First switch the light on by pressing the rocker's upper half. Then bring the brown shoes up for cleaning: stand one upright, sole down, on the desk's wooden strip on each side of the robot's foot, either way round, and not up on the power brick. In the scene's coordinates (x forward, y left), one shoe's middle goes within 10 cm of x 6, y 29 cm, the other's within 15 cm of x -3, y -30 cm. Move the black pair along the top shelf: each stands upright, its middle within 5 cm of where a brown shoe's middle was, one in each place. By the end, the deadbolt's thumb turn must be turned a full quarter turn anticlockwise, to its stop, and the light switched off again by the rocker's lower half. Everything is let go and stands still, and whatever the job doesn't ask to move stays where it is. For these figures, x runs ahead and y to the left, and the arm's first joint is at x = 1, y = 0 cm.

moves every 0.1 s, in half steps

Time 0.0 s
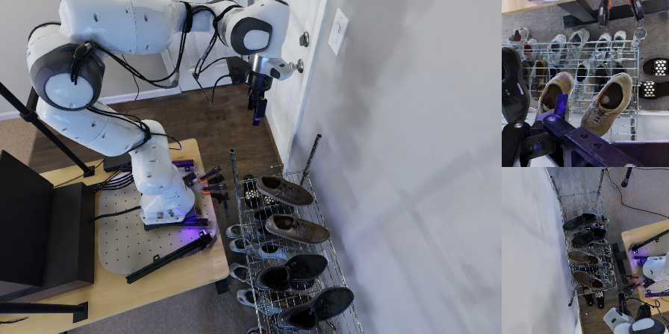C559 R500661390484595473482524595088e408576352

R514486515505496493460
R529474527511492487460
R547454547518484476460
R559438560523480469460
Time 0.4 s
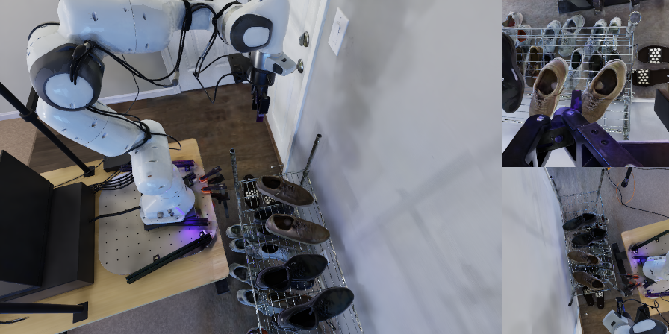C559 R504659393490597476481522596065e408576352

R564424570527476465460
R568416575528474463460
R568414577530474463460
R570416577532474462463
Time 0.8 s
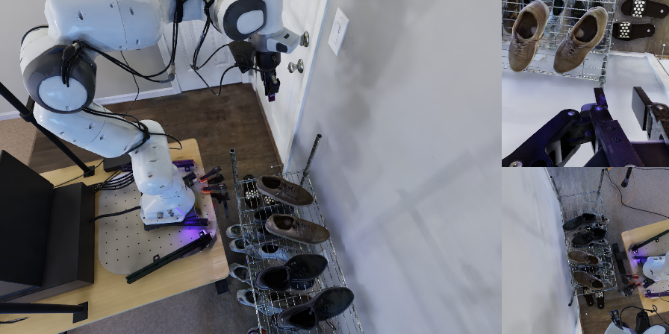C559 R517647405514598490471513595023e405577350

R570420575532474462472
R570422573530472463481
R570420575531472465491
R570420575531472465500
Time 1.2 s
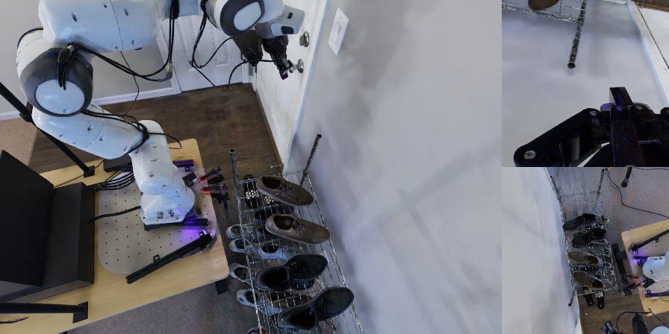C559 R529635417534594508461506592000e404577349

R572418577530472463500
R574418577530472463500
R574420579530472463500
R577422581531472465500
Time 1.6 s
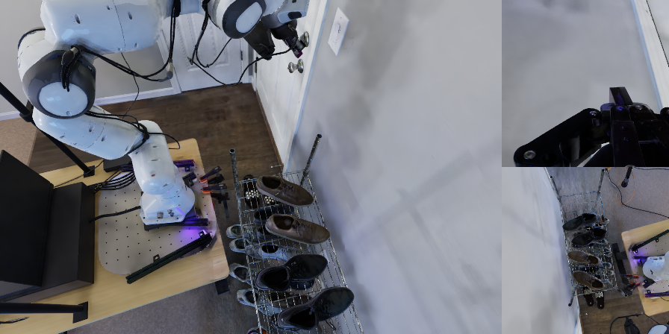C559 R539623428551582527450502587000e406577348

R576426579529472465500
R576428577527472465500
R567436569523476469500
R560442560521480474500
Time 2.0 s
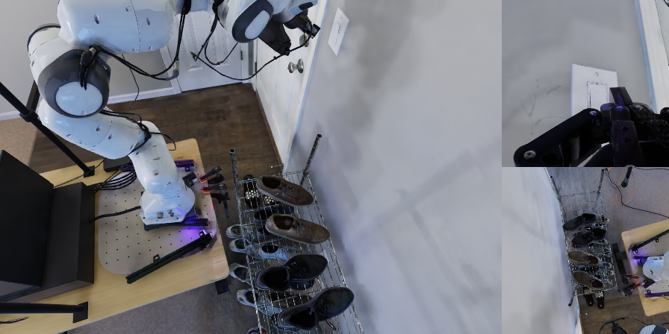C559 R550613438559567544440500580000e412576348

R543460542514486482500
R527476525507490489500
R513486513504494496500
R507488509504496498500
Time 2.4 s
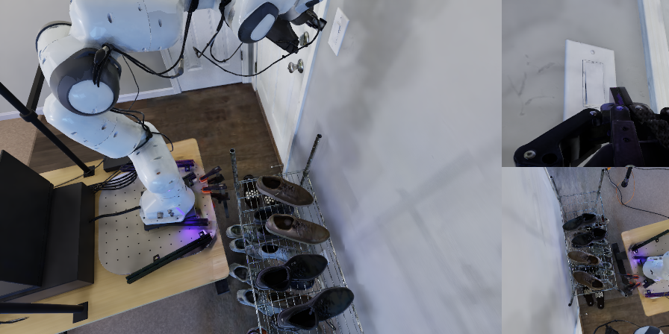C559 R553610442561563549437500578000e416575348

R505488506
R505490506
R504492504
R504496504
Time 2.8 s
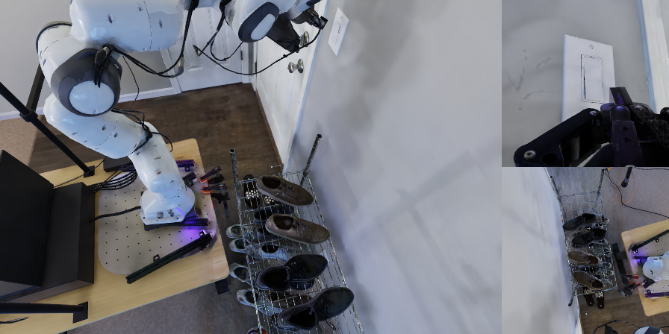C559 R554609442561561550436500577000e417575348

hold
hold
hold
hold
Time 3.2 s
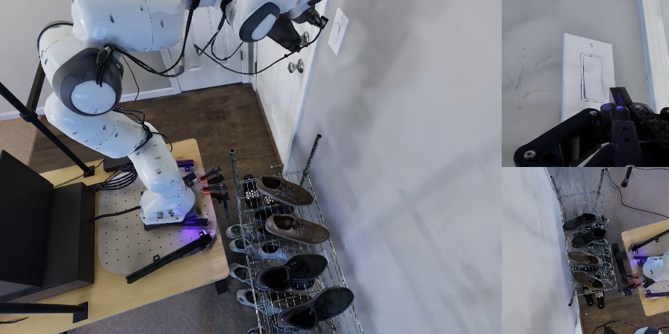C559 R554609443561561551436500577000e417575348

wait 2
R507510507502506496500
R516520516503514494500
R529540529505526489500
R538556536507536487500
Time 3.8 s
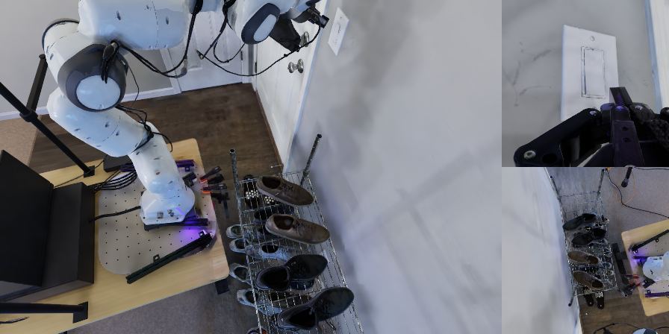C559 R557610446567557548441501581000e419575352

R544558534507532489500
R547552527507528493500
R543534512506518497500
R541514504504514498500
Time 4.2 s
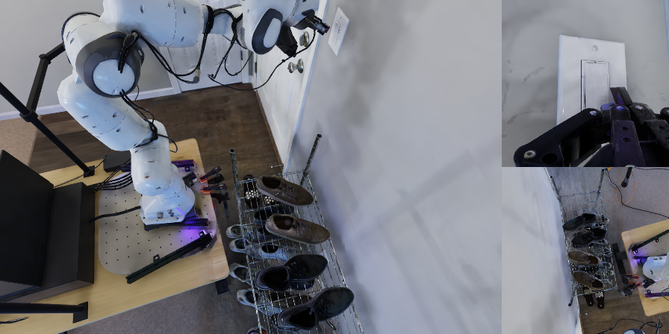C559 R563617451574553541451501587000e424575359

R532500501502508500500
R524496502502506500500
R518498502
R514500503
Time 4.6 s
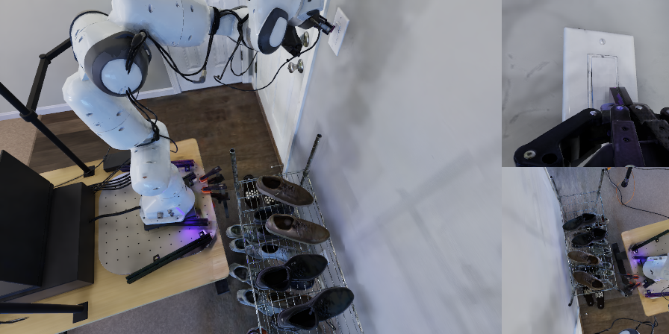C559 R567617451575553541452500588000e427576361

R512502501
R512504501
R510504499
R510504499
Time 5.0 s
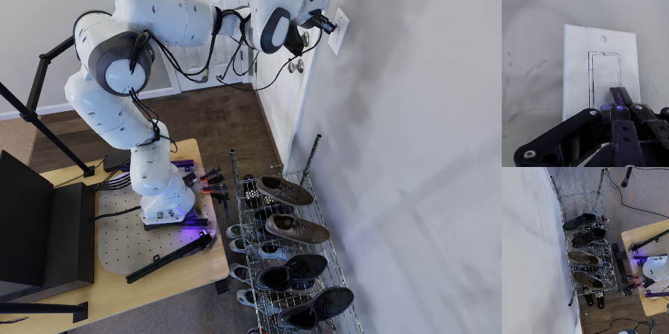C559 R568617452575553541452500588000e429576361

R510504499
R510502499
R512502499
R512502499
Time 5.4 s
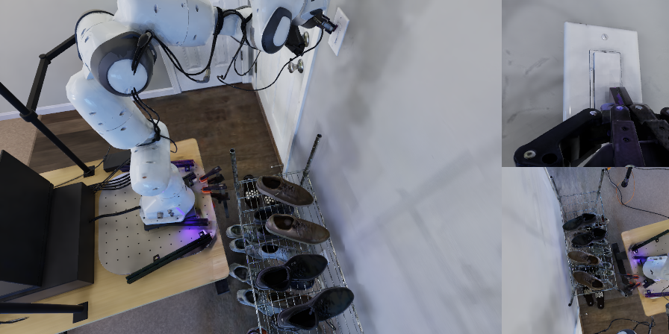C559 R569617452575552541452500588000e429576361

R512504499
R514504501
R516504500
R518504500
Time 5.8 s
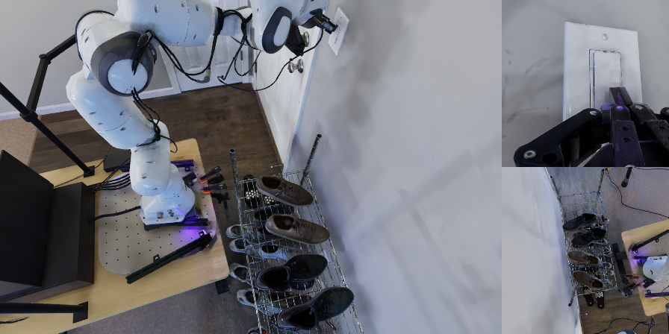C559 R569617452575552541452501588000e429576361

R520504500
R522504502
R524504502
R526504501
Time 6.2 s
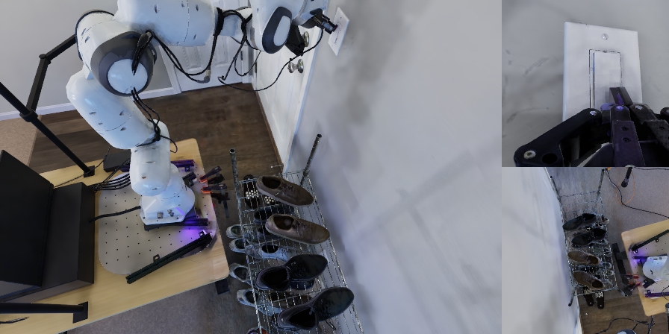C559 R569617452575552541452501588000e429576361

R526504503
R528504503
R504504498
R479504490
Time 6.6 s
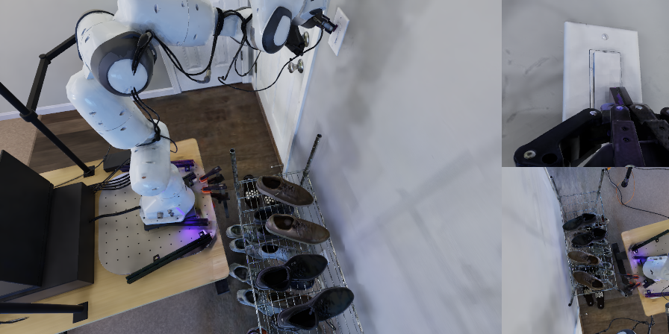C559 R569617452575552541452501588000e429576361

R456498486500504502535
R438492480500504502535
R427492475498504502532
R435496471496504502523
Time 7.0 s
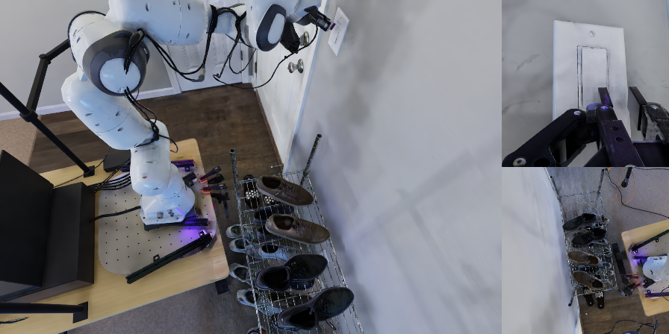C559 R564614453575551542452499588025e425576360

R434482465496504502515
R432464463494504503506
R444472466494504503500
R457488470494504503500
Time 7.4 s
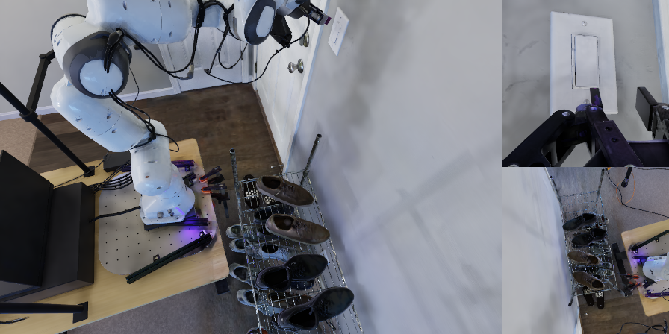C559 R558607451576550542452499588035e418575358

R471508473494504503500
R479520476494504505500
R484522480494502505500
R486520481494502505500
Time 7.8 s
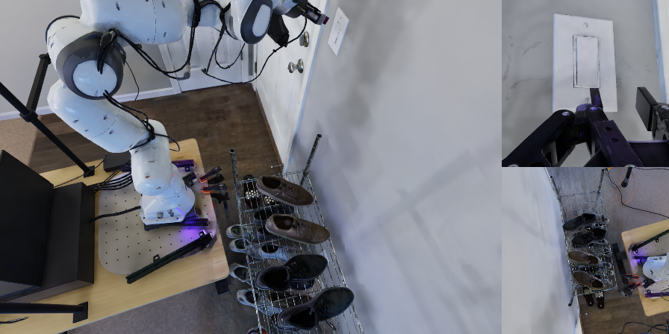C559 R556608450575551541453499588035e416576357

R486514483
R487506489
R491502493
R496500496
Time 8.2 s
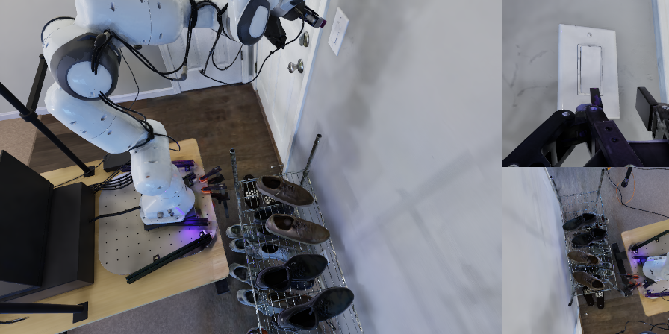C559 R554609448575553540453500588035e414576357

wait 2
R504500504
R502500504
R502500504
R502500504
R502500504
R504500504
R504500504
R504500504
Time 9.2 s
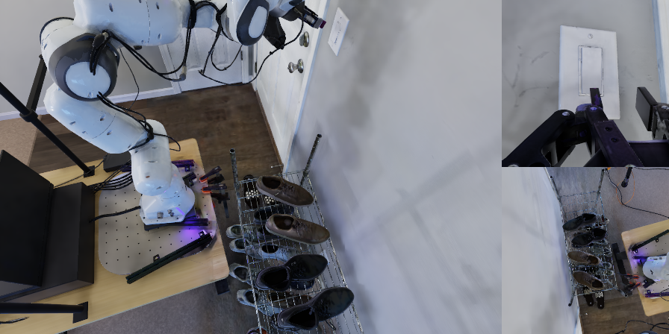C559 R554609448575553539453501588035e413576356

R502500504
R502498504
R502496504
R502496504
R502496504
R509516493502504504500e508500503
R529572467503512514500e526498503
R549658429505524530500e553496505
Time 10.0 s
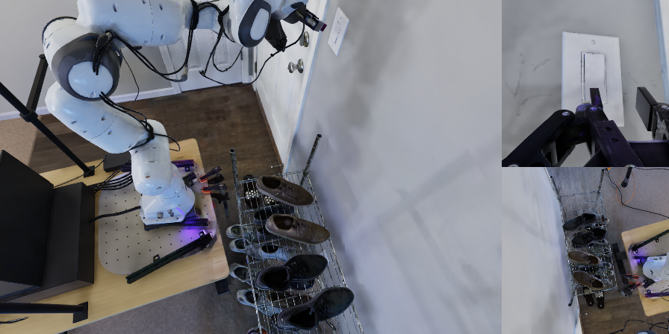C559 R556614446574556538455498589035e416576357

R558756381505540548500e579496506
R542714401504532538500e565498505
R524760379505540546500e581502506
R491806352506552554500e593506504
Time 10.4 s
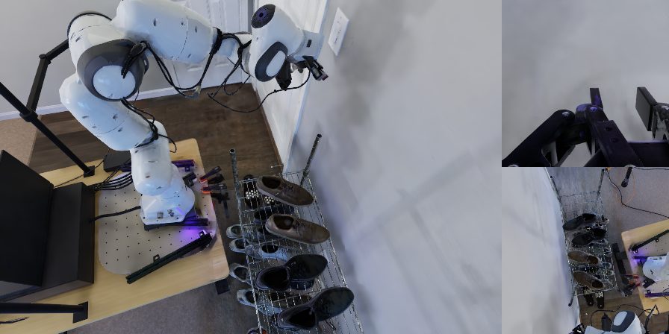C559 R564652428564573525474489596035e428575358

R480738381504542542500e567506503
R443778359503548548500e583512506
R450682409503536532500e553508503
R409726377500546540500e567514503
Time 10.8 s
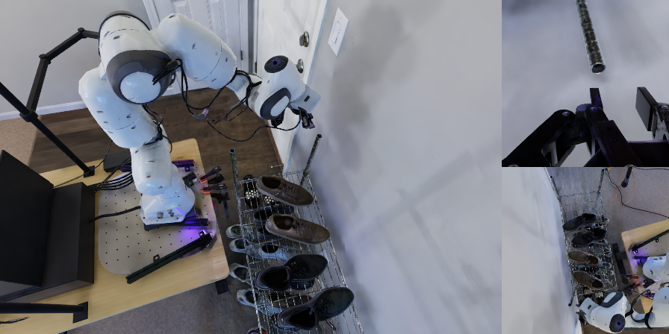C559 R558691408548587512499487599035e441577359

R366756351499556548500e579522504
R383698383500544536500e561518502
R359698378498546538500e569522503
R347676383496548537500e565524503
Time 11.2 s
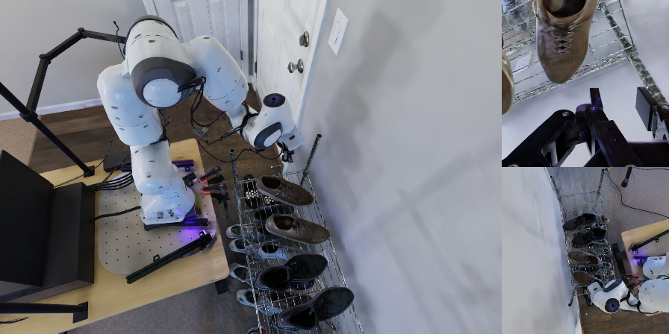C559 R540725388527596500524494597035e452580360

R342654388496546535500e559524502
R373610419496536524500e542518502
R421558460499524512500e522510500
R461520490502514504500
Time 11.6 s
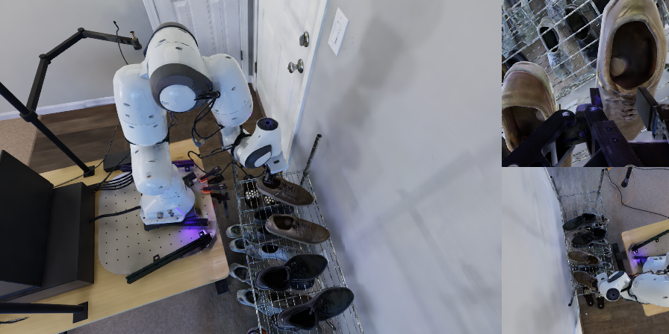C559 R523742375512599493539502592035e459584360

R482500504502508498500
R488494505504506498500
R488492505504506498500
R488492505504506498500
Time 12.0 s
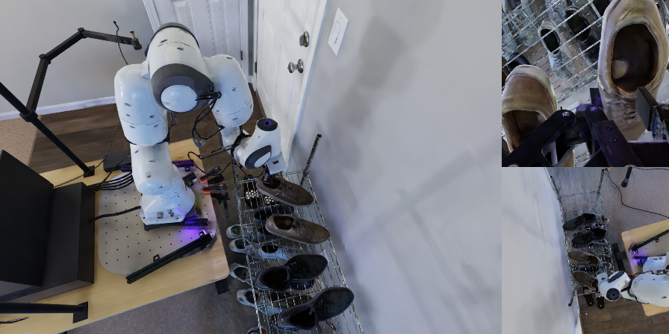C559 R522743375512599493540502592035e460584360

R488494503502506498500
R490494501
R492492499
R496492498
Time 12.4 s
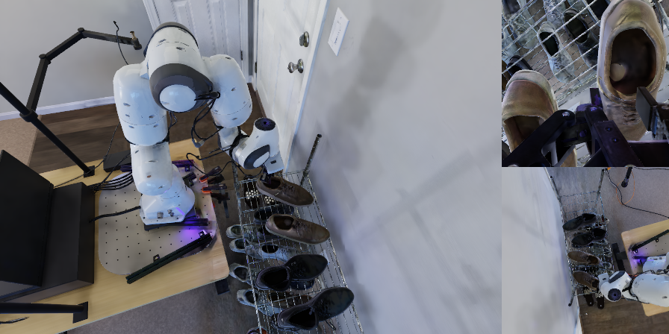C559 R521742376513599494542501591035e459584360

R500494496
R502496496
hold
hold
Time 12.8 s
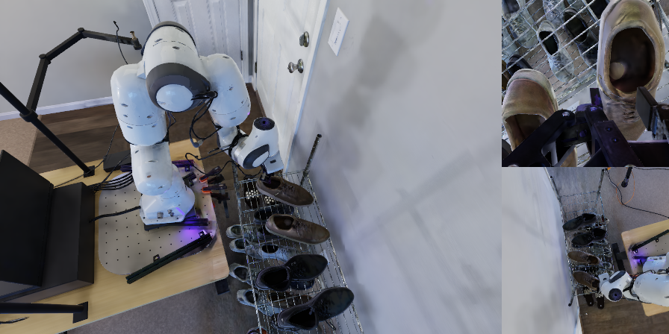C559 R521742376513599494543500590035e458583360

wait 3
R496528500
R494554503
R493582507
R493604513500498500500
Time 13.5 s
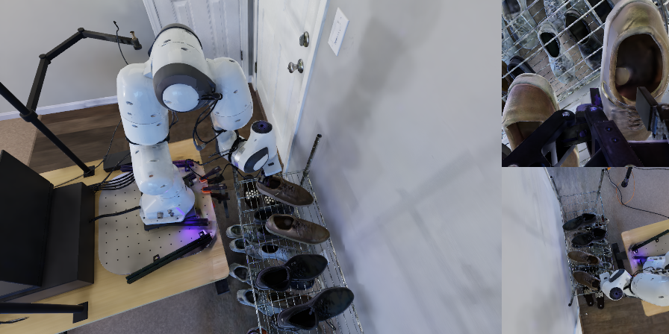C559 R519746375513599494542500591035e462586362

R501596514
R511598509
R521594506
R526594501
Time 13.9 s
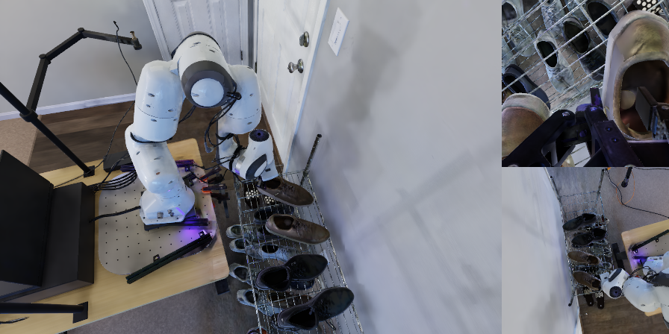C559 R517758376512599494541500591035e472595372

R528594499
R528592497
R530588497
R528572499496500496491
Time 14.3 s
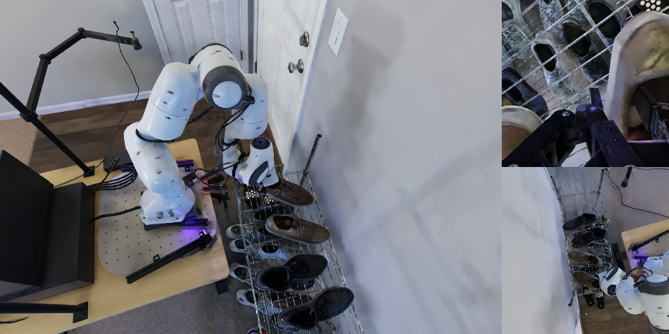C559 R518768375512599494541500591034e480604378

R524554502496500496491
R526536501498500496489
R528520499
R532512495498502496494
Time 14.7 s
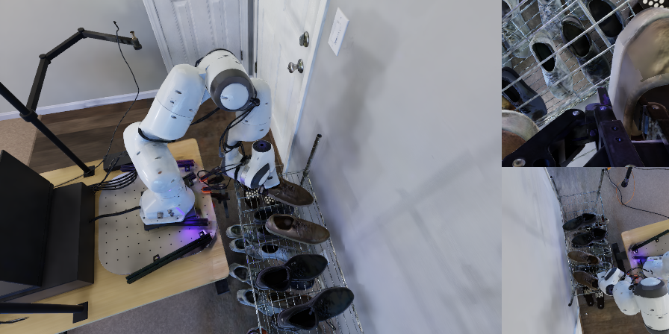C559 R520772375512599494540501591022e483609381

R533508493
R527508491
R523510492
R517510494498500500480
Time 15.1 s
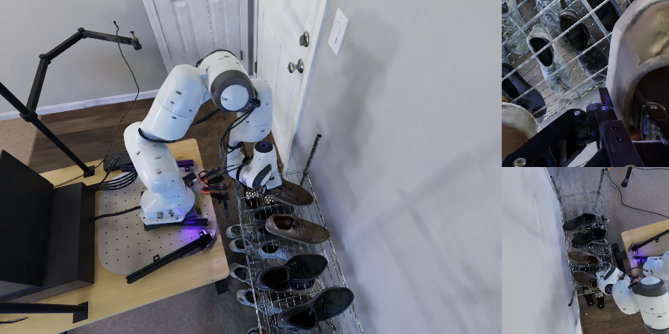C559 R522772375514599494541500591020e483609380

R512512497498500500480
R510512499498498500483
R508512499498498502492
R508512499498498502494
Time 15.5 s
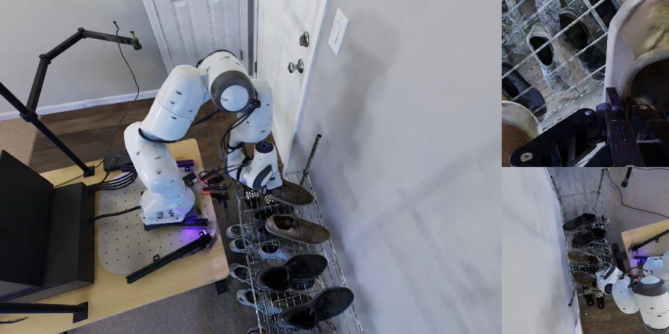C559 R523772374514599494542500591006e483609379

R508512499498498500494
R508512499498498500494
R508512499
R508512499
R508512499
R508512499
R508504499
R508496499
R508474499
R508452499
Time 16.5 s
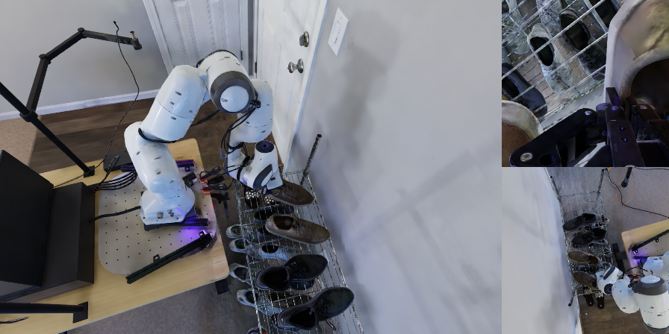C559 R523772374513599494542500591006e483607378

R508410501
R508372503498500500494
R501338494498498502494
R494316481
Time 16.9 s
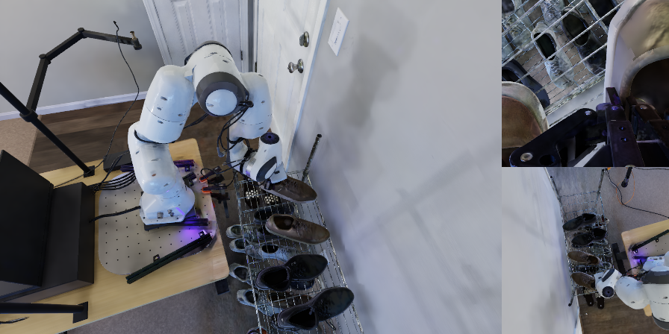C559 R525762375512599492543502590006e478599370

R487352475
R472366443496490502494
R458382420496484504494
R452388402495480507494
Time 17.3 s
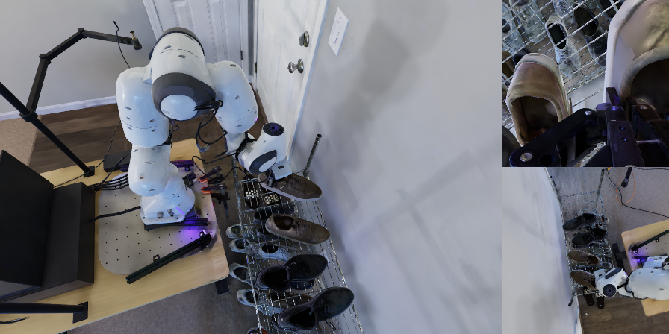C559 R526743369510599492539504592006e462585356

R454384390494476505494
R451386380494474503494
R449390381496470502494
R449410393498472500494
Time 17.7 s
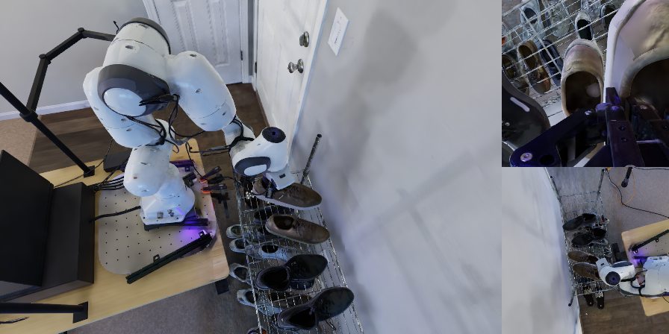C559 R521729351507599489528508596006e443577352

R452430402498476498494
R455446414500478498494
R466462443502484498494
R468468443502484498494
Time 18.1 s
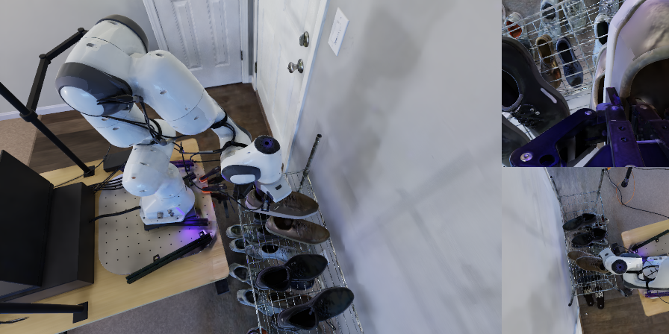C559 R515721334507599489517510598006e430575350

R470470439502482498494
R466470425502480498494
R472472439502484498494
R471470437502482496494
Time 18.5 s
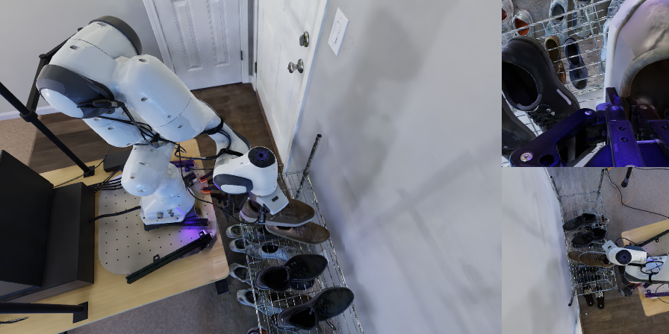C559 R510719324507599490509510599006e425575348

R471470435502480496494
R468468425502478498494
R474472440502482498494
R474472438502482496494
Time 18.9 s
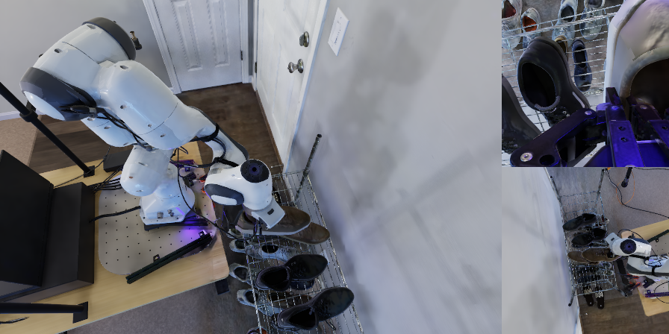C559 R506717313507599491501509600006e420575347

R473470436502480496494
R468470425504478496494
R474472440504482496494
R468472441502484496494
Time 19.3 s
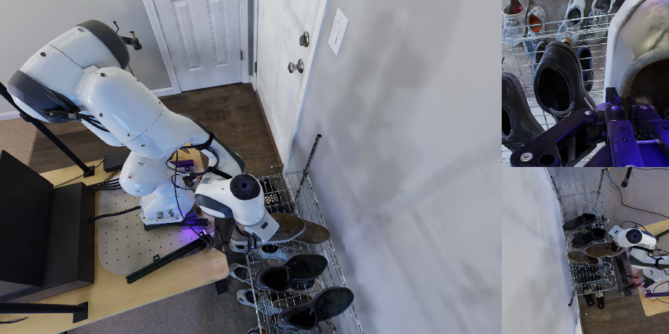C559 R500715303507599492493508599006e415575346

R464472441502484496494
R462474440502484496494
R464474445504486496494
R467476457504488496494
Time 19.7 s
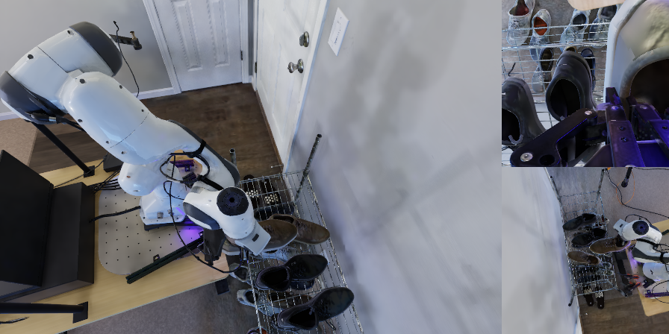C559 R493714294507600494487507599006e411576345

R474478466502490496494
R479480474502492496494
R484482480501492494494
R486482483501494494494
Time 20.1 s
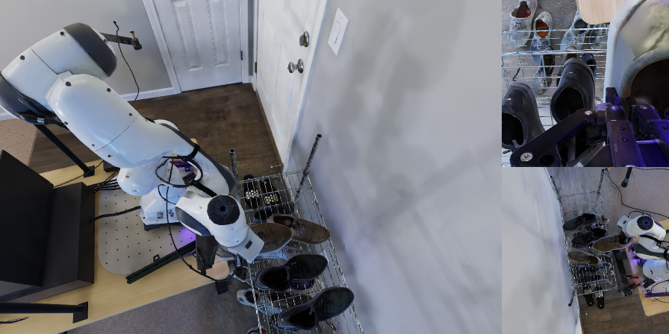C559 R489713290507600495484506599006e408577345

R488484485501494494494
R489484487502494496494
R489486489502494496494
R489486489501496494494
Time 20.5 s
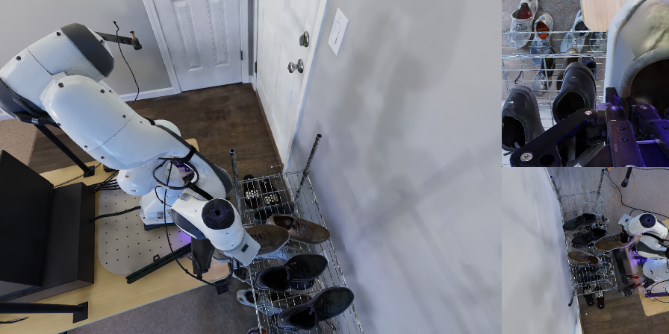C559 R487712289507600495483506598006e406577345

R495486490501496494494e466508498
R497486494501496494494e468508497
R502486500501496494494
R509488505501496494494
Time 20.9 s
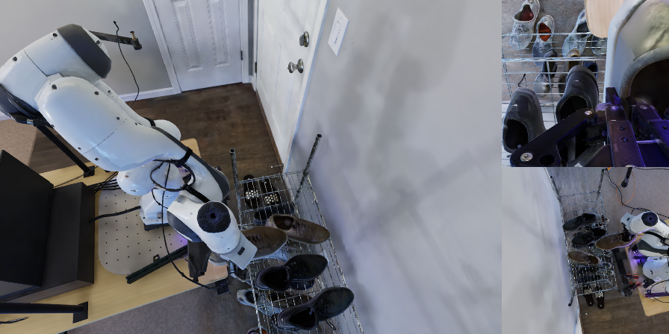C559 R485712287508600495483506598006e404577345

R511488507501496494494
R511490507502496496494
R509490507
R507494505
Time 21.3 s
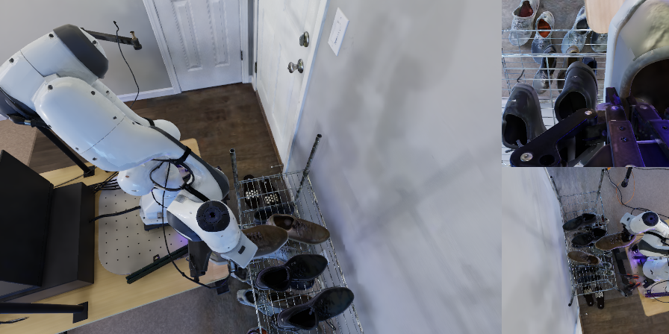C559 R486711287509600495482506598006e403578345

R504496504
hold
hold
hold
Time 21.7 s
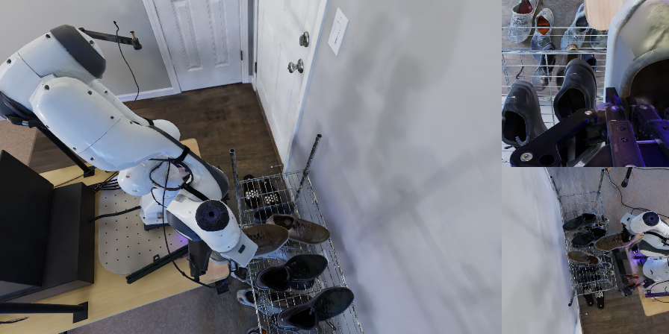C559 R486710288510599496481506598006e402578345

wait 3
R472500485
R447500469502498498494
R438498464
R425494459502498496494
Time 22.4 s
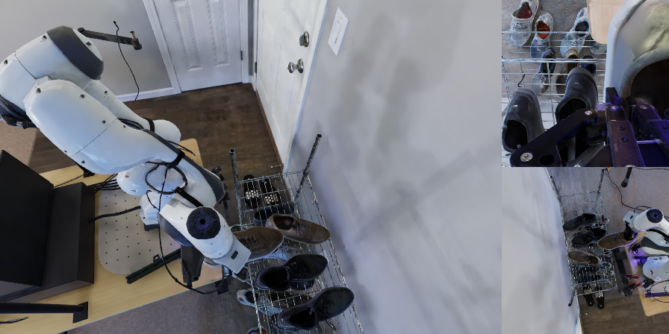C559 R480711284509600497480505598006e399579346

R421490460502496496494
R415490458502494496494
R437490470
R435490471502496496494
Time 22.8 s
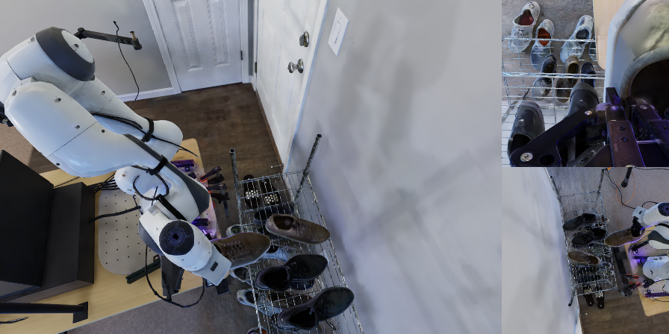C559 R469710278511599499478503597006e393581349

R430490467
R417490460502496498494e450522523
R432490465e458520518
R432486461500496498494
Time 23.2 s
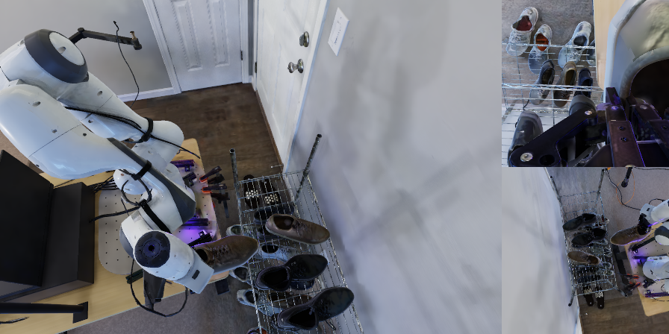C559 R459711275512599501476502597006e387583351

R427484457500496498494
R414482451500496498494
R429484457
R425486455500498498494
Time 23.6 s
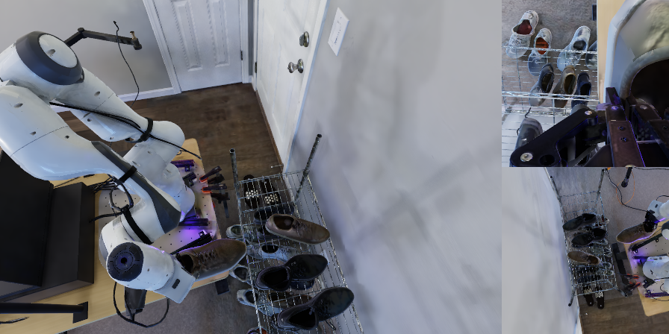C559 R449710270514599503473501596006e383586354

R421490454
R410492449500496500494
R427490455
R427504457e491504493
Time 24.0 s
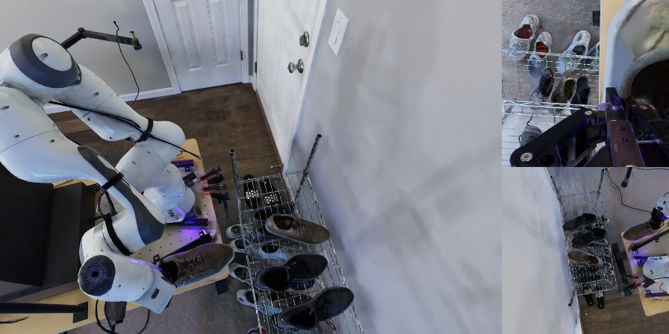C559 R439710265515599504471501596006e381587355

R425520457498498502494e498500480
R417534456
R438524460
R452540459496500502494
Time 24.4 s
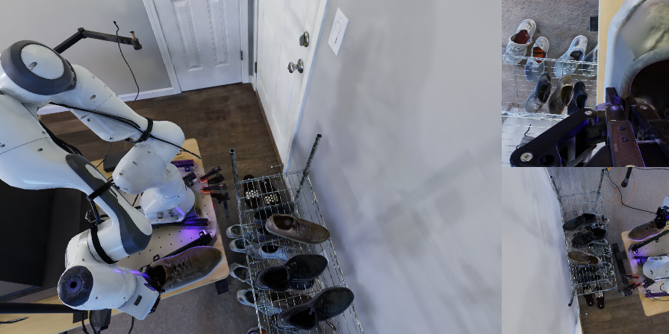C559 R430714263517598506471499596006e378588353

R464558460494498505494
R468556463495498507494
R470558467495500509494
R474554464493500511494
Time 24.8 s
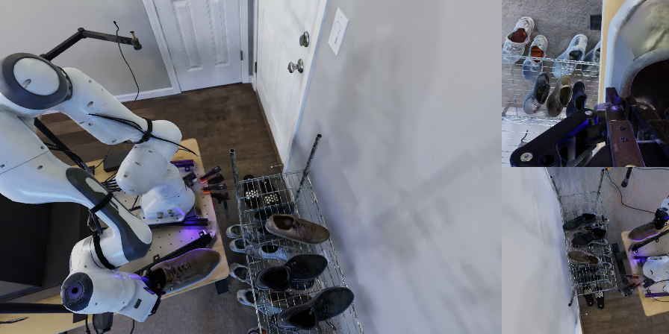C559 R428723263519598507470499595006e380588345

R476550466493502511494
R476546466493502511494
R474536464493500511494e534492444
R474530462491500509494e525496453
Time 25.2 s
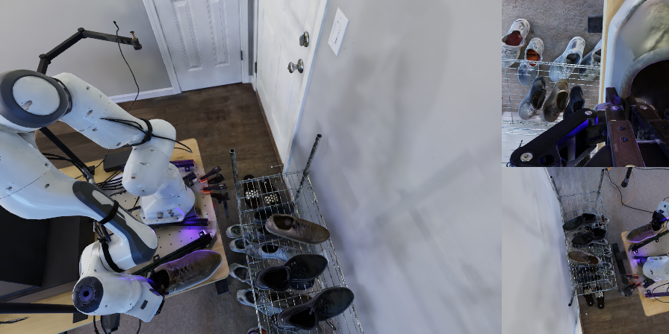C559 R428732263518598508469498595006e383587335

R474520462491502509494
R476512462491504507494
R476504464491506509494
R472502467491506509494
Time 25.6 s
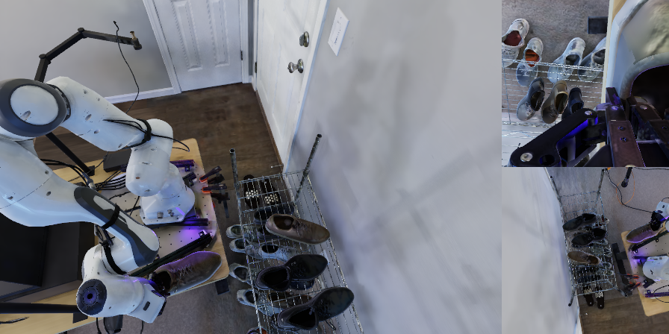C559 R428735262518598508467498595006e383588331

R473504469491506509520
R473504471491506507520
R469504469491506507519
R470496467491506507510
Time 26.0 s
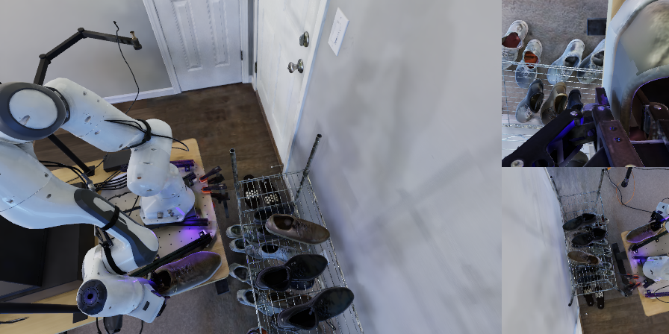C559 R427737262518598509468498595025e383589330

R470476463491506507500
R470458461489504507500
R464428462491504507500
R457404468493504507500e498482593
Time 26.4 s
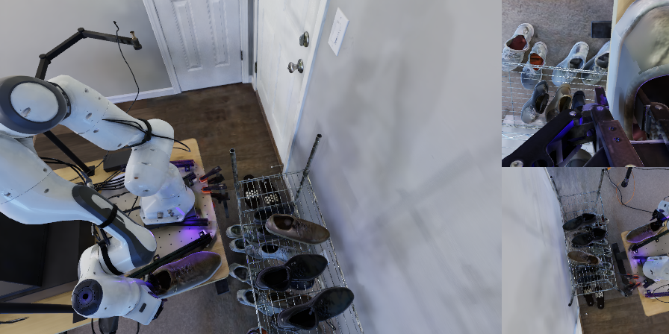C559 R426732260517598506468499595026e383588335

R472380481495504507509e490490616
R493364489494504503509
R526382501496506500506
R552408515496508498500
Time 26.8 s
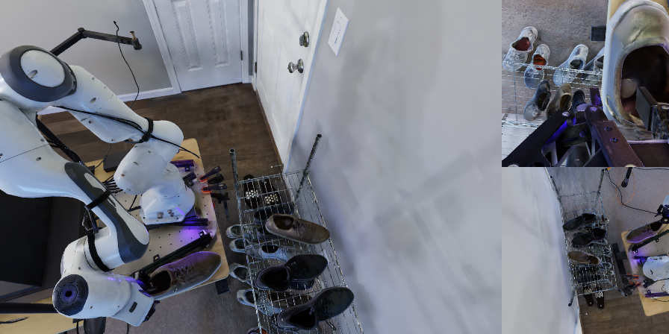C559 R426715259514599505467500594035e381587349

R565436523498508498500
R576466536500508500500
R579486542500510502500
R581498546500510502500
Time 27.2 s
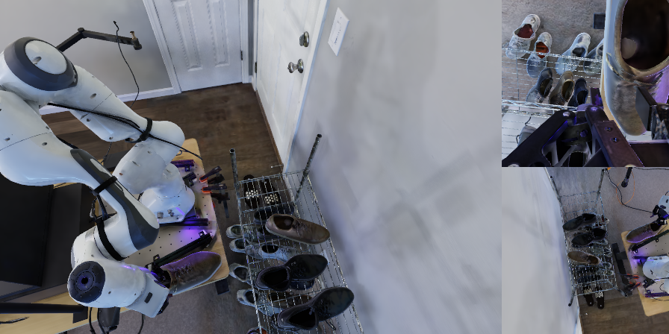C559 R438709264515599504467501594034e379588354

R562502536500510502500
R566502531500510502500
R573504529498510500500
R586504531498510500500e516488476
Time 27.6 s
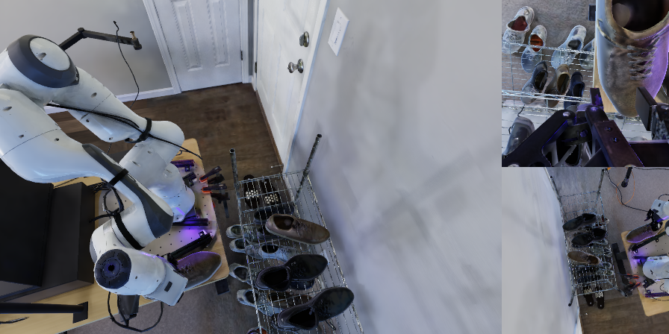C559 R447710270514599505468500595034e380588353

R571504527498510500500e514490478
R573504529498510502500
R575504528498510502500
R586504533498510502500
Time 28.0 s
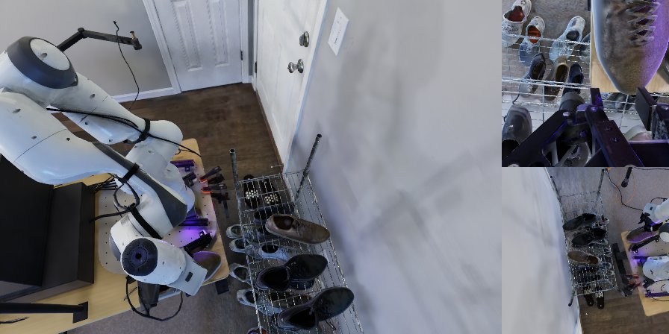C559 R459710276514599505469499595034e381587350

R569506525498508502500
R569510525498508502500
R571512525498510504500
R581512530498510504500
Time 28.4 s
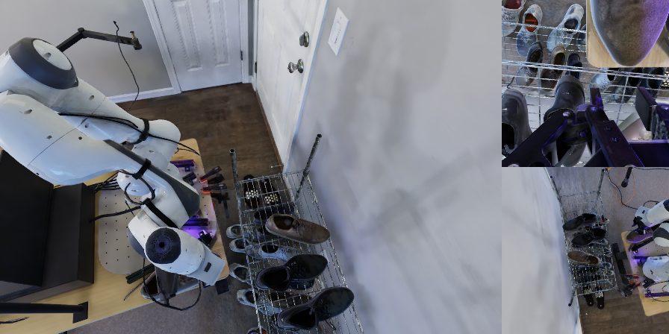C559 R470709281515599506469499595034e383586346

R567512523496508504500e554476462
R569514523497508506500e562474461
R573514525496510504500
R581514528496512504500
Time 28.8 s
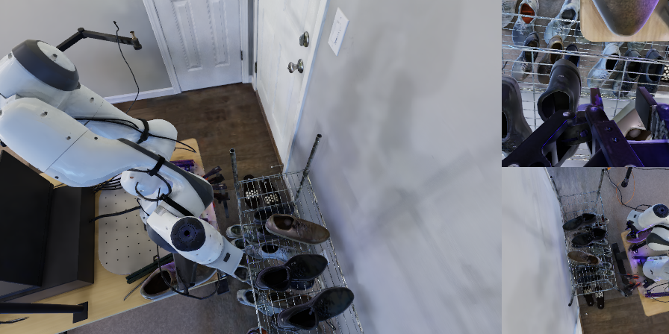C559 R479710286514599506469499595034e387584341

R566512519496510504500
R565520521497512506500
R567524525497516506500
R574528533497518506500
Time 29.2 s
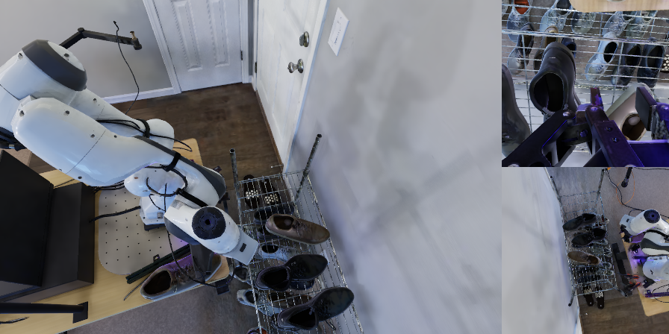C559 R489711293515599506472498596034e394582337

R561526522495516507500
R557532526495518507500
R557538530495522507500
R562544540495524507500
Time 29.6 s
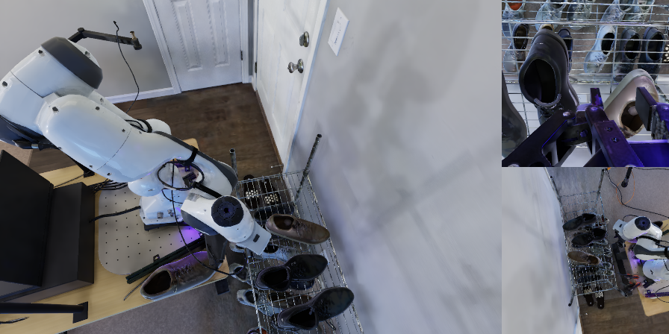C559 R499715301514599506478497598034e406579335

R551540531495520507500
R554544533495522507500
R558546534492524505500
R564548540492526505500
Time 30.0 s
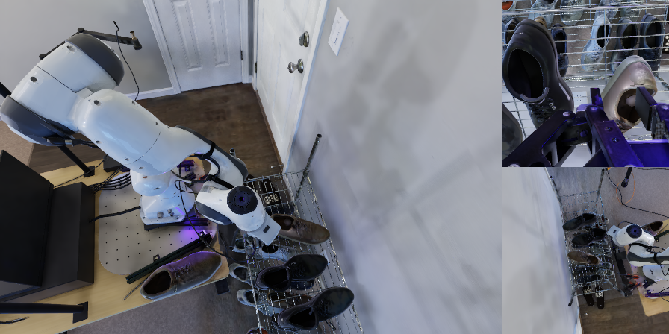C559 R506719310514599505487496599034e417577335

R553542529492520505500
R555546528492520505500
R559548528492522505500
R566552535490524505500
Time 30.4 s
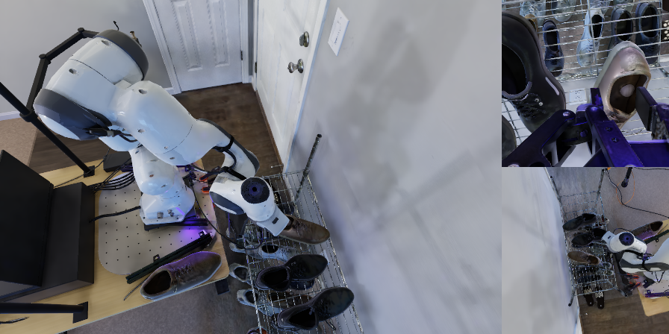C559 R514724318514599506495495600034e430576339

R555546523490520505500
R557550522488520503500
R559554524488520503500
R564558532488520503500
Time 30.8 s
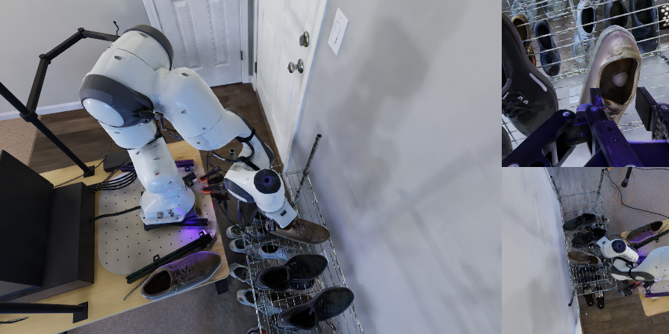C559 R522728326514599505505494600034e443578347

R552552521488516503500
R555556523486516503500
R555558523488516501500
R555558526490518501500
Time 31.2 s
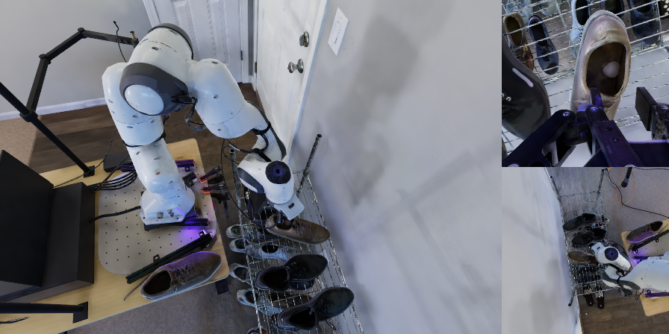C559 R530733333514599502512496599034e454581356

R549556525490518501500
R533548511490516503500
R527544505492516503500
R523540506492514501500
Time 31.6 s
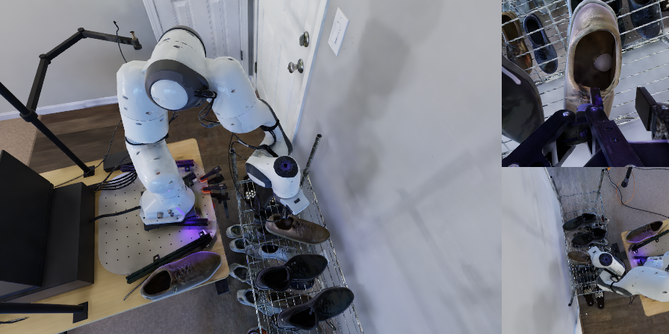C559 R534737337513599500516498599034e460584361

R521536510494514501500
R519536510494514501500
R517534506494512501500
R515534505494512501500
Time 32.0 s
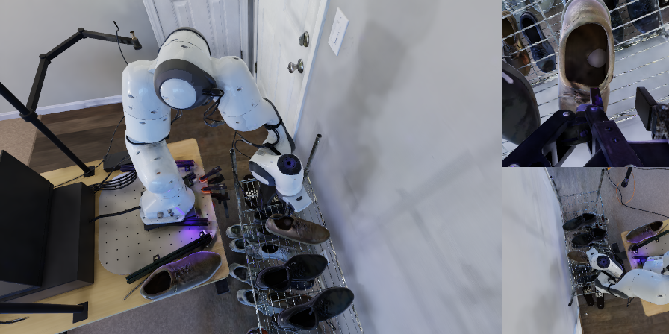C559 R538738340513599500519498598034e463586363

R513534505494512501500
R511534507494512501500
R509534505494510503500
R506530501494510503500
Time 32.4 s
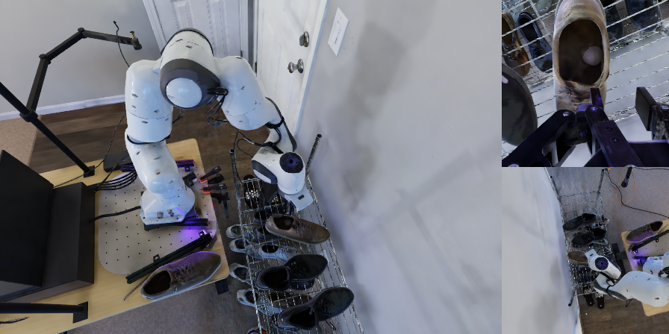C559 R540740342513599499522498598034e465587365

R502528498494508501500
R499526494494508501500
R497526494494508501500
R497524494494508501500
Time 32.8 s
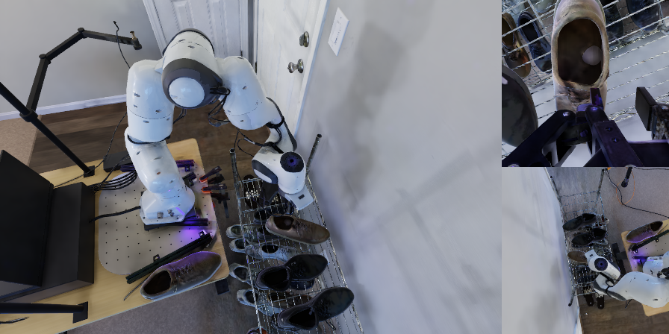C559 R540741342513599498523499597034e466588366

R499522494496506500500
R500516496
R502510498
R502502498
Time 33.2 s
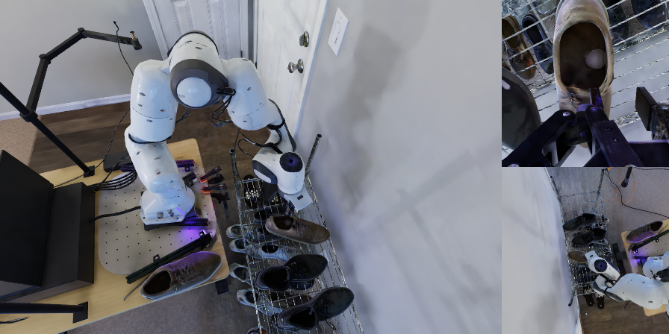C559 R540743342513599496525501597034e468590367

hold
R500494498
R500494498
R498496500
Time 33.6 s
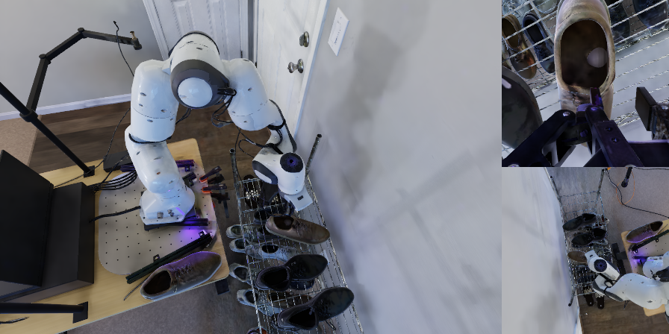C559 R540744341513599496526501597034e468590367

R498496502
R498496504
R498496504
R498494502
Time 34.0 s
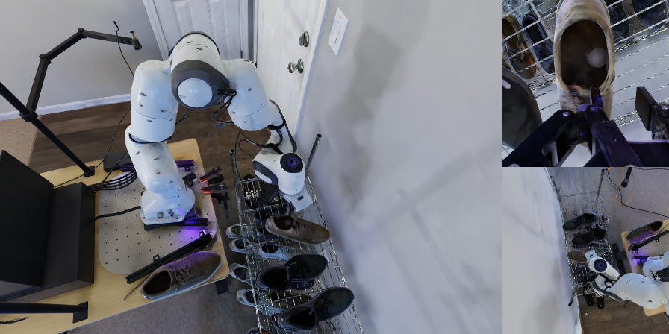C559 R540743341513599496526501597034e468590367

R498496502
R496496500
R496498500
R494500501
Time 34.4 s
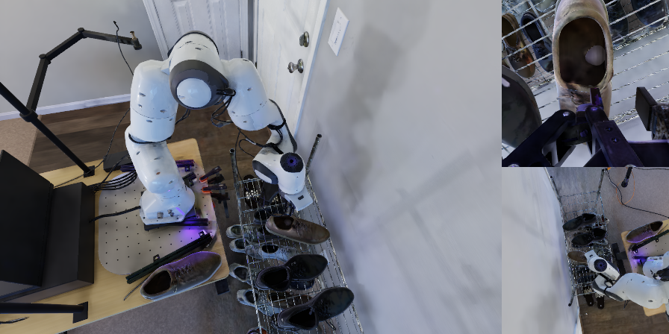C559 R541743341514599496526500597034e468590367

R494500501
R494502499
R494502499
R494500501
R496500500
hold
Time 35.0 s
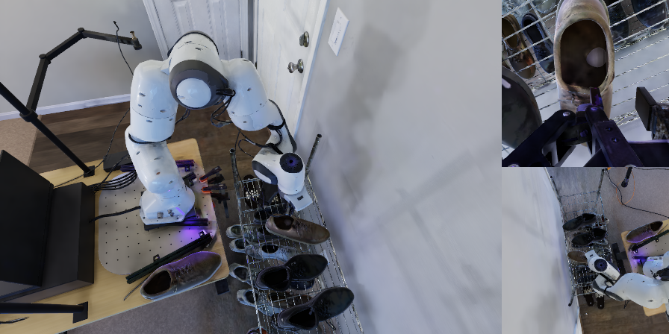C559 R540743341513599496525500597034e468590367

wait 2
R496524504
R493550509500504500500
R493578509498506500500
R498598502494506499500
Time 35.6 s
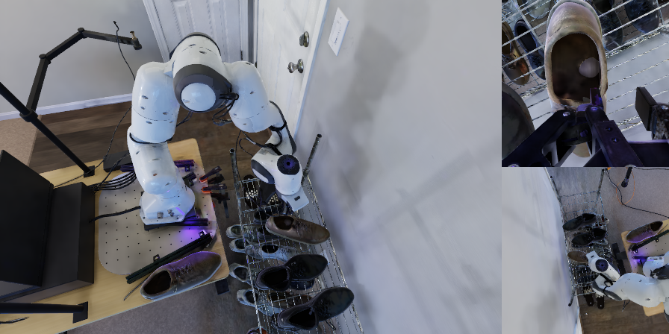C559 R537747344513599499526498596034e471592365

R506592497492506499500
R513594493492504499500
R519594490494504499500
R523596488496504498500
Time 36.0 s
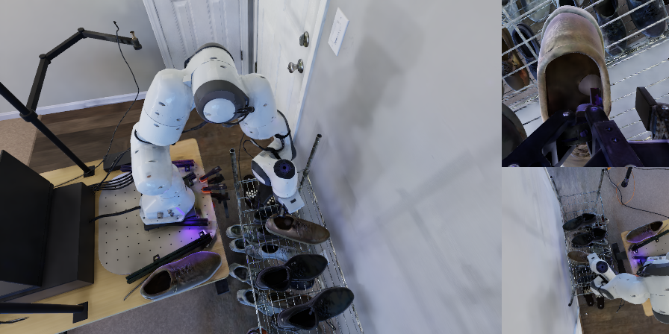C559 R536757345513599497527499596034e478598364

R525598485496504498500
R525596485496504498500
R523594488496504498500
R519578490496504498492
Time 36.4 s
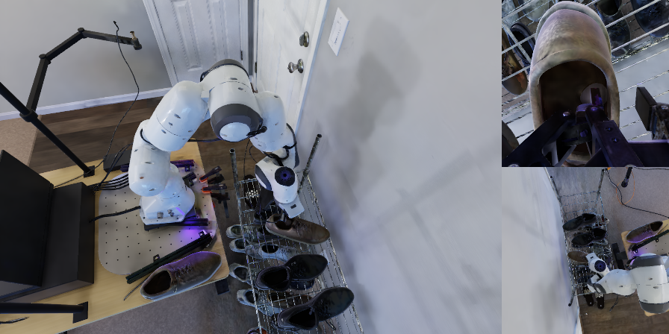C559 R538767344513599497527499596034e487606358

R515562492496504498492
R517544492496504498490
R519530494496504498495
R521520494496502498493
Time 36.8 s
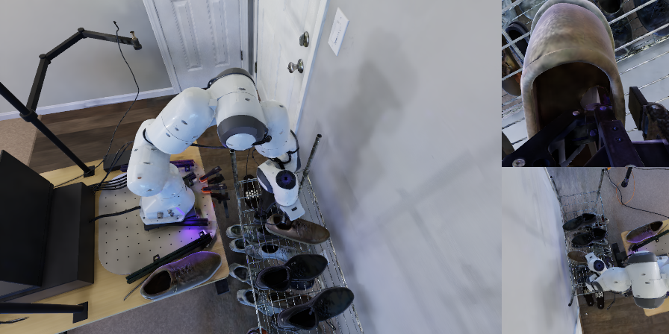C559 R540772343514599497528499596022e491611356

R521518492
R517518490
R511520493
R506522497496502502480
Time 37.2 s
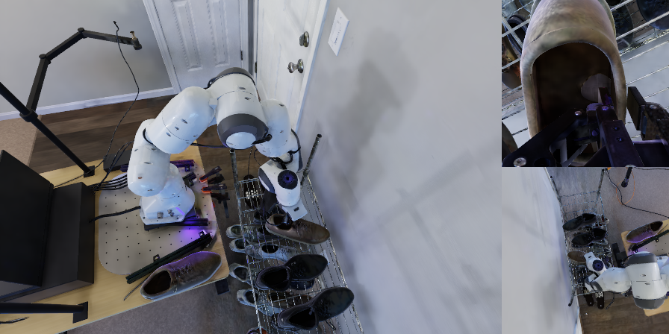C559 R543771342515599497527499596018e491611357

R504524498498502502480
R502524498498504502483
R502524498498504502491
R502524498498504502491
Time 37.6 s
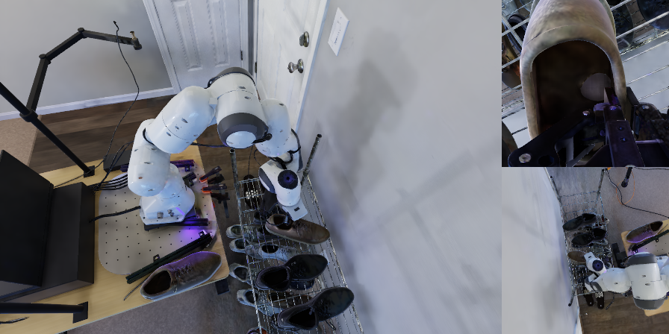C559 R543771342515599496527499596009e491611357

R502524498498504502491
R502522498
R502524498
R502524498
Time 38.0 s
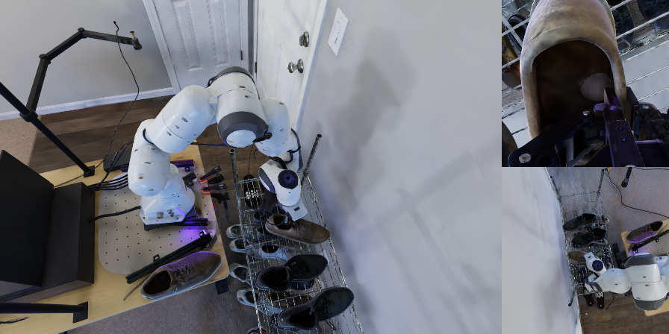C559 R543771342515599496527500596009e491611358

R502524498
R502516498
R502508498
R502484498
R502462498
R502420500
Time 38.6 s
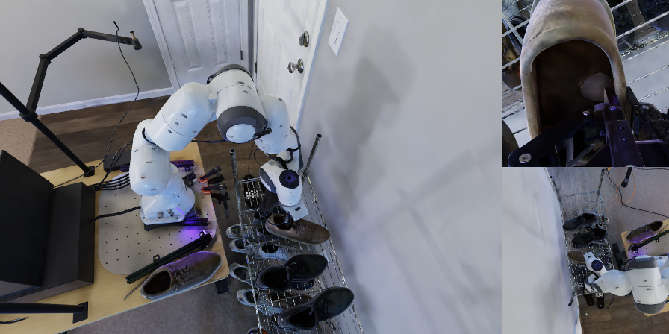C559 R543770342513599496527500596009e489609361

R502380504500502502491
R498342518502500502491
R489320533506498503491e357368519
R477360535506500503491e385394498
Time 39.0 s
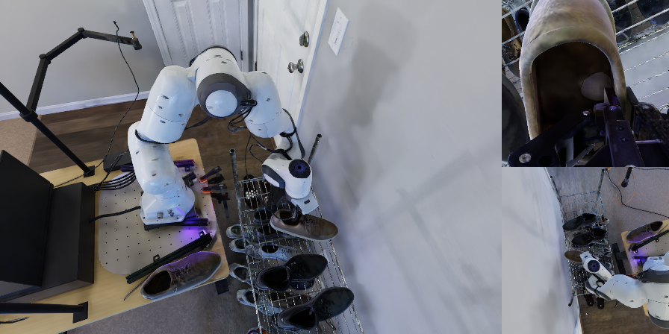C559 R548752343512599496525501597009e478599369

R465368548509498505491
R462370556509496505491
R463360570509492505491
R465350586513490505491
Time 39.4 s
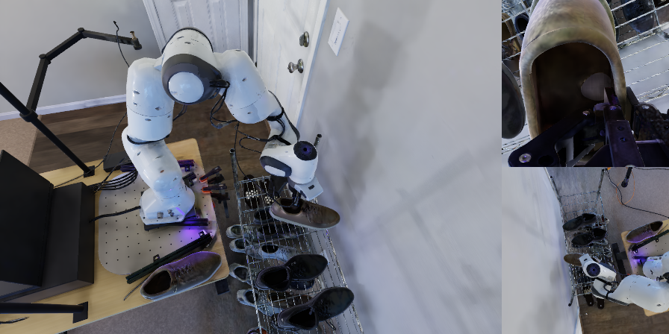C559 R545734350508600498521501598009e463587367

R459358591512490503491
R455368587514492503491
R462410558512496501491
R471444535510498499491
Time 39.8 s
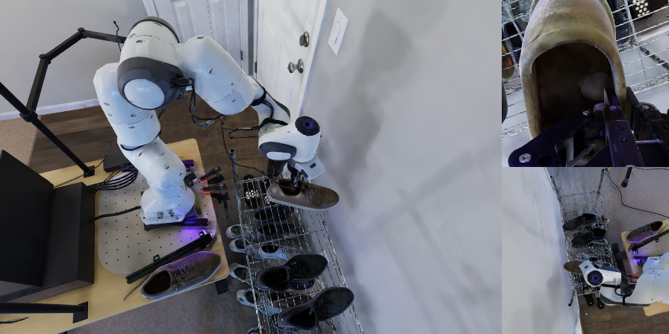C559 R542717361506600503515496599009e448579357

R481474514
R488488505
R494492505
R498492504
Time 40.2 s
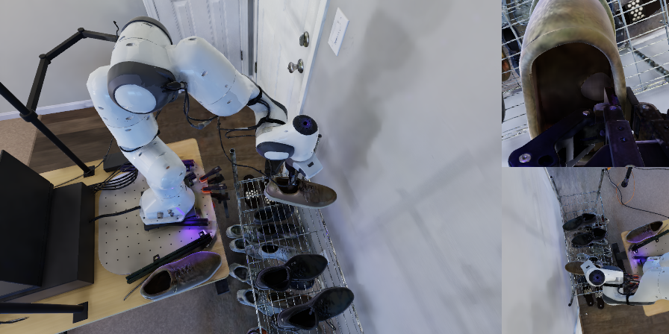C559 R539716362505600504515495599009e445578354

R501490506
R500490504
R502492502
R502496500
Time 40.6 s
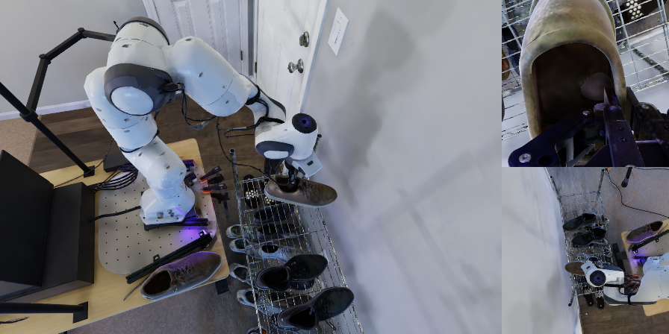C559 R539715362506600505515495599009e444578353

hold
hold
hold
hold
hold
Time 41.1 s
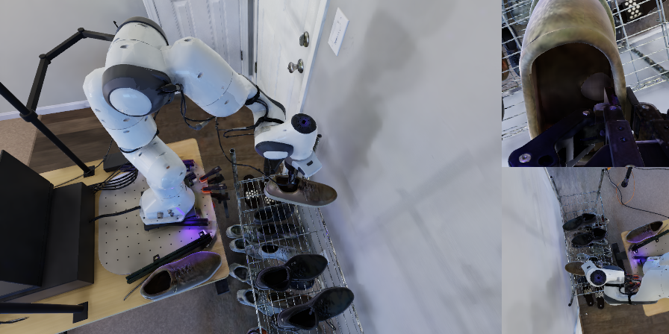C559 R539715362506600505516494599009e444577353

hold
hold
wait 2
R486478524500498500491
R472456545500494502491
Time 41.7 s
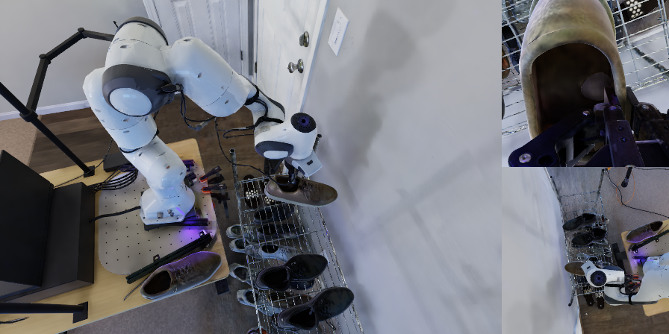C559 R539714363507600503515495599009e443577352

R450428578502492502491
R430406598506490503491
R420410597508492503491
R418420585508492503491
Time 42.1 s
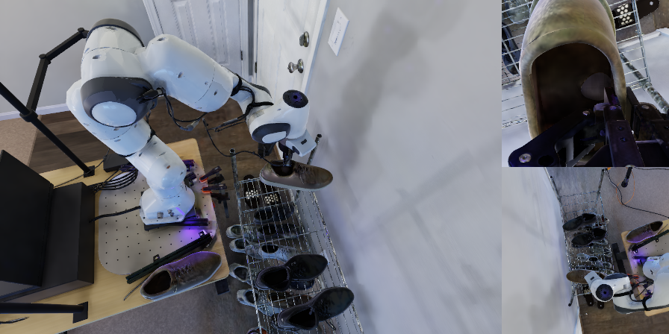C559 R533704376507600504509495599009e434576345

R419434571506494503491
R436454545504496504491
R436466545502496504491
R435474549500496502491
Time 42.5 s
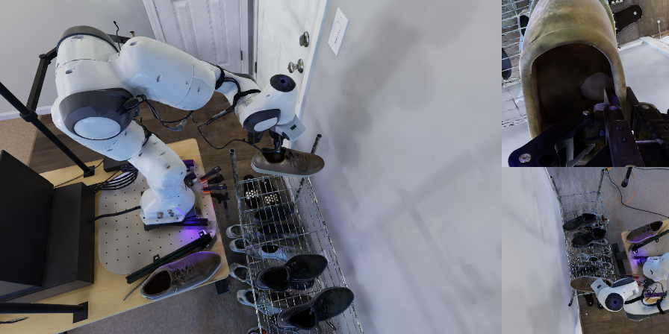C559 R525698386507599507506492600009e426576338

R428476558498494502491
R438480547
R436480547
R435482549498496502491
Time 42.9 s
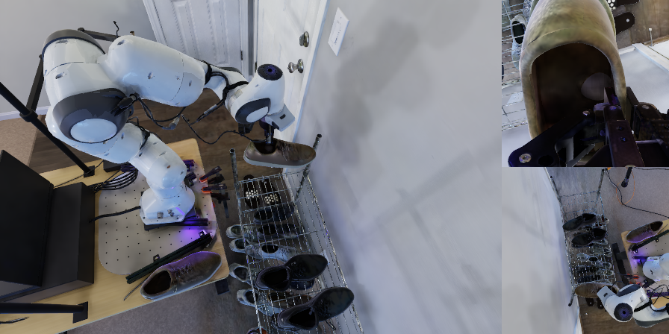C559 R517697395507599507503492600009e422576336

R427482556
R438484543
R434484543498496502491
R430484543496496502491
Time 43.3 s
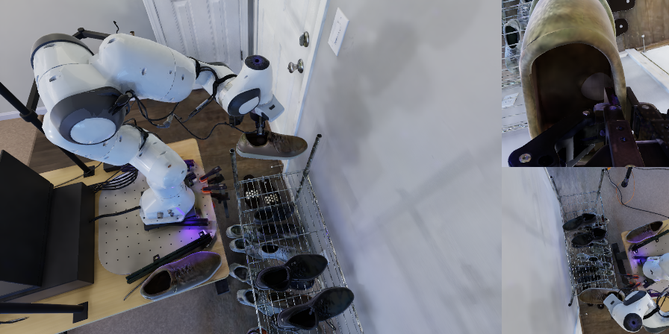C559 R509696403508599507500493600009e420577335

R421484550496496502491
R434486539
R427488538498498502491
R423488536498498502491
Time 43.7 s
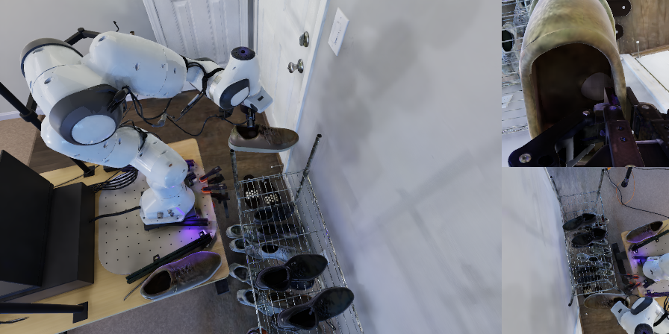C559 R500695411509599507497494600009e417577334

R412488539496496502491
R425488530
R421490530498498502491
R417492529498498502491
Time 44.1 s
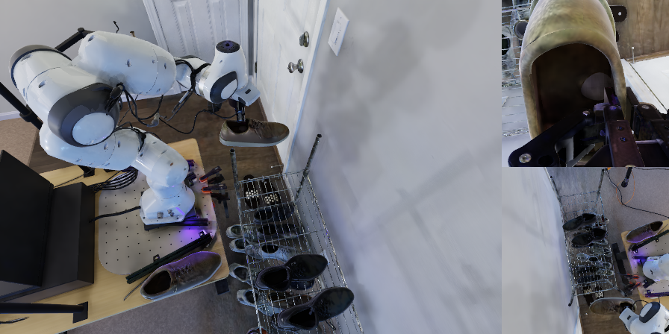C559 R491694417510599506495494600009e415577332

R407494534
R422494524496498502491
R422492524
R418492527496498502491e492506479
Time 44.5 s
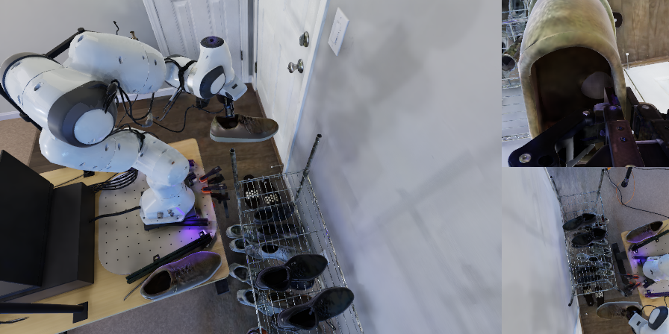C559 R480694422512599506492495600009e413578330

R409494534e494506483
R424494524496498504491
R422494524494498503491
R420496526494498503491
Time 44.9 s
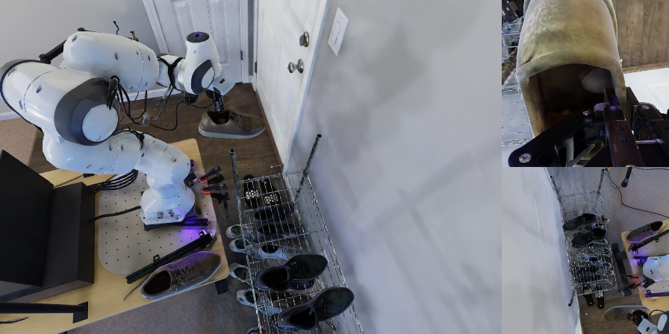C559 R469694429512599506489495599009e413578329

R411496533494498503491
R428496526494498503491
R426498526494498503491
R422500528492498503491
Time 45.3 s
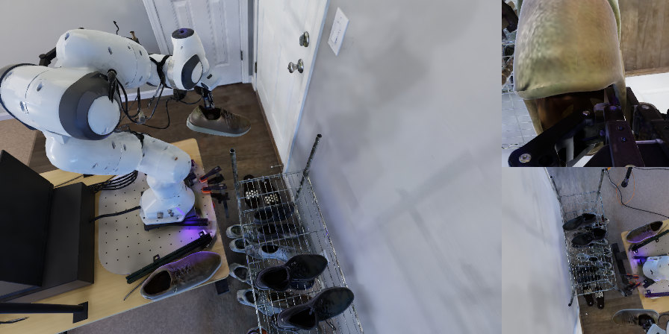C559 R459694434514599506487495599009e413578329

R411500533492498503491
R426500528492498505491
R424502522492498505491
R419506516492498505491
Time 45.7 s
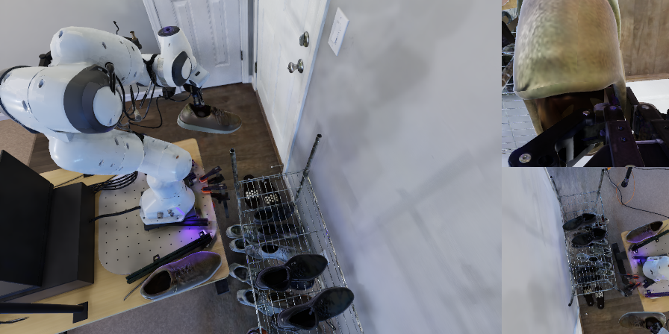C559 R447695438514599507484496599009e413578330

R405508514492498503491
R421506510492498503491
R418508500492498503491
R415512491492498505491
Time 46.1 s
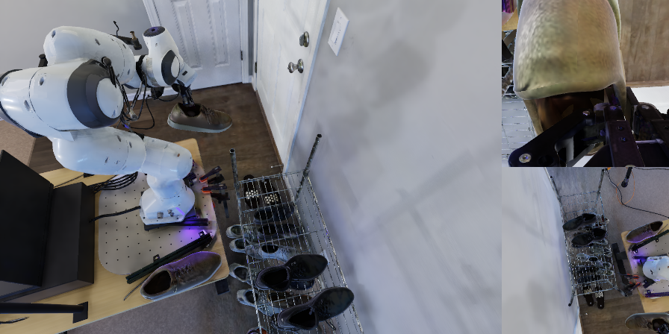C559 R436697440515599507481496598009e413578330

R404516486492496503491
R422514482492498503491
R421516478492498503491
R417518474492498503491
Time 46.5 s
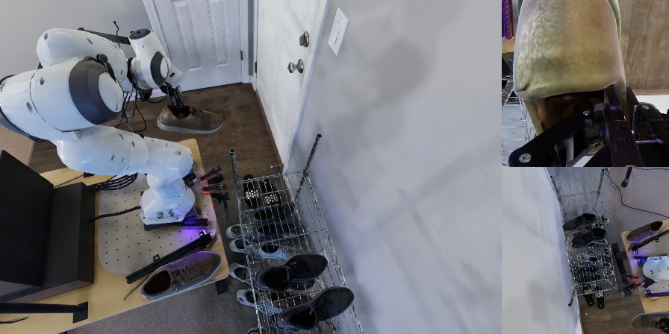C559 R424698439515599506478497597009e413578330

R407520473492496503491
R423516476492498503491
R423524474492498503491
R423534474492498503491
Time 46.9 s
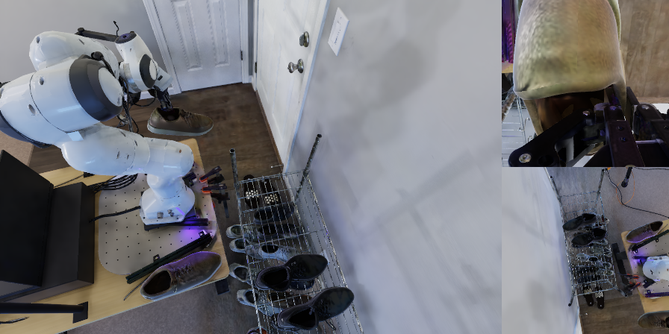C559 R413701437515599506475498597009e413578329

R413544471492498503491
R429538477494498503491
R441552476
R453566473
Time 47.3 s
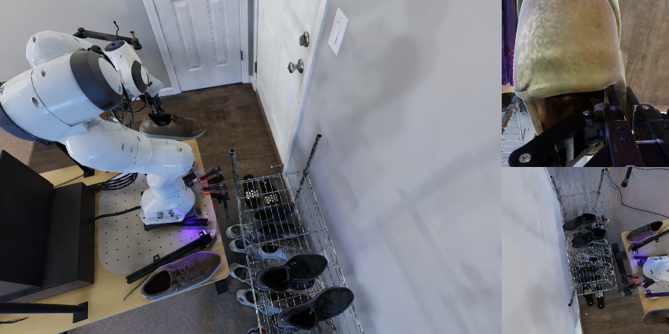C559 R404706434516599506473499596009e413578332

R453584469494502503491
R461570472494502503491
R469576471494502503491
R477580472494502503491
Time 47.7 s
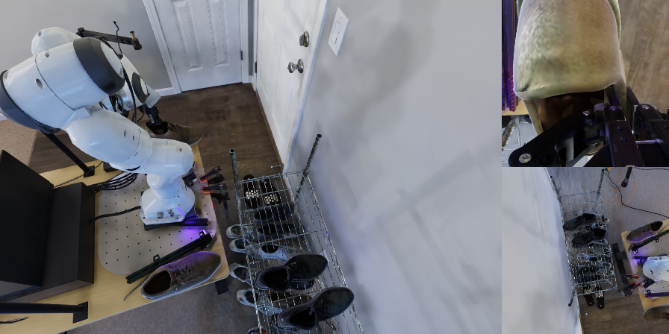C559 R399717430515599506472498596009e412576340

R485572475
R492572481494502501491
R497572488494502501491
R501572490494502501491
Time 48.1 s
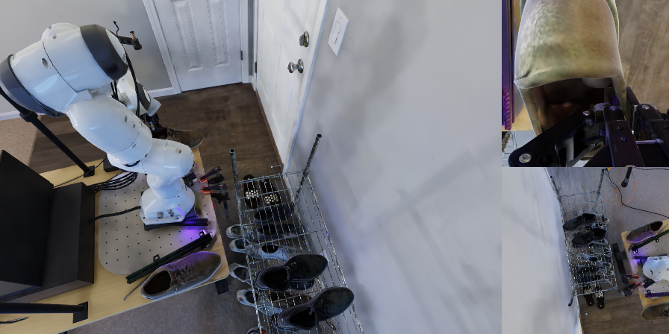C559 R397725429515599507471497596009e412576350

R501572488492504503491
R501566488492504503491
R499558488490504503491
R497548490490506505491
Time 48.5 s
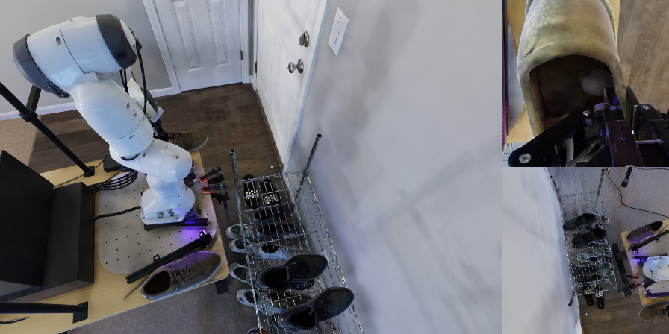C559 R398733428516599507471498596009e413576362

R495538494492506505491
R498528496492506503491
R501522494492504503491
R503518494492504501517
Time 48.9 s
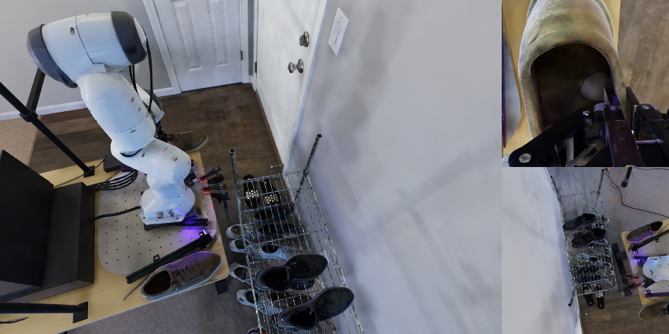C559 R397736428514599507471498596009e416577368

R505516493494504501517
R503516492494504501517
R497512492494504501508
R491494495494504501500
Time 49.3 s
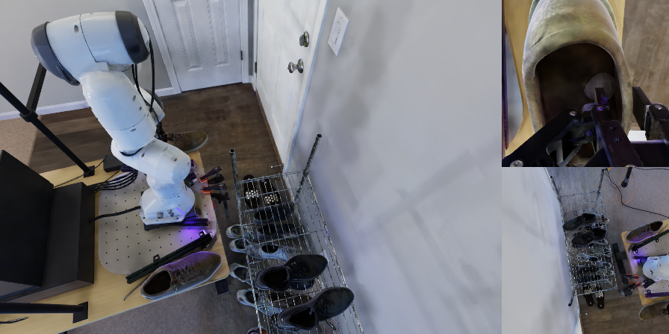C559 R397737428514599506472499596026e416577369

R489476495494504501500
R485444495
R487416491
R497390492499496494509
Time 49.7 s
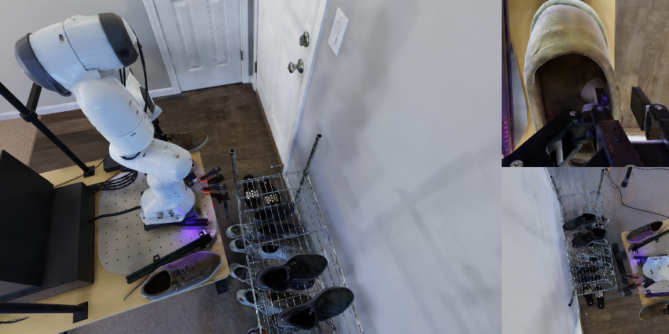C559 R393731428511599503475500597027e413577359

R508372495501494494509
R522364502500494496506
R531364505
R533368505494498501500
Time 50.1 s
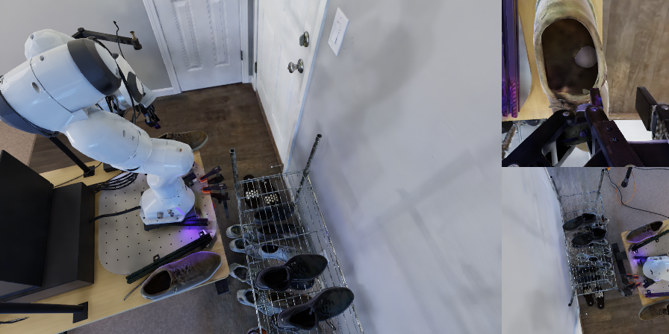C559 R396714430515599506474498596035e411577337

R533372505492498505500
R526390501492498505500
R522406498491498507500
R509442491490496505500
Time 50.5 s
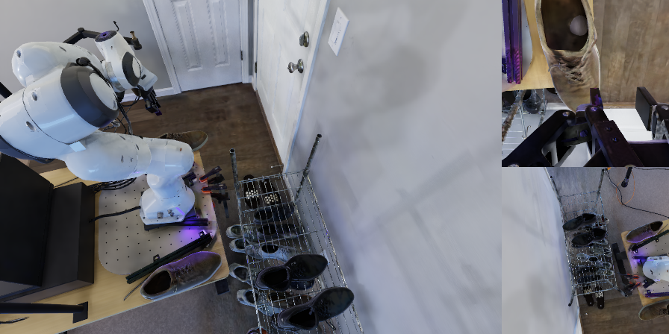C559 R402695434515599507475497597035e412581323

R501470486490496505500
R494492483488496505500
R492500483488496503500
R490502483488496505500
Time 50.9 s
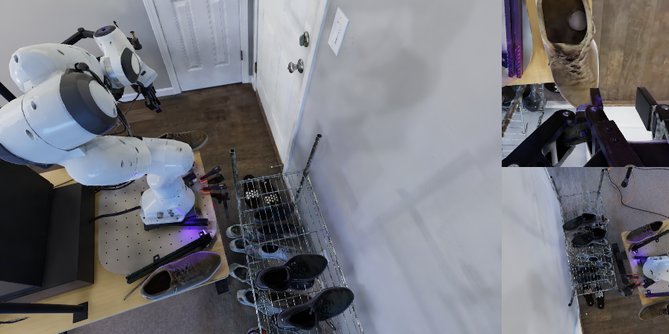C559 R403693434515599507474497597035e412582320

R490502483488498505500
R491502487490498505500
R493500495494498503500
R496500498
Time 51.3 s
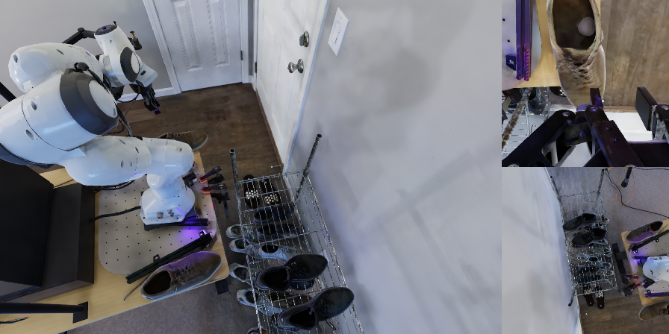C559 R402693432513599503473500596035e412581321

hold
hold
hold
hold
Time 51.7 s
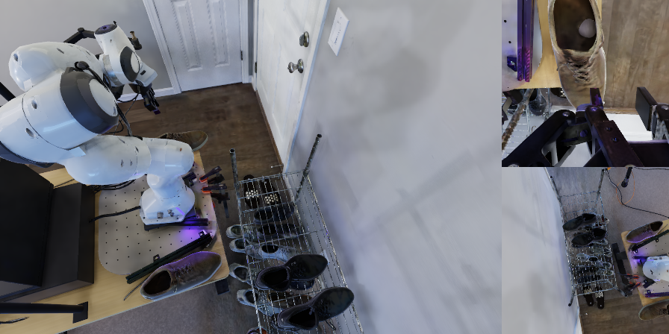C559 R402693432513599503472501596035e412581321

hold
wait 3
R504500504e498500502
R509500505500500502500e497498506
R515500510498500502500e495496513
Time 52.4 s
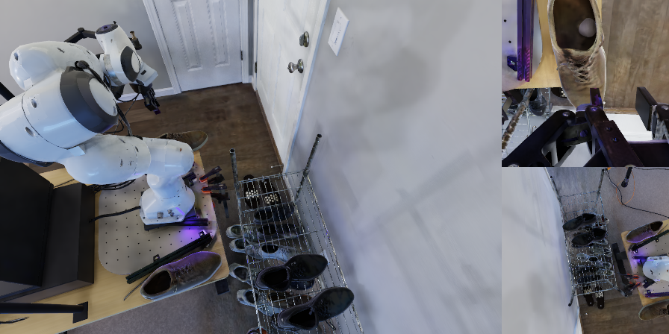C559 R402693432513599502473501596035e412581321

R522502516496500504500e494494521
R530504521495498509500e493490531
R541506526493498511500e494488541
R551506529493496513500e495486549
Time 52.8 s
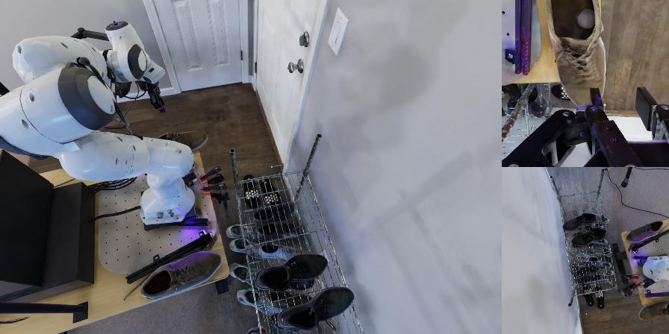C559 R408693435510600500472502596035e410580325

R560508534493496515500e498484557
R570510537494496517500e500482562
R580512538494496517500e505482570
R594514538496496519500e510482575
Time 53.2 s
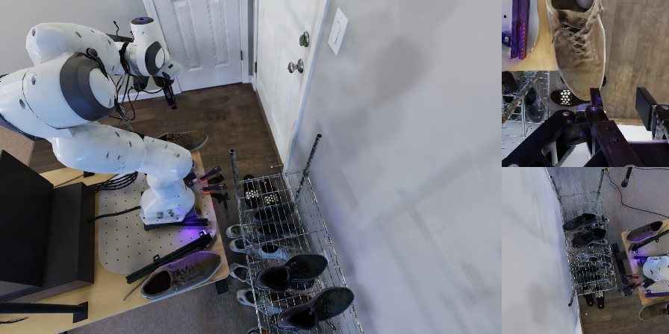C559 R418693439503600498471503596035e410578331

R606516537498496520500e516484579
R618518534500496520500e522484580
R632520531502496522500e531486583
R643522523506498521500e541488582
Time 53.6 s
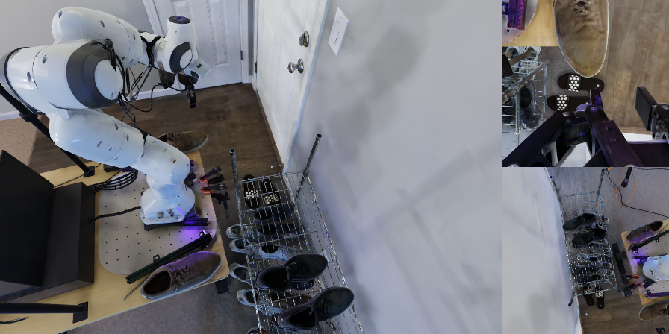C559 R436695442493600496469501595035e411576342

R656526514508498521500e551490581
R667530501512498519500e560494576
R677534486514500517500e568496571
R684536471516500514500e575500565
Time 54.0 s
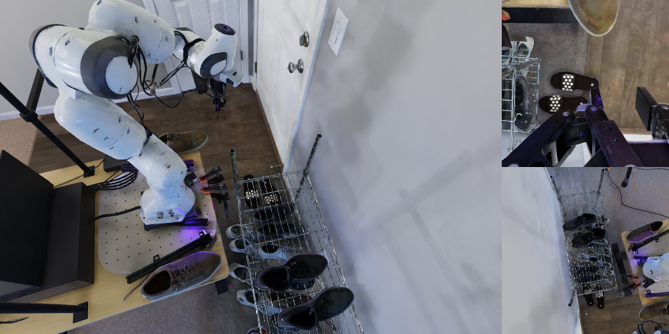C559 R466699440481598502470492595035e420575353

R690540452517500512500e582504558
R692544434519502510500e590508549
R694548414521502508500e594512538
R690552392523502504500e599514528
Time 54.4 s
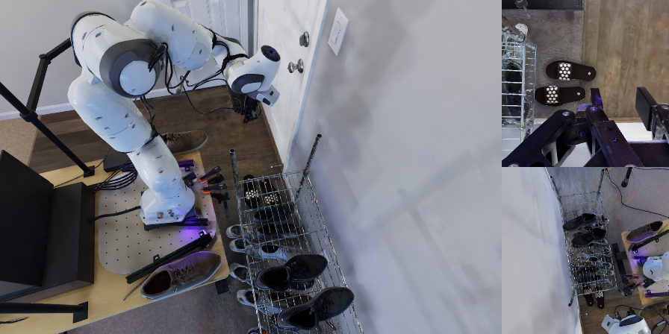C559 R496704427475596512472481594035e432576359

R684554370522504500500e600518516
R674558351522504496500e599522506
R662560333519504494500e598524494
R646562316517504490500e597528482
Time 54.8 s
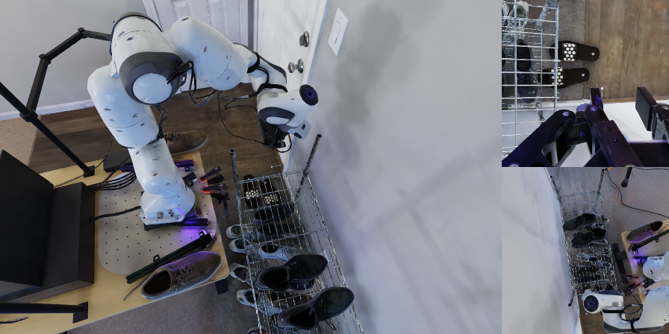C559 R522712401476594524475470592035e446579359

R631562304517504488500e595530468
R611564293517504486500e590532459
R591564290515504486500e583534451
R570566286510504485500e577536444
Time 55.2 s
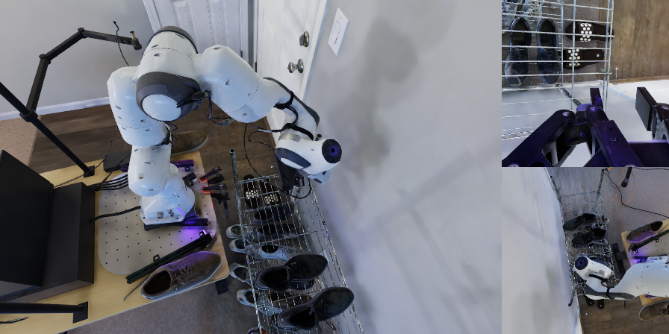C559 R538720366482593533477463590035e459583352

R550566284508504483500e568538439
R530564284506504483500e560538436
R512562290504504483500e552538434
R497560297500504484500e543536433
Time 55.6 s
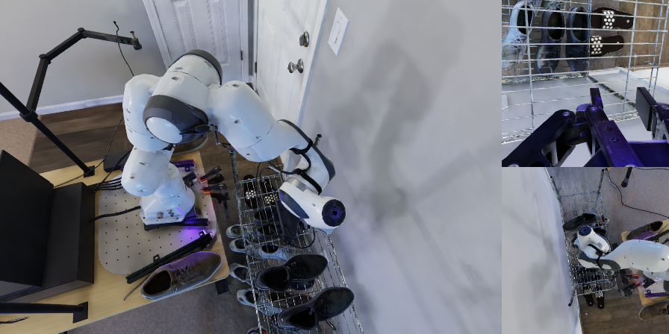C559 R541729330491592538477461589035e467588341

R484558309498504484500e535536434
R474554322499502486500e529534435
R465550337497502486500e522534437
R461546351497502488500e518530442
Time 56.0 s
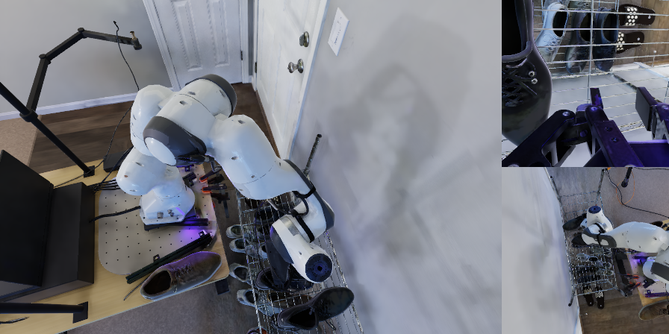C559 R535737301498592539477462589035e470593331

R458542370495500490500e513528448
R460536387495500490500e509526455
R464532407495500492500e508522463
R472526426495500492500e505518471
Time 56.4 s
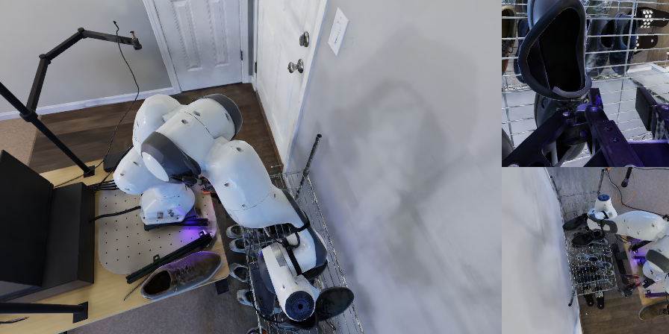C559 R526742283502592538476463590035e471596323

R480520446495500494500e504514479
R491514467496498496500e503508490
R500508484e504504498
R506506495
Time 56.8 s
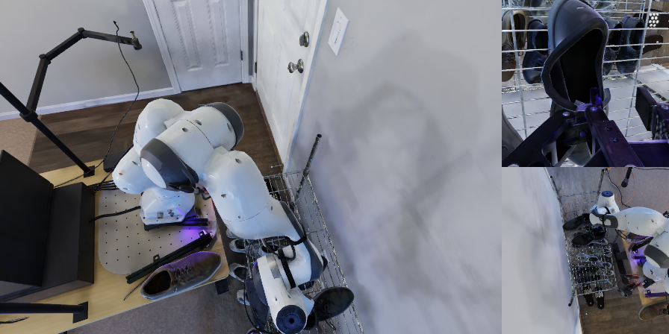C559 R524743277503592538475464590035e472598320

R508504501
R506502501
R506502501
R506502501
R504502504
R504502504
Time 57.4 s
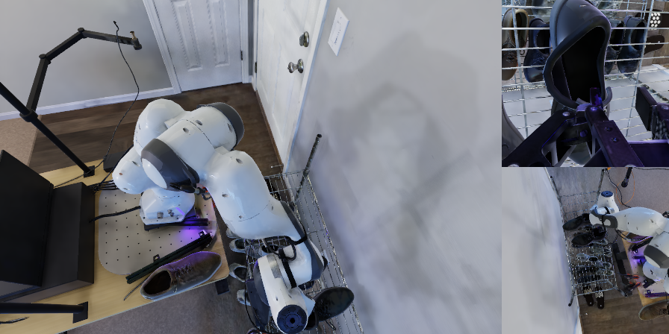C559 R524744277503593537475465590035e472598320

R502502504
hold
R496502500
R494500501
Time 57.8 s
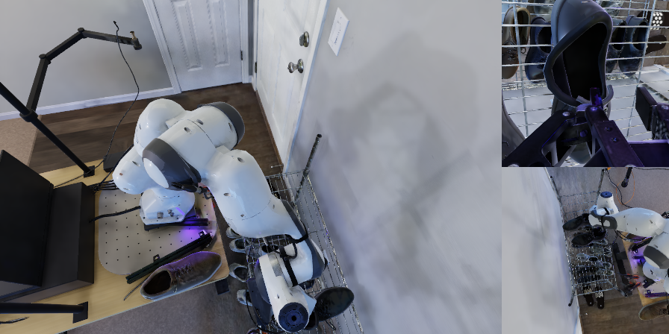C559 R525744277503593537474465590035e472598320

R494500501
R494500501
R496498500
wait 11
R497524512500502500500
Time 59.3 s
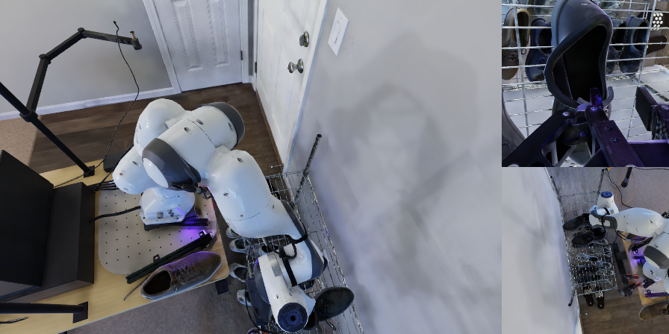C559 R525744277503593537475465590035e472599320

R494552523
R493578533500504500500
R494598537
R495598531500500498500
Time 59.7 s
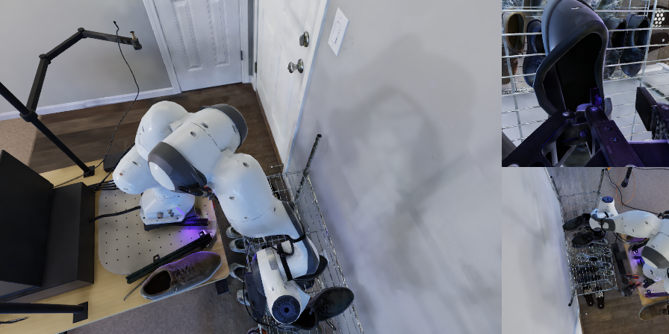C559 R523750281505593537477465591035e474600320

R498598524
R500596520
R504592518
R508588519
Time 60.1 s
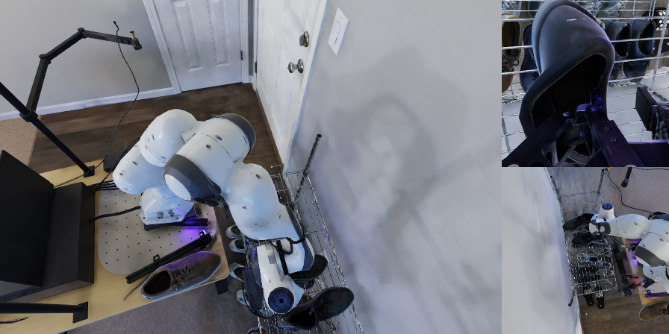C559 R521764286504593536478466591035e480607318

R514584517
R518580514
R521564508502500496492
R520550502504500496492
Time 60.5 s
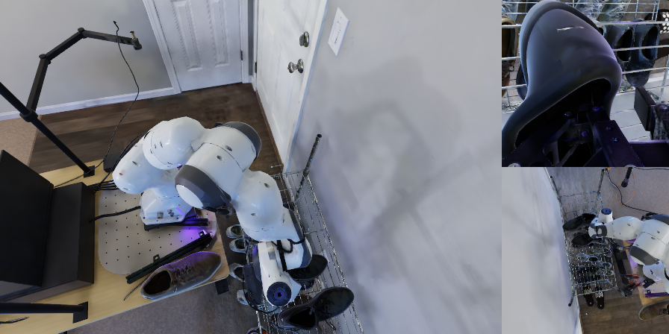C559 R521773290504594535478466592029e483612317

R526532497504498496490
R532522497504498496495
R538516498504498496493
R540514500
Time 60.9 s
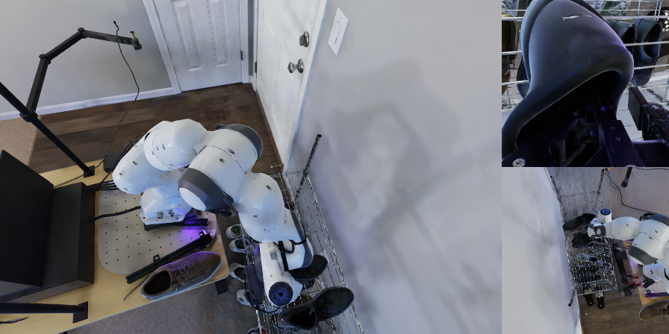C559 R523774290505594535478467592021e484613317

R534514502
R528516503
R523518504504500500480
R519518504504500500480
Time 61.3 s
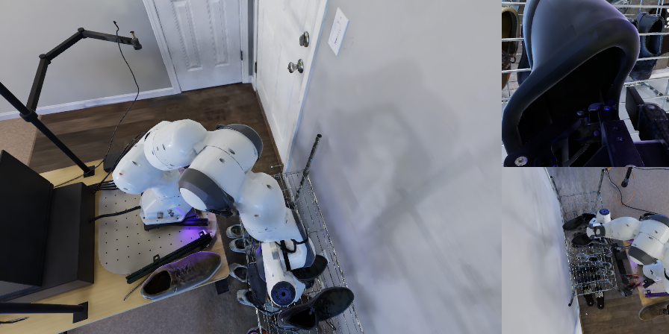C559 R525773290505594535477467592017e484614317

R517518504504500502483
R517518504504500502491
R517518504504500502491
R517518504504500502491
R517518504
R515518505
R515518505
R517518504
R517510504
R517502504
R517480504
R517458504
R515426505
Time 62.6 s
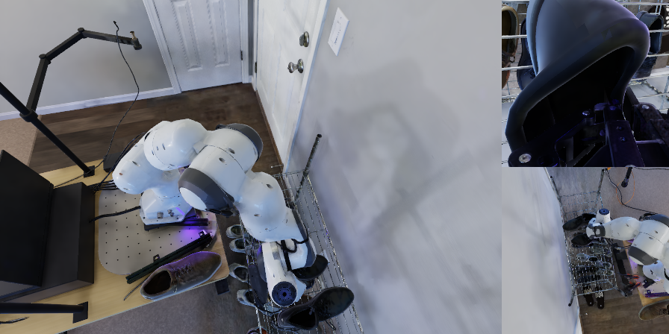C559 R526772290505593535477467592009e484612317

R511398507
R506386516
R495384531504502500492
R489412531
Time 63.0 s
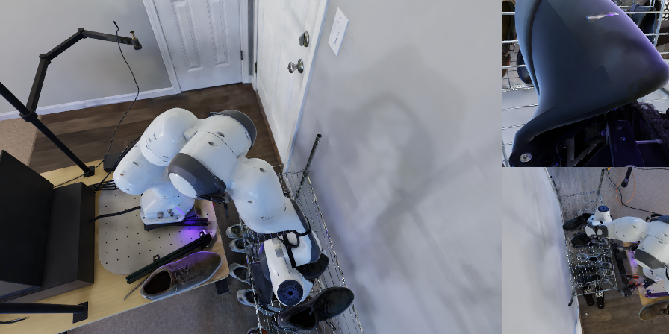C559 R530760290507593535477467592008e480606321

R483440526
R482466518
R483480510
R486484505
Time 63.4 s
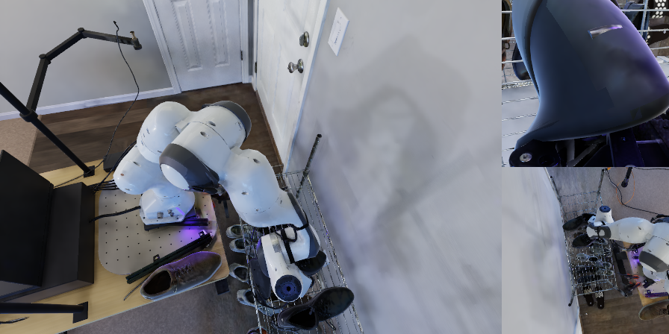C559 R529756293507593536478466592008e477602323

R490484505
R496482504
R498484504
R500488502
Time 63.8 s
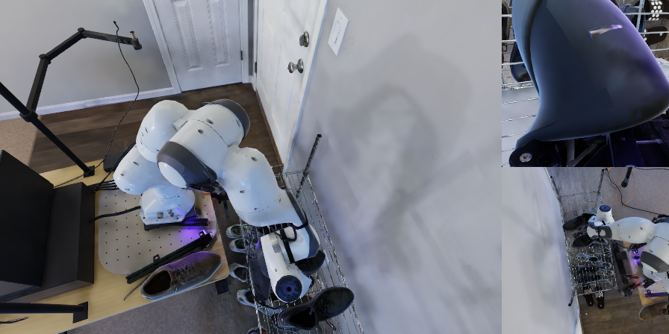C559 R528755293506593537478465591008e476601323

R500494502
hold
R500504500
R500504498
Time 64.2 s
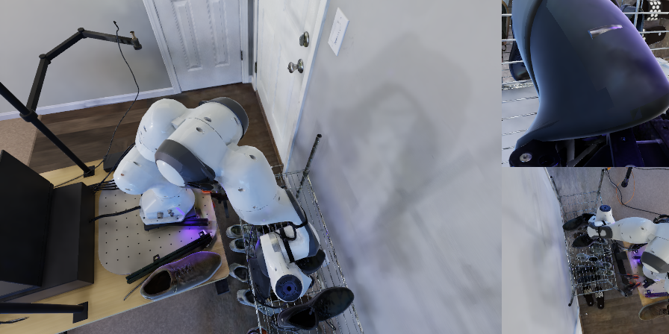C559 R527754293506593537478465591008e476600324

R500504498
R502504498
R502504498
R502504498
R502504498
R502504498
R502504498
R502504498
R502504498
R502504498
R502504498
R502504498
R504502498
R504502498
R504500498
R504500498
R504488524
R503474552498502500492
R500468562
R497468585498506500492
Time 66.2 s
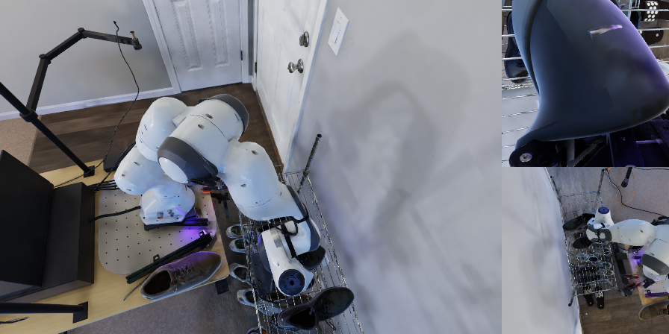C559 R529753298505593537477465591008e476599326

R492470597498508498492
R487472606500508498492
R485476586500508498492
R483478586498508498492
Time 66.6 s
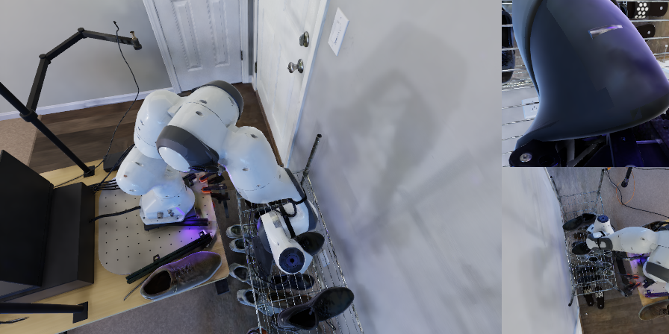C559 R529752311505593537479465591008e474596331

R485478586498510496492
R484478596498510496492
R484478582498510498492
R485480584498508498492
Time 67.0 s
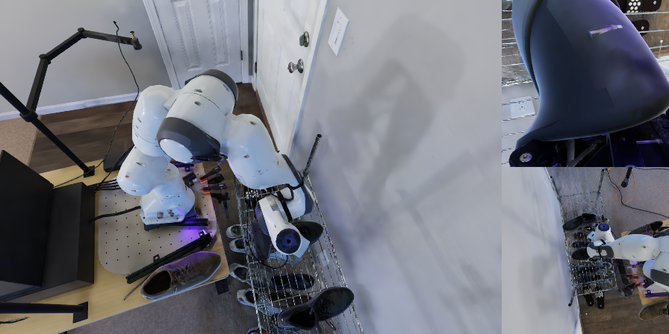C559 R529752324506593537481465592008e473593336

R485480586498510498492
R484480594498510498492
R484482576498508498492
R484482580498508498492
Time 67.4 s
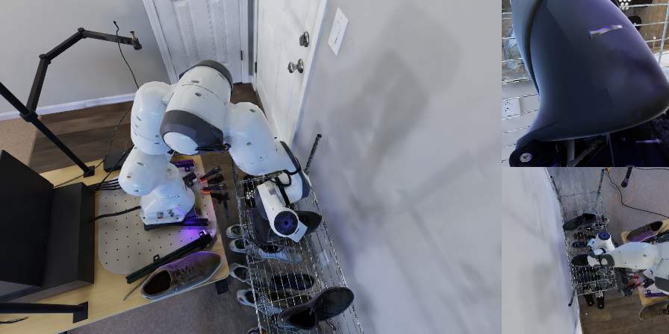C559 R529751336507593537483464592008e472592340

R484482582498510498492
R483482590498510498492
R484484574498508498492
R484484576496508498492
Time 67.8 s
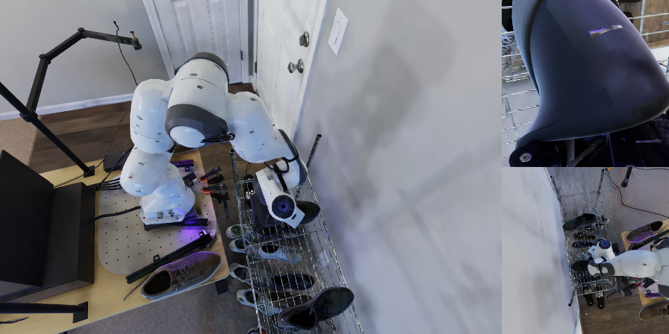C559 R528751349508592537486464592008e472591345

R484484578496508498492
R483484586496510498492
R483484570496508498492
R483486572496508498492
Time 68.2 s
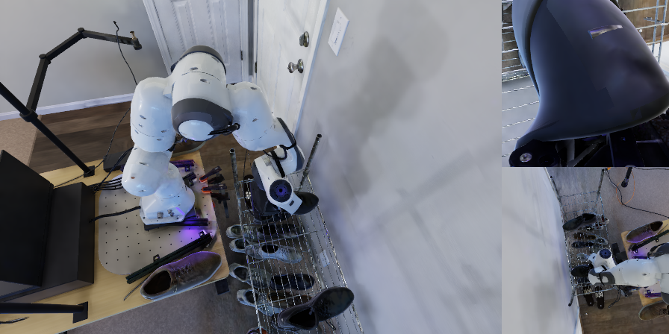C559 R528751362509593537488464593008e472591349

R484486574498508498492
R484488582498508498492
R485488566496508498492
R484506564496508498492
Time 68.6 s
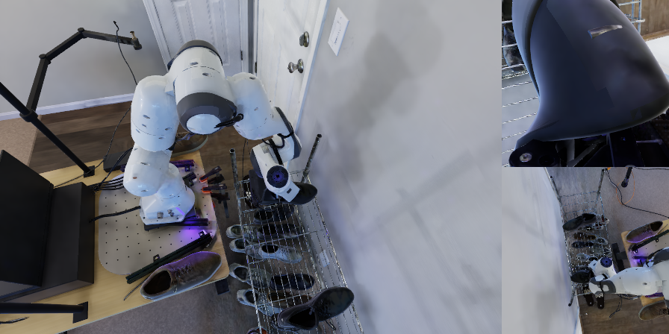C559 R528751374510592537490464593008e472591353

R484524564496508500492
R487542566496506500492
R493568551
R499588532
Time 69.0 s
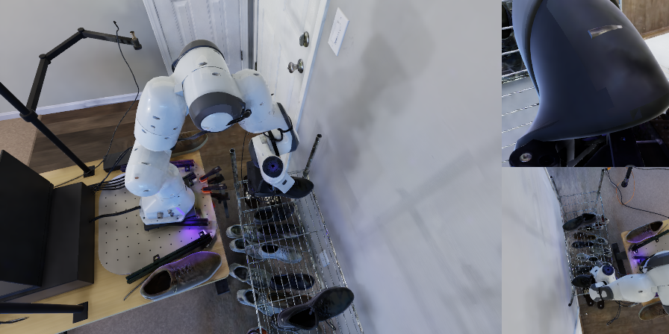C559 R525756384511593536493464593008e476595357

R503584514
R504582500
R506574495
R507564493
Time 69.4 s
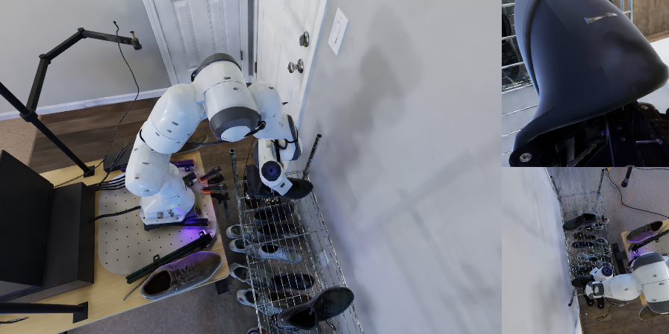C559 R525766385510592537493464593008e485603357

R509560491
R509552493
R509544493
R509534493
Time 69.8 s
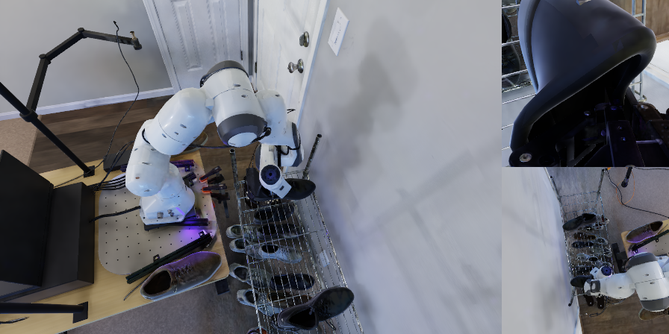C559 R525772385510592537492464593008e489608357

R509528493
R509522493496504498518
R509520493496504498518
R505518491496502498518
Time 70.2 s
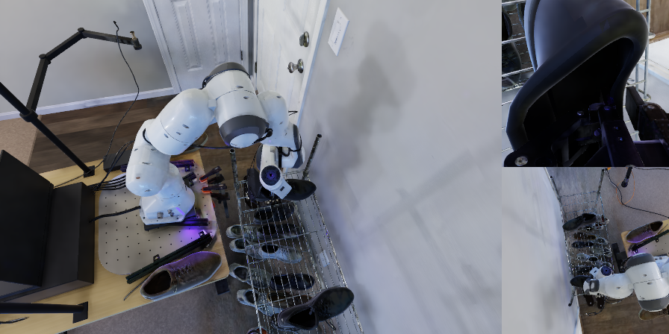C559 R526773385512592536493464593021e490609357

R493516493496500500509
R483498488
R480482484
R471452473
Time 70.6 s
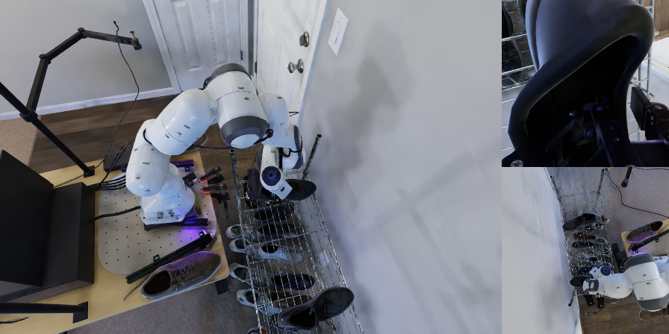C559 R527774385512593536493465593026e489609357

R464422462
R463382456498500500509
R463352456498500500509
R467354433498500500507
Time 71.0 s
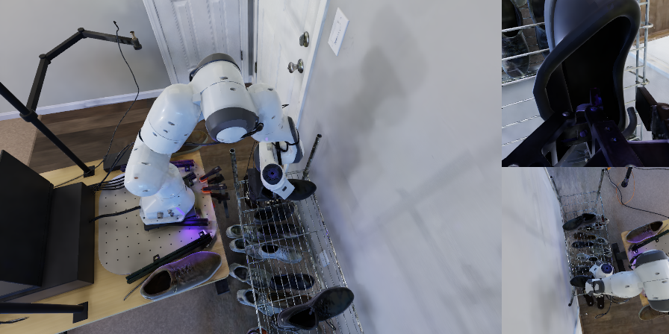C559 R527761379512593534492466594035e482600355

R467368413498498500500
R465408399
R467444393500498502500
R471472394500496504500
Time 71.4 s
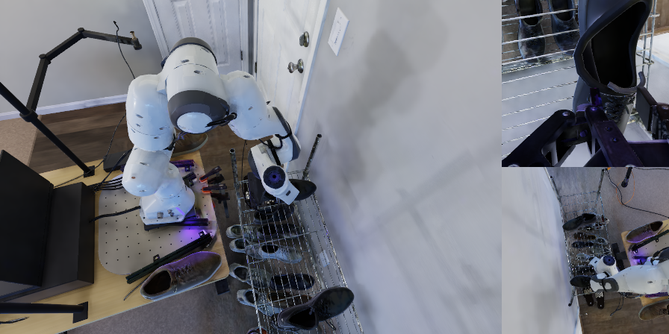C559 R528748364514593533489469594035e469589351

R472490426
R479496432
R485496431500496504500
R490494421
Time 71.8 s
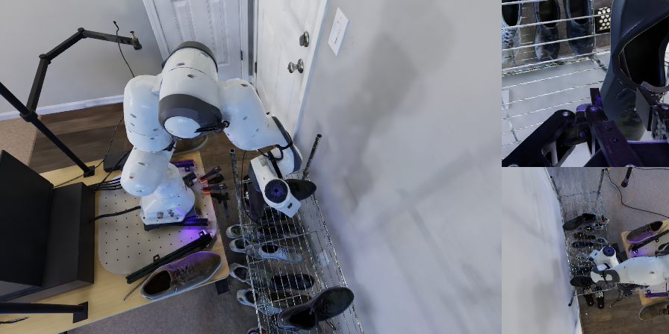C559 R528747352512594532487470594035e467588347

R493492434502498502500
R499492432502498500500
R503492427502496500500
R506492419502494500500
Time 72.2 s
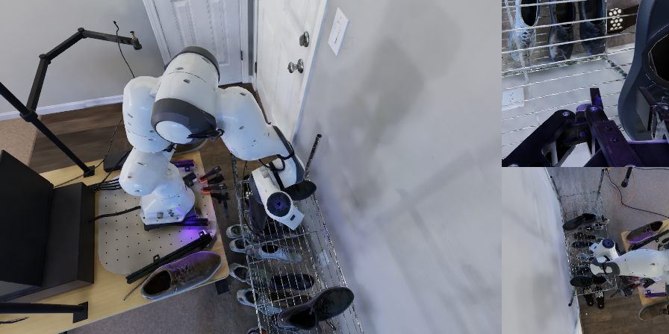C559 R529746340512594531487471595035e467588343

R503494435502494500500
R503496431502494500500
R503500427502492500500
R506502417500492500500
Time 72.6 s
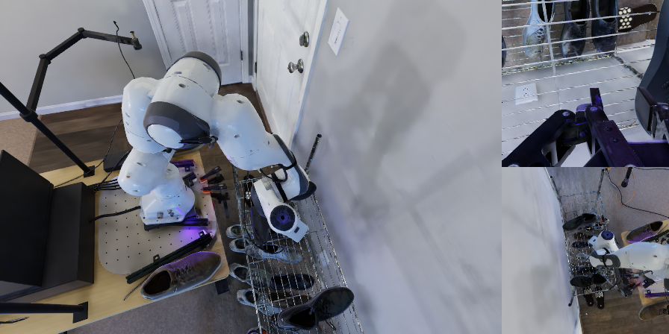C559 R531744328512594530485472595035e466588340

R503506431502492500500
R505508429502492500500
R504510425502492500500
R507508415500490500500
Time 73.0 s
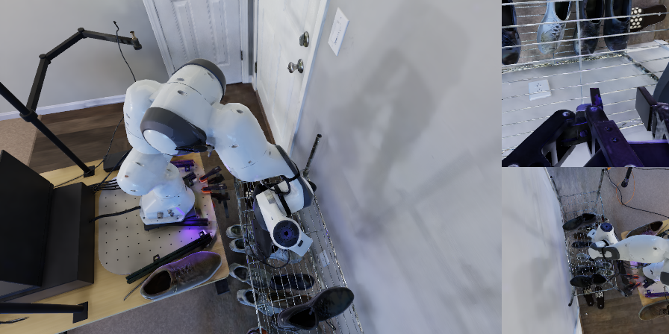C559 R533743317513595529483473595035e467589336

R505510433502492500500
R507510429502492500500
R508510425502492500500
R509510415502490500500
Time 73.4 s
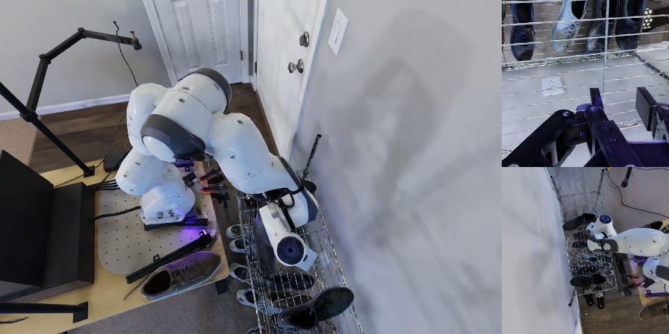C559 R535743305513595529480474595035e469591333

R505510433502492500500
R507512429502492500500
R508514425502492500500
R509512415502490500500
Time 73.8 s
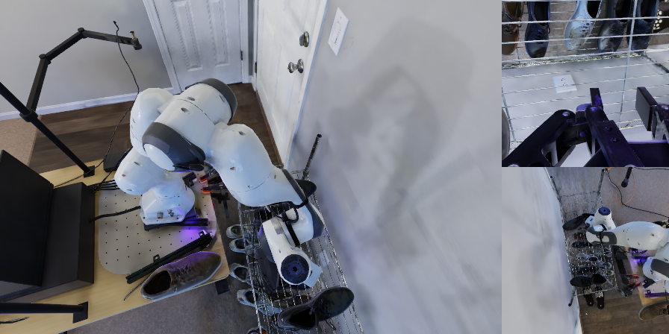C559 R537742293513595528478475594035e470593329

R507514431502492500500
R507514427502492500500
R508514425502490500500
R511514414500490500500
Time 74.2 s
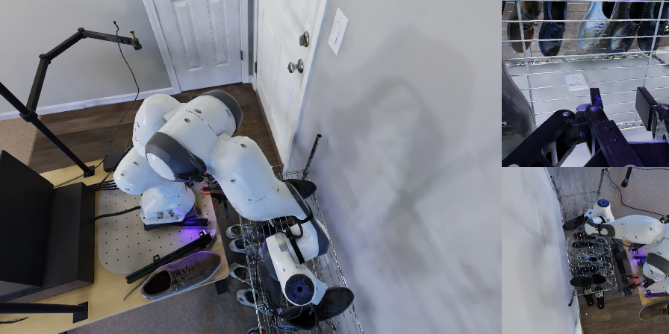C559 R539742282513595527476477594035e472597324

R509514431502492502500
R509516429502492500500
R510518425502490500500
R511518414502490500500
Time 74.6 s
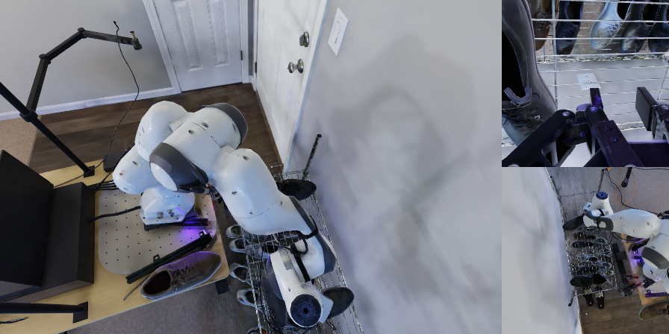C559 R541742270513596526474478594035e474601320

R507518431502490500500
R509518427502490500500
R509518427502490500500
R511516427502492500500
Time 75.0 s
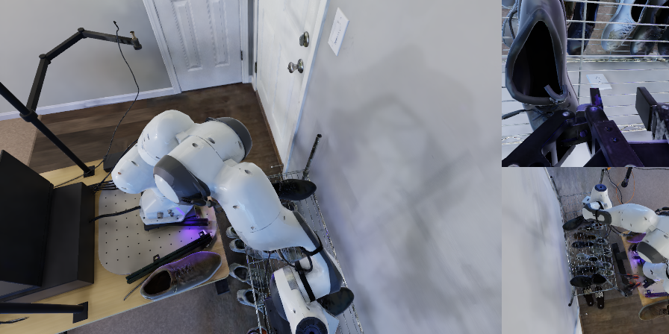C559 R543742259513596525471479593035e476605315

R509516431502492500500
R505518453502492500500
R504518461504492500500
R503518470504494502500
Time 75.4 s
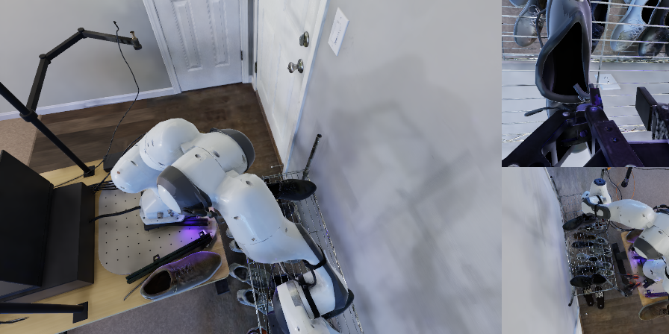C559 R544742250513596525470480593035e477609311

R501516470504494502500
R499514472502494500500
R498514476502494500500
R496514478504494500500
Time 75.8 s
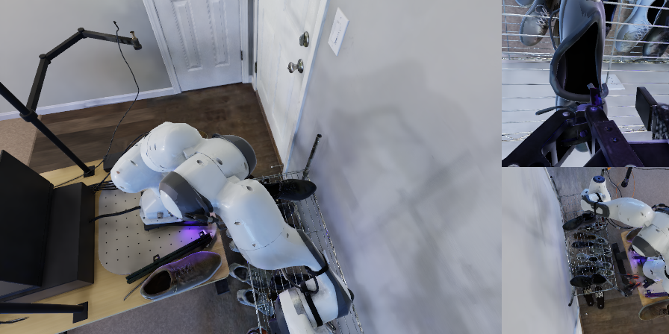C559 R545742246513596525469481593035e478612309

R496514480504494502500
R496514480504494502500
R496514484504494500500
R495514490
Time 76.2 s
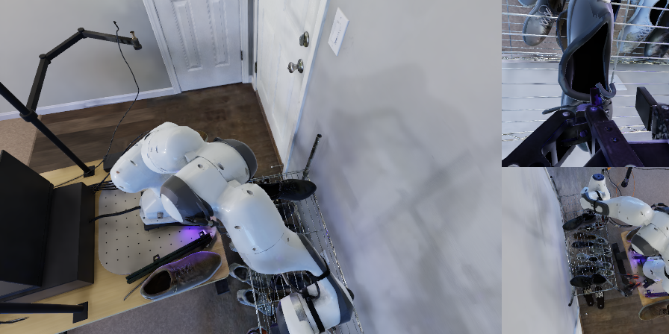C559 R546742243513596525468480593035e478614308

R494514497
R492514499
R492514501
R494512501
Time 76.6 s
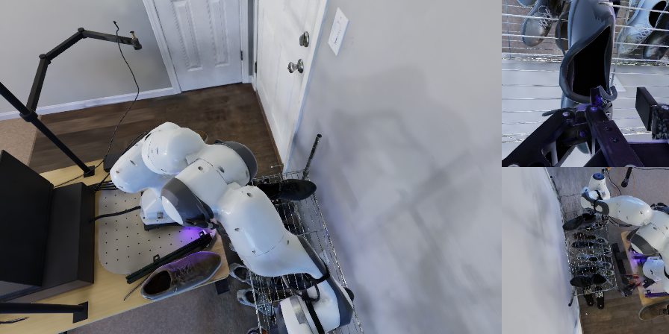C559 R545743243513596526467480592035e479615307

R496508500
R500504502
R504500504
R504498504
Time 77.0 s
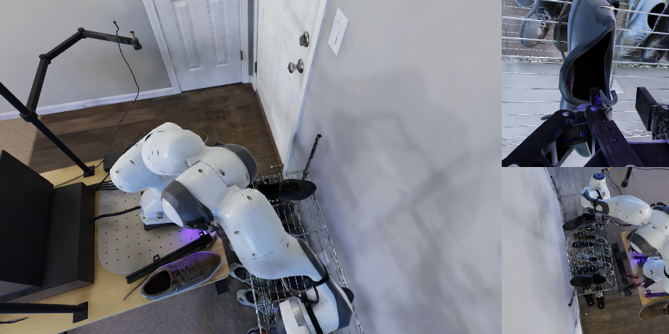C559 R545745243512596527466479592035e479616306

R502498504
R500498502
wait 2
R497524508500504500500
R494550519500508500500
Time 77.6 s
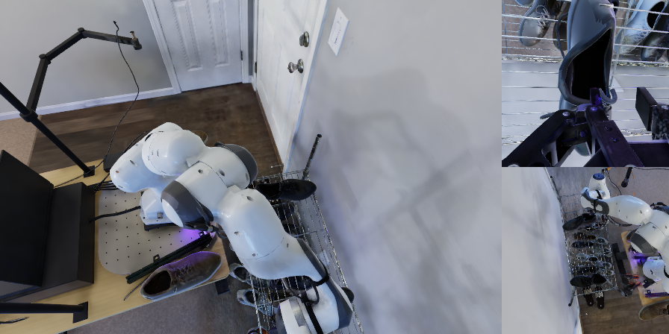C559 R545745243513595527466478591035e479616306

R491578525498510500500
R489596527498512500500
R490588523496510500500
R494584519496508500500
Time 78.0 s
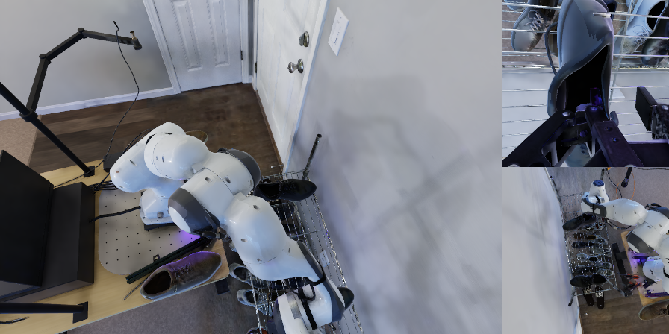C559 R543757248512595528469477592035e481621305

R497578514496508498500
R503576514496506498500
R507574513496504496500
R511572511496502496500
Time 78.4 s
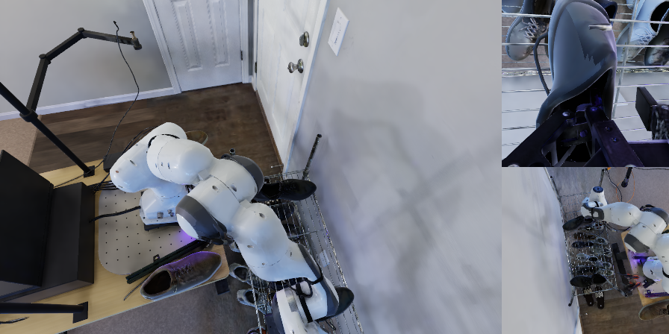C559 R543767251512595528471477593035e483625304

R513568507496502496500
R514552501496502496492
R512538495496502496492
R517520492496502496490
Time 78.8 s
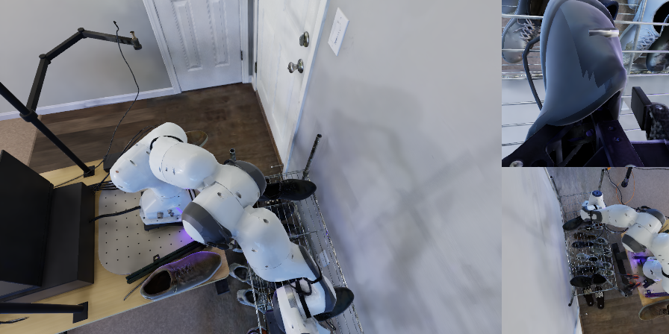C559 R544775253512595528470476593027e485631303

R521510492494504497495
R525504493494504497493
R528504497496504498500
R526504497496504498500
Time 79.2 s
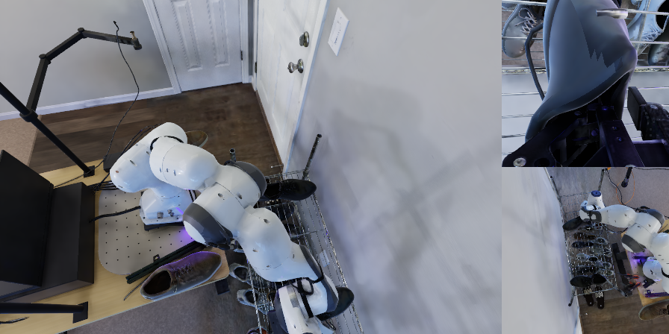C559 R547775253514595528470477592020e485632303

R522506498496504500500
R514508499496504500480
R508508497496506502480
R506508497496506502483
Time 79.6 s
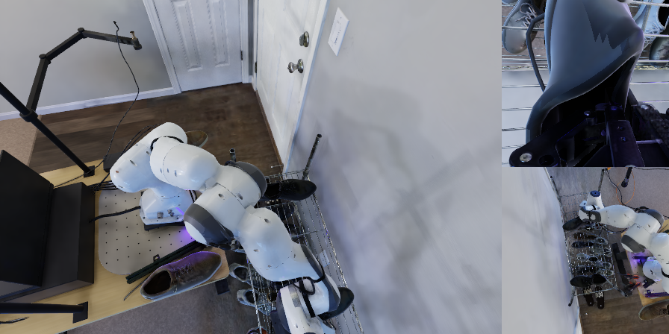C559 R548775253514595528469478592008e485632303

R504508498496506502492
R504508498496506502493
R506508497496506502493
R506508497496506502493
R504508498496506502493
R504508498496506502493
R504508498496506502493
R506500497496506502493
R506492497496506502493
R506470497496506502493
R506448497496506502493
R504416500496506502493
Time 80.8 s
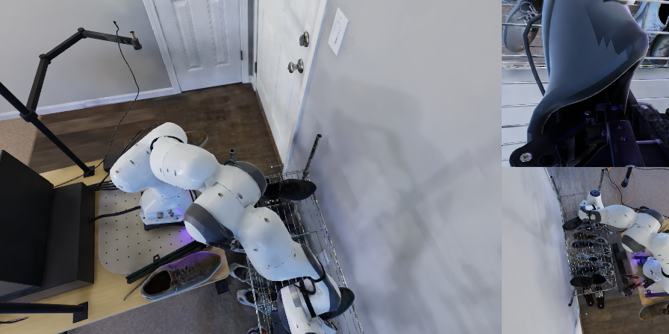C559 R549773253515595527469478593007e485631304

R500390502496506502493
R492380517496506504493
R481382534498506504493
R475414535499506506493
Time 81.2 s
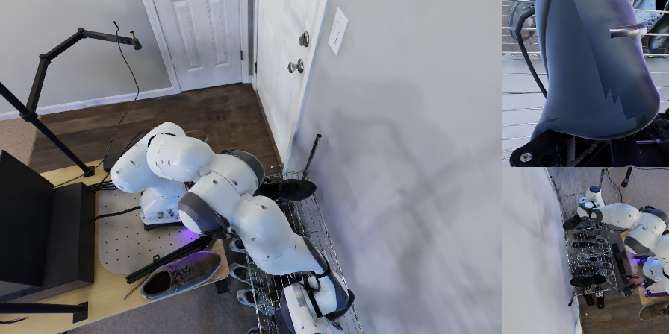C559 R552760253516595527470479593007e484623307

R473442531499504506493
R472466521499504506493
R475480515499504506493
R479484510497504506493
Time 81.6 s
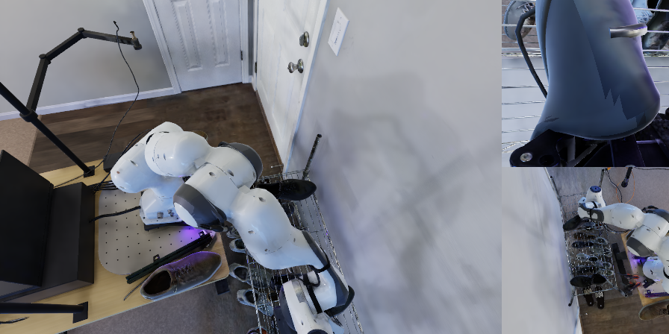C559 R551757255516595527470478593007e482619309

R483482508497504506493
R488480505496504504493
R494482505
R496488502
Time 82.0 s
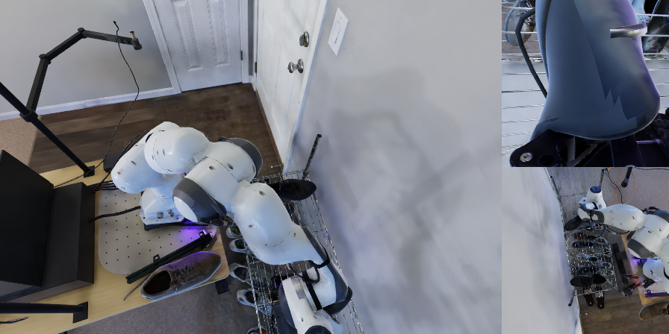C559 R549754256514596526472478594007e482617311

R498496500
R498502496
R500506496
R504508496
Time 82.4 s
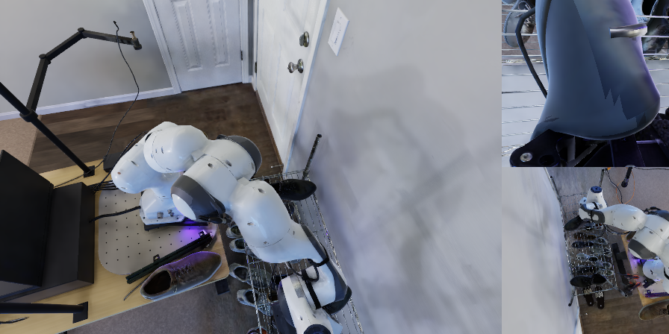C559 R548754257514596526473478594007e482615311

R506506495
R506506495
R506506495
R506506497
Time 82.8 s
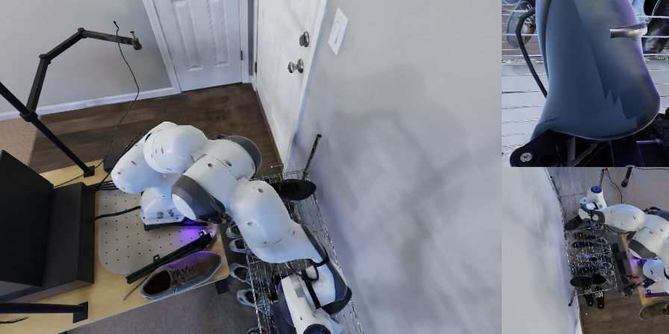C559 R548754256514596525473479594007e482615311

R504506498
R504506500
R504504500
R504504498
R506502497
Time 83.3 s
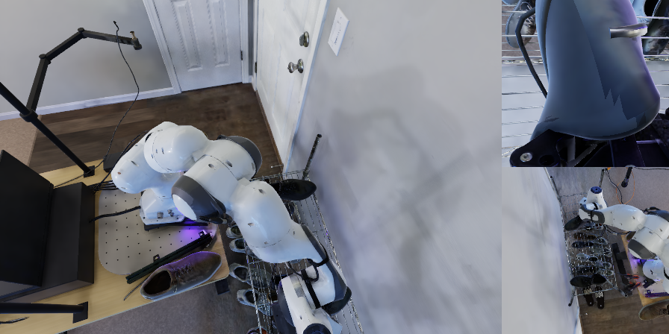C559 R548754256514596525473479594007e482616311

R506500497
R506500497
R504500498
hold
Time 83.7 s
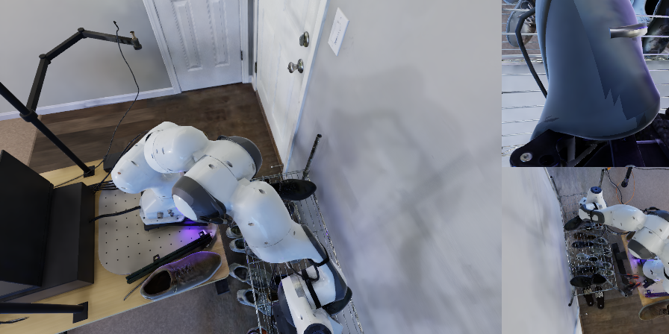C559 R549754256514596525473479594007e482616311

hold
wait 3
R497484526
R493472553502502500493
R491464565
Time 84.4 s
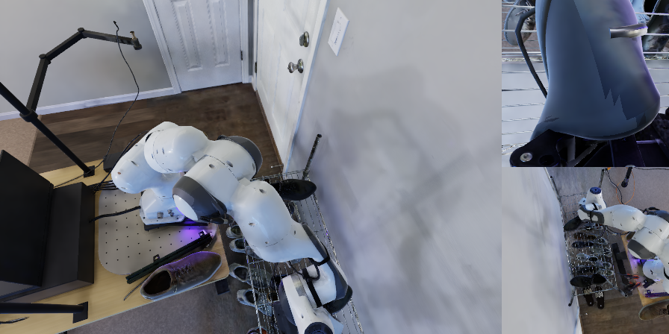C559 R549755257514596526472479594007e482616311

R483464586500506500493
R476466601500510500493
R472470614500510500493
R470474598500510500493
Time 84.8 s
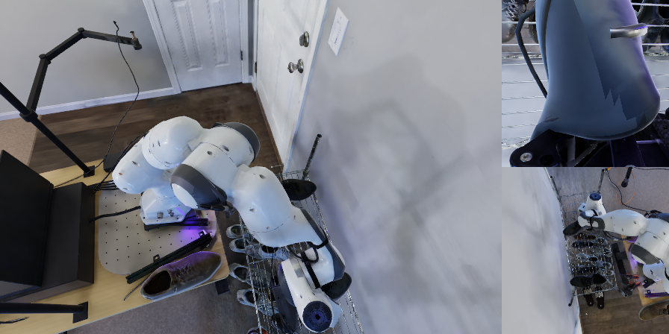C559 R549752270514596526473479594007e481610317

R468476598500510500493
R466476598500512498493
R465478604500512498493
R467478588500510500493
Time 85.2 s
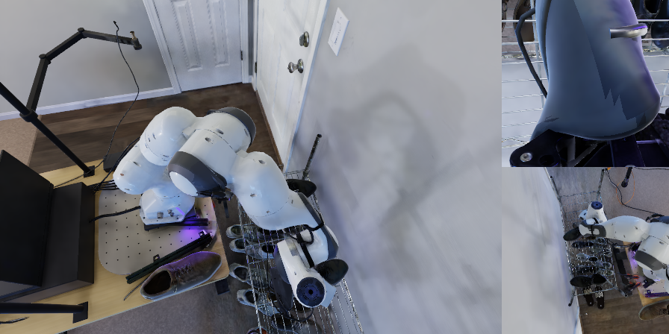C559 R548752283515595526476478595007e480605322

R467478592500510500493
R467476594498510500493
R466478602498512500493
R469478586498510500493
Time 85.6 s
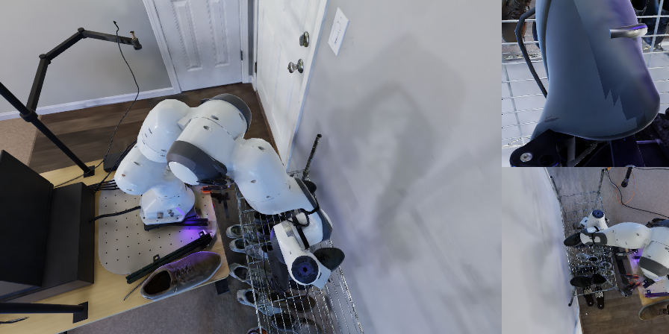C559 R546752293516596525478478595007e479602326

R467478590500510500493
R467478590500510500493
R466480596498512500493
R468480580498510500493
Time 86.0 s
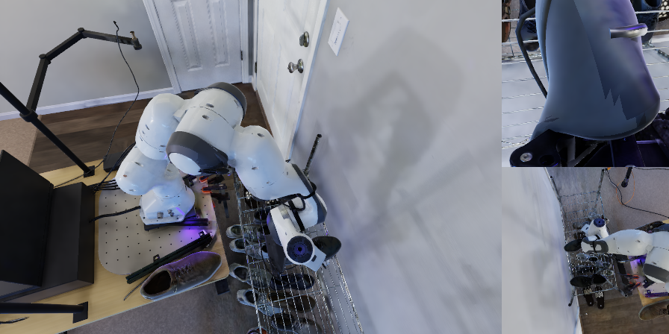C559 R545752308516595525482478596007e477598331

R468482584498510500493
R467482588498510498493
R465484594498512498493
R468484578498510500493
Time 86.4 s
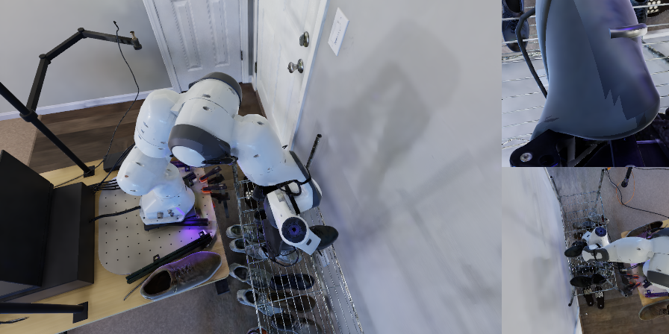C559 R543752321518595525485478596007e477596336

R467498574498508500493
R469512570498508500493
R467528574496508500493
R470552557496504500493
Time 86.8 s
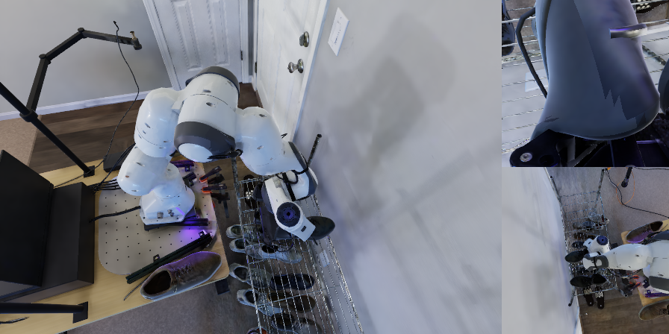C559 R542754332519595525489477597007e478597338

R474576537
R478576516
R488574499
R497570490
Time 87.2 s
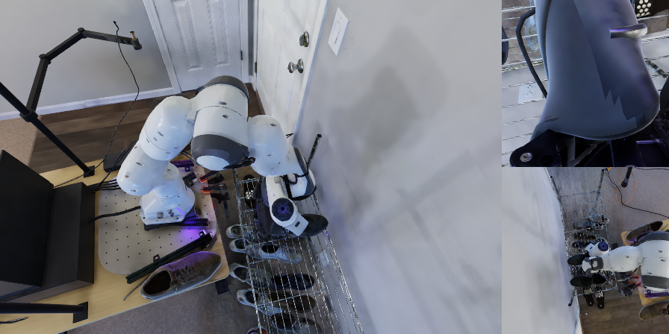C559 R538765337518596524489478597007e483603337

R503560488
R503556488
R501548492
R499542494
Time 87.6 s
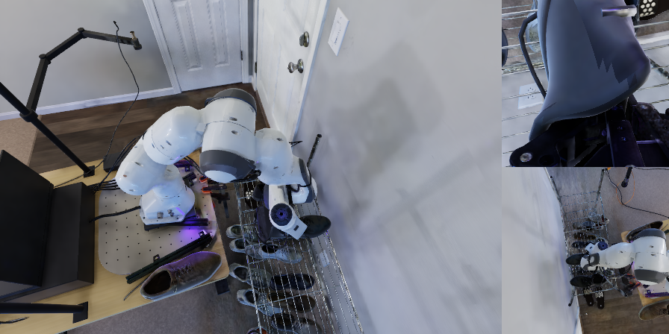C559 R539771336519595524489478597007e487609333

R500532496
R500526496
R498522496496502500519
R498518496496502500519
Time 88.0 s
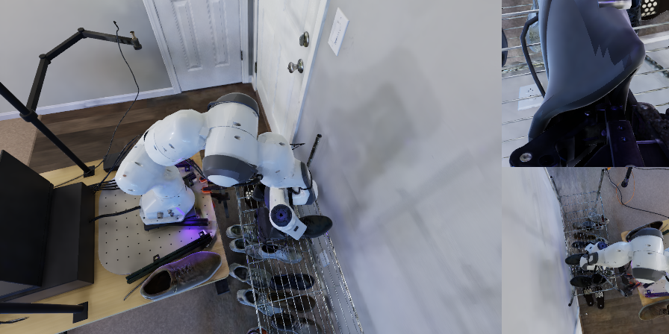C559 R539773336519595524489478597012e488611332

R491516495498502500519
R483514496498500502510
R477496490
R471480487
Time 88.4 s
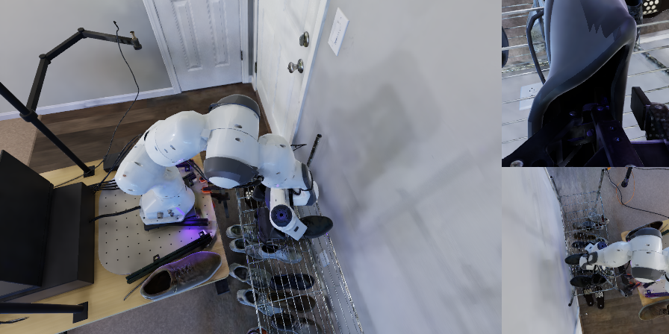C559 R540774336519595524490478597026e488611332

R462450482
R449420475
R446384481498500502509
R443360492500502504509
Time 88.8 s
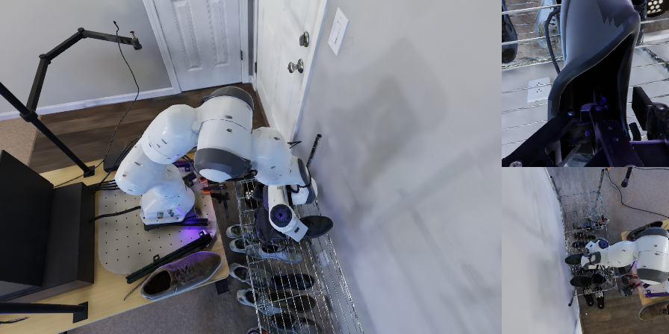C559 R539765332520595522489480597032e483604334

R434344507503502506506
R426338520501500506500
R428380524501500506500
R422382528501502508500
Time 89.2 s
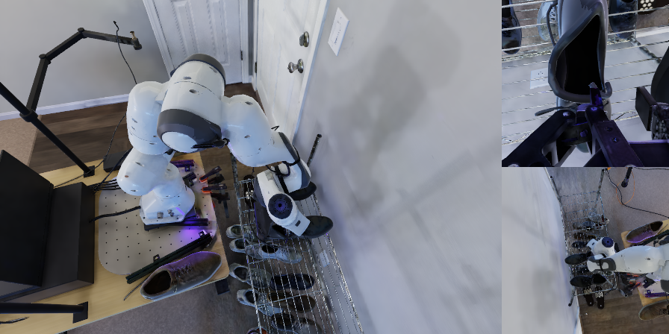C559 R536745332520596521488481597034e468589341

R418384527501502510500
R420386524501502512500
R424386524501502510500
R434420521501504508500
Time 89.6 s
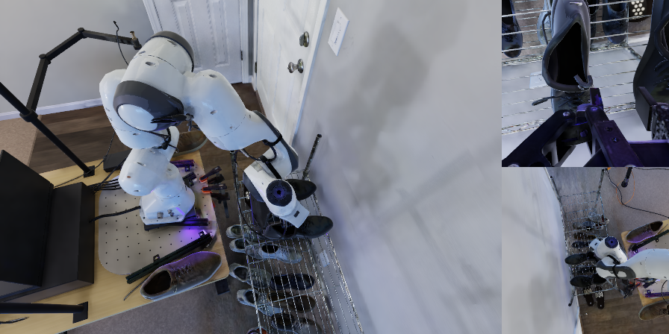C559 R531730333517596520488482598034e452580346

R446452518503504506500
R453482515503504506500
R461500512503502506500
R465506510503502506500
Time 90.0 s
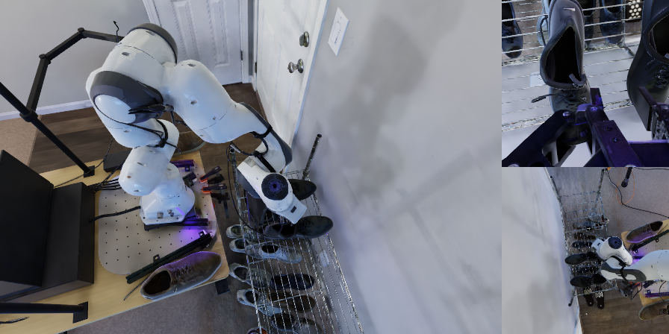C559 R528725334517596520489481598034e445578348

R469506509503502506500
R477502508
R484498506
R494494503
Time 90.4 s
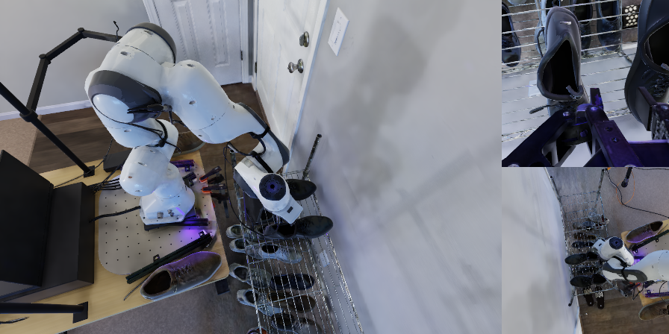C559 R525726335515597521490480598034e444578348

R498494500
hold
hold
hold
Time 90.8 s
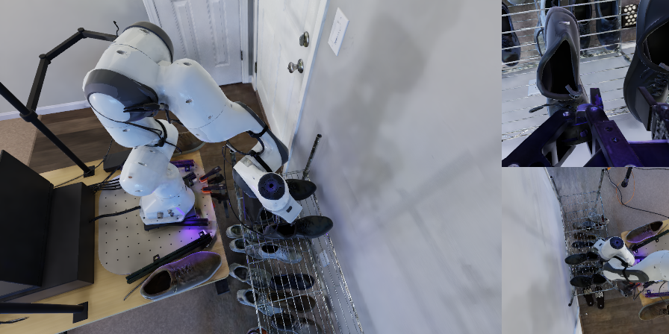C559 R525725335515597521491480598034e443577348

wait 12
R502502502e504502500
R505502508498498502500e506502499
R508502515498496504500e508502501
R511502529499494506500e510502503
R514502543499492508500e513504505
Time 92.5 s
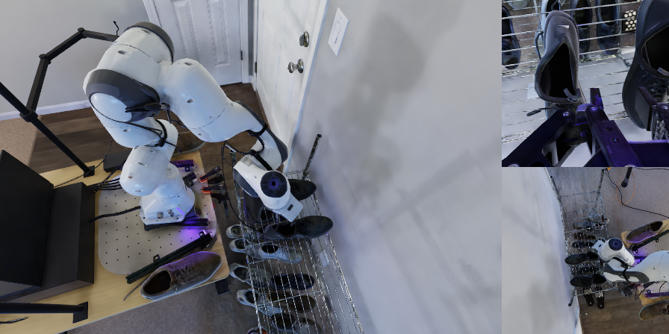C559 R524726337512597520489481598034e443577349

R520502554499490508500e517504506
R522502562497488510500e521506508
R521502568495486513500e523506510
R520504574493486515500e525508511
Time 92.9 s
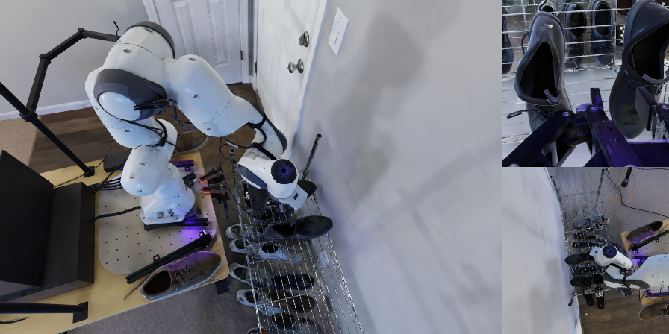C559 R525726345505598518483483597034e445578350

R518504581492486517500e529508513
R517506583488484517500e532510515
R515506585484484518500e532510517
R513506585482482516500e534512519
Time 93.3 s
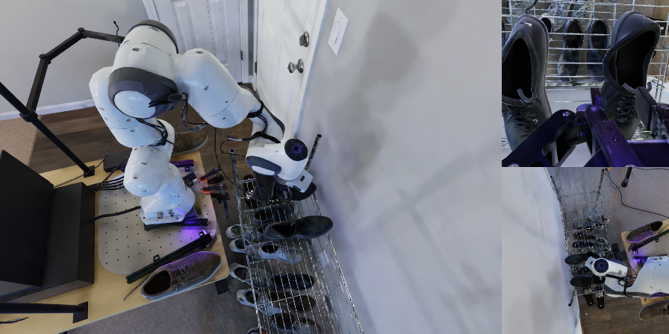C559 R526727357495599511475488596034e448579352

R513506585477482514500e534512521
R513504583473482513500e535514525
R512504581469484509500e535514527
R516502579464484504500e535516529
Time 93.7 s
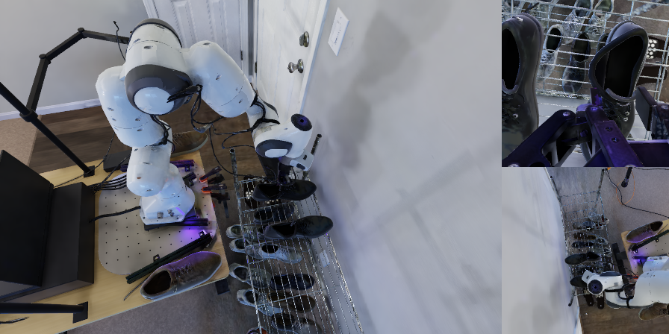C559 R526727368489599494466502594034e451580356

R520500578462484498500e533516531
R526496578461484492500e534516535
R532492579460484486500e532518537
R538486580460484480500e530518539
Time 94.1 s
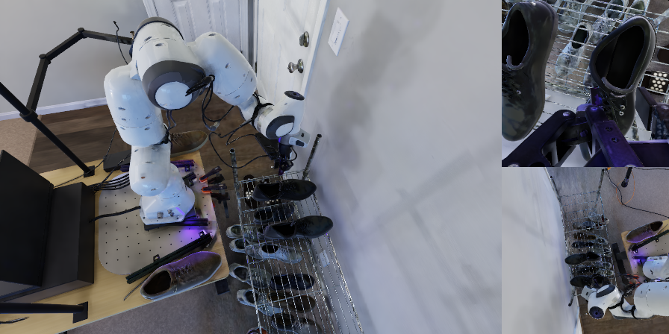C559 R529726378496596472458524587034e455582361

R547480586461484472500e528520541
R556476593464486463500e527520543
R561470600467486457500e525520546
R566464612473484451500e523522546
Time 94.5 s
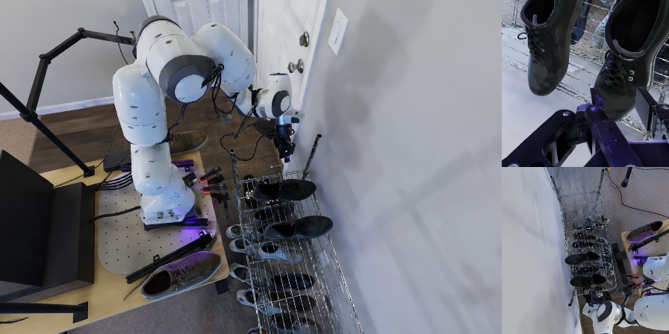C559 R537722390518587454457549576034e457584367

R567458624480484444500e521522546
R569452638488482439500e519522546
R566444650495482436500e517522549
R559438661503480435500e513524549
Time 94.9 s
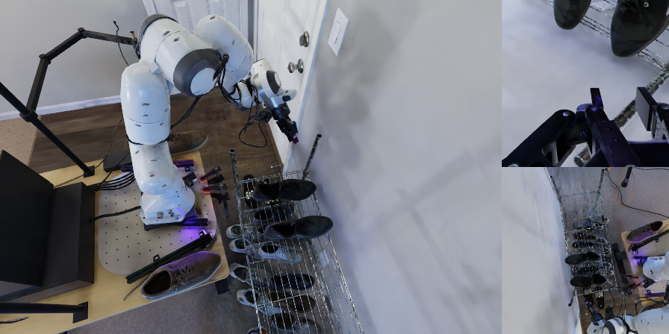C559 R547713410550572452469566568034e458586373

R552432674511480434500e511524549
R541428681518478436500e509524549
R529424688524478437500e507524550
R516422693530476441500e507524548
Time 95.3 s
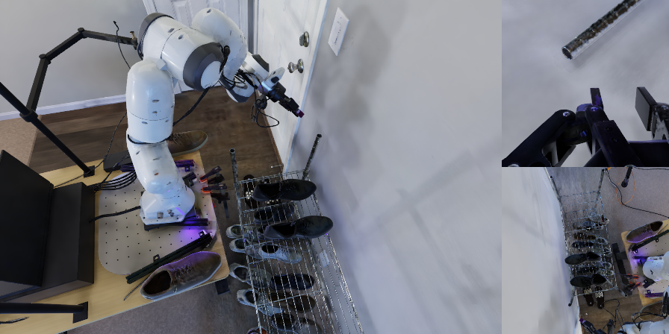C559 R554700436579552467484569571034e458588379

R504420695534474444500e505524548
R491420690539474448500e503524546
R479422685541474453500e503524544
R468424676544474457500e500522540
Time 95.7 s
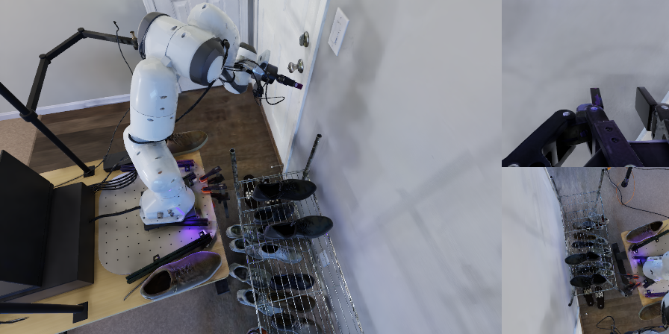C559 R553686465595531489491556582034e457591385

R459426667544474463500e500522538
R454430656543474467500e500520536
R450434640540474474500e499518532
R451442626536476478500e499518530
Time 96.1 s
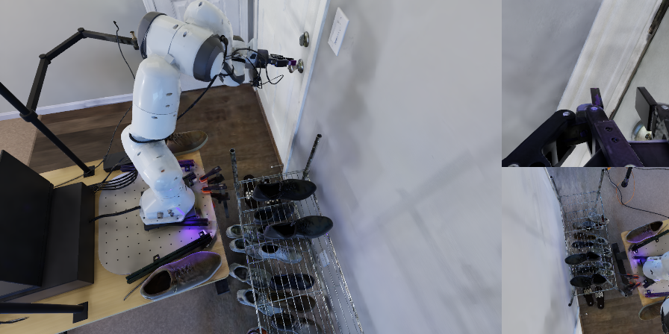C559 R547673488599513510486539591034e456593389

R451450608532480483500e499516526
R455458591529482485500e498516524
R459468575525486489500e500514522
R468480558517490494500e502512518
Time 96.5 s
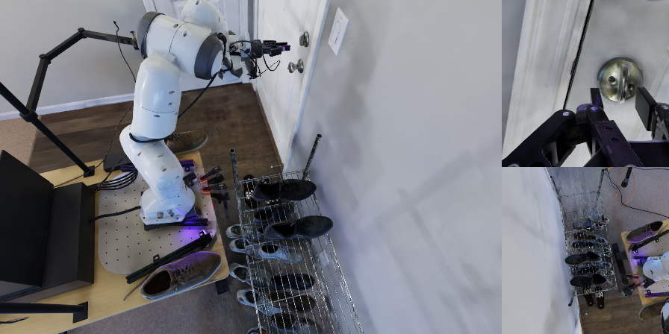C559 R540665501598502521479526594034e455594392

R478490538512494497500e503510514
R486500524506498499500e505510510
R493506513
R495510509
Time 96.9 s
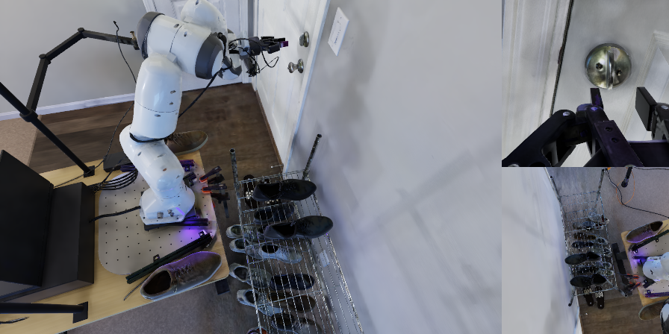C559 R539663504597499523477523595034e455594393

R495510507
R495510507
R495510507
R494510505
R496508502
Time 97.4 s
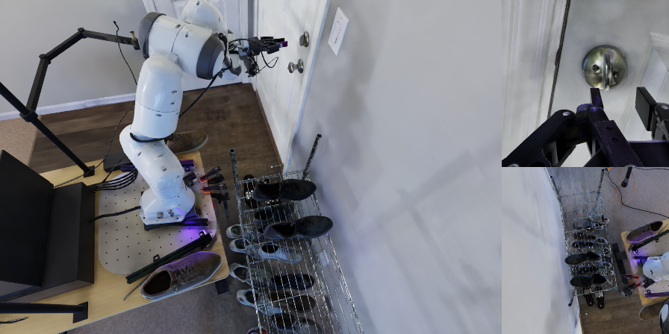C559 R538664505597500523477522595034e456595393

hold
hold
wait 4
R526498503
R551498509
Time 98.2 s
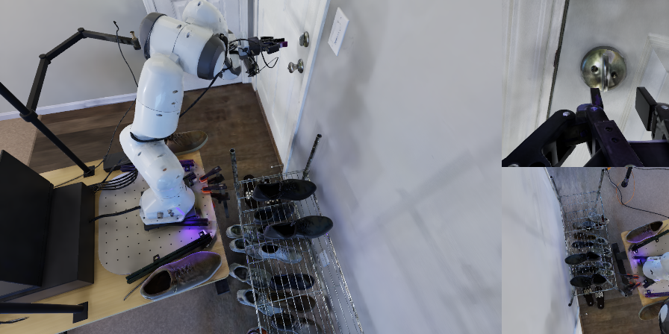C559 R539664505597499523478522595034e456596394

R551500509
R560504512
R556506518
R554506521496494500500
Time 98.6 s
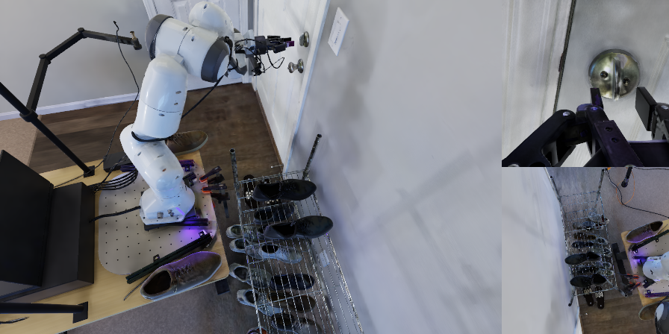C559 R545663505598500520480522596034e459597394

R542504520496494500500
R536504520498492500500
R530504519498492500500
R528504519498492500500
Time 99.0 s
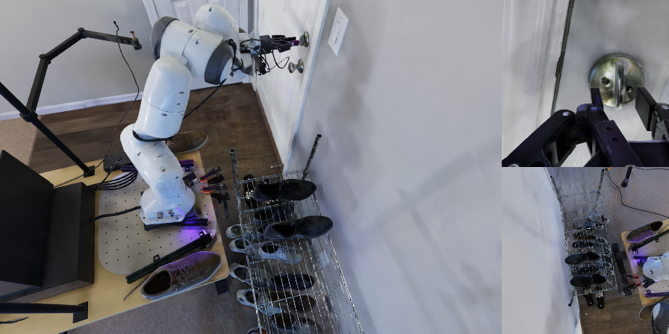C559 R551664507598499520480522596034e461600395

R526504515496494500500
R526504515496494500500
R526504515496494500500
R526504515498494500500
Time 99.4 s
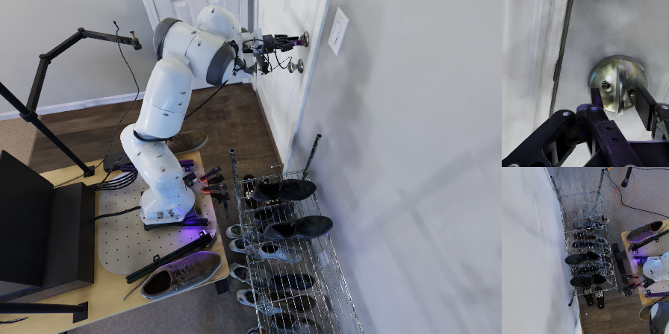C559 R554664507598500520480522596034e462601396

R524504514498492500500
R517504512496492500465
R513504511496492500465
R509502511496494500468
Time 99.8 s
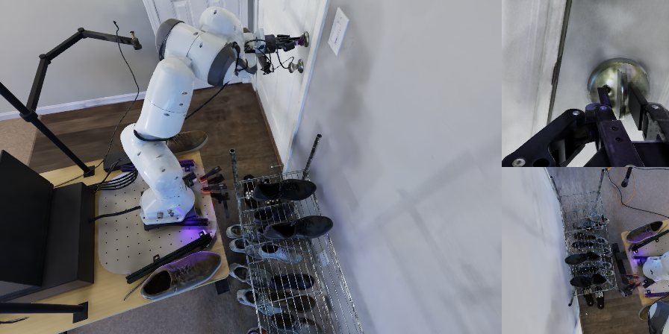C559 R556664508598500521480522596017e463602396

R507502509498494500478
R507502507498494500487
R508500501498496498493
R506500501498496498493
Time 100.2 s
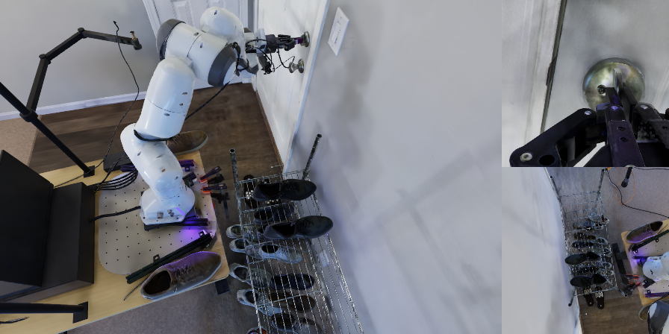C559 R556664509597500522478523595007e464602396

R504500502500498500493
hold
hold
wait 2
R498500500469500493493
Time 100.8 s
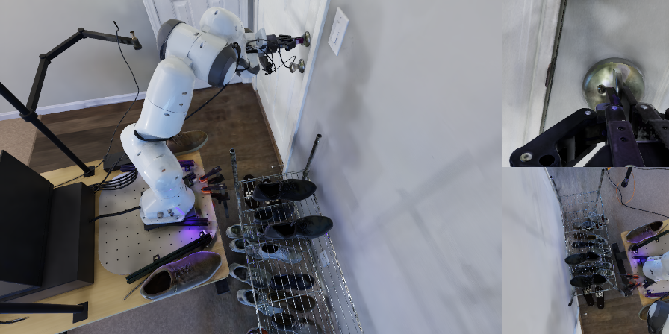C559 R557664509597500523478525594007e464602396

R498500500438500486493
R498500500401500478493
R498500498379500472493
R498500498366502470493
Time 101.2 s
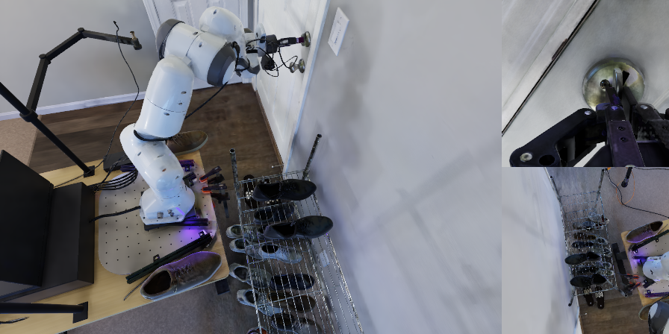C559 R557664509597499524481561577007e463602396

R498500498360502468493
R498500498368502471493
R498500498377502473493
R498500498399502478493
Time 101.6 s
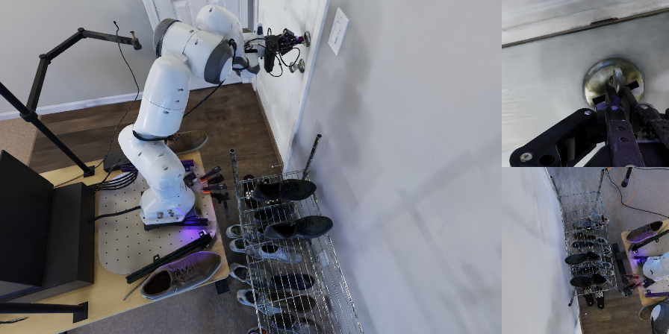C559 R557664509597499524496598520007e461602398

R498500496418504482493
R498498496440504488493
R498498496453504491493
R498498496463502494493
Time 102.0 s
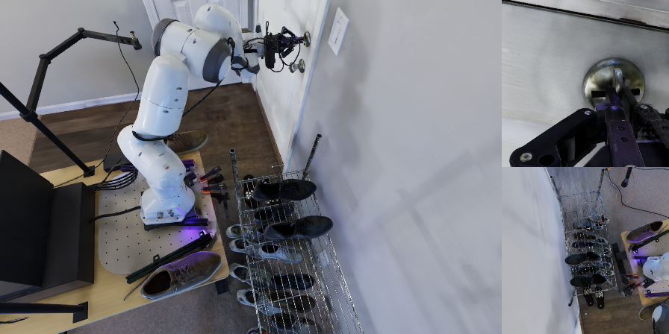C559 R557664509597499524505598481007e460602399

R498498498467502495493
R498498498471502495493
R500500500500500500493
R500500500500500500492
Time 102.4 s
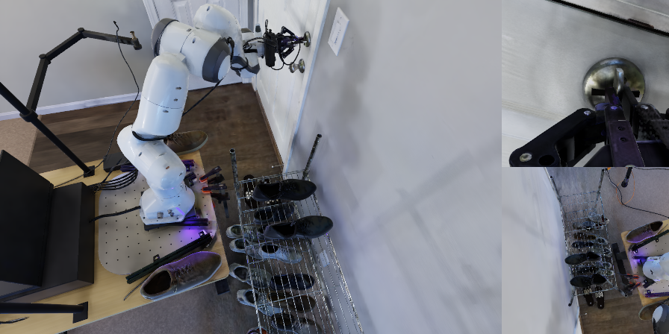C559 R557664509597499524507596473008e460602399

hold
hold
R500500500500500500518
R498500500500500500518
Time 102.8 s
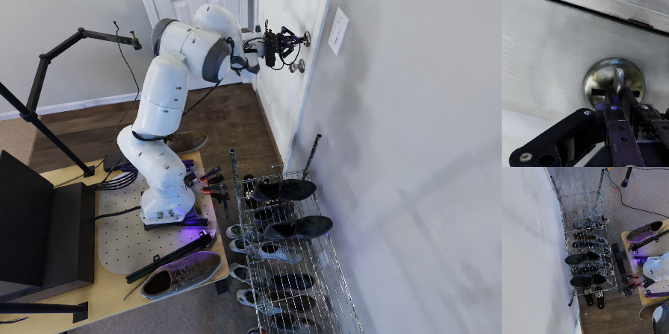C559 R557664509597500524507596473012e460602399

R496500498500500500518
R492498501500500500510
R472498499
R455496495
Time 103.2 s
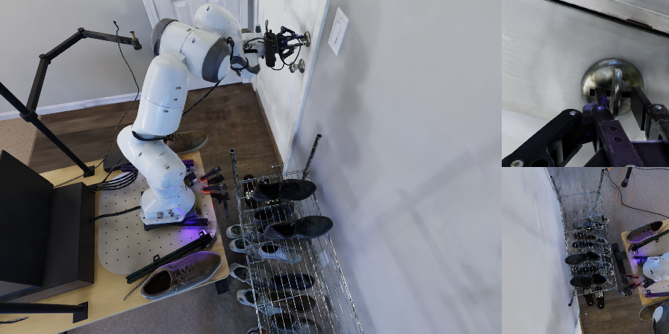C559 R557664510597500524507596472026e459601399

R435492479502502500500
R421486458504504500500
R428470429508508501474
R438454406512512503474
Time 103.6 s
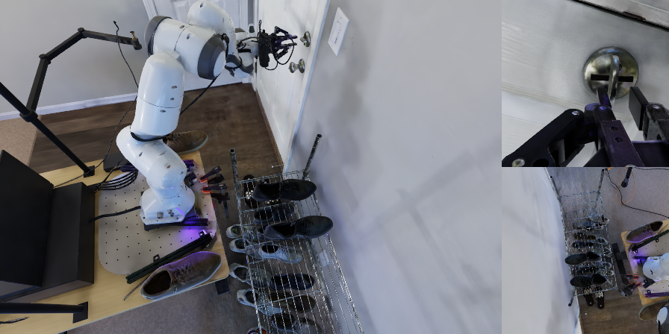C559 R550664509597500525507596472023e457599398

R453448398512512503477
R465434377516514502486
R475428360518516502500
R492420344521520504500
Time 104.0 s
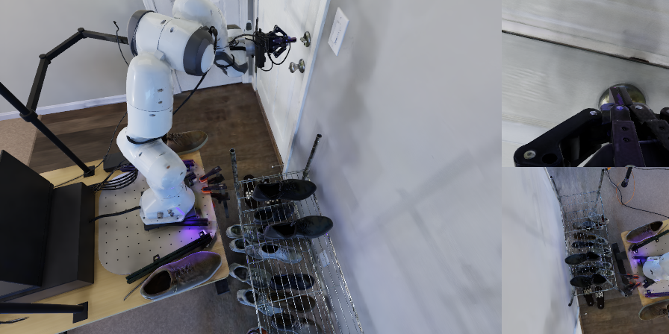C559 R547655495598500519504598478000e450590389

R503416337521520504500
R511416336521518506500
R518420339521518506500
R520424341521516506500
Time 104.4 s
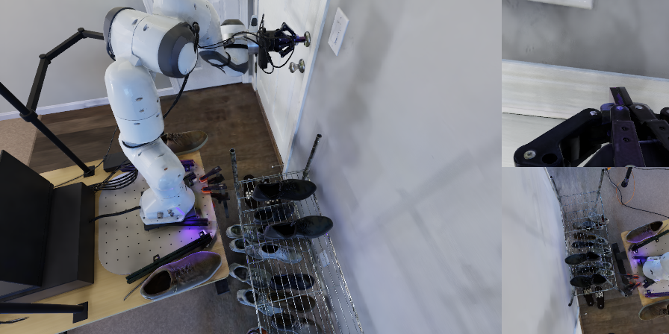C559 R552643477599501510501599486000e443582378

R518426347521516506500
R523430355521516506500
R526432361521516506500
R537446390517512506500
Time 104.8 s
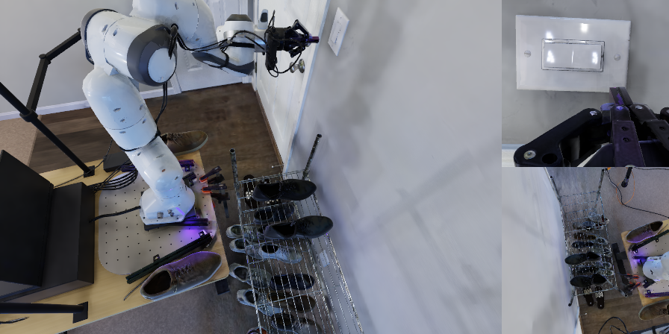C559 R560629455600502502498600495000e435577367

R544462417513508505500
R541484452508506503500
R536498478506504503500
R526502499
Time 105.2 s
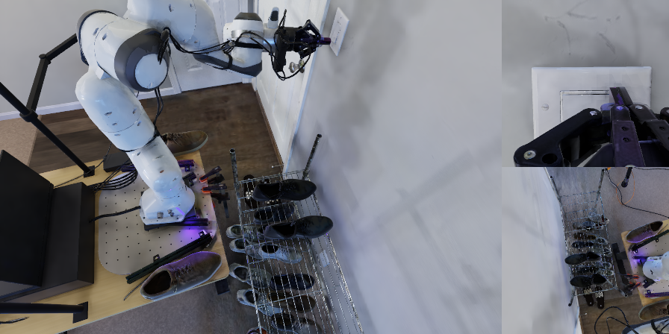C559 R567625446600504499496600499000e434577363

R521504510
R517506512
R515506510
R515506509
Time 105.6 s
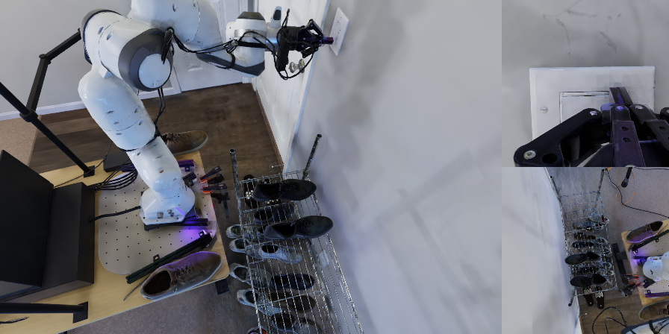C559 R569625447600504498496600499000e435577364

R515504507
R515504507
R513504507
R513504507
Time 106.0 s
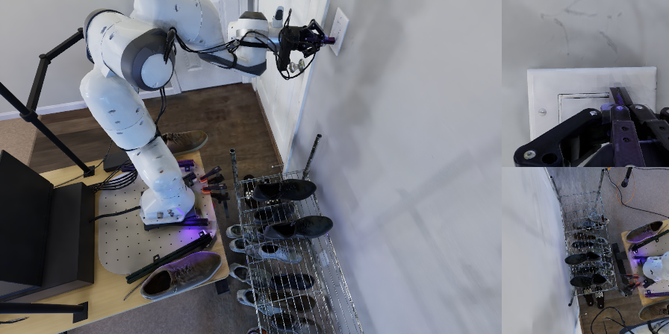C559 R570625447600504498496600500000e436577365

R513504509
R513504509
R515502509
R515502509
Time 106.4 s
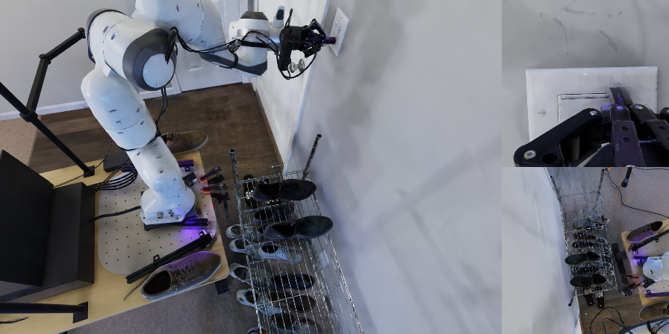C559 R571625447600505498495600500000e436577365

R515502509
R517502508
R519502508
R521502510
R523502510
R525502509
R527502511
R527502511
R529502511
R505502506
R480502500
R451498493500498498540
R428494487500498498540
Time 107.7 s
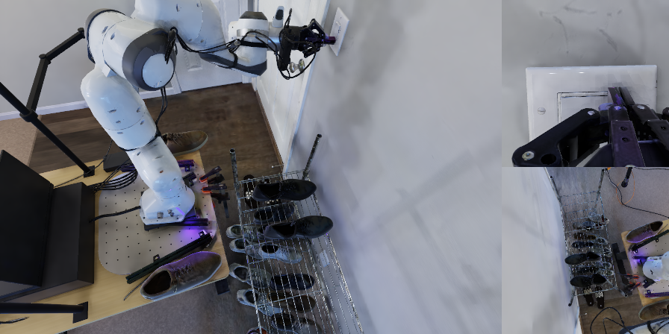C559 R570625448600505499495600500007e435577365

R414490481500500498537
R403460472502502500540
R400434464502504500540
R420442466500504498540
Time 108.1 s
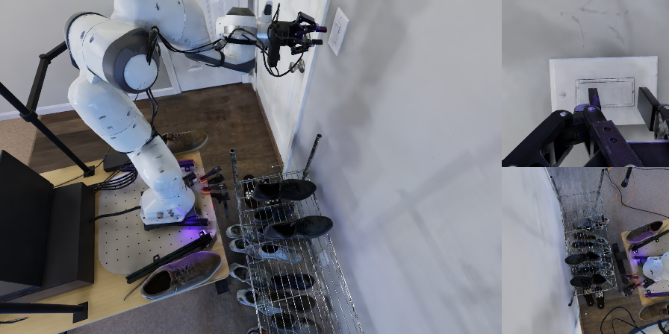C559 R561621448600505500495600501038e429576361

R443464472498504498540
R464494478498502500540
R478512482498504502532
R483516488498504502523
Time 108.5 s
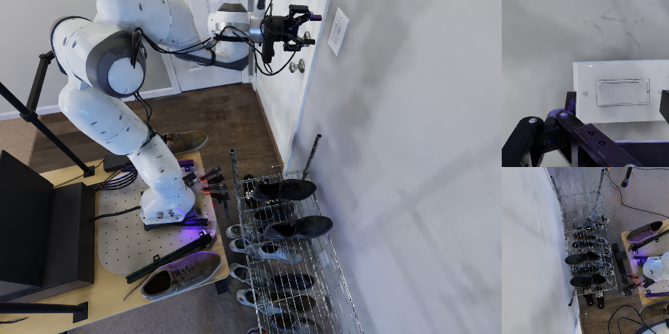C559 R556615445600503500497600501078e423575357

R485514490498502502514
R485506491498502502505
R487500493
R491496495
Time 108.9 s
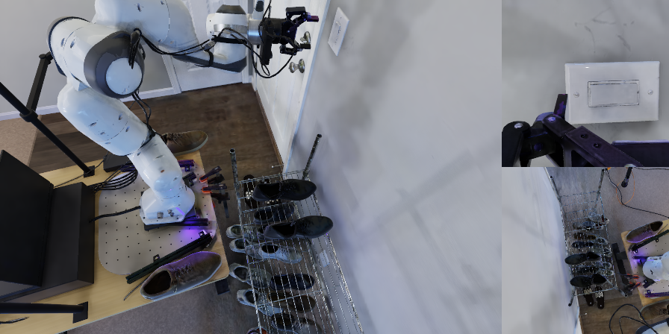C559 R554617444600505500495600500088e422575356

R496496496
R500498496
hold
hold
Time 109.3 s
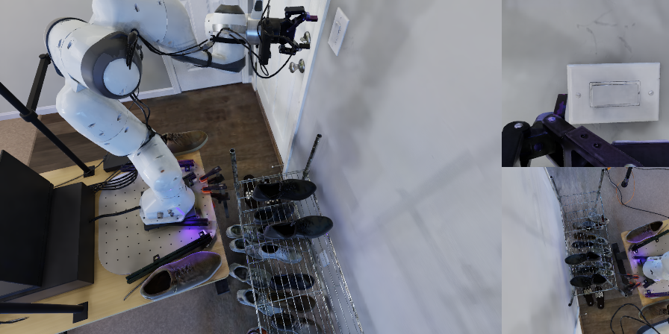C559 R553617444600504499496600500088e422575356

hold
hold
hold
hold
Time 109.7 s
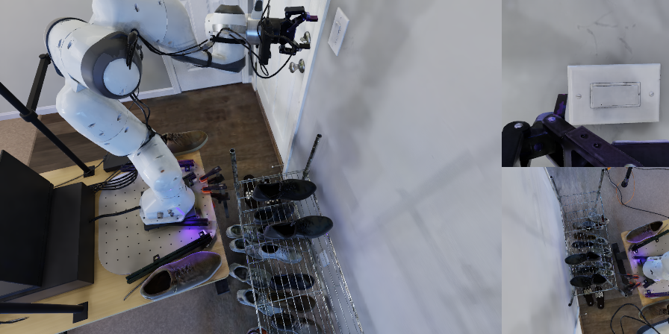C559 R553616444600504499496600500088e422575356

hold
hold
hold
hold
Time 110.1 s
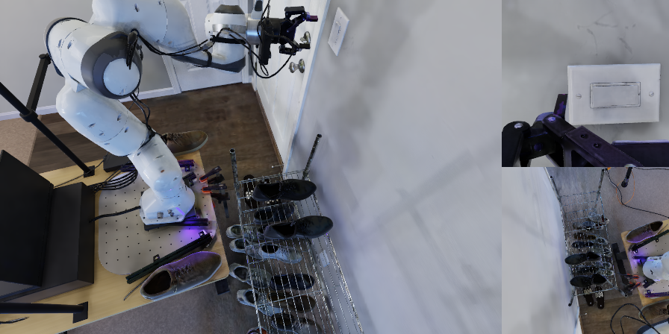C559 R553616444600504499496600500088e422575356

hold
hold
hold
hold
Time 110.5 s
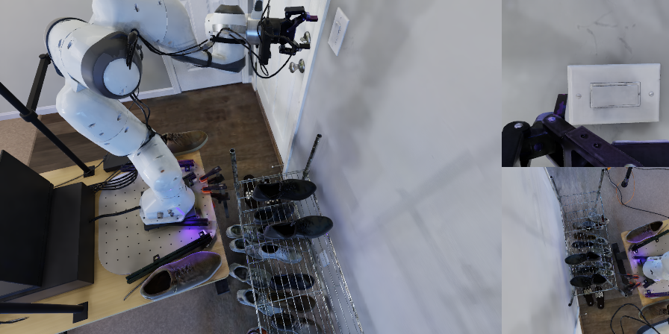C559 R553617444600504499496600500088e422575356

done
